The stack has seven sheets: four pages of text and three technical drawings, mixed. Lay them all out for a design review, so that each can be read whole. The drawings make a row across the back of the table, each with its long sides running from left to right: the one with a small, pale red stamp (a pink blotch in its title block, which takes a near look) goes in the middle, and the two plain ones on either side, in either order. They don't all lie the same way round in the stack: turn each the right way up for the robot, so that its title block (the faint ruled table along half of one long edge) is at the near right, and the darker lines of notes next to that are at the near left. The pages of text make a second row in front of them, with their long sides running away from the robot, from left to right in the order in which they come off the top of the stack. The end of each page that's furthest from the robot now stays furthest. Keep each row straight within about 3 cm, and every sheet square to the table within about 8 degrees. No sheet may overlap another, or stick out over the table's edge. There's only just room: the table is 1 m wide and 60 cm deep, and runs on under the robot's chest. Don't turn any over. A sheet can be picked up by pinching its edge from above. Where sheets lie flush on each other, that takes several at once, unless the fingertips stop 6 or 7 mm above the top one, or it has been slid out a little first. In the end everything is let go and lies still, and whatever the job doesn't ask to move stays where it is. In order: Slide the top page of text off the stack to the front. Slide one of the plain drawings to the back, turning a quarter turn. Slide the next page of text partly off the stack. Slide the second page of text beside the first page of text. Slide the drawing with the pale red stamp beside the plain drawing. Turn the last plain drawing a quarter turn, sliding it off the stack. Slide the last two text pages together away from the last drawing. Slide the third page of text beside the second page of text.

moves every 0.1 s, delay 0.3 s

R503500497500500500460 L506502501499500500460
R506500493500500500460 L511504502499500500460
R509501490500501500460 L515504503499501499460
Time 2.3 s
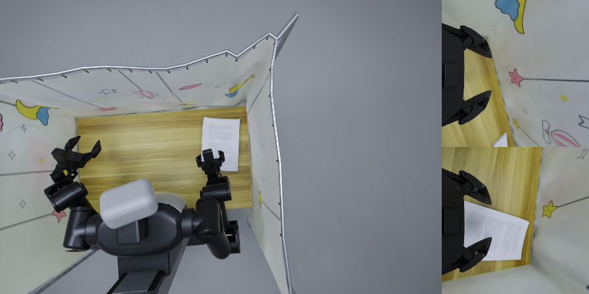C587 R482837262488584553597499523092e502781153 L338801278517559579598500479093e356791161

R509502490500501500460 L514504502499501499460
R508502490499500500469e510489490 L514504503499500499469
R507501491499500500479e512490492 L514504503498500499479
R511500493500501499491 L516504504498501499489e496500504
R510501491 L515503505
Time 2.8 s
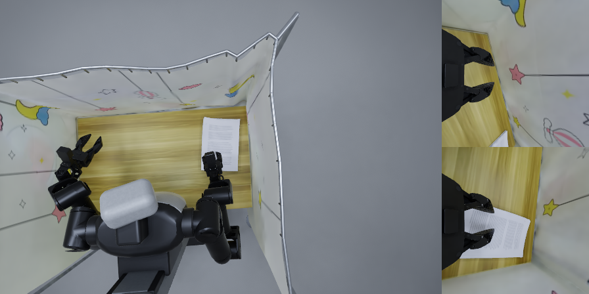C587 R484837259488583554598500522041e503778149 L343804278517560578598499479042e356791161

R508501490 L515504504499501500500
R508501490e511486491 L515504503
R508501491e514486492 L515504503498501499500
R510502492 L513503503
R509502492 L512502504
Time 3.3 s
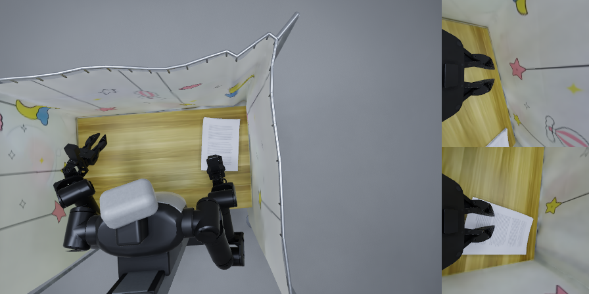C587 R488837255488583554598500521026e506773144 L350806280518562576598497479026e356792163

R508501491 L513504502499500500500
R509502489 L516505502
R509502489e515482492 L516504503499501499500
R510502489499501500500e517481493 L516504502498501499500e501502507
R512502489 L514504502
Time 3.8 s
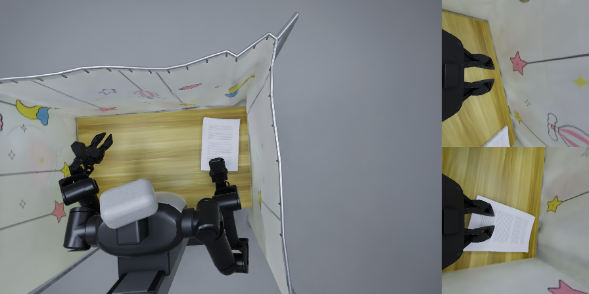C587 R491837252489583554598500521026e510766140 L356808281519564574598496479026e357793166

R511502489 L516503503499501499500
R508502491 L514503502
R509502491e513483495 L513503502
R509501491e515480496 L513505501499500499500
R511502489499501499500 L516505500
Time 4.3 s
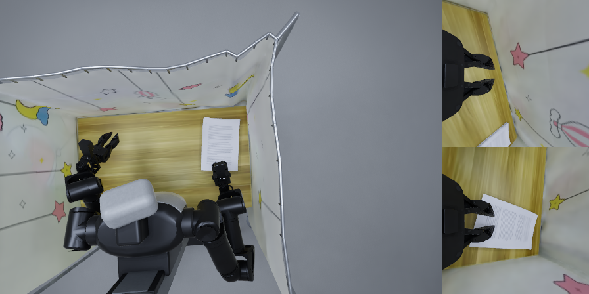C587 R495838247489584554598500521026e514758136 L363810282521566572597494478026e359794168

R510502489 L515505501498500499500
R509502489e509481495 L516505500e505502505
R510502489e511479496 L515504501
R510503488 L516505500499501499500
R508502491 L514504500
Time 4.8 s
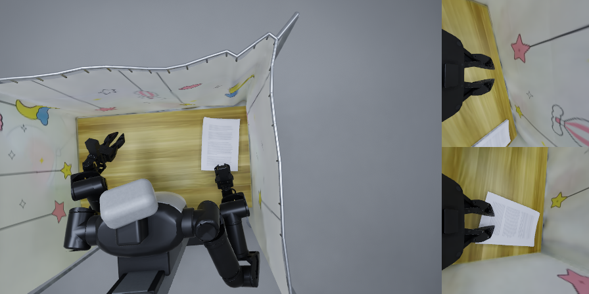C587 R499838244489583554598500520026e518751133 L370813282522567571597492478026e362794169

R509501491 L513504501499501499500
R509501491e507482498 L514505501
R510502489500501499500e509481498 L515505501498500499500
R510502488 L516505501e520502505
R510502488 L518504501498501499500e520502506
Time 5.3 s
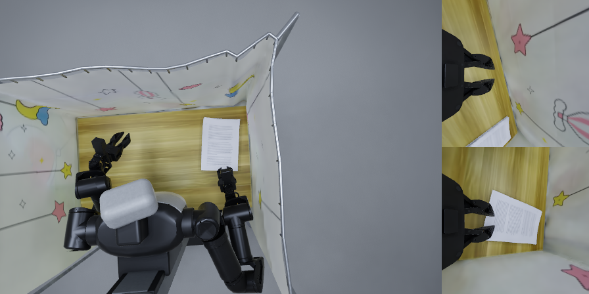C587 R503838240489583554598500520026e520743132 L377815283523567570597491477026e365795170

R510501490499501500500 L522505500498502498500
R510502490 L519505500
R508501492e507486501 L514504501499501499500
R508501491e508484501 L513504501499501499500
R509502489 L514504501
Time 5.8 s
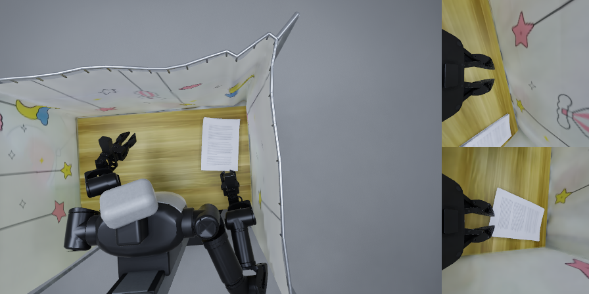C587 R507839235490584554598500519026e522736130 L384817283524569569597490477026e372796172

R509502489 L516505501498500499500
R510501489 L516505501
R510501490 L516504501
R510502490499501500500e503487500 L515504500498500499500
R510501490e504487501 L515504499
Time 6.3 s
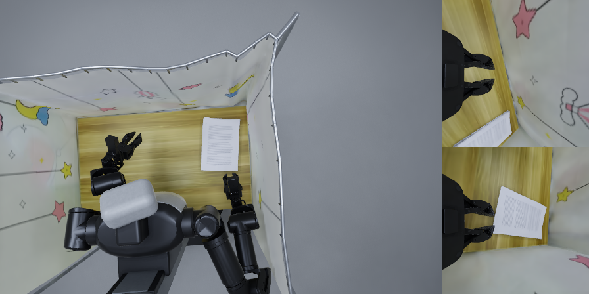C587 R510839231490584554598500518026e523730130 L390819283525570567596488476026e376796172

R508501491 L511503500498500499500
R505501494 L511503500
R502500498 L512504500497500500500
L513504500497500499500
Re505496503 L513504501497500499500
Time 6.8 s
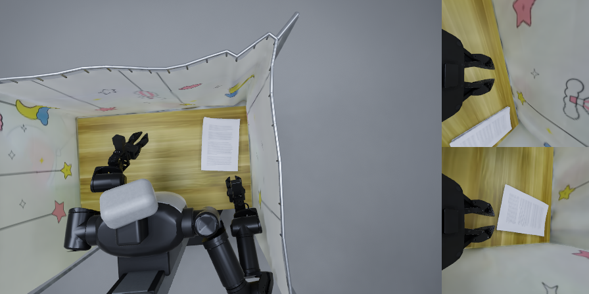C587 R514839227490584553598501518026e524725129 L398821284527570566596486475026e377796172

Re506495503 L511504501497500500500
L513504501497500500500
L513504501497501500500
L510503501
L511502500
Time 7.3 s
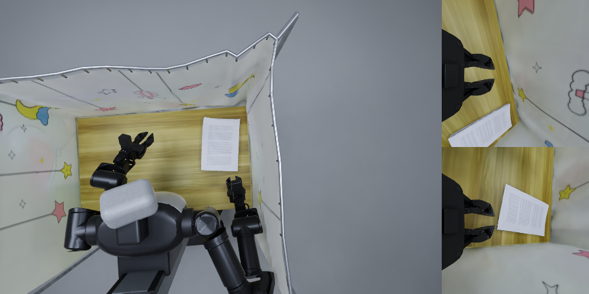C587 R514839227490584553598500518026e524724130 L405823284529570565595484475026e377796173

L511502500498500500500
L509503501498500499500
L506503501
L505503501
L507502501499500500500
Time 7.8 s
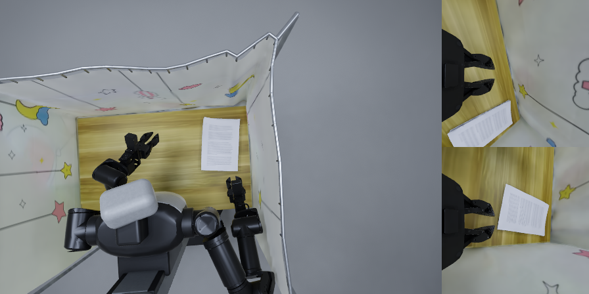C587 R514839227490584553598500517026e525724130 L412824284530572563595483474026e376796176

L508501501
L505501501
L505502500
Re504497502 L506501500499501499500e493501504
Re504497502 L506502500e492501505
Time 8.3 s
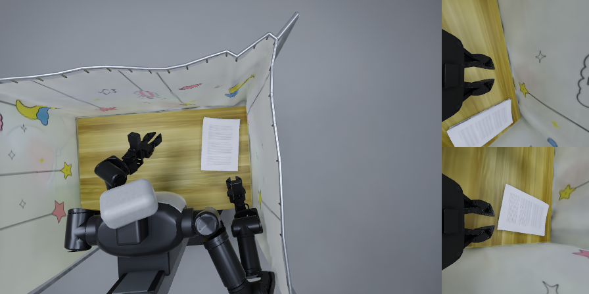C587 R514839227490584553598500518026e525724130 L414825284530573562595482475026e376796177

L499503503
L502502501
L504501500
L505502500
L505502500e490500504
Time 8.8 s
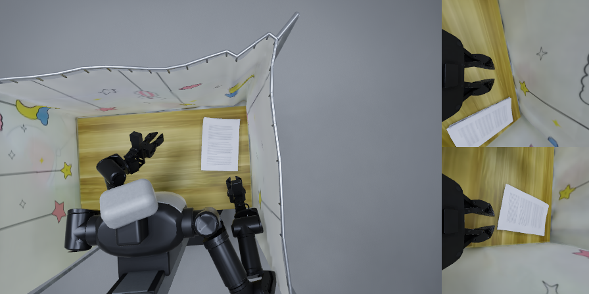C587 R514839227490584553598500518026e526724131 L417826284531573561595481474026e374796179

L505502500e487501505
L501503501
L503501501
L503500501
L501500501e494500504
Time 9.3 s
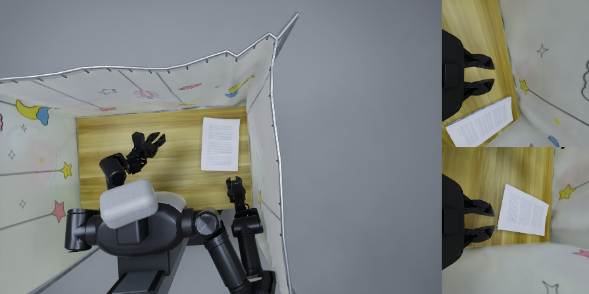C587 R514839227490584553598500518026e526724131 L419826284531573561595481474026e372797179

Le494500503
L498502501
hold
hold
hold
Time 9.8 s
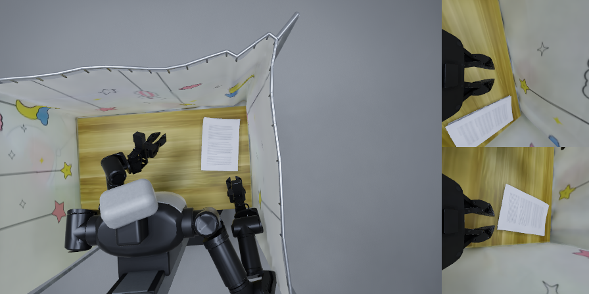C587 R514839227490584553598500518026e526723131 L419827284531573561595481474026e370797180

hold
hold
hold
hold
hold
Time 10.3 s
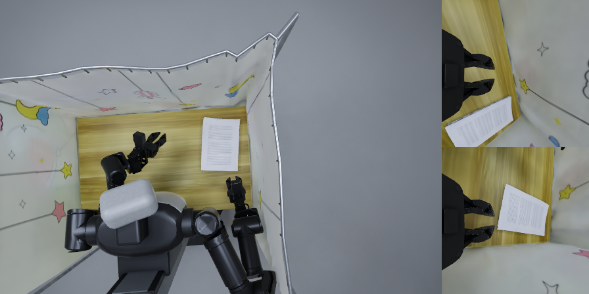C587 R514839227490584553598500518026e526723131 L420827284531573561595481474026e371797180

L510504499499500501500
L520508498
L532511496499501502500
L535514495499502503500e504500508
L538514494498502502500e503500511
L534516494498501503500
L536515494499501504500
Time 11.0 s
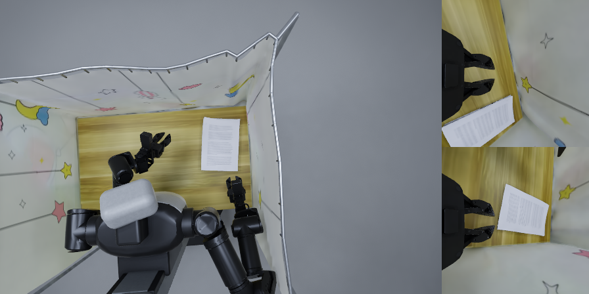C587 R514839227490584553598500518026e526723131 L427830284528574561595484475026e374797181

L538513494499502503500
L538512493499502503500e508499516
L536513493499501504500e502499521
L535514492499502504500
L534514490498502504500
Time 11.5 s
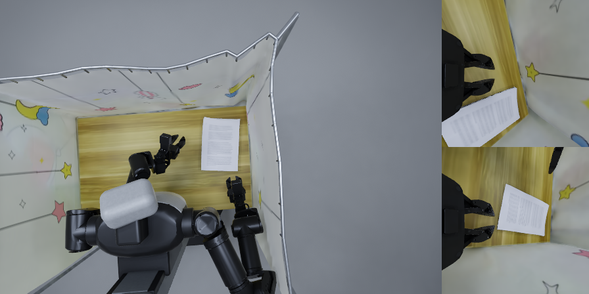C587 R514839227490584553598500518026e526723131 L444837281525577559596489474026e378796186

L536511488498501504500e502496532
L534510489499501505500
L520508494500502504500
L514509495500502502500
L513510496500501502500
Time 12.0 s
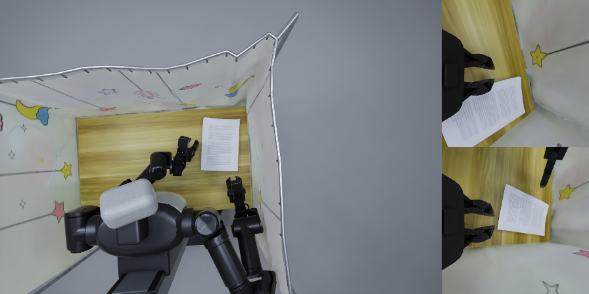C587 R514839227490584553598500518026e526723131 L461844277520581556596494474026e380795197

L514512494
L511509496
L509508496500500502500
L508506497e500494518
L506504500
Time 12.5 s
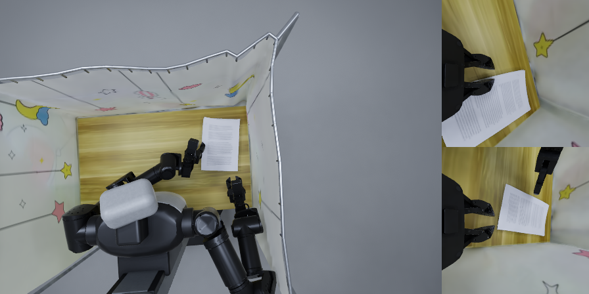C587 R514839227490584553598500518026e526723131 L468849274517581555596498473026e381793207

L505503499
L505503498
L504503499
L502504499
L502504499
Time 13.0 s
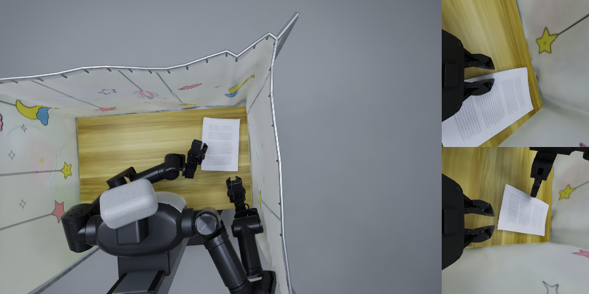C587 R514839227490584553598500518026e526723131 L470852273516582555596499473026e381791212

L502502500e499497506
Le499497506
hold
hold
hold
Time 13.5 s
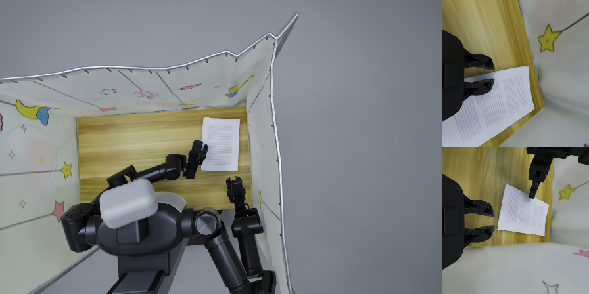C587 R514839227490584553598500518026e526723131 L471853273516582555596499473026e381790214

L502501499
L503502498
L505502498
L505500499e501494514
L503499500e500495510
hold
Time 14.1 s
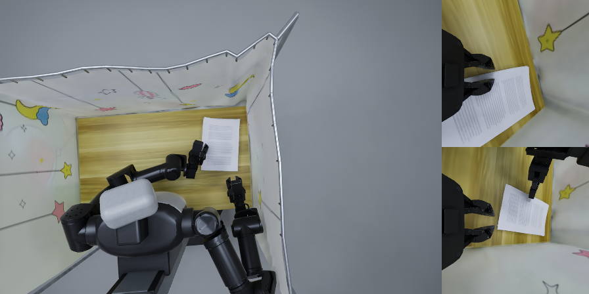C587 R514839227490584553598500517026e526723131 L472854273516582555596499473026e381790216

hold
hold
hold
L500500501500500501495
L500500500500500501495
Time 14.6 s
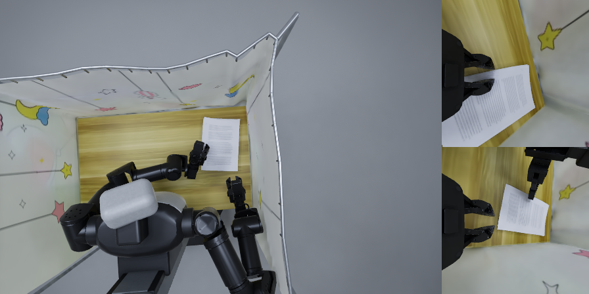C587 R514839227490584553598500517026e526723131 L473854272516582555596499473026e381788218

L501499501500501500492e501501498
L502499499500500499492e501502496
L502499499499500499492
L501499499500500500492
L500499501500500500493
L500500500500500500494
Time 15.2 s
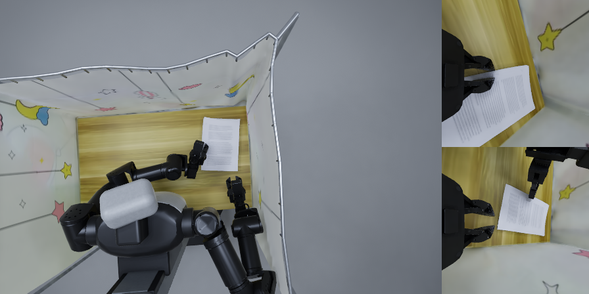C587 R514839227490584553598500517026e526723131 L473854272516582555596499473016e381788219

L500500499500500500495
L500500499500500500495
L500500500500500500495
L500500500500500500495
L500500500500500500506
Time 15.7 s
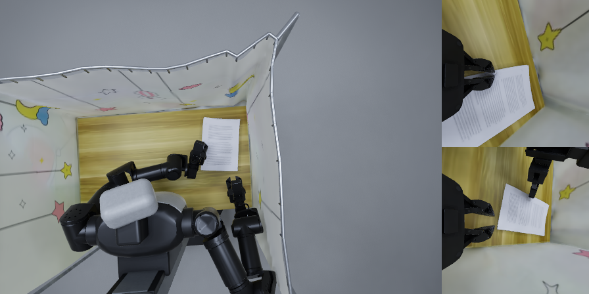C587 R514839227490584553598500517026e526723131 L473854272516582555596500473008e381788219

hold
hold
hold
hold
hold
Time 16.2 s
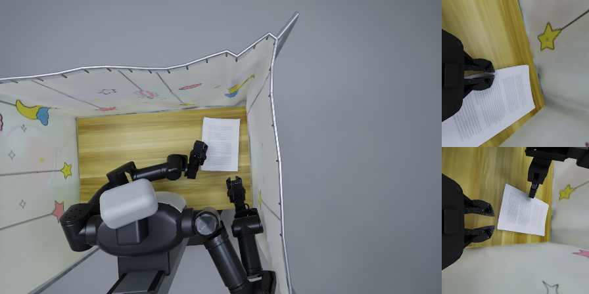C587 R514839227490584553598500517026e526723131 L473854272516582555596500473008e380788219

hold
L500497500
L500493500
L487488502
L473484504
L475490506
L478493505500500498500
L477495503
L473496505500499499500
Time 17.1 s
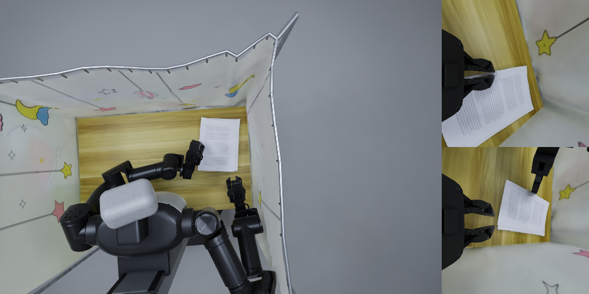C587 R514839227490584553598500517026e526723131 L466849273516582555596500473008e374788219

L485497503
L488498502500499499500
L488499502
L486500502499500499500
L488499502
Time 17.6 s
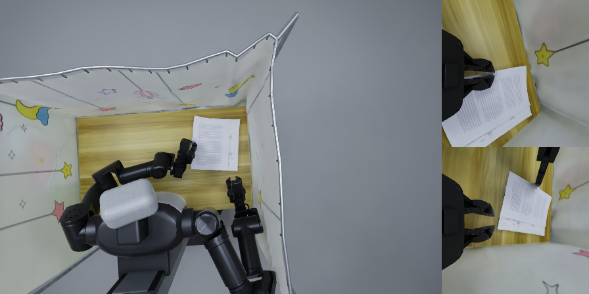C587 R514839227490584553598500517026e526723131 L458847274518582555596497473008e365788219

L490499502
L492499502
L493499502500500499500
L493499502
L492500502
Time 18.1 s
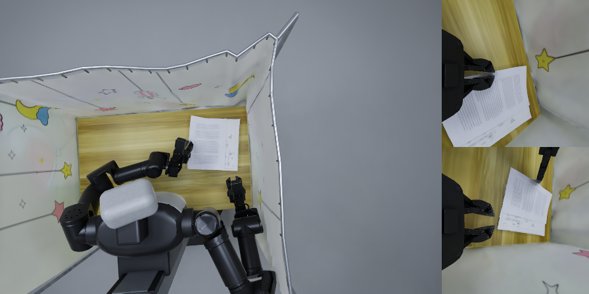C587 R514839227490584553598500517026e526723131 L453847274519582554596496473008e360788219

L495500501
L497500501
hold
hold
hold
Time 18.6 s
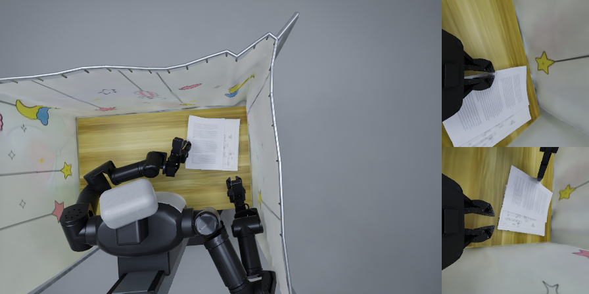C587 R514839227490584553598500517026e526723131 L451847275519582554596495473008e356787218

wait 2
L488502500500499498500
L477504500500498497500
L464505499
L463502497500499498500
L461501498500498497500
L474501498e479497484
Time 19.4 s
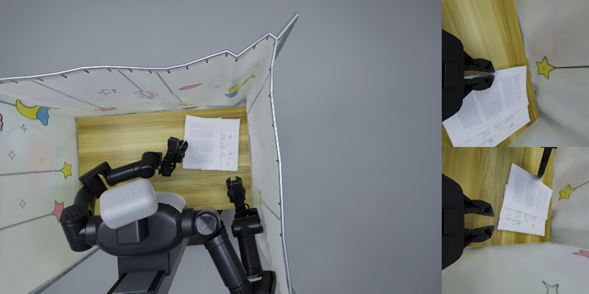C587 R514839227490584553598500517026e526723131 L445847275521581554596493474008e351786216

L475501498e481497484
L471500495500499498500
L460502497
L474502497
L475500497500499499500
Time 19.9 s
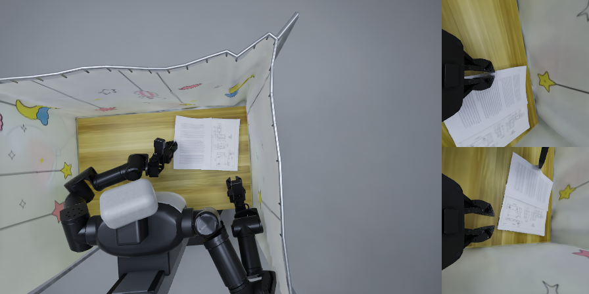C587 R514839227490584553598500517026e526723131 L430847274523580555596489476008e337783210

L471500495
L460502495500498500500
L475501496e484491485
L475501495e485490484
L470501493
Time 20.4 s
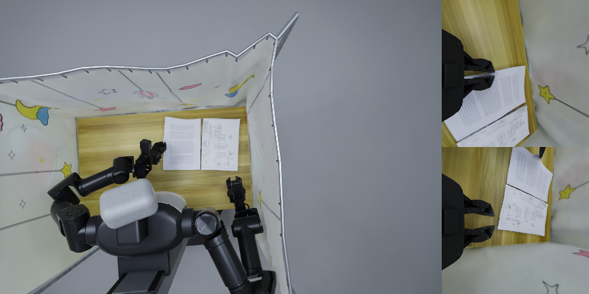C587 R514839227490584553598500517026e526723131 L415847273524580556597487477008e324776203

L460502493500498501500
L475501495
L476501493
L471500492
L460502491500499502500
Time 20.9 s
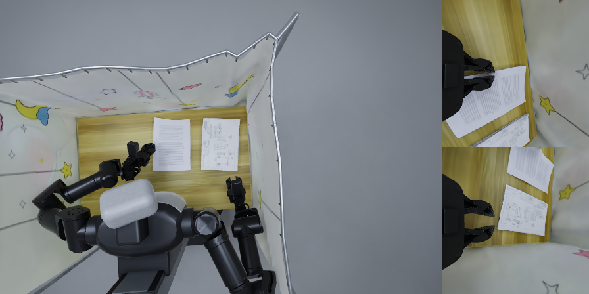C587 R514839227490584553598500517026e526723131 L400847270523580556597487479008e314768196

L475502494
L476501493500499502500
L471500491
L461502488500499503500
L475502491
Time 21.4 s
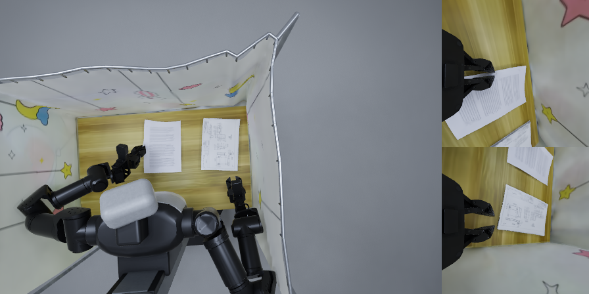C587 R514839227490584553598500517026e526723131 L387847267522580557597488480008e307758191

L478501490499500502500
L473500488500500502500
L462502485500499504500
L477503488
L478503487499500502500
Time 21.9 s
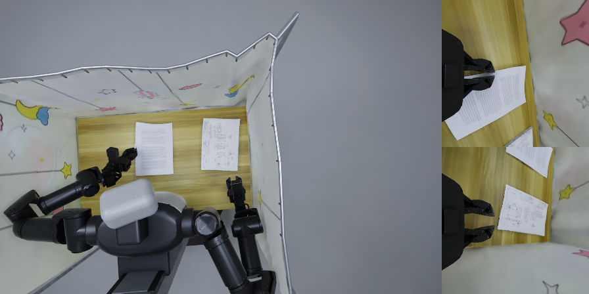C587 R514839227490584553598500517026e526723131 L374847263519580557598490481008e302748187

L472501485500500502500
L463503480499500504500
L477503486499500503500
L477503486499499503500
L473502483500499503500
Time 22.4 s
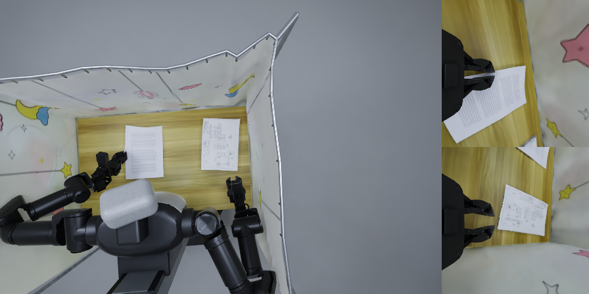C587 R514839227490584553598500517026e526723131 L358847257515580558598494482008e298735184

L465503477499500505500
L477504483499500503500
L478503483499500503500
L474502480500500504500
L466503474499499505500
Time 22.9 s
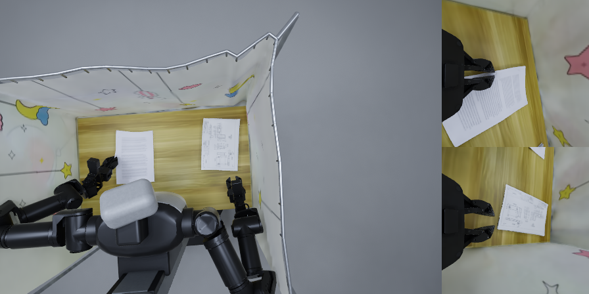C587 R514839227490584553598500517026e526723131 L347847251511581558598499482008e297726183

L479503482499499503500
L479503481499500503500e500490506
L476501478500500504500e500489506
L468504471499500506500
L480503481499500503500
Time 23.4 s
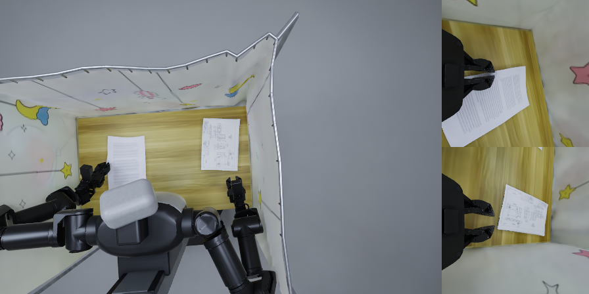C587 R514839227490584553598500517026e526723131 L337847243507581558599504483008e297720183

L480503480499500503500
L476501477500500504500
L469503469499499506500
L480503479499499504500
L482502479499500504500
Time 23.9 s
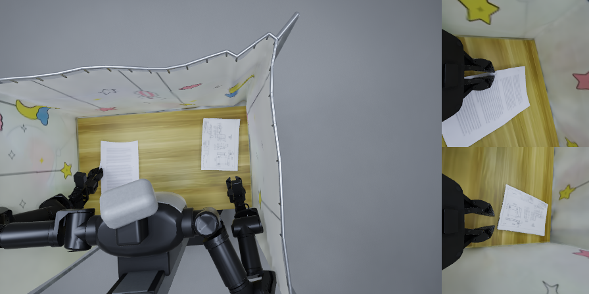C587 R514839227490584553598500517026e526723131 L325847233502580559598510483008e297716184

L478501476500500505500
L471503468499499506500
L481503478499500504500
L483505478500500504500
L480506475501500505500
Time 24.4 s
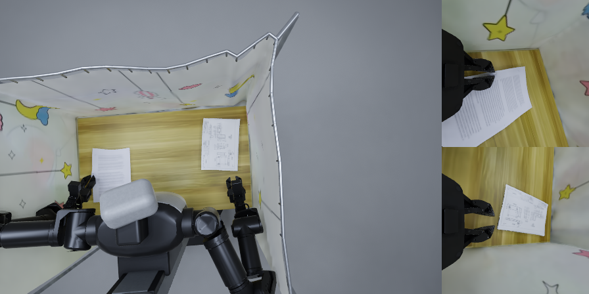C587 R514839227490584553598500517026e526723131 L313847222495580560597518484008e297716183

L477510468499499505500
L486507479499499503500
L491510484499500503500
L492512487500500503500
L492513486
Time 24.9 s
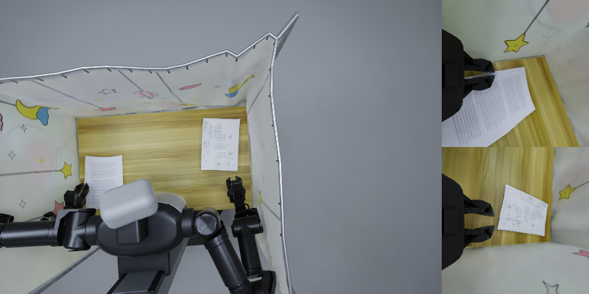C587 R514839227490584553598500517026e526723131 L305849212489579560596525485008e297719181

L494511488500500502500
L495509490
L496507492
L497506493
L497506493500500501500
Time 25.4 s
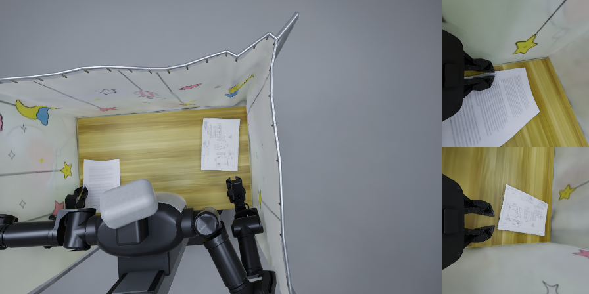C587 R514839227490584553598500517026e526723131 L301854208486578561595529485008e297724179

L498506493
L498505493
L498505494499500501500
L499503495
L500502497
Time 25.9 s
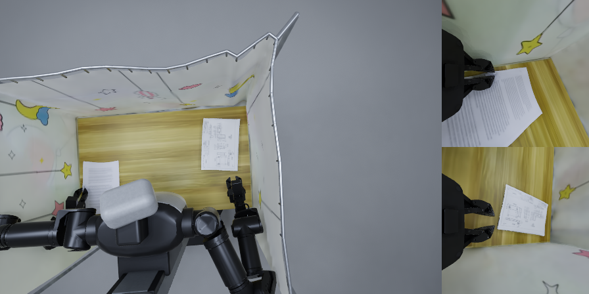C587 R514839227490584553598500517026e526723131 L300856206485578561594530485008e297727178

L500501498
L500501498
L500501497
L500501497
L500501498
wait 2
L500501499500500500518
L500501499500500500518
L500500500500500500515
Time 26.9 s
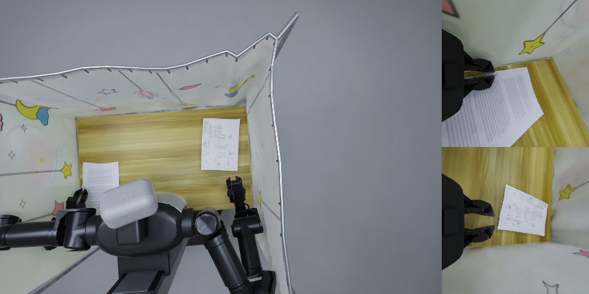C587 R514839227490584553598500517026e526723131 L299857205484578560594531485008e297728177

L500499501501500500506
hold
hold
hold
hold
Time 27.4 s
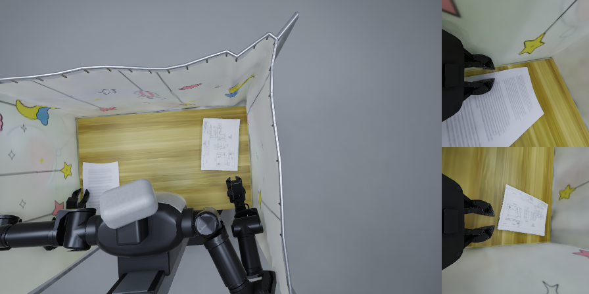C587 R514839227490584553598500517026e526723131 L299857204484578561594531485024e297728177

L500494500
L500488500
L510476512499500498500
L520467524499500496500
L525473532501500495500
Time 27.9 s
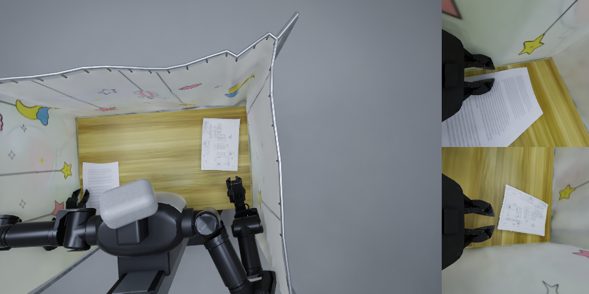C587 R514839227490584553598500517026e526723131 L299856204484578561594531485025e297727178

L524485532501500496500
L525490531501499495500
L515492521501500497500
L515495520501500497500
L519497524500500497500
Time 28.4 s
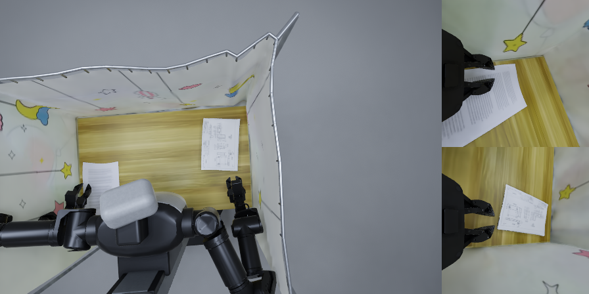C587 R514839227490584553598500517026e526723131 L309846215489579560596524486025e297716183

L526494533501500495500
L516494522501500497500
L517495521501500497500
L522497522500500496500
L529495531502500495500
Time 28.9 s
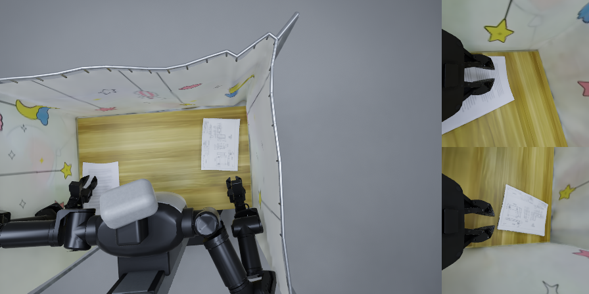C587 R514839227490584553598500517026e526723131 L319844227494580560597518486025e297713184

L518497520501500497500
L520497519501500497500
L525498521500500496500
L532495527501501495500
L520496518502501497500
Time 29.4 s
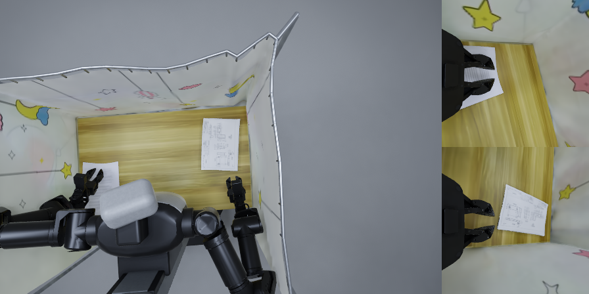C587 R514839227490584553598500517026e526723131 L327843235498580560598513487025e297714185

L521497517502500497500
L526498519500500496500
L534496526501501495500
L534495526502501495500
L534496524501500495500
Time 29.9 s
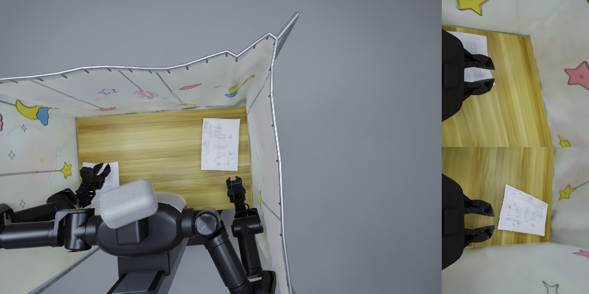C587 R514839227490584553598500517026e526723131 L338843243502580560599507487025e297719184

L534497523501500496500
L522496516501501497500
L523497515501501497500
L527498517500501497500
L536497521501501495500
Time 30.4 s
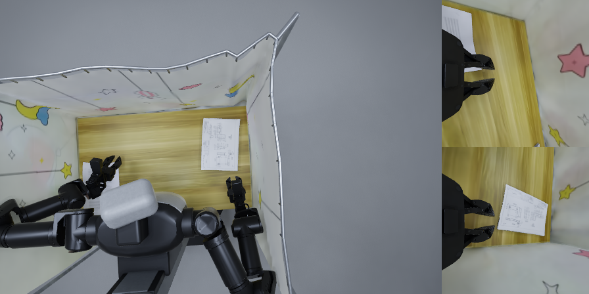C587 R514839227490584553598500517026e526723131 L355842254509580560599500486025e297730184

L522496515502500497500
L522497514501500497500
L527499515500501497500
L535497520501501496500
L521498514
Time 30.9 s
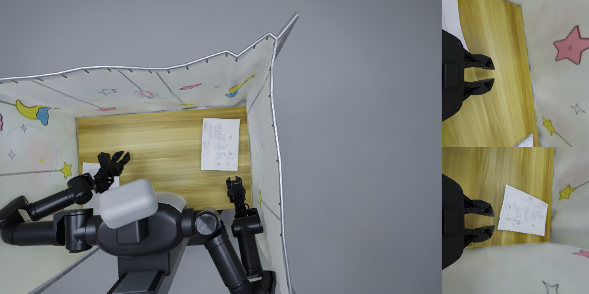C587 R514839227490584553598500517026e526723131 L366842259513579560599495485025e299739184

L521498513501500498500e510525499
L526500514500500498500e514532501
L536498516500500496500
L522498512
L522498512501501498500
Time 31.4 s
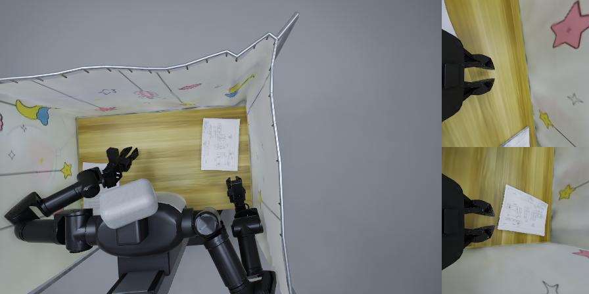C587 R514839227490584553598500517026e526723131 L380842266518579559598491483025e304753185

L527501512
L537499513500501497500
L524498509
L522499508
L528501509500501500500
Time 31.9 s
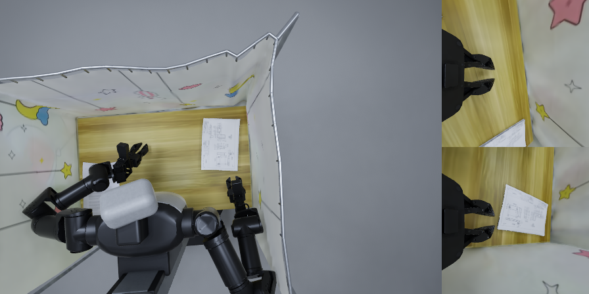C587 R514839227490584553598500517026e526723131 L392842271520578559598488482025e311765188

L539500510
L523499508e520519505
L524500506500501499500e521518504
L529501506500501500500
L538500506
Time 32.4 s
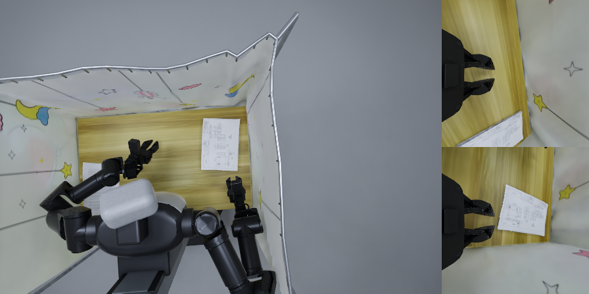C587 R514839227490584553598500517026e526723131 L406842275523578559597486481025e321776194

L524499504
L524501503500502501500
L529502503500502502500
L540500502499502501500
L525500502e525511505
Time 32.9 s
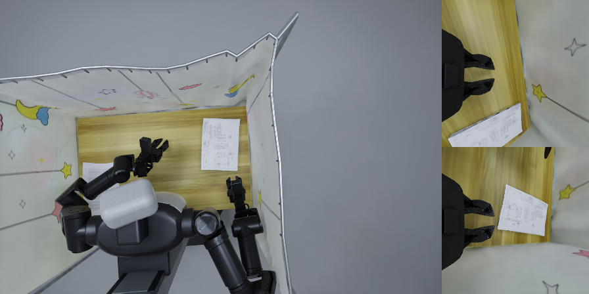C587 R514839227490584553598500517026e526723131 L419843277523578558597487480025e334785198

L525500502500502501500e526511503
L529502501
L539502499500501501500
L525502499
L525501499500502502500
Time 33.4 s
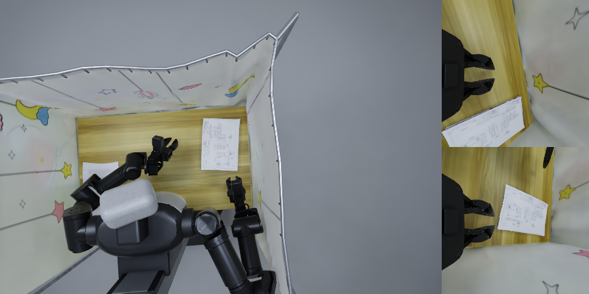C587 R514839227490584553598500517026e526723131 L435844278523579557597488477025e347790202

L529503499500502504500
L539502497500502503500
L524501498
L524502497499501502500
L528504497500501504500
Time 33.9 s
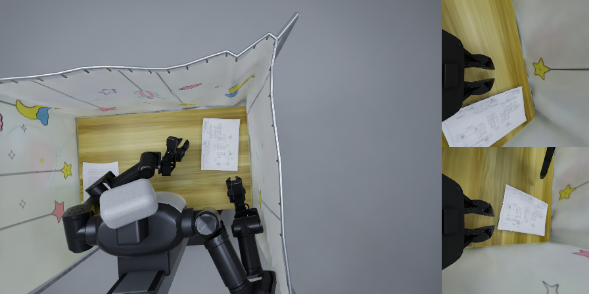C587 R514839227490584553598500517026e526723131 L448845277521580556597492475025e360793205

L537503493500502503500
L524503495
L517507497500500502500
L514510499e513496509
L517510496500501502500e512496510
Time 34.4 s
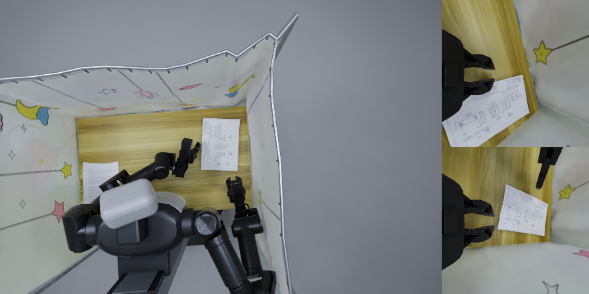C587 R514839227490584553598500517026e526723131 L463847274519581555596496473025e374793208

L512508499
L510507499
L508506499500500501500
L506504499
L505502501
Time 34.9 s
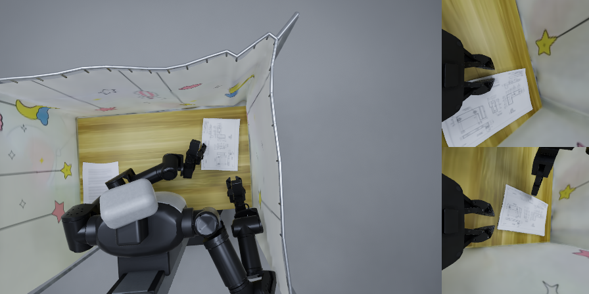C587 R514839227490584553598500517026e526723131 L470851273517582555596499473025e380792211

L503502501
L501503502
L500505501e499497507
L500505501
L499503501
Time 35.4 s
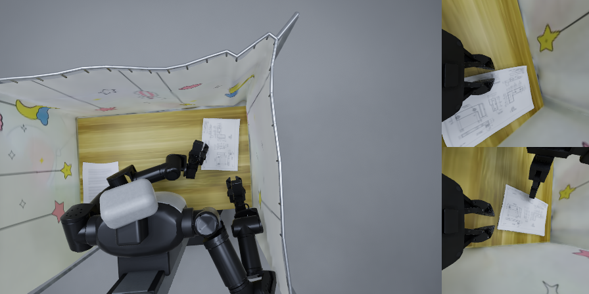C587 R514839227490584553598500517026e526723131 L472853273516582555596499473025e381790215

L498502501
L498501502
L498501502
L499500502
hold
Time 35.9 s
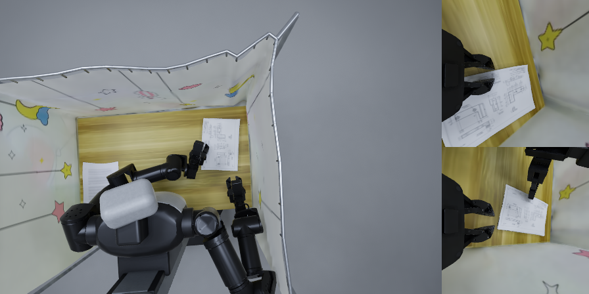C587 R514839227490584553598500517026e526723131 L472854272516582555596499473025e381789216

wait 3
L500500500500501501495
L500500500500501501495
L501500499500500500492
L501500499500500500492
L500500499500500500492
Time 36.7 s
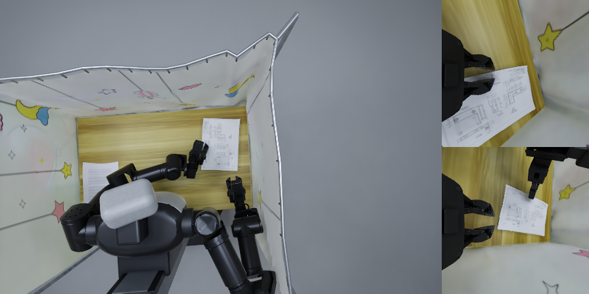C587 R514839227490584553598500517026e526723131 L472855273516582555596500473023e381789217

L500500499500500500492
L500500499500500500493
L500500499500500500494
L500500500500500500495
L500500500500500500495
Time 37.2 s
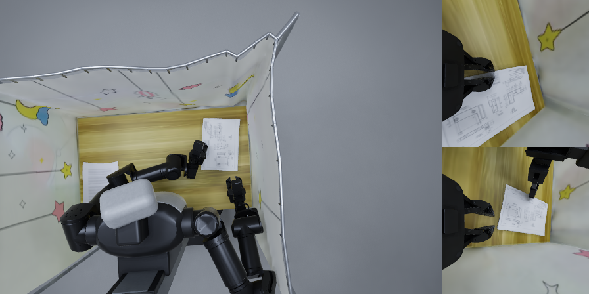C587 R514839227490584553598500517026e526723131 L472855273516582555596500473012e381789217

L500500500500500500495
L500500500500500500495
L500500500500500500506
hold
hold
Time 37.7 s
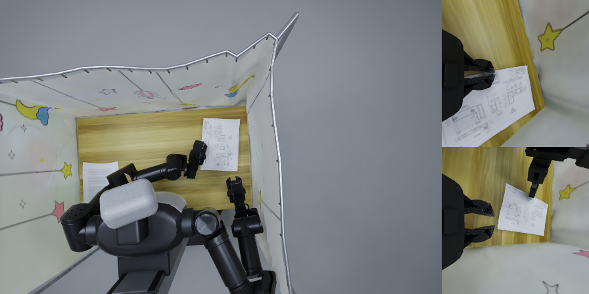C587 R514839227490584553598500517026e526723131 L472855273516582555596500473007e381789216

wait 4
L500496500
L500493500
L490492501499500498500
L478494502499499497500
L466493503499498497500
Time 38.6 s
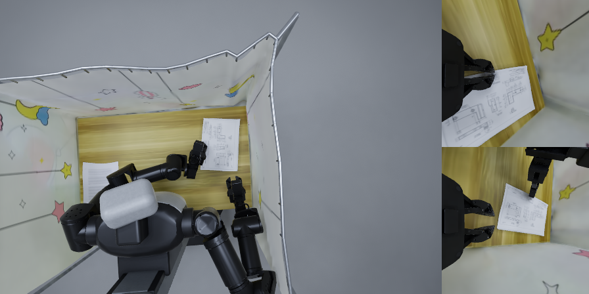C587 R514839227490584553598500517026e526723131 L472854273516582555596500473007e380789216

L464491501499498496500
L463490502499498496500
L462495501499497496500
L462498500499497496500
L461501498499497496500
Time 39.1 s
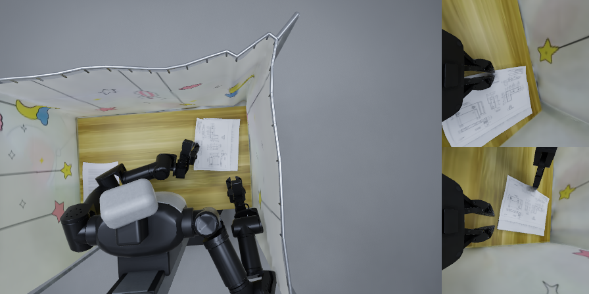C587 R514839227490584553598500517026e526723131 L460850273519582554596494474007e367790215

L461500499499497496500
L461501498499497496500
L461501499499496496500e467494478
L460501497499496497500e469493475
L460501496499495497500
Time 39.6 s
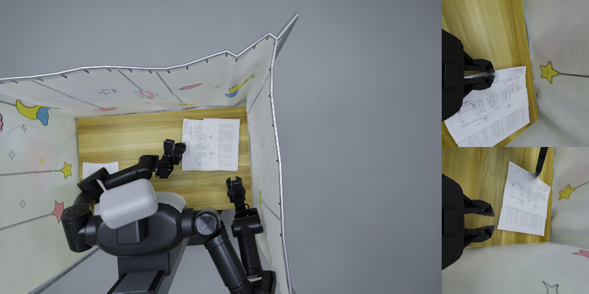C587 R514839227490584553598500517026e526723131 L442849272523581554597487478007e348788209

L460500496500495497500
L461501494500494497500
L461501493500493497500
L462501491499493497500
L462501489499491498500
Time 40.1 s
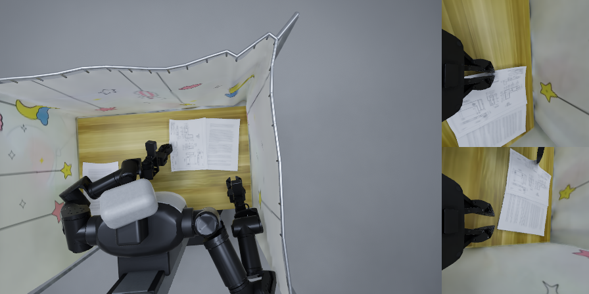C587 R514839227490584553598500517026e526723131 L423849270524580555597480486007e332783198

L463501487500489498500e482487470
L466501485500488498500e485488469
L467502482499486497500
L467501481500484498500
L476502484500488499500
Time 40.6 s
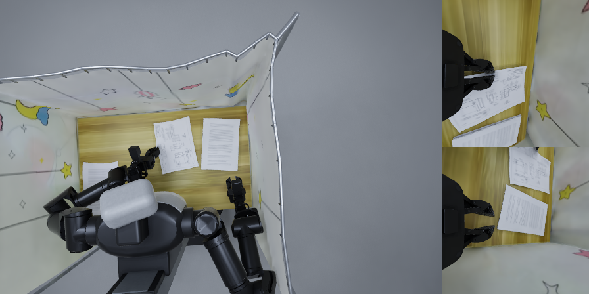C587 R514839227490584553598500517026e526723131 L405849265519579558597476501007e321776187

L479502483499488499500
L474500483500483499500
L474502480500481499500e506500472
L478503480499481499500
L481502484499481499500
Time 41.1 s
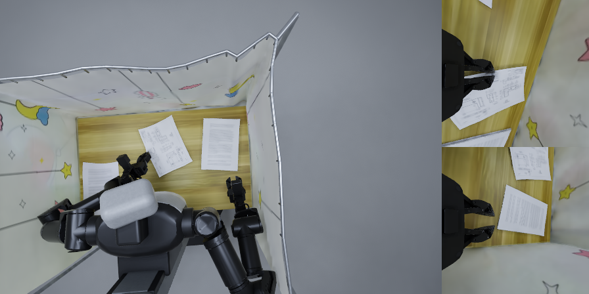C587 R514839227490584553598500517026e526723131 L391849258506578562593473525007e318772175

L482502487500481499500
L484502490500480499500
L486503492499480500500
L488502495499481500500
L489501497499481500500e534516480
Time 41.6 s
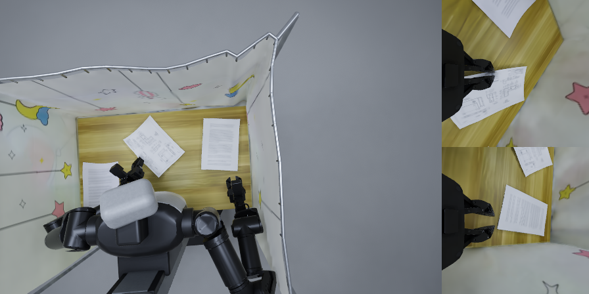C587 R514839227490584553598500517026e526723131 L380849250486578561579472554007e324775164

L488501500500480500500e539517480
L487502500499479500500
L484502503499480500500
L483501507499480500500e541514493
L474500513499480501500e542514495
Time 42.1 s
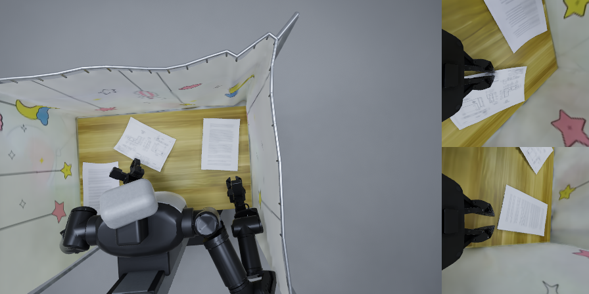C587 R514839227490584553598500517026e526723131 L374850248466579551556473578007e339782157

L468502513498479500500
L462501513499484501500
L462500513499489501500e512505504
L462500510499491501500e511503501
L462502505499493500500
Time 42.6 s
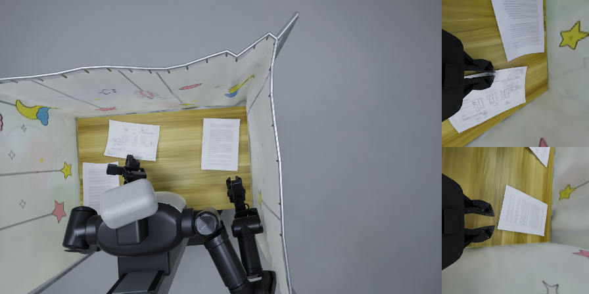C587 R514839227490584553598500517026e526723131 L363851252451580535528476593007e354789156

L462504503499495500500
L463504503499496501500e495498499
L475502502e501499498
L481505499
L484508498
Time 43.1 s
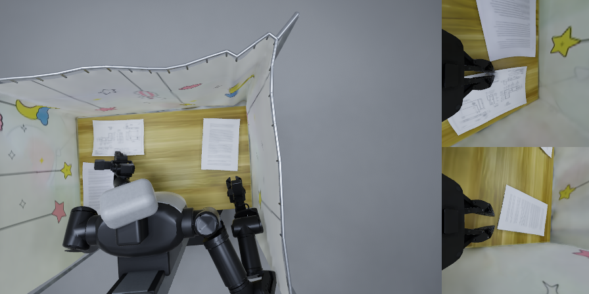C587 R514839227490584553598500517026e526723131 L345852255447580527516478596007e355789157

L483508498
L486507499
L488505499e501500499
L490504499500499501500e503500499
L492504498
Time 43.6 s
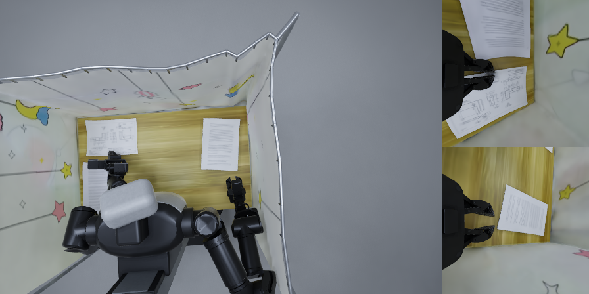C587 R514839227490584553598500517026e526723131 L336854255447580526515478596007e353789157

L493504499
L493503500
L493503499
L493503499
L495502499
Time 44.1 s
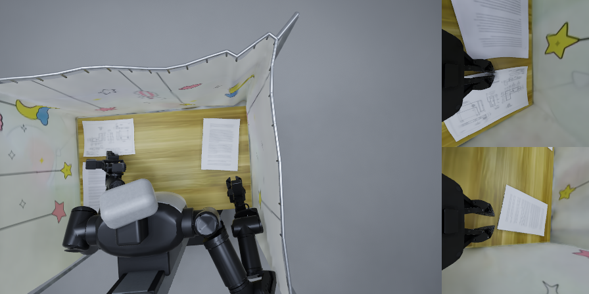C587 R514839227490584553598500517026e526723131 L333856255446580526515479597007e353788156

L497501500
hold
hold
hold
hold
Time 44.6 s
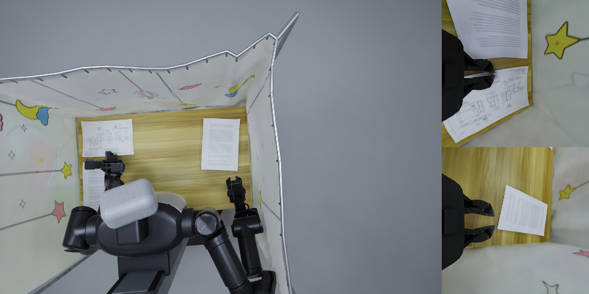C587 R514839227490584553598500517026e526723131 L331857255446580526515479597007e352788156

hold
hold
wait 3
L500500500499499500519
L500500500499499500519
L501500500500500500516
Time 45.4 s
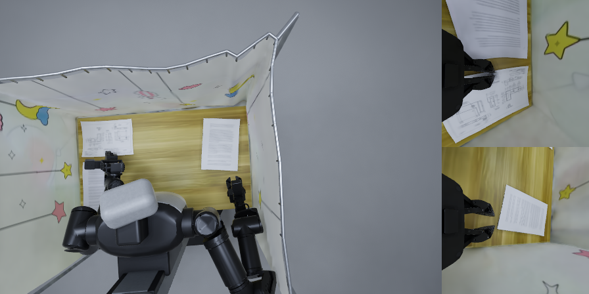C587 R514839227490584553598500517026e526723131 L331857255446580526514479597006e352788156

L501501499500500499507
hold
hold
hold
hold
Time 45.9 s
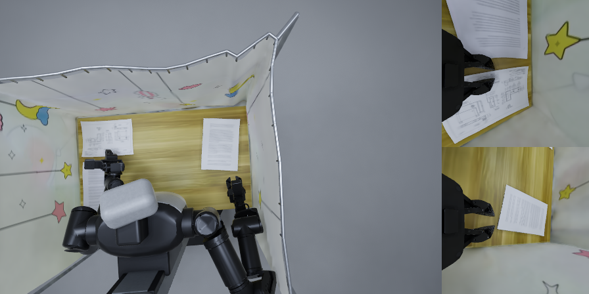C587 R514839227490584553598500517026e526723131 L331857255446580525514479597025e352788156

L501493500
L500488500
L508476503501507500500
L516467505501513501500
L523474506501517500500e491490486
L527486507501519500500e494491486
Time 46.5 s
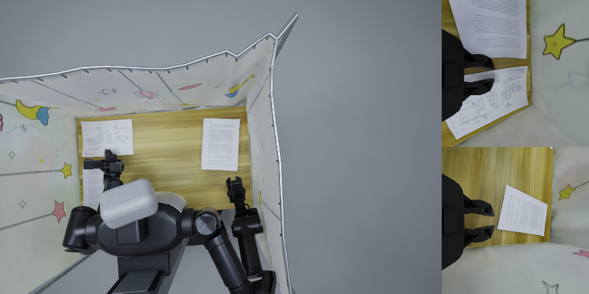C587 R514839227490584553598500517026e526723131 L332854255447580526515479597025e351788156

L527495505501519499500
L527497507501519500500
L529498507500519500500
L533498508500520500500e491494498
L535498509501520500500e494497500
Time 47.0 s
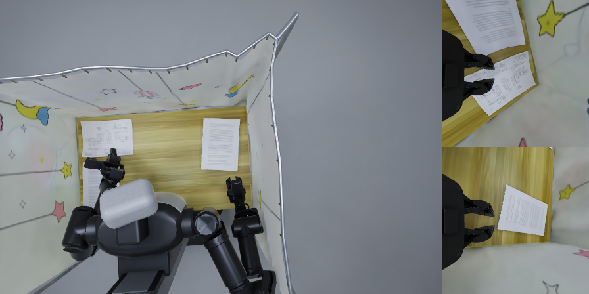C587 R514839227490584553598500517026e526723131 L345845259458580544546477586025e345783151

L535499508501519500500
L521499505500511501500
L521498507501511501500
L530498510501515501500
L525499507501512500500
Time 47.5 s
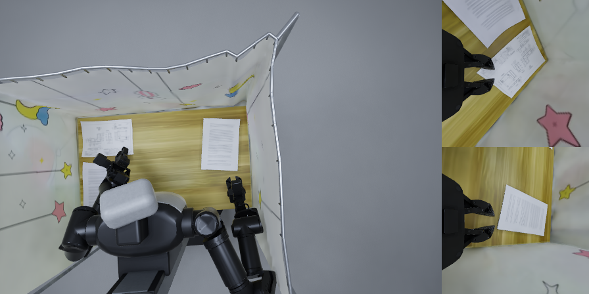C587 R514839227490584553598500517026e526723131 L360844263473579554569476569025e340781151

L526498508501512500500
L531499509501515501500
L527498509501512501500e502506511
L527499508500511501500e505507511
L533500509500513501500
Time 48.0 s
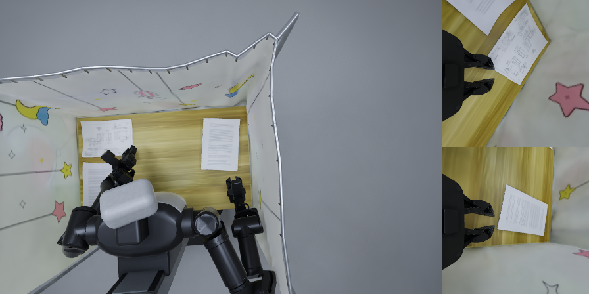C587 R514839227490584553598500517026e526723131 L372844266485578560582476552025e338781155

L531499509501513500500
L532500508501512501500
L534501508500512502500
L536501508500513501500
L536500508500512501500
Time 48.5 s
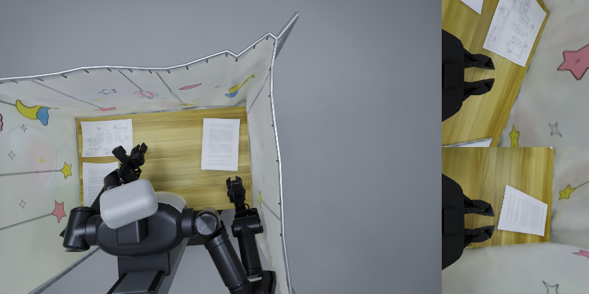C587 R514839227490584553598500517026e526723131 L387843270497578563592477533025e339785163

L537501507500511501500e517512517
L538500507500511501500e520512517
L537501506500510502500
L537501507500510502500
L539502505500510502500
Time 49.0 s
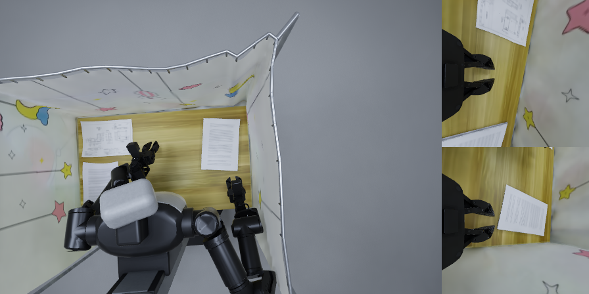C587 R514839227490584553598500517026e526723131 L405844274508578562597480512025e343790172

L538501505500509502500
L538502504500509502500
L538502504500508503500
L538503503500508503500
L540502502500508502500
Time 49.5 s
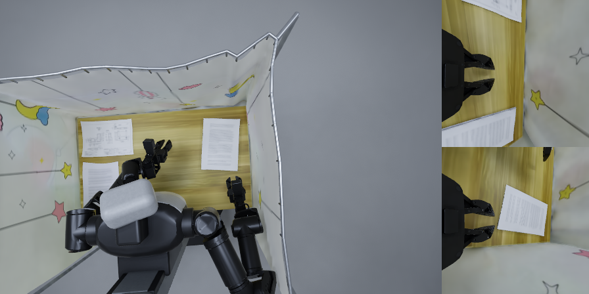C587 R514839227490584553598500517026e526723131 L423844276515578560599484496025e353794182

L537502501500507503500
L538503499499507503500
L539503498499506503500
L538503499500506504500
L538504496500505504500e521497522
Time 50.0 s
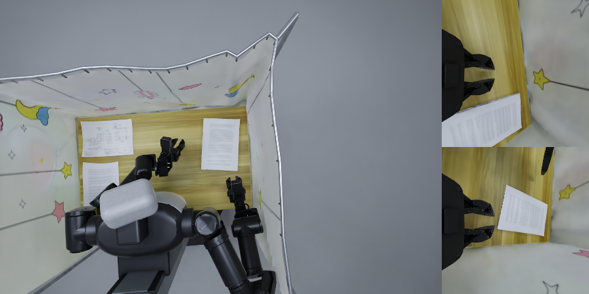C587 R514839227490584553598500517026e526723131 L444845277519580557598490482025e365796193

L537505494500504504500e521496522
L535505493500504504500
L524503495500502502500
L517506496500501501500
L514511497500501502500e503495519
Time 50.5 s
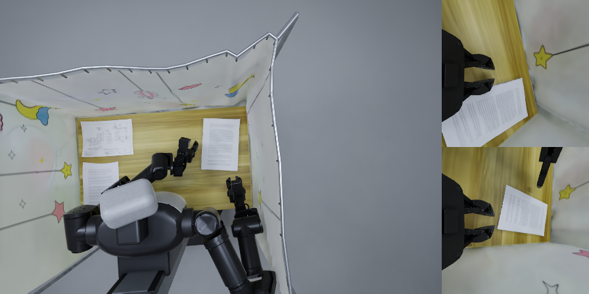C587 R514839227490584553598500517026e526723131 L460847276518581556597496475025e376795201

L515512497e501493526
L511509499500502503500
L506509499500501503500
L506506500
L506505499
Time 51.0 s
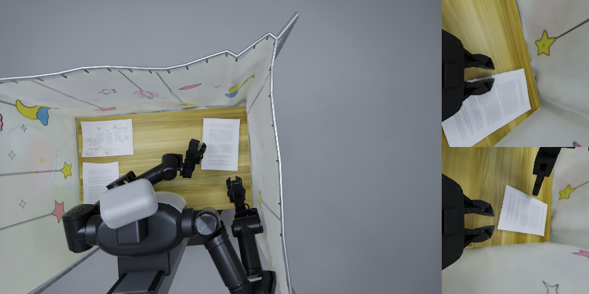C587 R514839227490584553598500517026e526723131 L469850274517582555596497473025e381793208

L505505499501501501500
L503504500
L501505500
L499505501
L499506501
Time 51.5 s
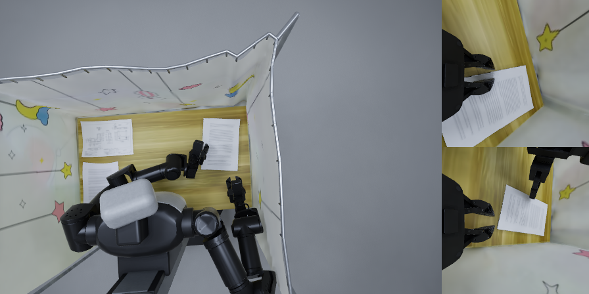C587 R514839227490584553598500517026e526723131 L472853273516582555596499473025e381790216

L499504501
L499502501
hold
hold
hold
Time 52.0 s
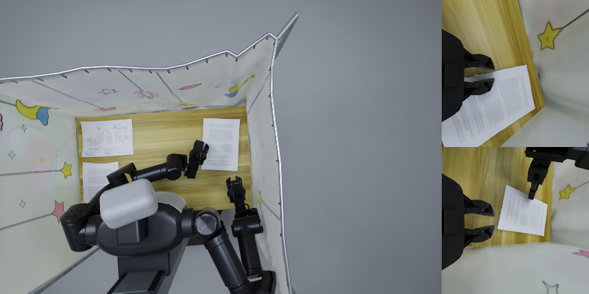C587 R514839227490584553598500517026e526723131 L472855273516582555596500472025e381789217

hold
L500501501
L501501502
Le499494511
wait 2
L498501500
L498501500
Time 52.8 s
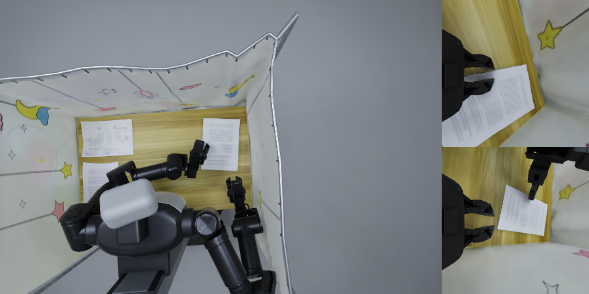C587 R514839227490584553598500517026e526723131 L473855273517582555596499472025e381788220

L498501500
hold
hold
hold
hold
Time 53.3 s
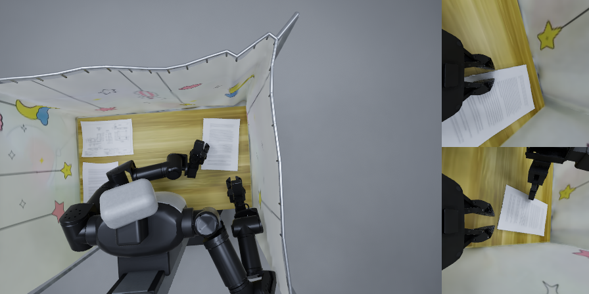C587 R514839227490584553598500517026e526723131 L473855274516582555596500472025e381787220

L500500500500500500495
L500500500500500500495
L500500500500500500492
L500500500500500500492
L500500500500500500492
L500500500500500500492
L500500500500500500493
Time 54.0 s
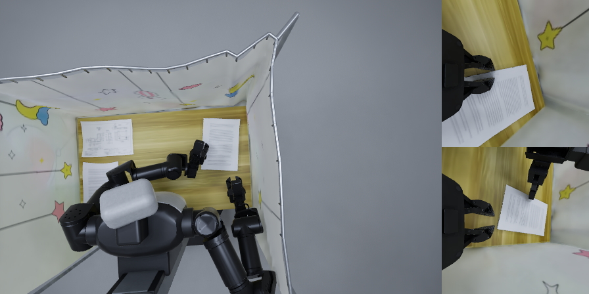C587 R514839227490584553598500517026e526723131 L473855274516582555596500472019e380787220

L500500500500500500494
L500500500500500500495
L500500500500500500495
L500500500500500500495
L500500500500500500495
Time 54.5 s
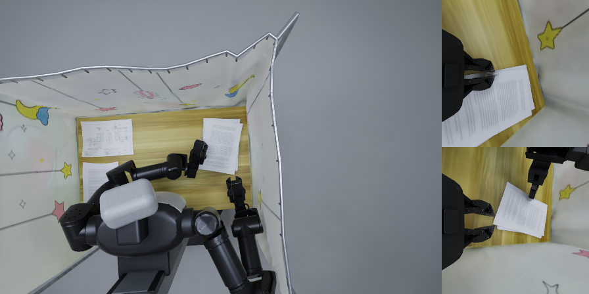C587 R514839227490584553598500517026e526723131 L473855274516582555596500472008e380787220

L500500500500500500495
L500500500500500500506
hold
hold
hold
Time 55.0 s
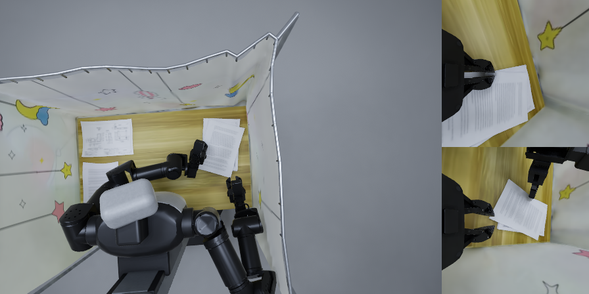C587 R514839227490584553598500517026e526723131 L473855274516582555596500472006e380787220

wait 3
L500496500
L500493500
L490494500499500498500
L478497500498499496500
L467499499498498495500
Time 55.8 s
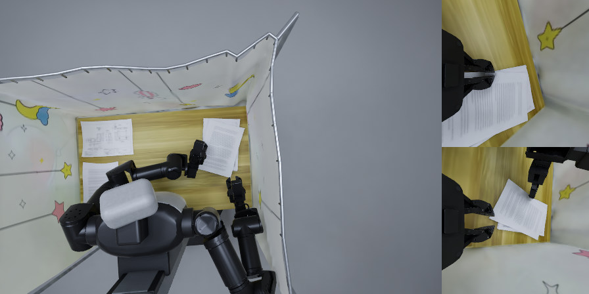C587 R514839227490584553598500517026e526723131 L472854273516582555596500472006e379788220

L465498497498498494500
L463497496498498493500
L476498498499499496500
L477500496498499496500
L473499492497498493500
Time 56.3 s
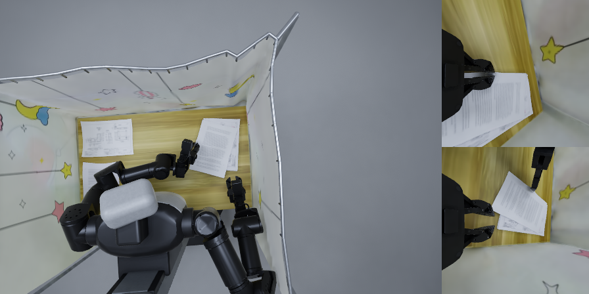C587 R514839227490584553598500517026e526723131 L460853273521582553596491474006e365788218

L461502493497497493500
L476501495499499496500e475499483
L478500493498498496500e477498480
L474499487497498493500
L463502487497497493500
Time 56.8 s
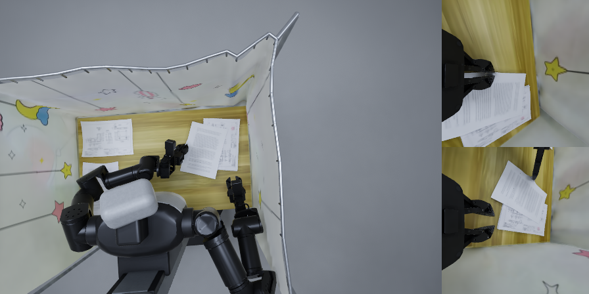C587 R514839227490584553598500517026e526723131 L446853270528581551596482478006e347787212

L476502491498498496500
L479501488498498496500
L477499483498498494500
L466503479497497494500
L468502477497496495506
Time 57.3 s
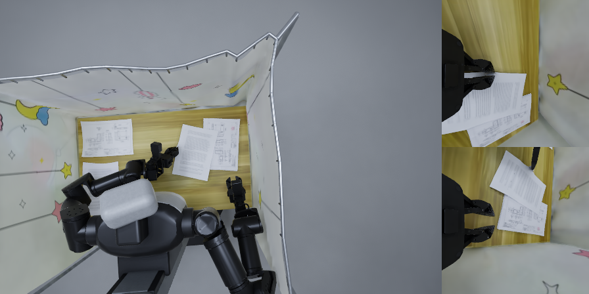C587 R514839227490584553598500517026e526723131 L434853266534580549594472481006e333783203

L469502475498496496500e475483469
L473501473498497496506e477482470
L473502471498496498500
L474501471499496499506
L477501468499496498500
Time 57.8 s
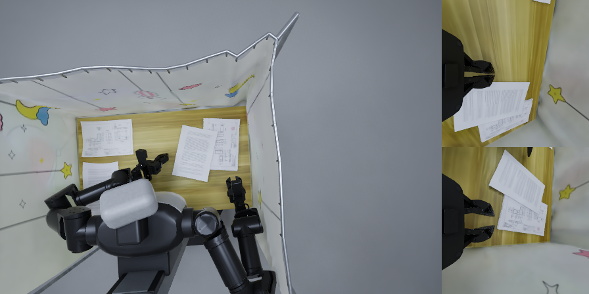C587 R514839227490584553598500517026e526723131 L420853255539578549592462488001e320775191

L476502467499497499500
L477502466498497500500
L477502467499496500500
L478502467499496501500
L477503465499497503500
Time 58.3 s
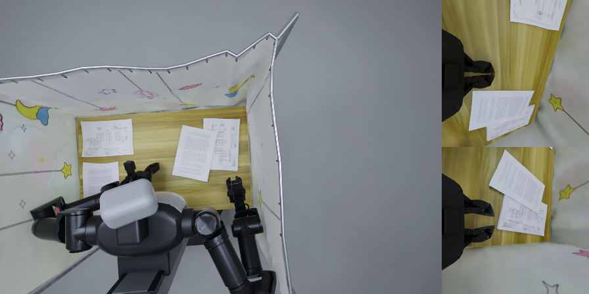C587 R514839227490584553598500517026e526723131 L407853242537578551591460495000e311765180

L478501467500497503500
L476502468500497505500
L474503469499497506500
L475503470499497506500
L471502474500497507500e496486489
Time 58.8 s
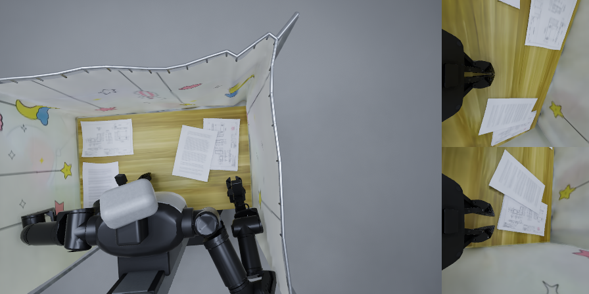C587 R514839227490584553598500517026e526723131 L394853226529579554593464501000e306755173

L468503478500498507500e495484491
L465502482500498508500
L464503485501499508500
L465503487501499508500
L466504488500500508500
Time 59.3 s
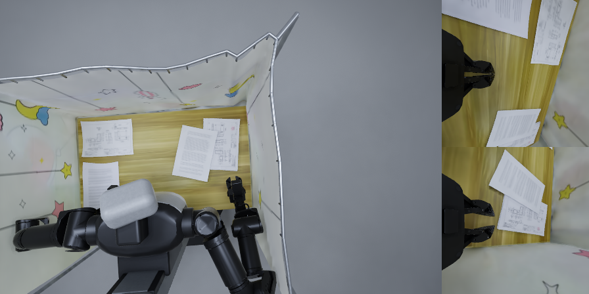C587 R514839227490584553598500517026e526723131 L379854215517581556597476506000e304749170

L479502492500500505500
L482504495500500504500
L484505496500500503500
L483505496500500503500
L486504496500500503500
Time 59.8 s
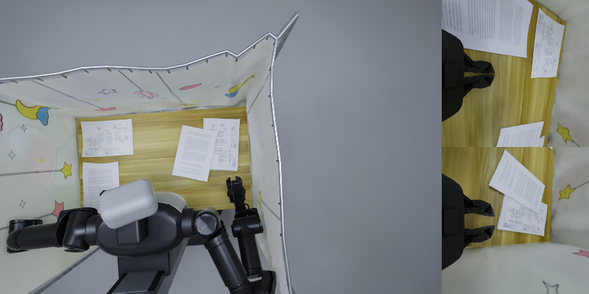C587 R514839227490584553598500517026e526723131 L367854211508582557599485507000e302744170

L489503496
L491503497500500502500
L493503497
L494502497500500502500
L495502498
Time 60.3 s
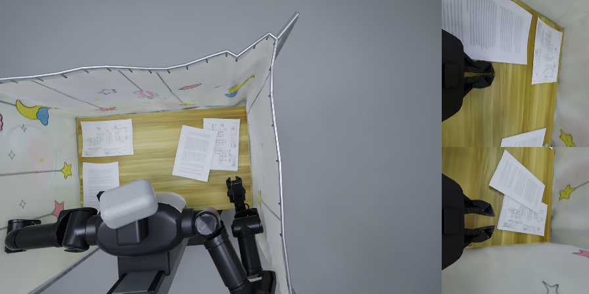C587 R514839227490584553598500517026e526723131 L360856210504582558599490507000e301742171

L494502498
L494502498500501501500
L496501498
L499501498
hold
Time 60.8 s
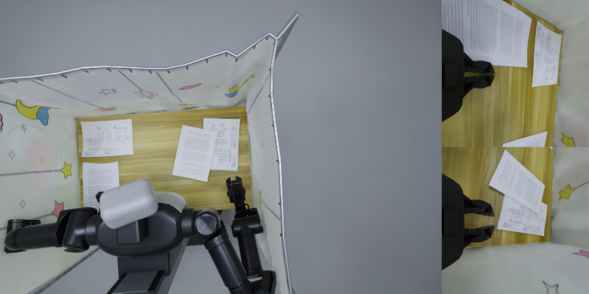C587 R514839227490584553598500517026e526723131 L357857210503582558599492507000e301742171

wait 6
L504490502500500499526
L507479503500500499526
L517477510500501497521
L525481515500502494508
L527483520501501494500
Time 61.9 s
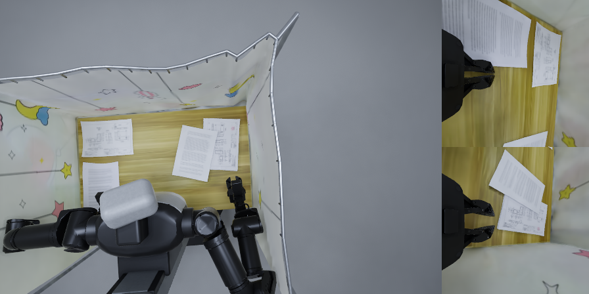C587 R514839227490584553598500517026e526723131 L357853210503581558599492506017e300740172

L528488522501501494500
L531492523501502494500
L532493524501502494500
L531494525501502494500
L531495527501502495500
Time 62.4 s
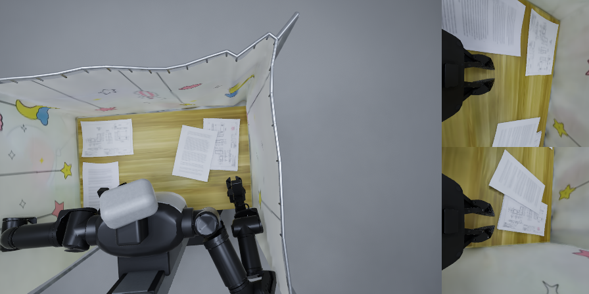C587 R514839227490584553598500517026e526723131 L369848216511581557599484503024e300739174

L530495527501502496500
L530495528502502496500
L529496529502502497500
L529496529501502497500
L529495530501502497500
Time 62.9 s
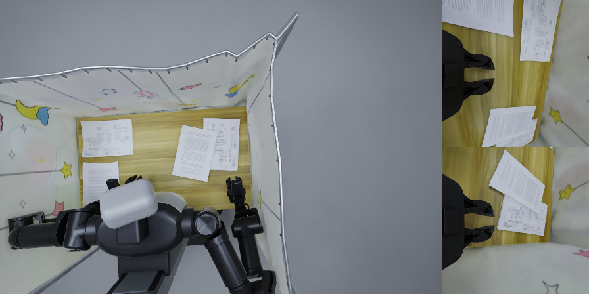C587 R514839227490584553598500517026e526723131 L385846228521580556597475499024e303748174

L529495531502503498500
L528496530502503499500e517529502
L528498530501503500500e520531504
L528498529
L528498530501502499500
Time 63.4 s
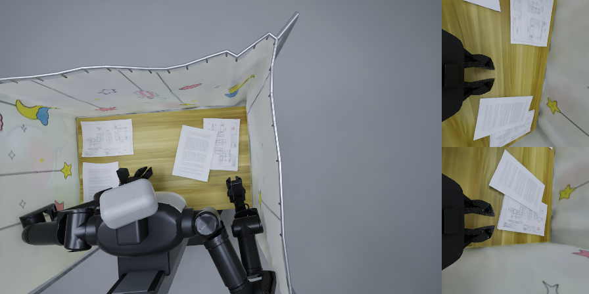C587 R514839227490584553598500517026e526723131 L398846239526579555596473494024e308759176

L529499528501503500500
L529500528502503503500
L532500526502503502500
L534503521501503503500
L532506520501503506500
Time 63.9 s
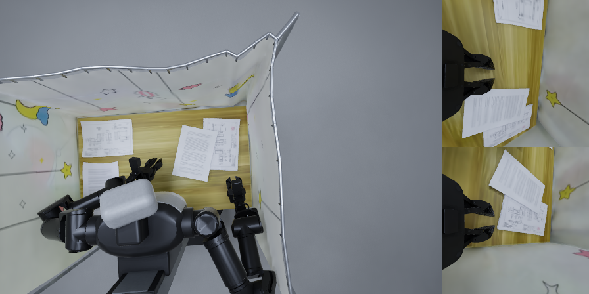C587 R514839227490584553598500517026e526723131 L412847251528580554596474489024e319774181

L533505517501503506500e541526515
L522502512501502503500e528516507
L516506509501500502500
L512512508501500503500
L514512506501501503500
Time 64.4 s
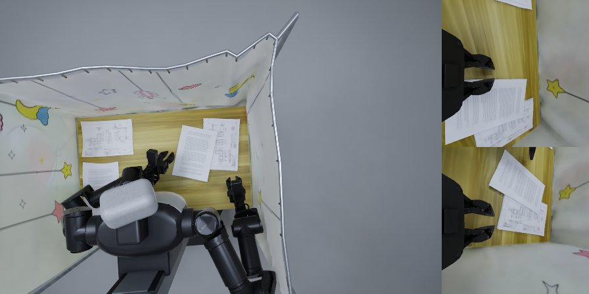C587 R514839227490584553598500517026e526723131 L427849260524581553597482483024e335787190

L511509505501501503500
L509507504
L507505504500501502500
L505504504
L505503504
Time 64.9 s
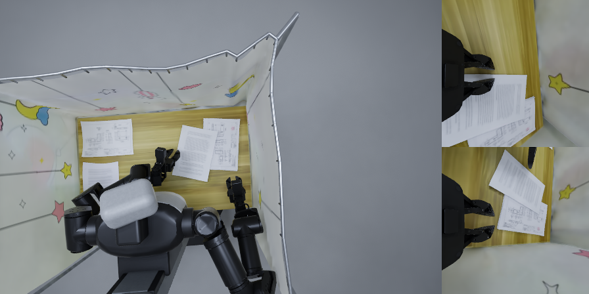C587 R514839227490584553598500517026e526723131 L433854263521581554598487482024e344791192

L503503503
L502503502
L501504502
L501504501
L500502501
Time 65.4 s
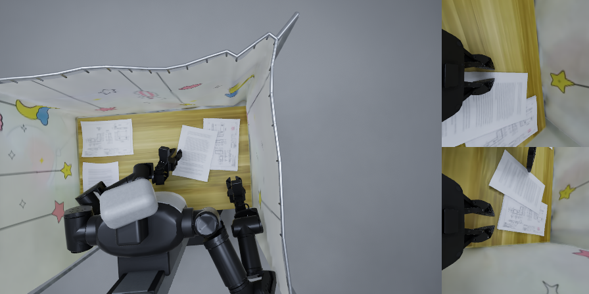C587 R514839227490584553598500517026e526723131 L435857264520582554598489481024e346792194

hold
hold
hold
L500500501501500500475
L500500501501500500475
L500500499500500501482
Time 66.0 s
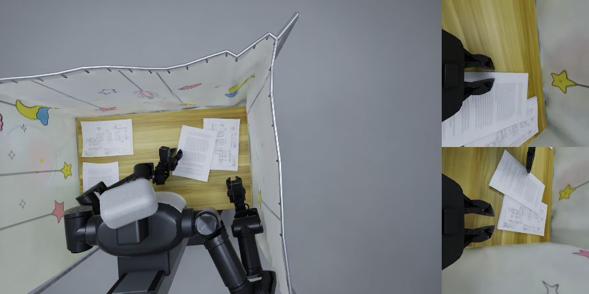C587 R514839227490584553598500517026e526723131 L435858264520582554598489481024e347792194

L500500500500500501492
L501500500500500500492
L500500500500500500492
hold
hold
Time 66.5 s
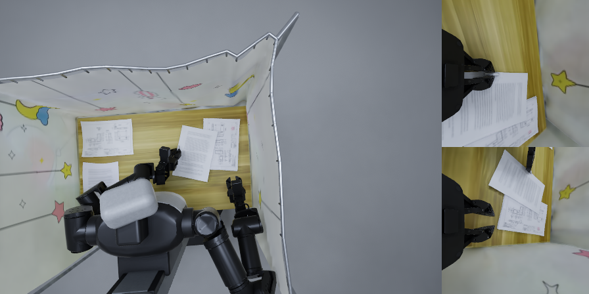C587 R514839227490584553598500517026e526723131 L435858264519582555598490481008e345791193

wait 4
L493497495499499496492
L486494491497499493492
L475494484496498491492
L471492482496497489492
L470495479495497490492
L470497479496496492492
L470499477497496493492e471477471
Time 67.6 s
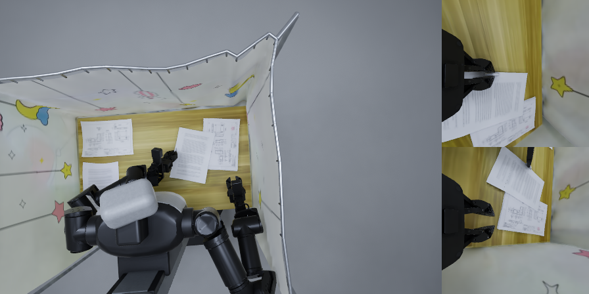C587 R514839227490584553598500517026e526723131 L430855260528581552596478483008e338788189

L472501474497497494492e473476471
L471501474498496495492
L471501474499496497492
L473502472499497498492
L475501472499497499492
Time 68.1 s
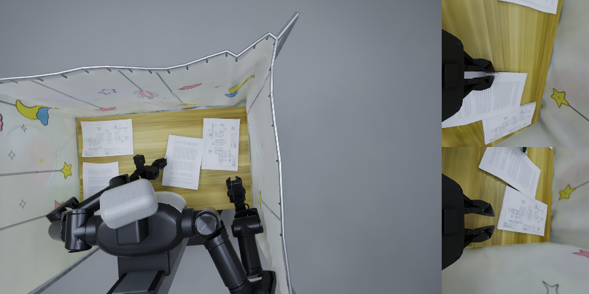C587 R514839227490584553598500517026e526723131 L416854249536579549593463491008e322777176

L474501471499496500492
L476501471499496500492
L476501470500497502492
L476501469500497503492
L478502468499497503492
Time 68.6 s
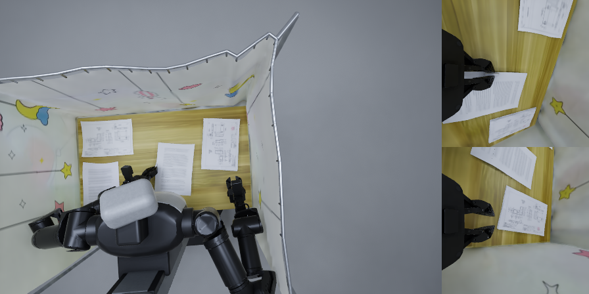C587 R514839227490584553598500517026e526723131 L403854236535578552592460498008e312764168

L476502470500497505492e494482488
L473501472500497506492e495483489
L474501474500497506492
L470501479500498507492
L467502481500498508492
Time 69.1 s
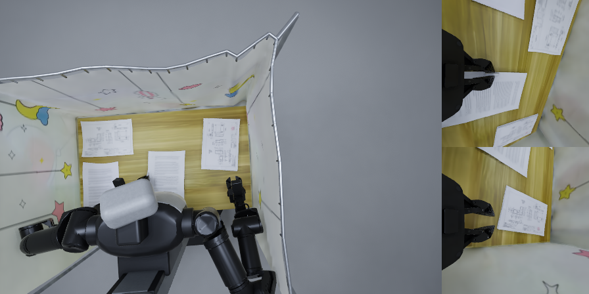C587 R514839227490584553598500517026e526723131 L391854223527579555594466503008e308754164

L467502483500498508492
L467503485500499507492
L466504487500499507492
L467504489500500507492
L480503493500500505492
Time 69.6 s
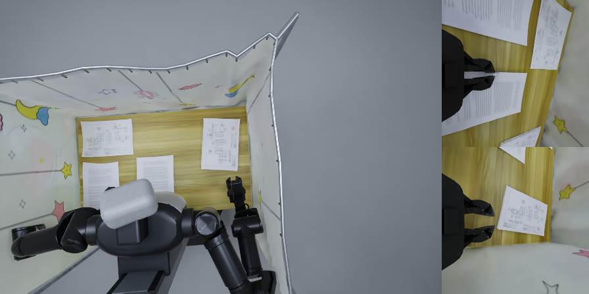C587 R514839227490584553598500517026e526723131 L375854214514581557597479507008e304746163

L484504495500500504492
L484504496500500503492
L483505496500500504492
L486505497500500503492
L490503498
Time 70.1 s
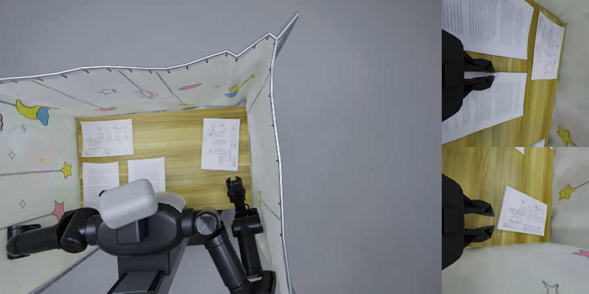C587 R514839227490584553598500517026e526723131 L364855211506582557599487508008e303742165

L491503498500500502492
L492502498
L493502498
L494502499500500502492
L493503499
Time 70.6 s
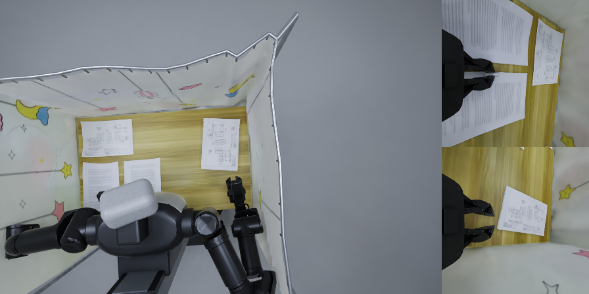C587 R514839227490584553598500517026e526723131 L359857210503582557599491508008e302741166

L495502499
L497501500
hold
hold
hold
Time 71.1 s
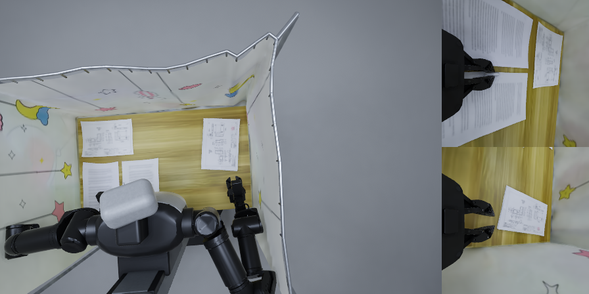C587 R514839227490584553598500517026e526723131 L356858209502582557599493508008e302741166

L499500500500500500518
L499500500500500500518
L499500500500500500516
L500500500500500500507
hold
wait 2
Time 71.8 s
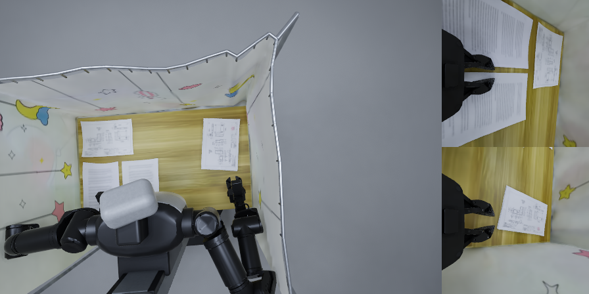C587 R514839227490584553598500517026e526723131 L356858209502582557599493508024e302741166

hold
L500494500
L500488500
L510475510501501498500
L521466518501502495500
L527474525501503493500
L527488527500503493500
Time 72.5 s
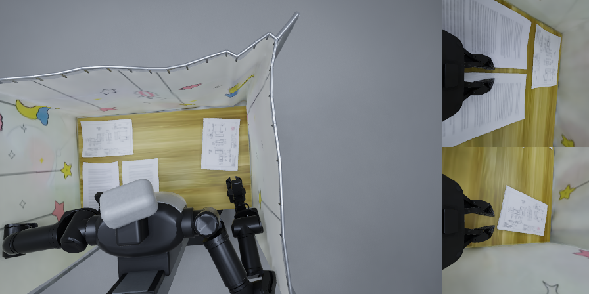C587 R514839227490584553598500517026e526723131 L356854210502582557599493508025e301739168

L527493529501503493500
L527494531502502494500
L527496530501502495500
L528496531501502495500
L528495532502503495500
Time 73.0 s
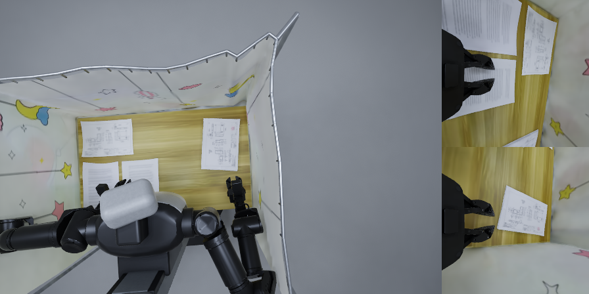C587 R514839227490584553598500517026e526723131 L368847221513581557598482503025e299737173

L528496531502503496500
L528496531501502497500
L528496531501502498500
L528495533502503498500
L528496532502503498500
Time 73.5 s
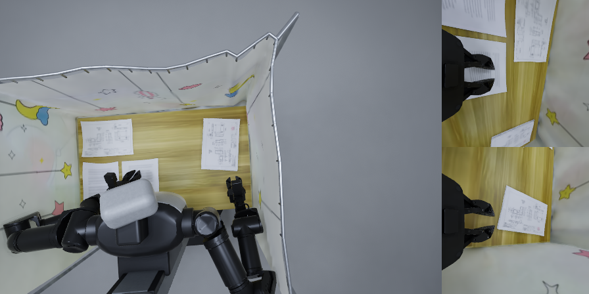C587 R514839227490584553598500517026e526723131 L382846234521580556597475498025e303746171

L527497531501502499500e521537500
L528498530501502500500e524538503
L529497531502502499500
L530497529501503500500
L531499525501503500500
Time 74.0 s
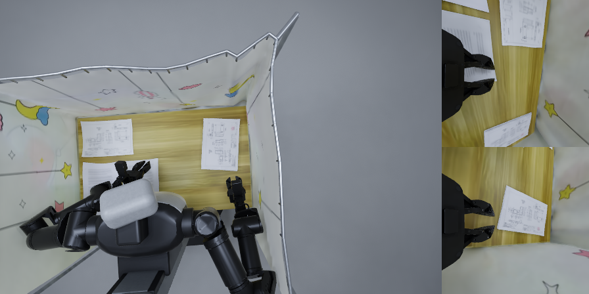C587 R514839227490584553598500517026e526723131 L397846248526580555596474493025e312763171

L533497525501503500500
L533499521501503501500
L535498521501503501500
L536499519501503502500e536527517
L537499517501503502500e538525516
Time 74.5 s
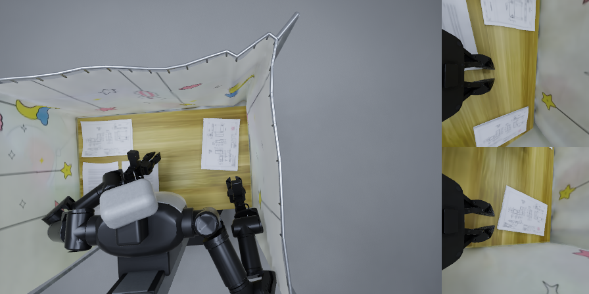C587 R514839227490584553598500517026e526723131 L409846259527580554596475488025e323778178

L538499515501503502500
L537499514502503503500
L524498509501502502500
L525499506501502502500
L530501508501503503500
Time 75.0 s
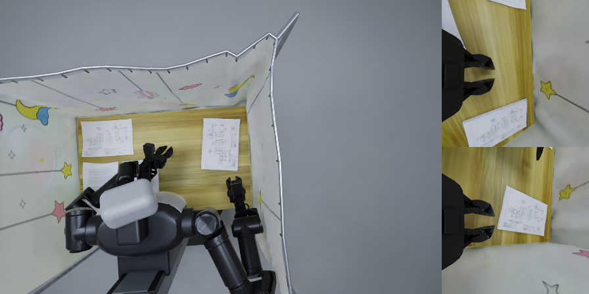C587 R514839227490584553598500517026e526723131 L428846268526580554597480483025e341790187

L541500508501504503500
L525499507501502502500e525506509
L525500504501502502500e526505508
L530502504501502504500
L540501504501503504500
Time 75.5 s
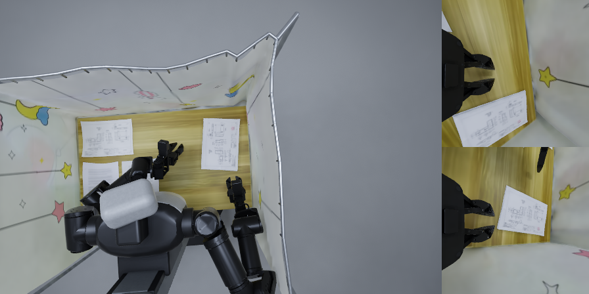C587 R514839227490584553598500517026e526723131 L441846272525580554596485478025e355794195

L526499503501502502500
L525501501501502503500
L530503501501502505500e527497518
L539502499500503504500e532496521
L525501500501502503500
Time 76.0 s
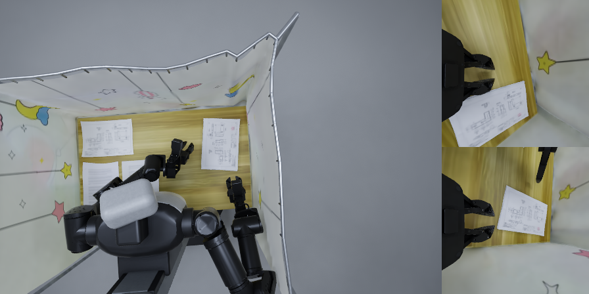C587 R514839227490584553598500517026e526723131 L453847273522581555597490476025e367795199

L519505500501501503500
L517509500
L518509499500502502500e512495513
L514508500e505494519
L510505502501501502500
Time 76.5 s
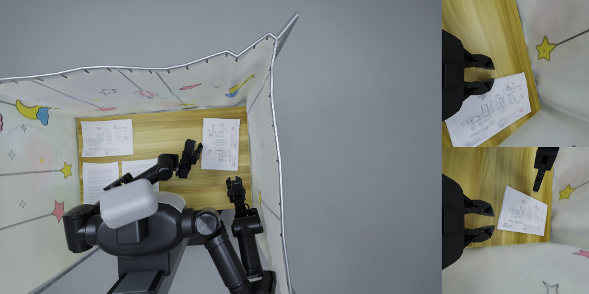C587 R514839227490584553598500517026e526723131 L466850273518582555596497474025e378793206

L508504501
L508503501501501502500
L506503501
L504501502502502502500
L502503501
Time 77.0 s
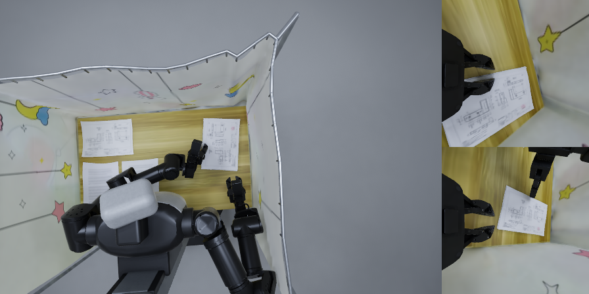C587 R514839227490584553598500517026e526723131 L471853273517583554596498473025e381791212

L501504501
L500505501
L501503500
hold
hold
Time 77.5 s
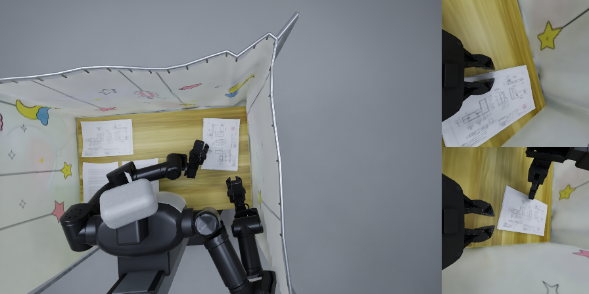C587 R514839227490584553598500517026e526723131 L472855273516582555596500472025e381788219

hold
hold
L501499501
L501499502
L500499502
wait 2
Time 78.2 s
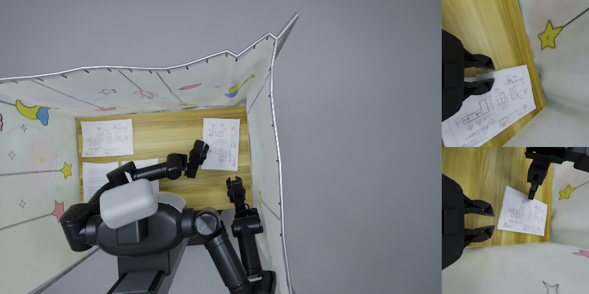C587 R514839227490584553598500517026e526723131 L472856273516582555596500472025e381788219

hold
L500500498
L500501496
L500501496
L499501497
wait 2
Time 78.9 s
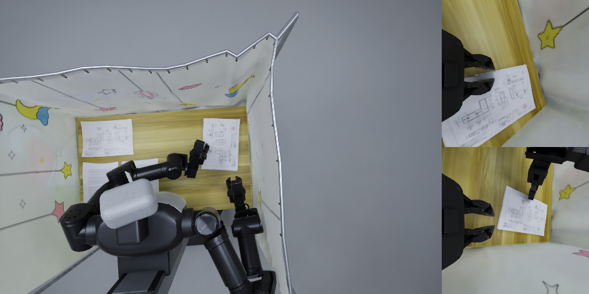C587 R514839227490584553598500517026e526723131 L473855273516582555596500471025e381788220

hold
L499500502
L499500505
L499500505
L500500503
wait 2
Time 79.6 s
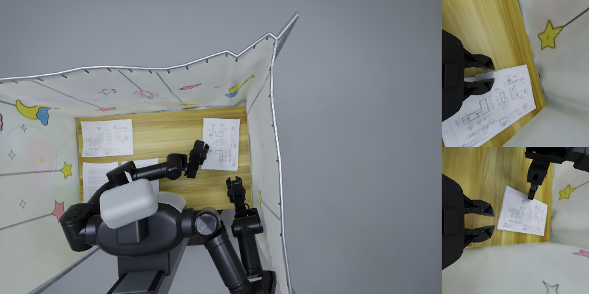C587 R514839227490584553598500517026e526723131 L472856274516582555596500472025e381788220

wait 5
L500500501500499500495
L500500500500499500495
L499500501501500500492e500502496
L500500500500500500492e500503494
L501501498499499499492
L500499501501500500492e500501498
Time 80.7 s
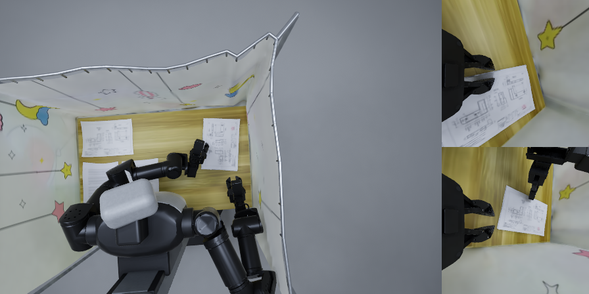C587 R514839227490584553598500517026e526723131 L472856274516582555596500472021e381787221

L499501500500500500493
L500501498499500500494
L500499500500500500495
L500499501501500500495
L500500501500500500495
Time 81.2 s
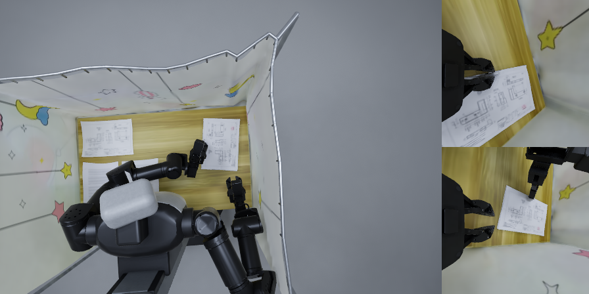C587 R514839227490584553598500517026e526723131 L472856274516582555596500472010e381788220

L500501500500500500495
L499500500500500500495
L499500500500500500506
hold
hold
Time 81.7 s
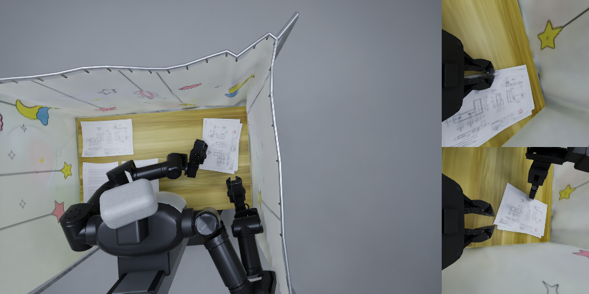C587 R514839227490584553598500517026e526723131 L473856274516582555596500472007e381787220

hold
hold
hold
hold
hold
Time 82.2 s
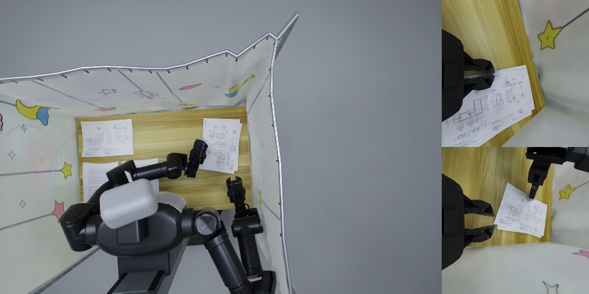C587 R514839227490584553598500517026e526723131 L472856274516582555596500472007e380787221

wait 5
L500497500
L500493500
L497494504500503500500
L493498509500507501500
L486499516501511502500
L484497519502515502500
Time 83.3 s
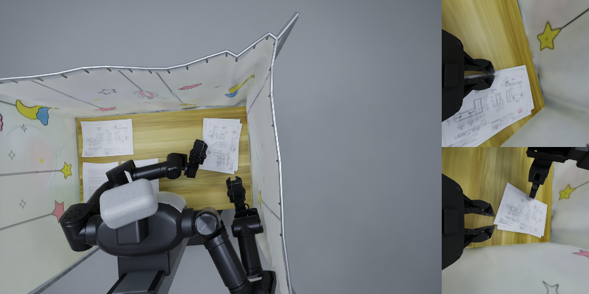C587 R514839227490584553598500517026e526723131 L472854274517582555596500471007e379787222

L482496521502516502500
L482497520502516503500
L483497520502516503500
L484499519503516503500
L484499521503516504500
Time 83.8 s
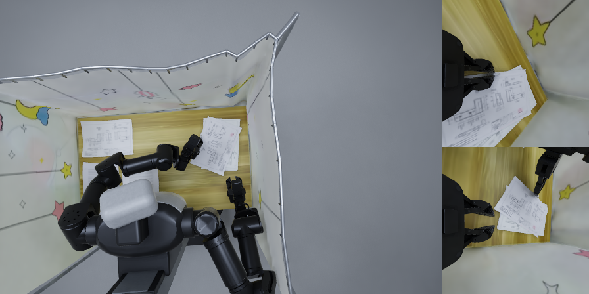C587 R514839227490584553598500517026e526723131 L465853281528582550585503448007e369781231

L485500519503516504500
L486500521504515504500
L485502519504515505500
L487501519504515505500
L487501520504515504500
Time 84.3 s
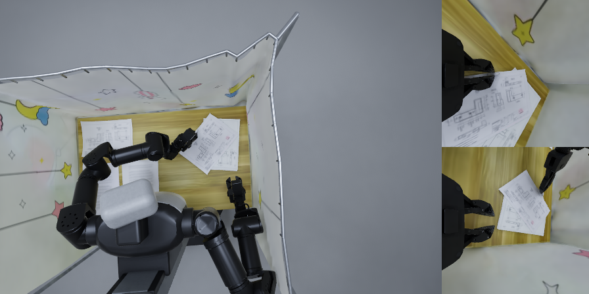C587 R514839227490584553598500517026e526723131 L460853289537582544568508428007e362772240

L487502519505515504500
L486502520505515504500
L487501519505516504500
L485501522505515504500e494488506
L484502521505515504500e493491504
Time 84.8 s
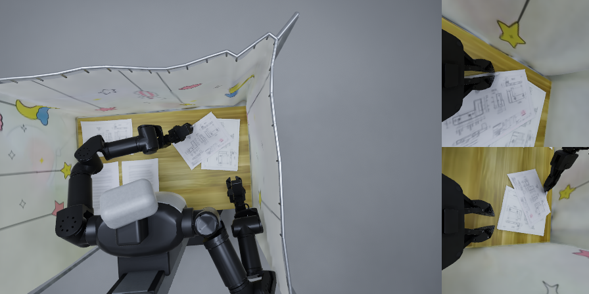C587 R514839227490584553598500517026e526723131 L455853298544581539545517412007e358763246

L483502520504514503500
L475502520505515502500
L466502521505515503500
L458505516504510503500
L459502512504507502500
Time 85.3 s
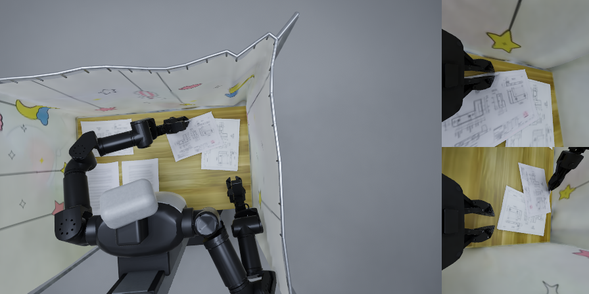C587 R514839227490584553598500517026e526723131 L449853307551580532518526405007e354757249

L460503507503506502500
L460503504503505502500e474500488
L460504502503504501500e474502486
L464504498
L477503498501501501500
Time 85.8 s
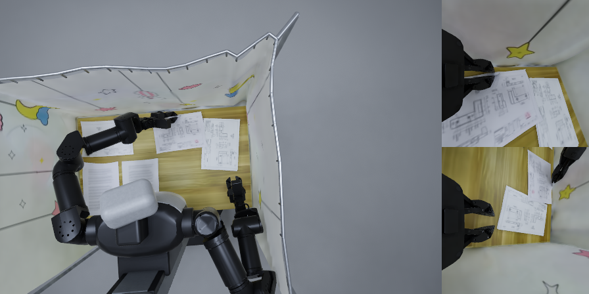C587 R514839227490584553598500517026e526723131 L429854313553580529499535406007e343752247

L482504497
L485503496
L481505498500501500500
L485505497
L487505498
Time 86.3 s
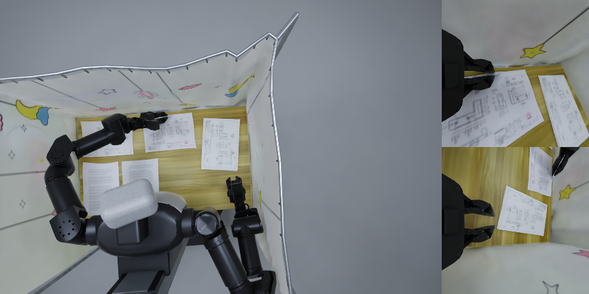C587 R514839227490584553598500517026e526723131 L418855312554579529497536407007e335752243

L490505498
L492504498501500501500e495505494
L492504498e495505494
L494503497
L494502499
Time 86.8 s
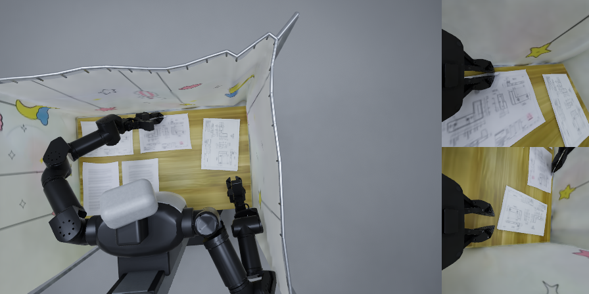C587 R514839227490584553598500517026e526723131 L412856311554579529495537407007e332752241

L494502499
L496502499
L497502499
L499502499
L499502499
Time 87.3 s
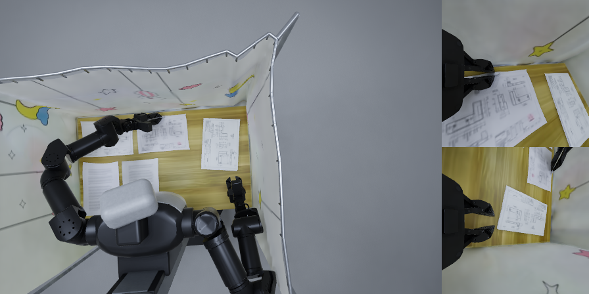C587 R514839227490584553598500517026e526723131 L409857311554579529496537407007e330752239

L499502499
L499502499
hold
hold
hold
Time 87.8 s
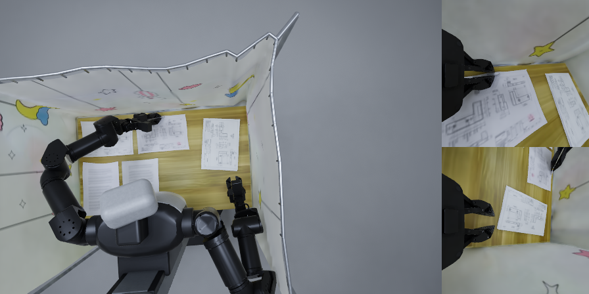C587 R514839227490584553598500517026e526724131 L409857311554579529496537407007e330753239

R501501501e498503499
R501504505501499498500e496511498
R503508512501497497500e493523498
R503512518501496497500e491535499
R506513527502496496500e488545502
R508515532502497495500e485554506
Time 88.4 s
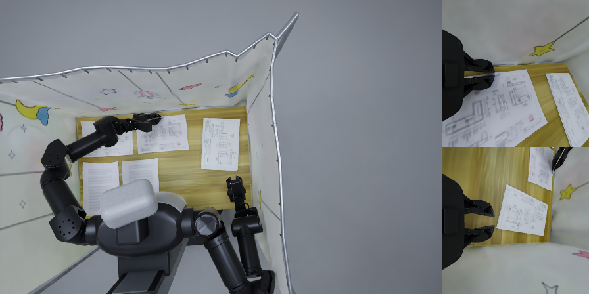C587 R515841228491584553598499519026e525727131 L409857311554579529496537407007e330753239

R511515539501498495500e482560512
R512513543501500496500e480565520
R513509550502503496500e478566528
R512506551501505498500e477564536
R509501554501507500500e476561544
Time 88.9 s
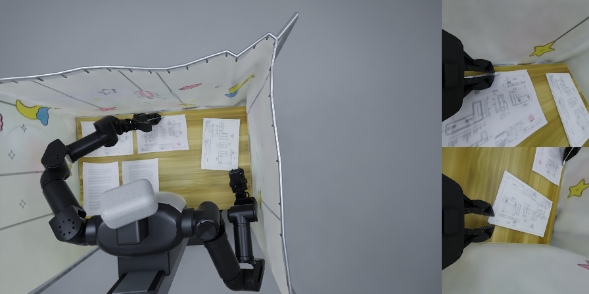C587 R520849242496585552596489526026e517753136 L409857311554579529496537407007e330753239

R507495555502509502500e476556549
R501490554503510504500e476548552
R497487551503511505500e476540554
R493484547503510506500e478532552
R490482542504509507500e481524548
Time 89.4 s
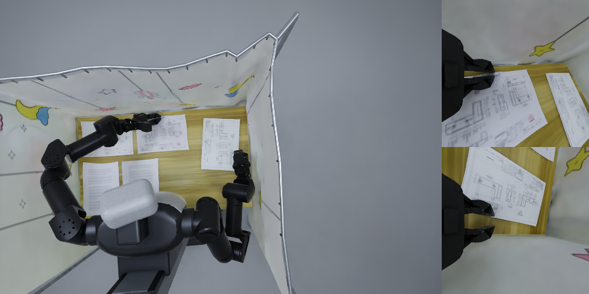C587 R526851262503586551598488514026e507779153 L409857311554579529496537407007e330753239

R490483535504508507500e484517540
R491487526503506505500e488511531
R494491517502503503500e493506520
R496496508e497503510
R498499502
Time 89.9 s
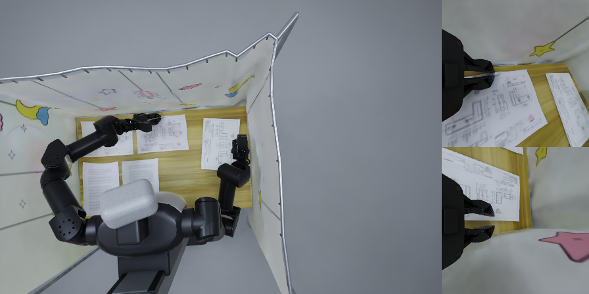C587 R524844281503584554600498498026e497792174 L409857311554579529496537407007e330753239

hold
hold
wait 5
R500505501
R500510501
R501513500
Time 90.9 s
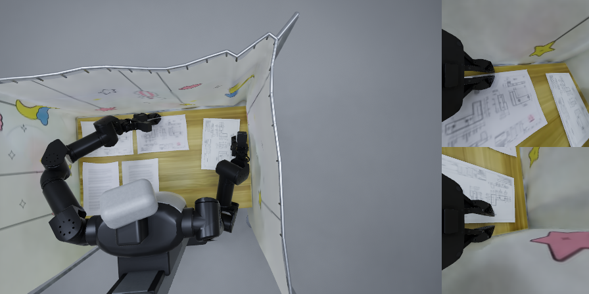C587 R522843284502584555600500496026e495794178 L409857311554579529496537407006e330753239

R502512499
R502511498e505498496
R502509498e508498495
R504508497
R503507498
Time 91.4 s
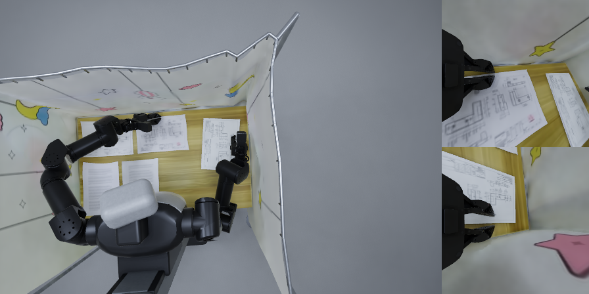C587 R522847285502583555600500496026e494794178 L409857311554579529496537407006e330753239

R502508498
R502508498
R501507498e510498496
R501506498e512497496
R505505497
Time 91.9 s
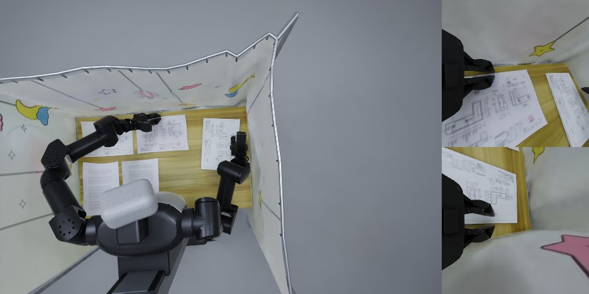C587 R522850284502583555600500496026e495793177 L409857311554579529496537407006e330753239

R503506498
R503505498
R502505498e509498497
R502506499e511497497
R505506498
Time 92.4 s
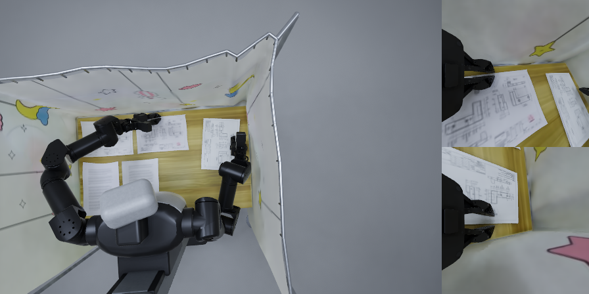C587 R522853284502583555600500496026e497793175 L409857311554579529496537407006e330753239

R503505498
R502504498
R502504498e510497497
R501505498e513496497
R504503498 L501498502500501499506
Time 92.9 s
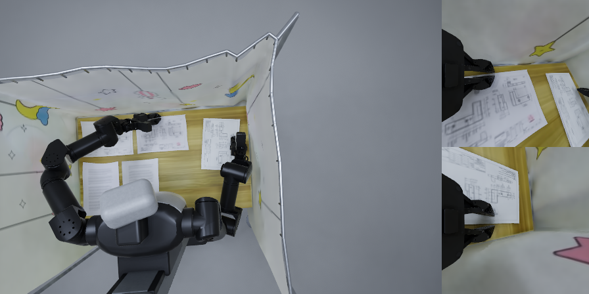C587 R522855284502583555600500496026e500792174 L409857311554579529496537407006e330753239

R503502498 L501498502
R502501499 L501498502
R502501499 L502498500501500500506
R502500499 L502499500
R502500499
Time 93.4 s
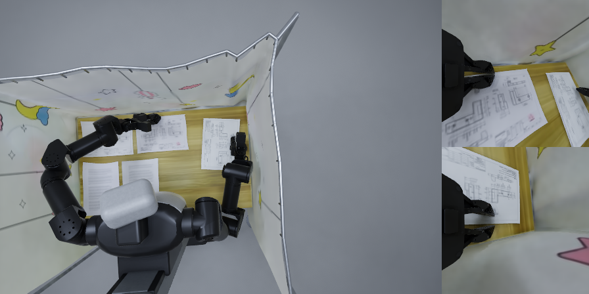C587 R522856284502584555600500496026e502791174 L408858311554579529495537407001e330753239

R502500499 L499500501500500500506
hold
hold
hold
hold
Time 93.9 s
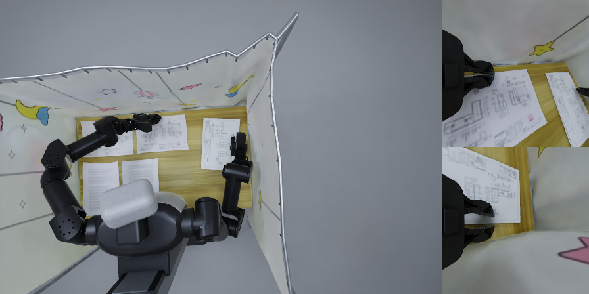C587 R522856284502584555600500496026e503791174 L409857311554579529495537407000e330753239

R500500500500500500495
R500500500500500500495
R500500500500500500492
R500500500500500500492
R500500500500500500492
R500500500500500500492
R500500500500500500493
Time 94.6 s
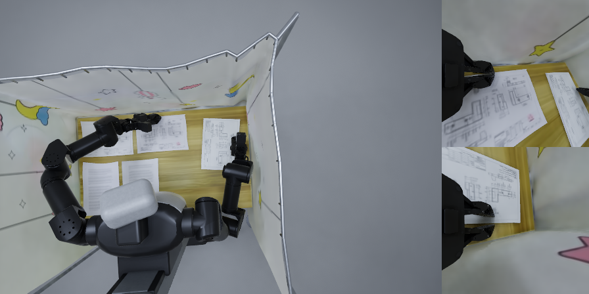C587 R522856284502584555600500496018e503791173 L409857311554579529495537407000e330753239

R500500500500500500494
R500500500500500500495
R500500500500500500495
R500500500500500500495
R500500500500500500495
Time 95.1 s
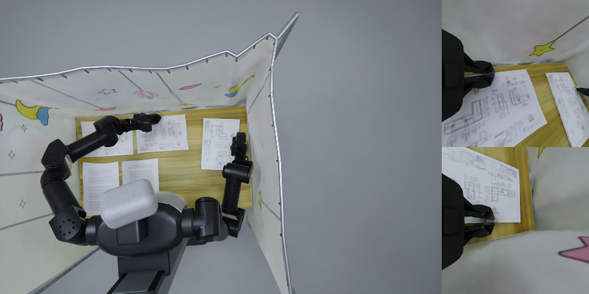C587 R522856284502584555600500496008e503791173 L409857311554579529495537407000e330753239

R500500500500500500495
R500500500500500500506
hold
hold
hold
hold
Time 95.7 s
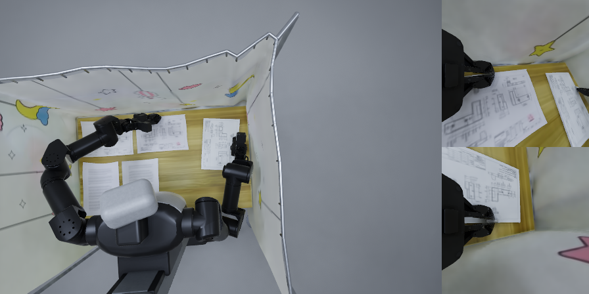C587 R522856284502584555600500496008e503791173 L409857311554579529495537407000e330753239

hold
R500497500 L500500500500500500526
R500493500 L500500500500500500526
R500494495500496500500 L500495500500500500521
R499497489500493499500e521489485 L500490500500500500508
R501501486499494499500e521488483 L499489499
R501501486499494498500 L500489498499497499500
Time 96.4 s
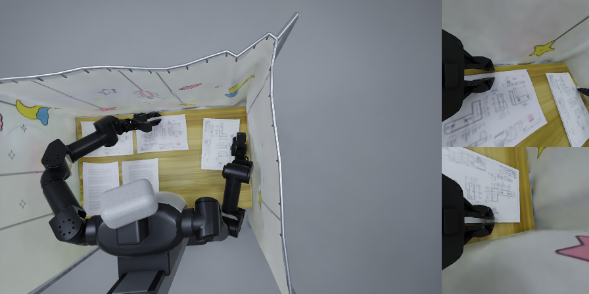C587 R522854284502584555600500497008e504790173 L409857311554579529495537407020e330753239

R499499487500493498500 L502488496497495499500
R497499485500492498500 L504485496497494499500
R497499484500492498500 L505484497498494500500
R497499484499493498500 L505485496498494500500
R496500484499492498500e519482485 L506489494497493499500
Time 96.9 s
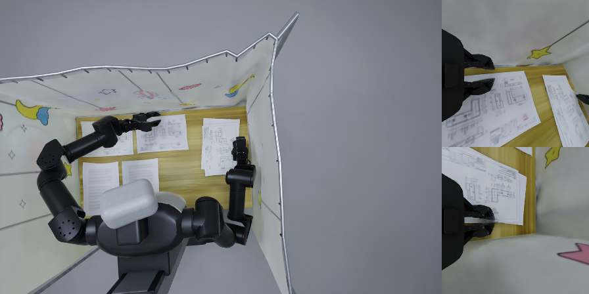C587 R522853278497584555600498508008e512785166 L410852310553579530500535406024e328750239

R495500486500491498500e520480485 L505492494496491498500
R495502483500491497500 L506495493496491498500
R493502483499491498500 L506496493496492499500
R489502486499489497500 L508497491496490498500
R487500491500487496500 L510496491495488497500e502512495
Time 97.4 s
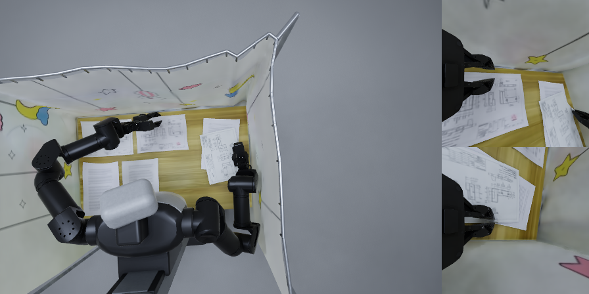C587 R521853271493583555597493522008e520777158 L412847308550580533513530406024e326748238

R485501491500487497500 L511497489495489497500e503513495
R485502494501488498500 L511497492496489497500
R484502497501489498500 L511498492496490497500
R484503497500489498500 L510499491496490497500
R487502498500492498500 L507499493497493498500
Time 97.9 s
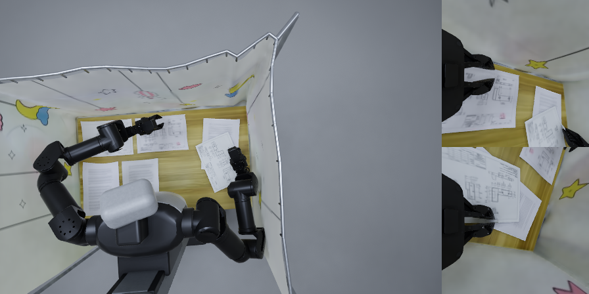C587 R516852267487583554591488541008e526770154 L415845304545582536533522408024e327752237

R489502499500493499500 L507500494497494498500
R488501501500493499500 L506500495498493498500
R489501501500493499500 L506500494498494498500
R489501502501494499500 L506500494498495498500
R491500503501494499500 L505500496498495498500
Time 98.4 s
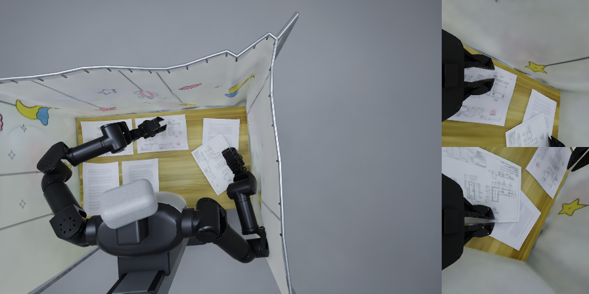C587 R510853267481583552583485554008e531767156 L418845301542582538547516413024e329755236

R492500502500495499500 L505500496498495499500
R493500502500496499500 L504500496498496499500
R492500502501496500500 L505500497499497499500
R493500502501496500500 L503501497499497499500
R495501501500496499500 L504501496499497499500e502509495
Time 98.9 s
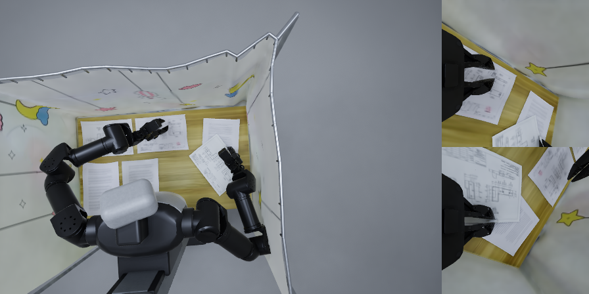C587 R506853267478584551577483561008e534765158 L420845300540582540555513418024e330758236

R494501501500497499500 L503501497499497499500e502509495
R494500502501497500500 L504500496499497498500
R494500502501497500500 L504500497499497498500
R495500502500496499500 L503500497499497499500
R494500501500496499500 L504500497499497499500
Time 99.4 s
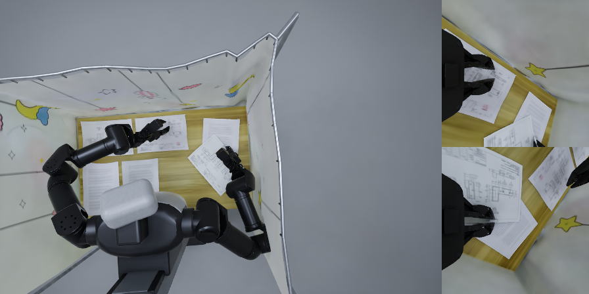C587 R503853268476583550573482565008e536765160 L421845299539582541560511421024e331761234

R494500502500497499500 L503500497499497499500
R493500502500497500500 L503501496498497499500
R494499503501496500500 L503501497499497499500
R495500502501496500500 L503501498499497499500
R497501500 L502501498
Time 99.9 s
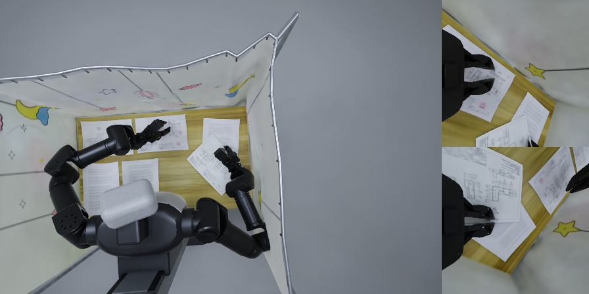C587 R501853268474583549570481569008e538765162 L423845298538582542564509424024e332762234

R498501500
hold
hold
hold
hold
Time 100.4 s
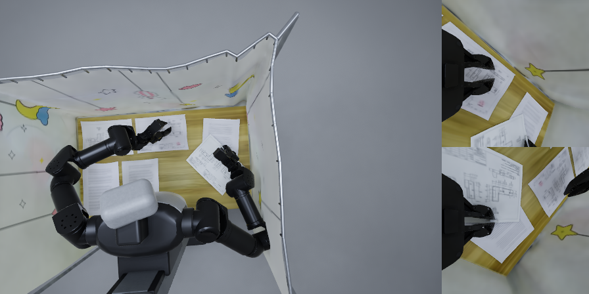C587 R499853269473583549567480572008e538765162 L424845297538582542567508426024e332763233

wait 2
Re489508494
Re477516488
Re470519486
R501499502e468519487
Re464520487
Re460521488
R501501498e457521489
R501501498e455520491
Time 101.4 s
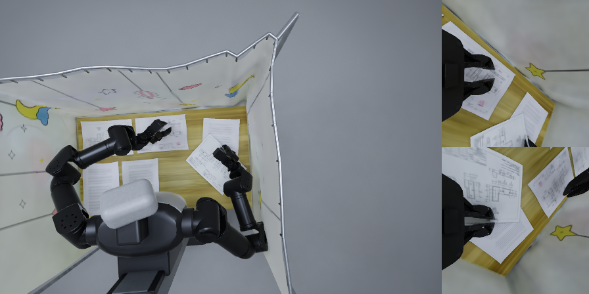C587 R499853269472583549567480572008e527772158 L424845297538582542567507426024e332763233

R500501497e453520493
R500502497
R500502497
R500502497
R499501497
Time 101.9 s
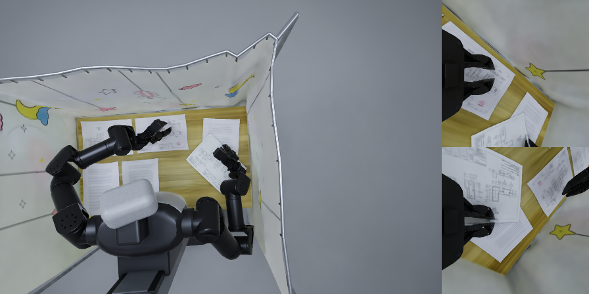C587 R499852270472582550567480571008e514778155 L424845297538582542567507426024e332763233

R499501498
hold
hold
R494500502501496499500 L504500497499495499500
R489500504501491498500 L507500495498490498500
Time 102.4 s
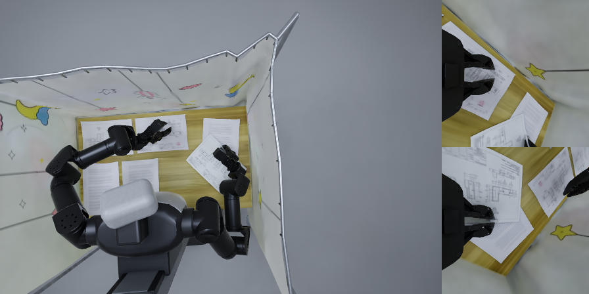C587 R499853269472583549567480572008e511779155 L424845297538582542567507426024e333764233

R485501505501489498500e524496510 L511501492498489497500
R489501505501491499500e523495509 L509501494499492497500
R489501504501490499500 L510501493498492497500
R487501506501489499500 L511499493498489497500
R486500507501488499500 L513500492498488496500
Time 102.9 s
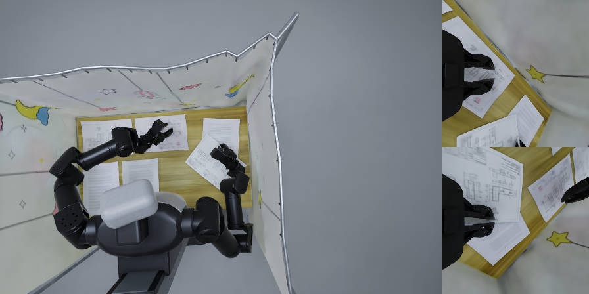C587 R495853271469583547557477579008e516779158 L426845295534582546577504436024e335768231

R487500509502487499500 L514501491498488496500
R488501509502486499500 L515501490498487496500
R490501508501488499500 L514500491498489496500e515519486
R491501509501488499500 L513501491498489497500e515519485
R491501511502488499500 L513500493499488497500
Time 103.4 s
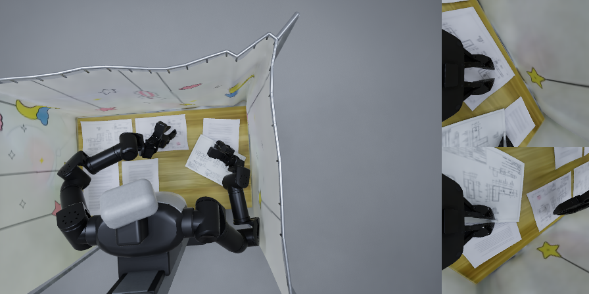C587 R489853275461582542539473588008e524778165 L431845292527582550589498455024e340775226

R492501513502488499500 L515501491499488496500
R494501507501492500500 L509501493499493497500
R496500509501494500500 L507501495499495498500
R495501510501493499500 L506499498500493498500
R495500514501492499500 L509500495500493498500
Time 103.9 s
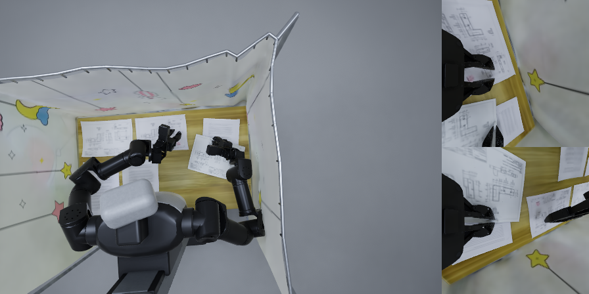C587 R486853280455581537522470593008e529779173 L436846289522582553596493471024e346782221

R495500514501492499500 L509501494500493498500
R496500514501493500500 L508501495500493498500
R496500514501494500500 L508501495499494498500
R498501514501496500500 L507501496499494499500
R497501515501496500500 L506500498500494499500
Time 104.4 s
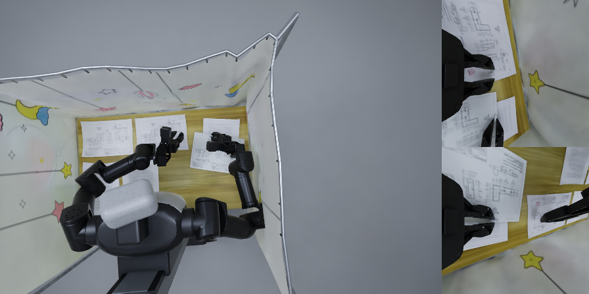C587 R484853286451581533511468594008e532779182 L439846288518581555598490483024e351786217

R498501514501496499500 L506500497500495498500
R498500515501497499500 L506501496500495499500
R498500514500497500500 L506501497500495499500
R497501514500496500500 L507500496500495498500
R498500510 L504500497500497499500
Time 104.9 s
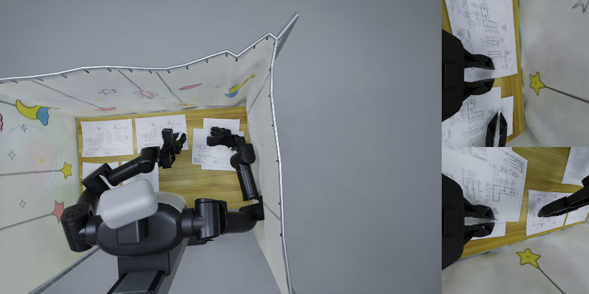C587 R483853293449580531504466594008e532780190 L441846286514581556599487494024e355789214

R498501510501498500500 L503500498
R498502511501498500500
R497501514501498499500
R497500515500498500500
R496501514500497500500
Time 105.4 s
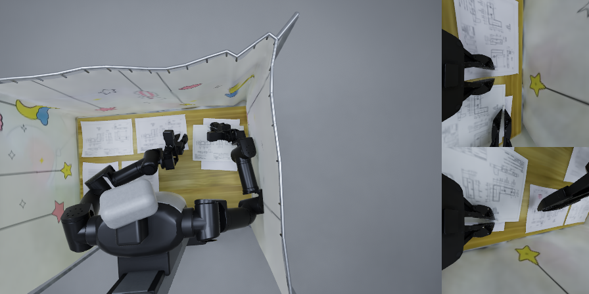C587 R482853299448580530500465594008e531781198 L443846285512581557599486499024e358790212

R497501514
R496501513501498500500
R496501510
R497503509500498500500
R496503509
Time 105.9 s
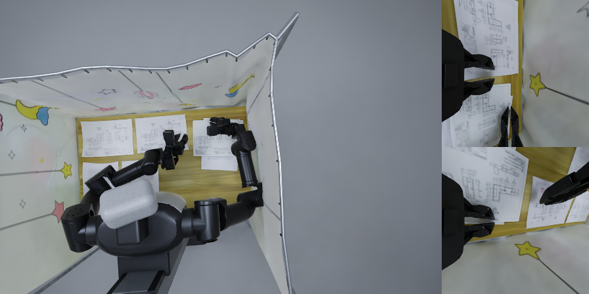C587 R481853307447580529497464593008e530781205 L443846285512581557599486499024e358790213

R497503509
R497503507
R497503506500499500500
R497503506
R497502505501499500500
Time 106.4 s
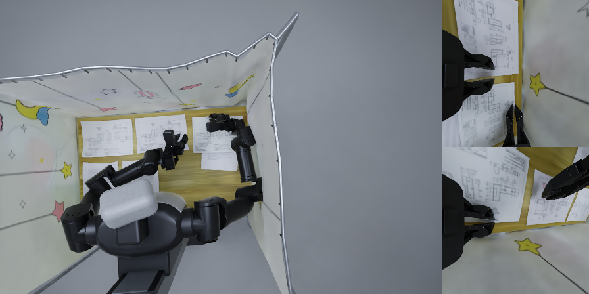C587 R480854312447580528495464593008e528781211 L443846285512581557599486499024e358790213

R497502505 Le497497505
R498502504 Le497497505
R497502504 L498501500
R497502504500499499500 L498501500
R497502504
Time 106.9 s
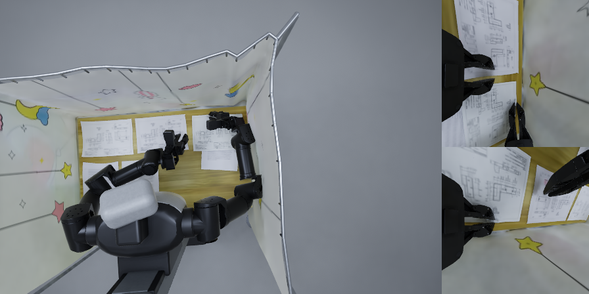C587 R480855315446579529495463593008e527781214 L444846285512581557599486499024e358790213

R497502504
R498502503
R497502503500498500500
R497502503
R498502504
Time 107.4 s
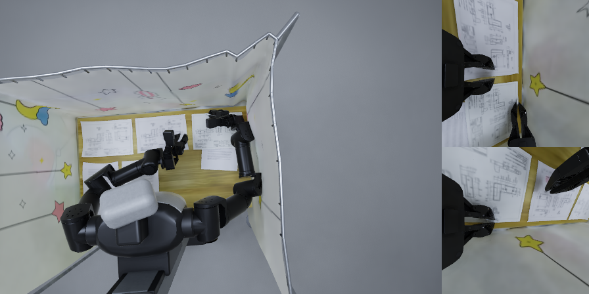C587 R479855317447580529494463593008e525781217 L443846285512581557599486499024e358789214

R498502504
R498502502
R498501500
R498501499
R498501499
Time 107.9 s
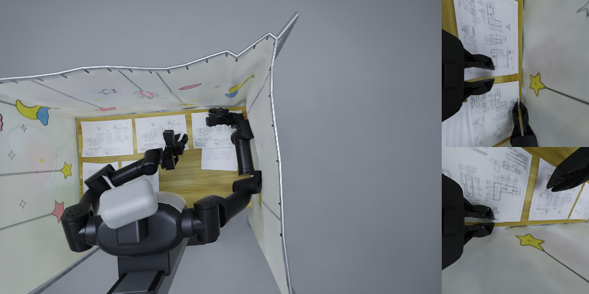C587 R479856319446580528493463593008e524781219 L443846285512581557599486499024e357789214

R498501499
R498501499
R498501499
hold
hold
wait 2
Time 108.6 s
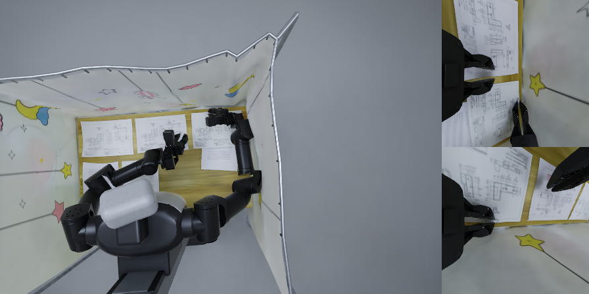C587 R479856319446580528492463593008e524781219 L443846285512581557599486499024e360790214

L507502502500499501500
L513504503500498502500
L524508505500497503500
L526510506500497503500
L523509505500498503500
L515510504
L512510503500499501500
L509510501
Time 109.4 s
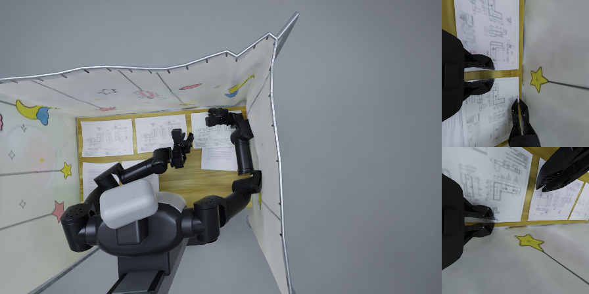C587 R478856319446580528492463592008e524781219 L452850288505582558600491504024e369790216

L509508501500499501500
L507507501
L507505500e506497506
L505504501e504496507
L504502501
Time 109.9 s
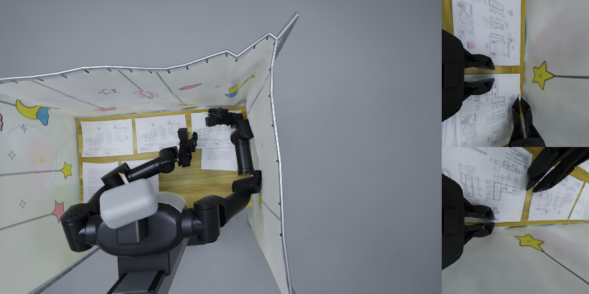C587 R478856319446580528492463592008e524781219 L455854289503582558600493506024e376790217

L503504500
L503505500
L501505500
L502502499
L502500499e501498504
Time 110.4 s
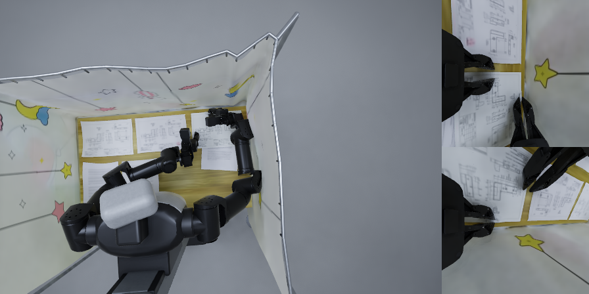C587 R478856319446580528492463592008e524781219 L457857289502582558600493506024e377789218

L502500499e501498504
hold
hold
hold
hold
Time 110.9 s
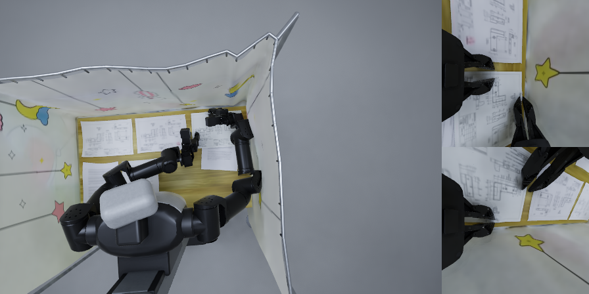C587 R478856319446580528492463592008e524781219 L457857289503582558600492506024e377788219

hold
R500500500500500500518 L501500500500499500475
R500500500500500500518 L500500500500499500475
R500500500500500500514 L501499500500500500482
R500500500500500500505 L501499500500500500492
L501499500500500500492
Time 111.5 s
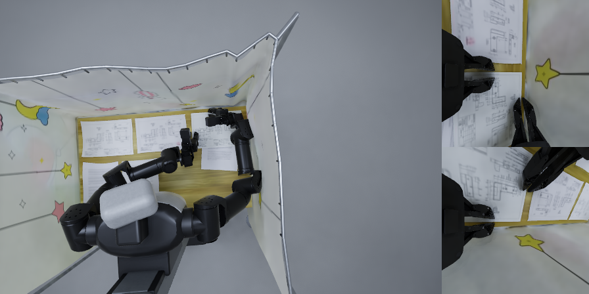C587 R478856319446580528492463592015e524781219 L457858289502582558600493506013e378788219

L501499500500500500492
hold
R500494500
R500489500
R501488501
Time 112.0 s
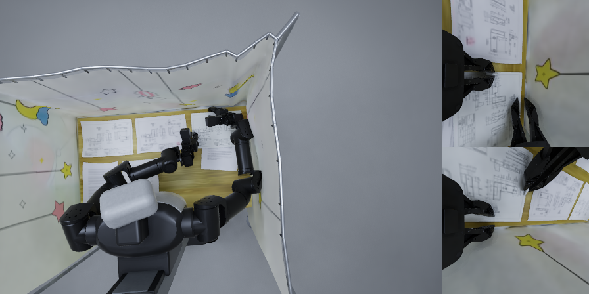C587 R478856319446580528492463592024e524781219 L457857289502582558600493506009e378788219

R503489501
R503489500
R502489500
R502490500 Le498497507
R502491500 Le497496507
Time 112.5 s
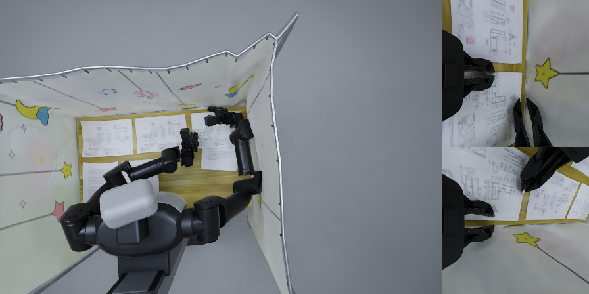C587 R478852319446580527492463593024e525781218 L457857289502582558600493506009e378788219

R503492501 L498500502
R502492501 L497502500
R502493501 L498502499
R502494500
R502494500
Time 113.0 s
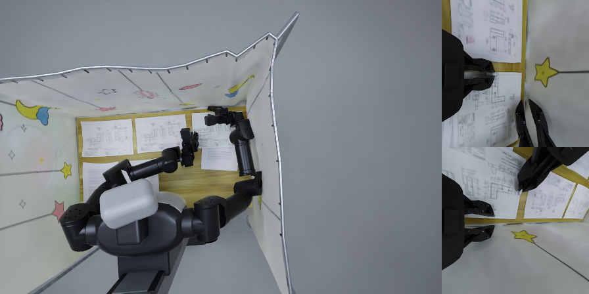C587 R478848319446580528492463592024e526781217 L457857289502582558600493506009e378787221

R502494500
R502494501
R502494500 Le498496507
R502494500 Le498496507
R502494500
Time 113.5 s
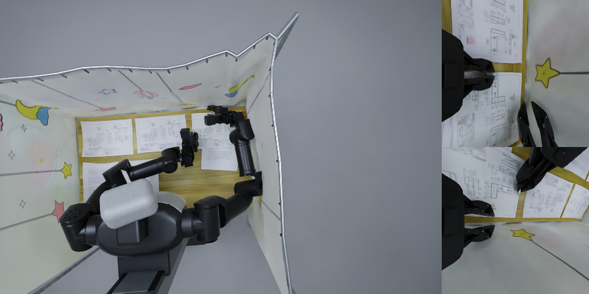C587 R478845319446580528492463592024e527780217 L457857289502582558600493506009e377787221

R503495501
R502494501
R502494501
R502495501
R502498500
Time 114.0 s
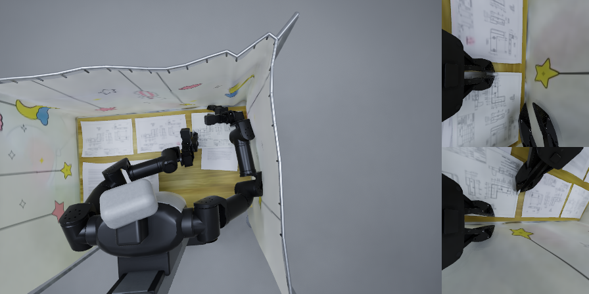C587 R478843319446580527492463593024e527780217 L457857289502582558600493506009e377787222

R502499500
R502499500
R502499500
hold
hold
hold
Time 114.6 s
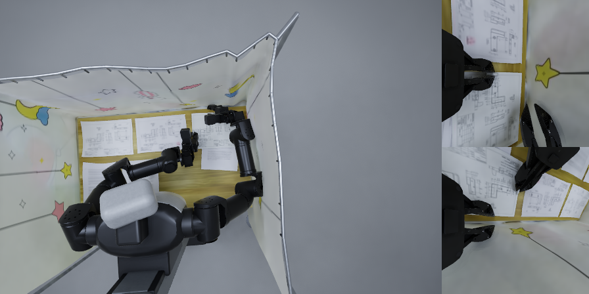C587 R478842319446580528492463592024e528780217 L457857289502582558600493506009e377787223

R501499497500501500500
R501499493499503500500
R501500492499503500500
R501500492500502500500
R502500494500502500500
R502500495499502500500
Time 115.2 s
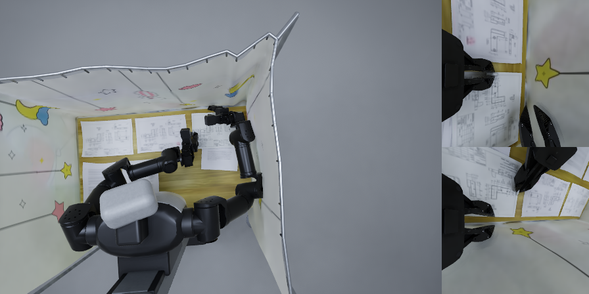C587 R479841317447580528495464593024e528780214 L457857289502582558600493506009e377787223

R501499495499502500500
R501499495500502500500
R501500495
R501500496500502500500
R501500496
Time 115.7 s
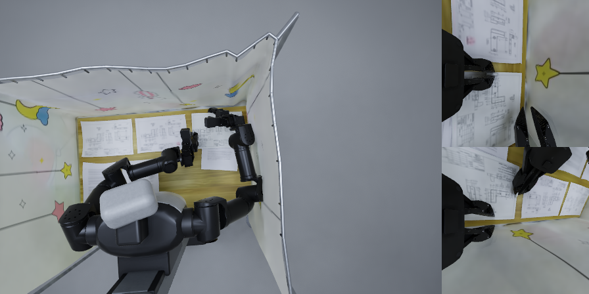C587 R479841314448580529498465594024e529781211 L457857289502582558600493506009e377787223

R501499496500502500500
R501500496499502499500
R500500496500502499500
R499500496500502500500
R500500495
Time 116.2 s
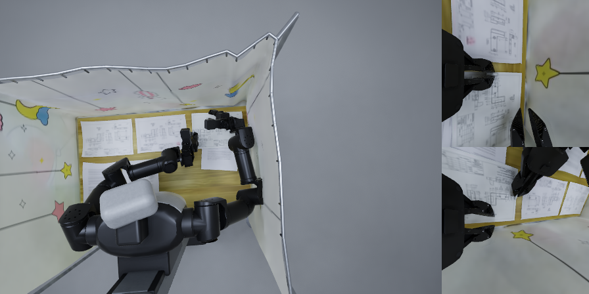C587 R480841312449580530501465594024e529781207 L457857289502582558600493506009e377787223

R500499497
hold
hold
hold
hold
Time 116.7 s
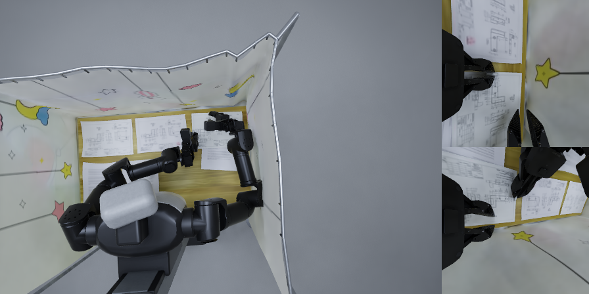C587 R480840310449580531503466594024e529782204 L457857289502582558600493506009e377787223

R498499501500503502500e498502497
R494494503501508507500e496504491
R489488505502515513500e492507481
R492484505502522518500e488510472
R500484502502528521500e485510463
R515487497500533521500e483509455
R530494487496537520500e480506450
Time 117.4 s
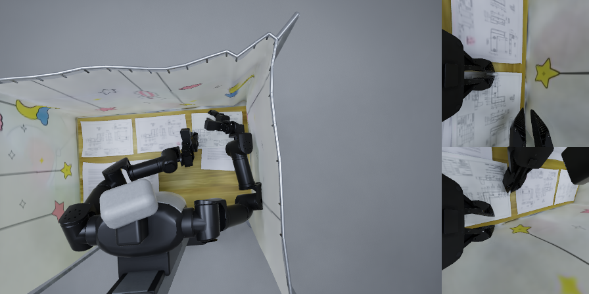C587 R478836313445571544528466590024e526784197 L457857289502582558600493506009e377787223

R544503475493540518500e479501446
R554512459489540514500e478496443
R558520443486538510500e478490443
R556521432485535506500e478486446
R550522424483531502500e479482450
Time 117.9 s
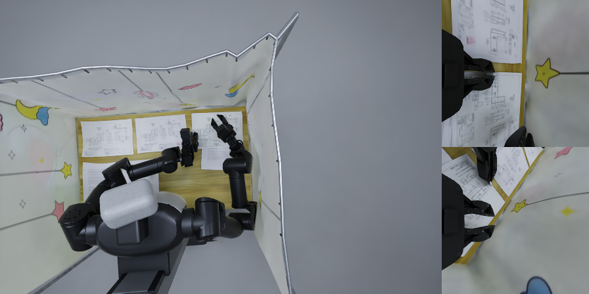C587 R495835305464560571586491551024e517785174 L457857289502582558600493506009e377787223

R541517425484525500500e481481458
R531511432486519499500e484482466
R523508445488514498500e487485475
R513503467493507498500e493491485
R504500488498502499500e497496494
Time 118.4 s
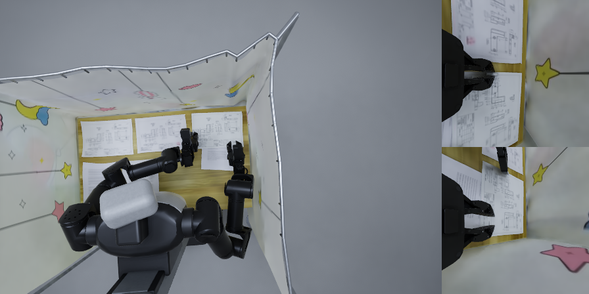C587 R518845269497578562600502502024e508779153 L457857289502582558600493506009e377787223

R500500497
hold
hold
hold
R500505501
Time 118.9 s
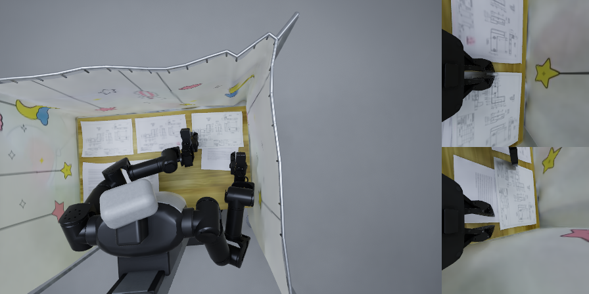C587 R521845261502582557600500496024e506776147 L457857289502582558600493506009e377787223

R500509501
R499512499
R499510500e514494499
R499510499e518492499
R501510498
R499509498
R499507500
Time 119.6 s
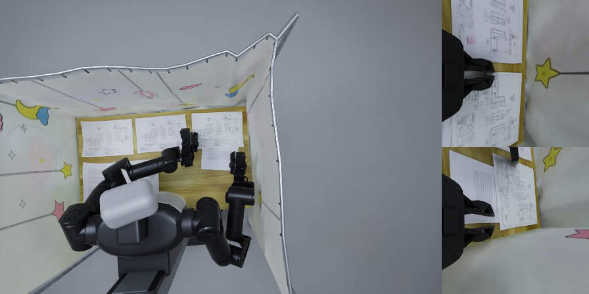C587 R521849262503581558600500496024e507775147 L457857289502582558600493506009e377787223

R499506500e514494500
R499505500e517492500
R500506498
R499507499
R499506500
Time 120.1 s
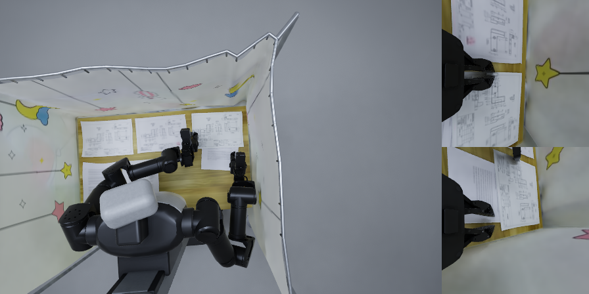C587 R522852262503581558600500496024e512773147 L457857289502582558600493506009e377787223

R499505500e511495502
R499504501e513494502
R499505498
R499505499
R499505500
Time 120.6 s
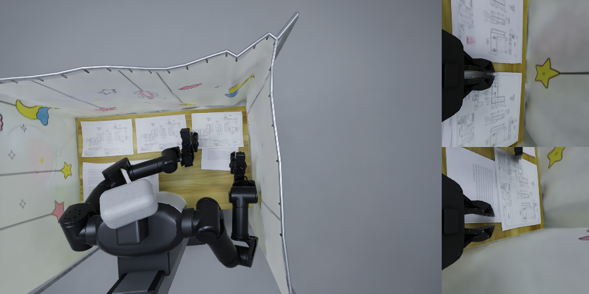C587 R522855262503582558600499496024e515771147 L457857289502582558600493506009e377787223

R499505500
R499504501e510496503
R499502502e510496502
R500502499
R499502499
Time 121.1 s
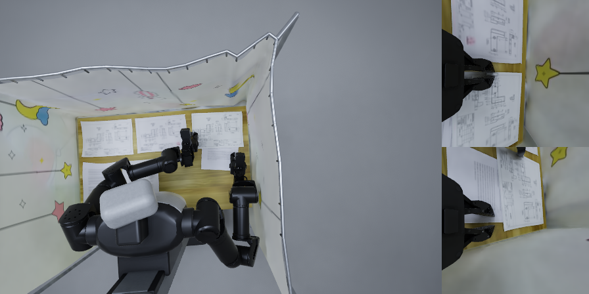C587 R521857261503582557600500496024e517770148 L457857289502582558600493506009e377787223

hold
hold
hold
hold
hold
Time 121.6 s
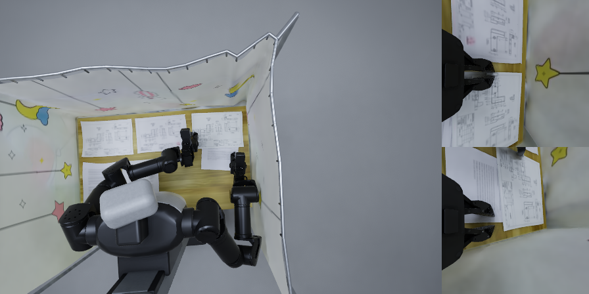C587 R522857261503582557600500496024e519770148 L457857289502582558600493506009e377787223

R499500500500500500475
R499500500500500500475
R500500500500500500483
R500499500500500500492
R500499500500500500492
R500500500500500500492
R501500500
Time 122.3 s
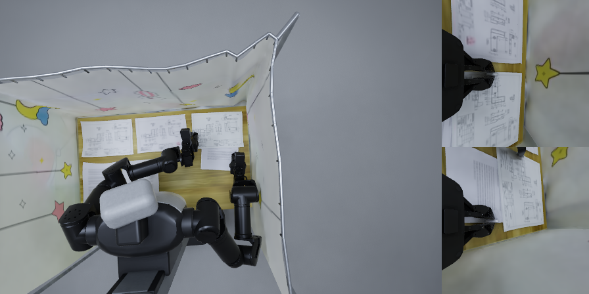C587 R521857261502582557600500496009e519769147 L457857289502582558600493506009e377787223

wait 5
R501499494
R502499488
R502499484
R502500485
R502499486500499500492e506485490
R502500484e507483490
R503501482
R502501481499499500492
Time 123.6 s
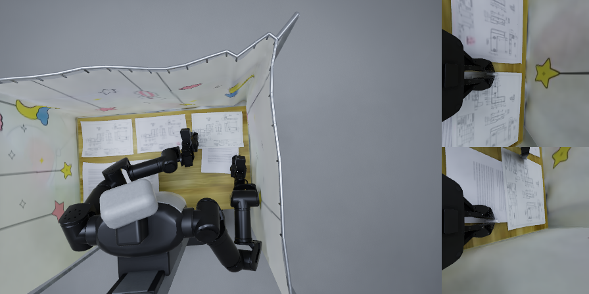C587 R522857256502582558600500496009e519765144 L457857289502582558600493506009e377787223

R502499483
R502500483
R502500483500499500492
R501500487e506486495
R502501486e507486496
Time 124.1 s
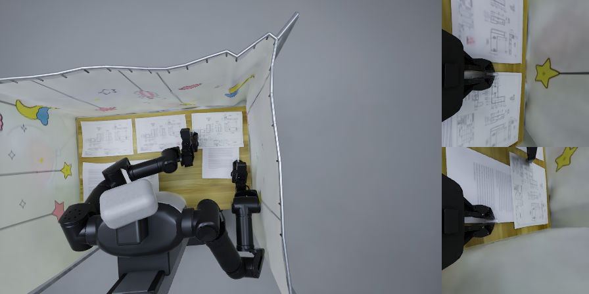C587 R523856249501582558600500498009e521758139 L457857289502582558600493506009e377787223

R501501485499498500492
R500503481
R501502482
R502501482499499499491
R501501482
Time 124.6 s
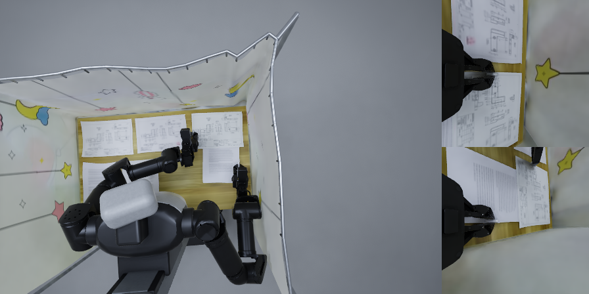C587 R523856243499581558600501500009e522752136 L457857289502582558600493506009e377787223

R501501482499498500491
R500502487e505487498
R501502486e506487498
R500501485500499500491
R500503481
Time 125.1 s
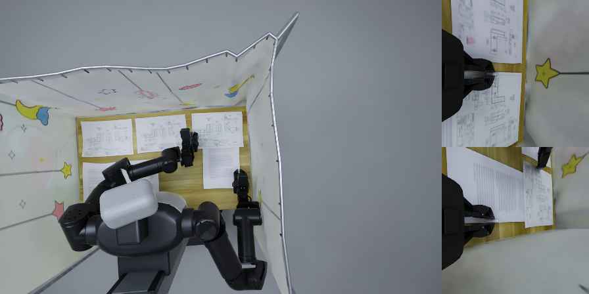C587 R524856236499582558600500503009e521746133 L457857289502582558600493506009e377787223

R500503481499499500492
R499502481
R500502482499498500491
R500502483e504487498
R500502486e505489500
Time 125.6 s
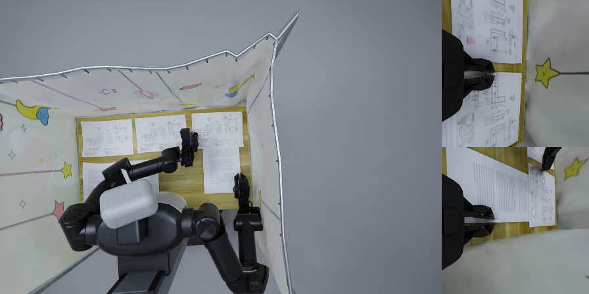C587 R525856229498582558600500504009e522741131 L457857289502582558600493506009e377787223

R499502486
R499502487
R499502488
R499502489500499500491
R499502489e504493500
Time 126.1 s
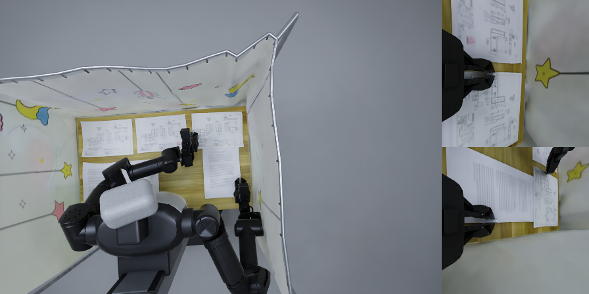C587 R525856223497582558600500506009e522736130 L457857289502582558600493506009e377787223

R500502489e505493501
R499502490
R499502492
R499502493
R499501493
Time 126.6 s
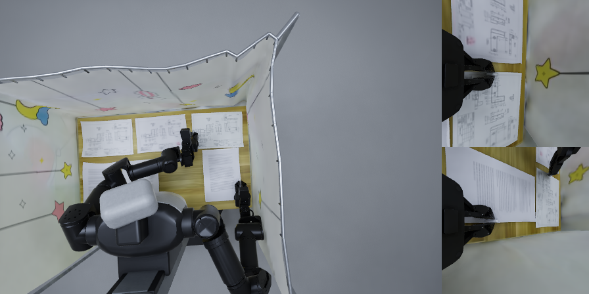C587 R526857219497581558600499507009e523733130 L457857289502582558600493506009e377787223

R499501493
R499501492
R499501492e504495501
R498501493e505495502
R498502493499499501491
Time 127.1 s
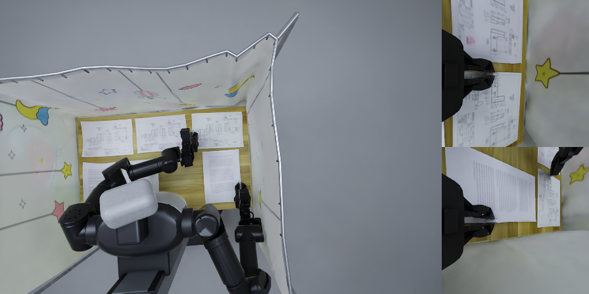C587 R526857217497582558600499507009e522732130 L457857289502582558600493506009e377787223

R499502493
R500501493
R499501494
R499501495
R499501496
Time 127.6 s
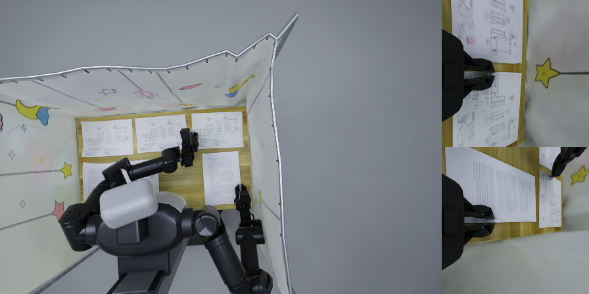C587 R526857214496582558600500507009e523731130 L457857289502582558600493506009e377787223

R499500497
R498500498
R498500498
hold
hold
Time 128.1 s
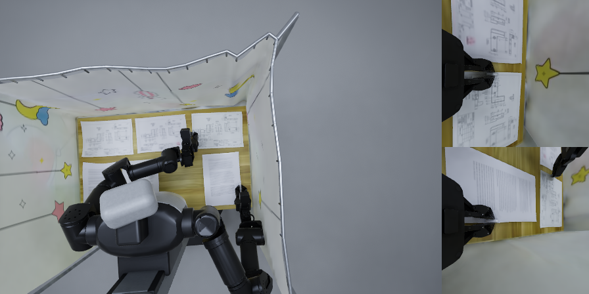C587 R526857213496582557600500507009e523730130 L457857289502582558600493506009e377787223

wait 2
R500500500500500500517 L500500500500500500518
R500500500500500500517 L500500500500500500518
R500500500500500500515 L500500500500500500515
R500500500500500500507 L500500500500500500506
hold
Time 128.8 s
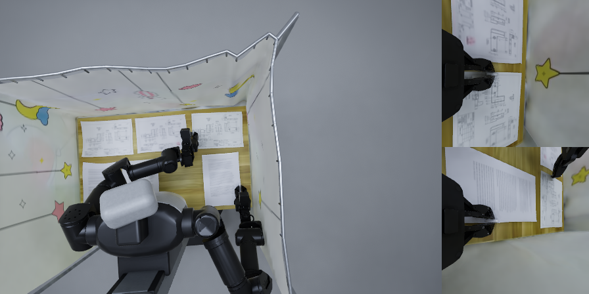C587 R526857213495582557600500507019e523730130 L457857289502582558600493506019e377787223

hold
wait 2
R500498503 L500496500
R500496505 L500492500
R501495507 L501489500
R502496506 L501491501
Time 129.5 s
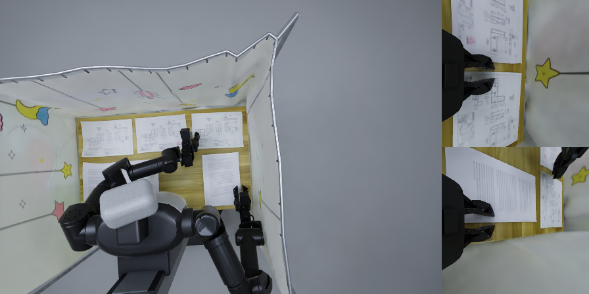C587 R525857213495582557600500507025e523730130 L457857289502582558600493506024e377786223

R501499506 L501492501
R501500505 L500493500
R501500507 L500492500
R501500508 L500493500
R501500508 L501494500
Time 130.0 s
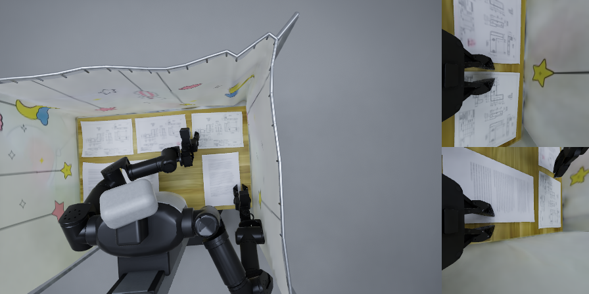C587 R525856215495582557600500507025e524730130 L457853289502582558600493506024e376786224

R501500507 L501494500
R501500506 L500494500e498496506
R501500506 L500494501e497496507
R501500507 L500495501
R501499507500499499500 L501495499
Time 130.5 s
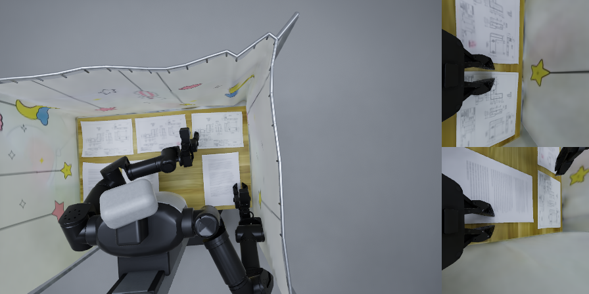C587 R525856217495582557600501507025e524731131 L457850289502582557600493507024e375786224

R501499507 L501495499
R501499507 L501495500
R501500506 L500495500
R501500506 L500494500
R501500506 L500495500
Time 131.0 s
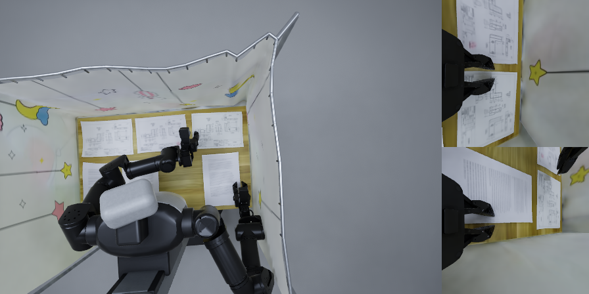C587 R524856219495582557600500508025e525732131 L457848289502582558600493506024e375785226

R501500505 L501497500
R501499504
R501500503
R501500502
R501500502
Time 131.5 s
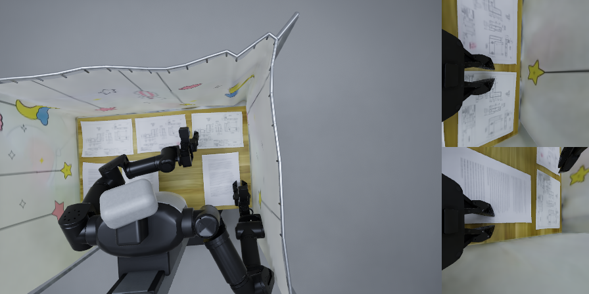C587 R524857220495582557600500508025e526733132 L457846289502582558600493506024e374784226

R501500502
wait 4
R501500501
R501500502
R500499502
hold
hold
hold
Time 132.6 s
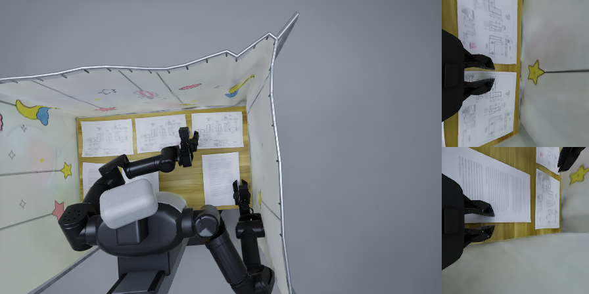C587 R525857221496582557600500508025e526733132 L457846289502582558600493506024e374784226

hold
R500500500500500500495
R500500500500500500495
R500500500500500500492
R500500500500500500492
R500500500500500500492
R500500500500500500492
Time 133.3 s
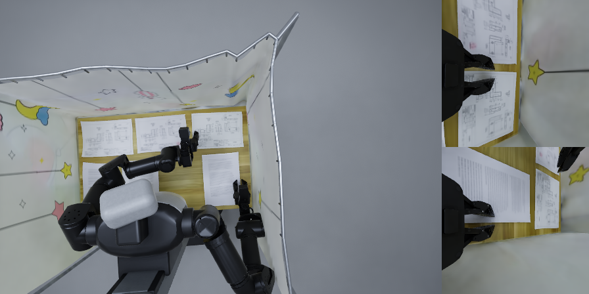C587 R525856221496582557600500508021e526733132 L457846289502582558600493506024e374784226

R500500500500500500493
R500500500500500500494
R500500500500500500495
R500500500500500500495
R500500500500500500495
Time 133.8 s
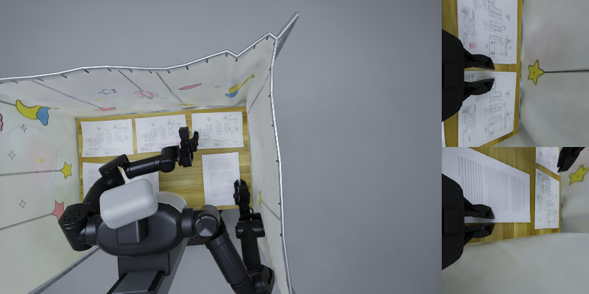C587 R525856221496582557600500508008e526733132 L457846289502582558600493506024e374784226

R500500500500500500495
R500500500500500500506
hold
hold
hold
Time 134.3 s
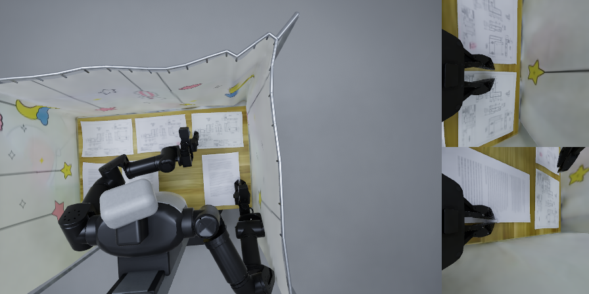C587 R525856221496582557600500508008e526733132 L457846289502582558600493506024e374784226

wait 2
R500497500 L498499500
R500495500 L497499500
R500495499 L496499501
R498497498 L495500501
R496499498 L495500501
R495500498 L495500500
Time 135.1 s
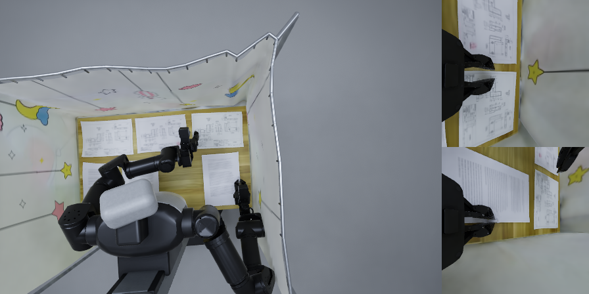C587 R524855222495582557600500509008e526732132 L457846289502582558600493506024e374784226

R494501498500500501500 L495500500500500499500
R494501498 L496500501e492497504
R494501498 L495501501e493497505
R494500499 L496499501
R494500499 L496500500
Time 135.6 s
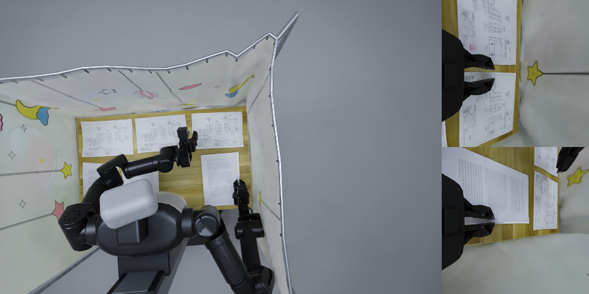C587 R523855222495582557600500508008e526732132 L456845289503582557599492506024e372784227

R494500499 L495500500
R494501498 L495500500500501500500
R494501499500500501500 L495500500
R494501498 L496500501
R496500499 L497501500
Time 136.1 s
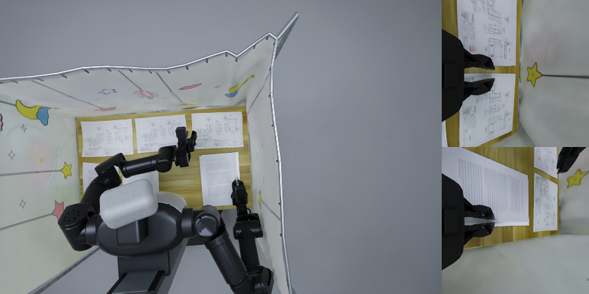C587 R521855221495582557600500508008e525732131 L454844289504582558599491505024e370783228

R497500500 L498501500
L498501500
L499501500
L499502500
L499502500
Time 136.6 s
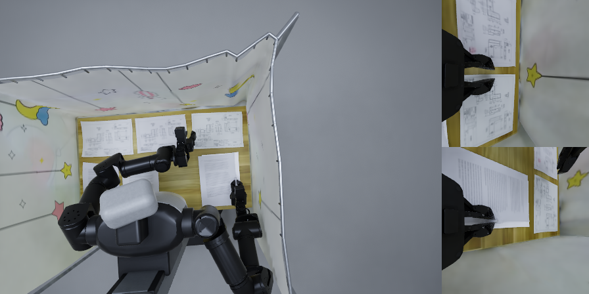C587 R519855221494582557600501508008e525732131 L453844289504582558600492505024e368783228

L499501500
L499501500
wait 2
R494500500 L496499500
R488500499500500501500 L492498500501500499500
R485500498 L490496500
R485500498499500501500 L490496500500501499500
R485500498 L491495500
R485500499500500502500 L491495501501501499500
R485501498 L491495501
R489500499 L493496501501501499500
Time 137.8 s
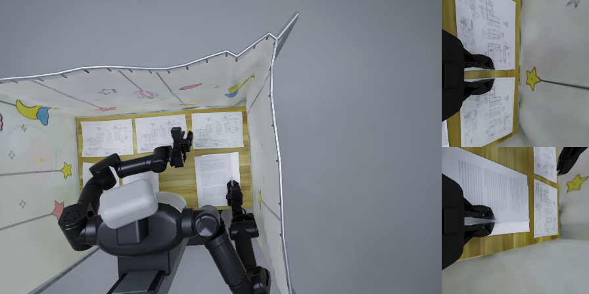C587 R512855221493582557600502509008e524732130 L449843289505581558599491504024e363783227

R488501499 L493496501
R487502498 L491496501500501498500
R484502498500500502500 L489495501
R485501498 L488495501
R485501499 L490495500501501499500
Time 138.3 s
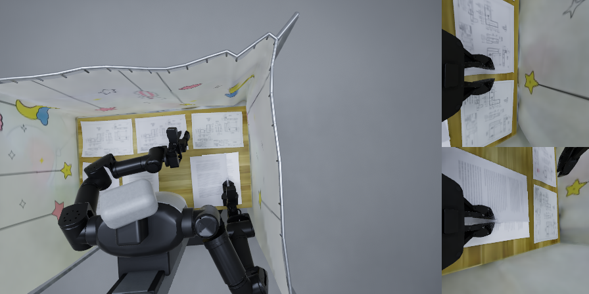C587 R507855220492582557600503508008e522733130 L445842289507581559599489503024e358783227

R485502499499500501500 L490495501
R484502499 L489495501501501498500
R491501499 L494496501
R490500499500500501500 L492497500
R488500498 L492497499
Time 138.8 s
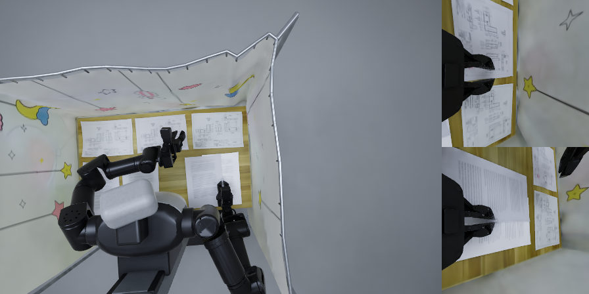C587 R499856219491582557599506509008e521735129 L439841289509580559599487502024e352782225

R485500498500500502500 L489497500500501499500
R484501498e502503502 L490497500
R485501499e503503502 L489496500501501499500
R484500499 L490496500
R484500499500500501500 L489496500500501499500
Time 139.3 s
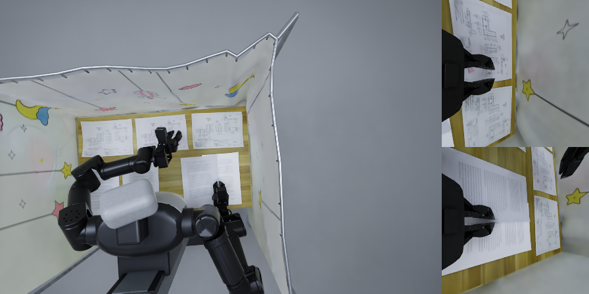C587 R493856219489582557599507508008e520736129 L435840289511580559599486501024e346780224

R488501498 L493497500
R489501498 L492497501501501499500
R487501498500500501500 L491496501
R484501498 L488496501500501499500
R485501498499500502500e502504502 L490496500
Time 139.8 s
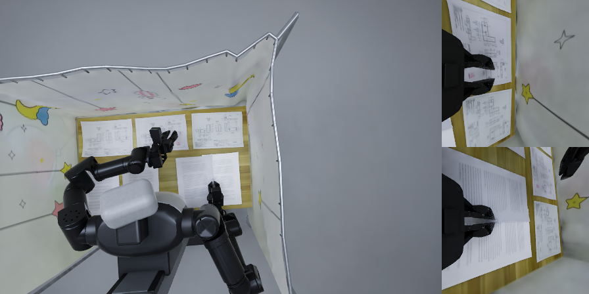C587 R486856218488581557599508508008e519737129 L430839289513579560599484499024e340778223

R485501498e503505503 L489496501501501499500
R485500499 L490496501
R485500498 L489497501501501499500
R489501499 L492497500
R490501499500500501500 L492498500
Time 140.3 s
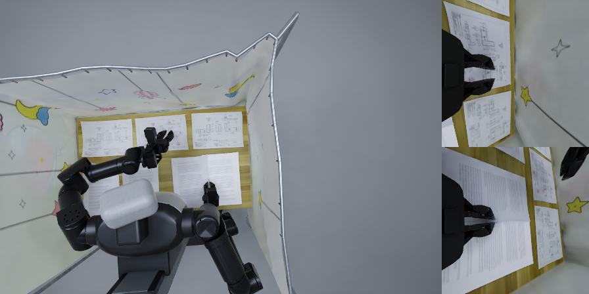C587 R479856218487582556599510508008e519739129 L425837289515579560598483498024e335776221

R490501499 L494498499500501499500
R490502498 L494498499
R491502498500500501500e503504503 L494498499
R493502498e505504504 L495498500
R493502498 L496498500500501499500e495500493
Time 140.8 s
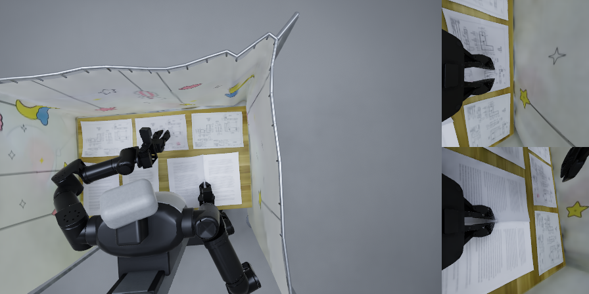C587 R473856217486581557599511509008e517741129 L420837289517578560598481496024e330774219

R493501498 L496498500e495500493
R494501498 L496498500
R495502498499500501500 L497498500
R496502499 L497498500
R496501499 L497498499
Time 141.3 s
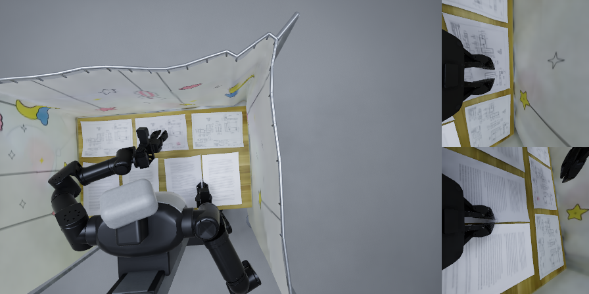C587 R470856217485581557599512509008e517743130 L417836289518578560598481496024e328773217

R495501498 L497498500500501499500
R495501498 L498498499
R495502498e504503503 L497499500
R496502498e505504504 L498498500
R495501499 L497498500
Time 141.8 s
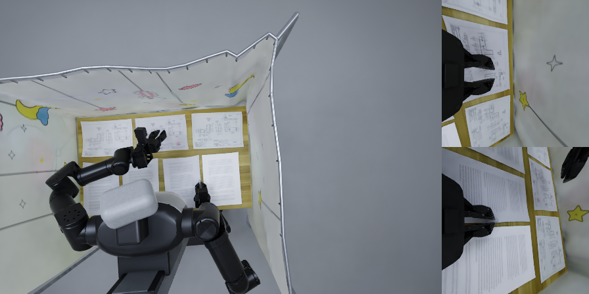C587 R468856217484581557599513508008e517744130 L416836289519578560598480495024e326772216

R495501499 L497498500
R496501498 L497498500500500499500
R498501498
R499501499
hold
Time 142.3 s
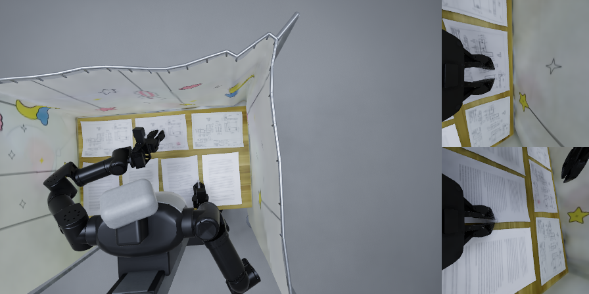C587 R465857217484581557599513508008e517745131 L414836289519578560598480495024e325771216

hold
hold
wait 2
R500501499500500501518
R500501499500500501518
R501501499500500500515
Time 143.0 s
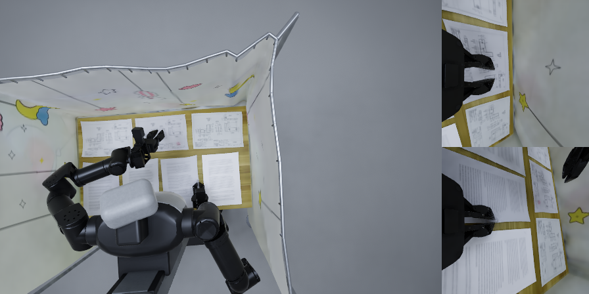C587 R465857216484581556599513508008e517745131 L414835289520577560598479495024e324771215

R501500500500500500506
hold
hold
hold
hold
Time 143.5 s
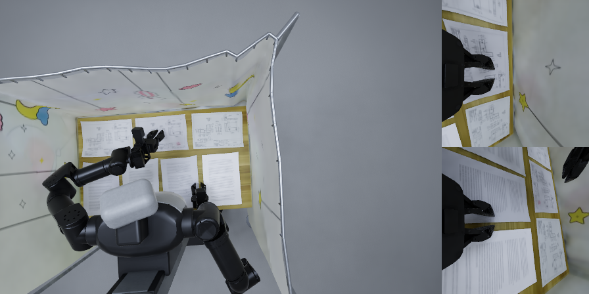C587 R465857216484581556599514508025e517745131 L414835289520577560598479495024e324771215

R500494500
R500488500
R500489500
R500489499
R501487499
R501485499
R501485499
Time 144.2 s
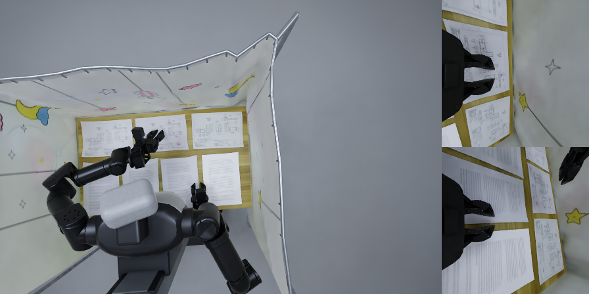C587 R465853216484581556599514508025e518742130 L414835289520577560598479495024e324771215

R500485500
R501485500
R501486500
R501492499
R500498500
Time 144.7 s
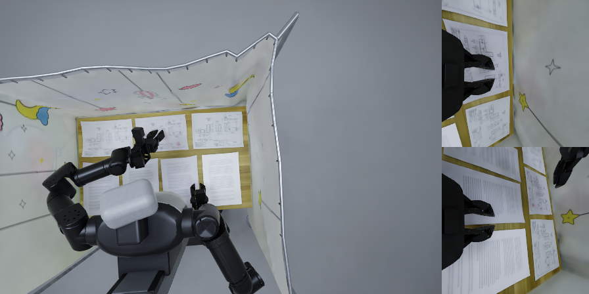C587 R465845217483581556599514508025e520738130 L414835289520577560598479495024e324771215

R501500500
hold
hold
hold
hold
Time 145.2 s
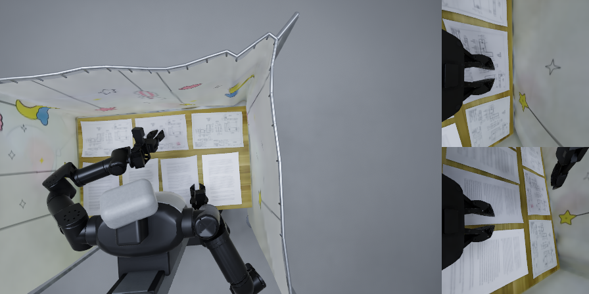C587 R465843216483581556599514508025e521735130 L414835289520577560598479495024e324771215

hold
hold
hold
hold
hold
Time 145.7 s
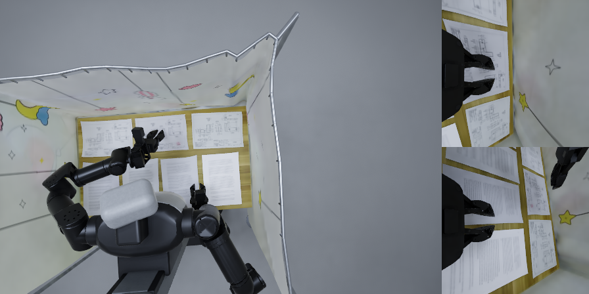C587 R465843216484581556599514508025e521735130 L414835289520577560598479495024e324771215

hold
hold
hold
hold
hold
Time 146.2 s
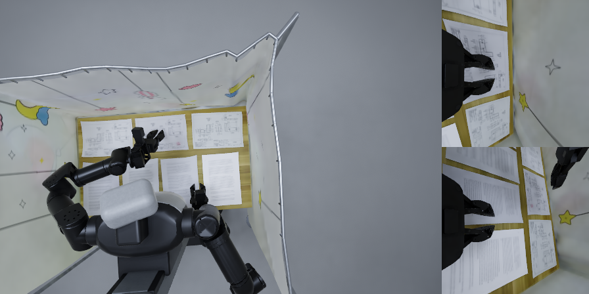C587 R465843216484581556599514508025e521735130 L414835289520577560598479495024e324771215

done
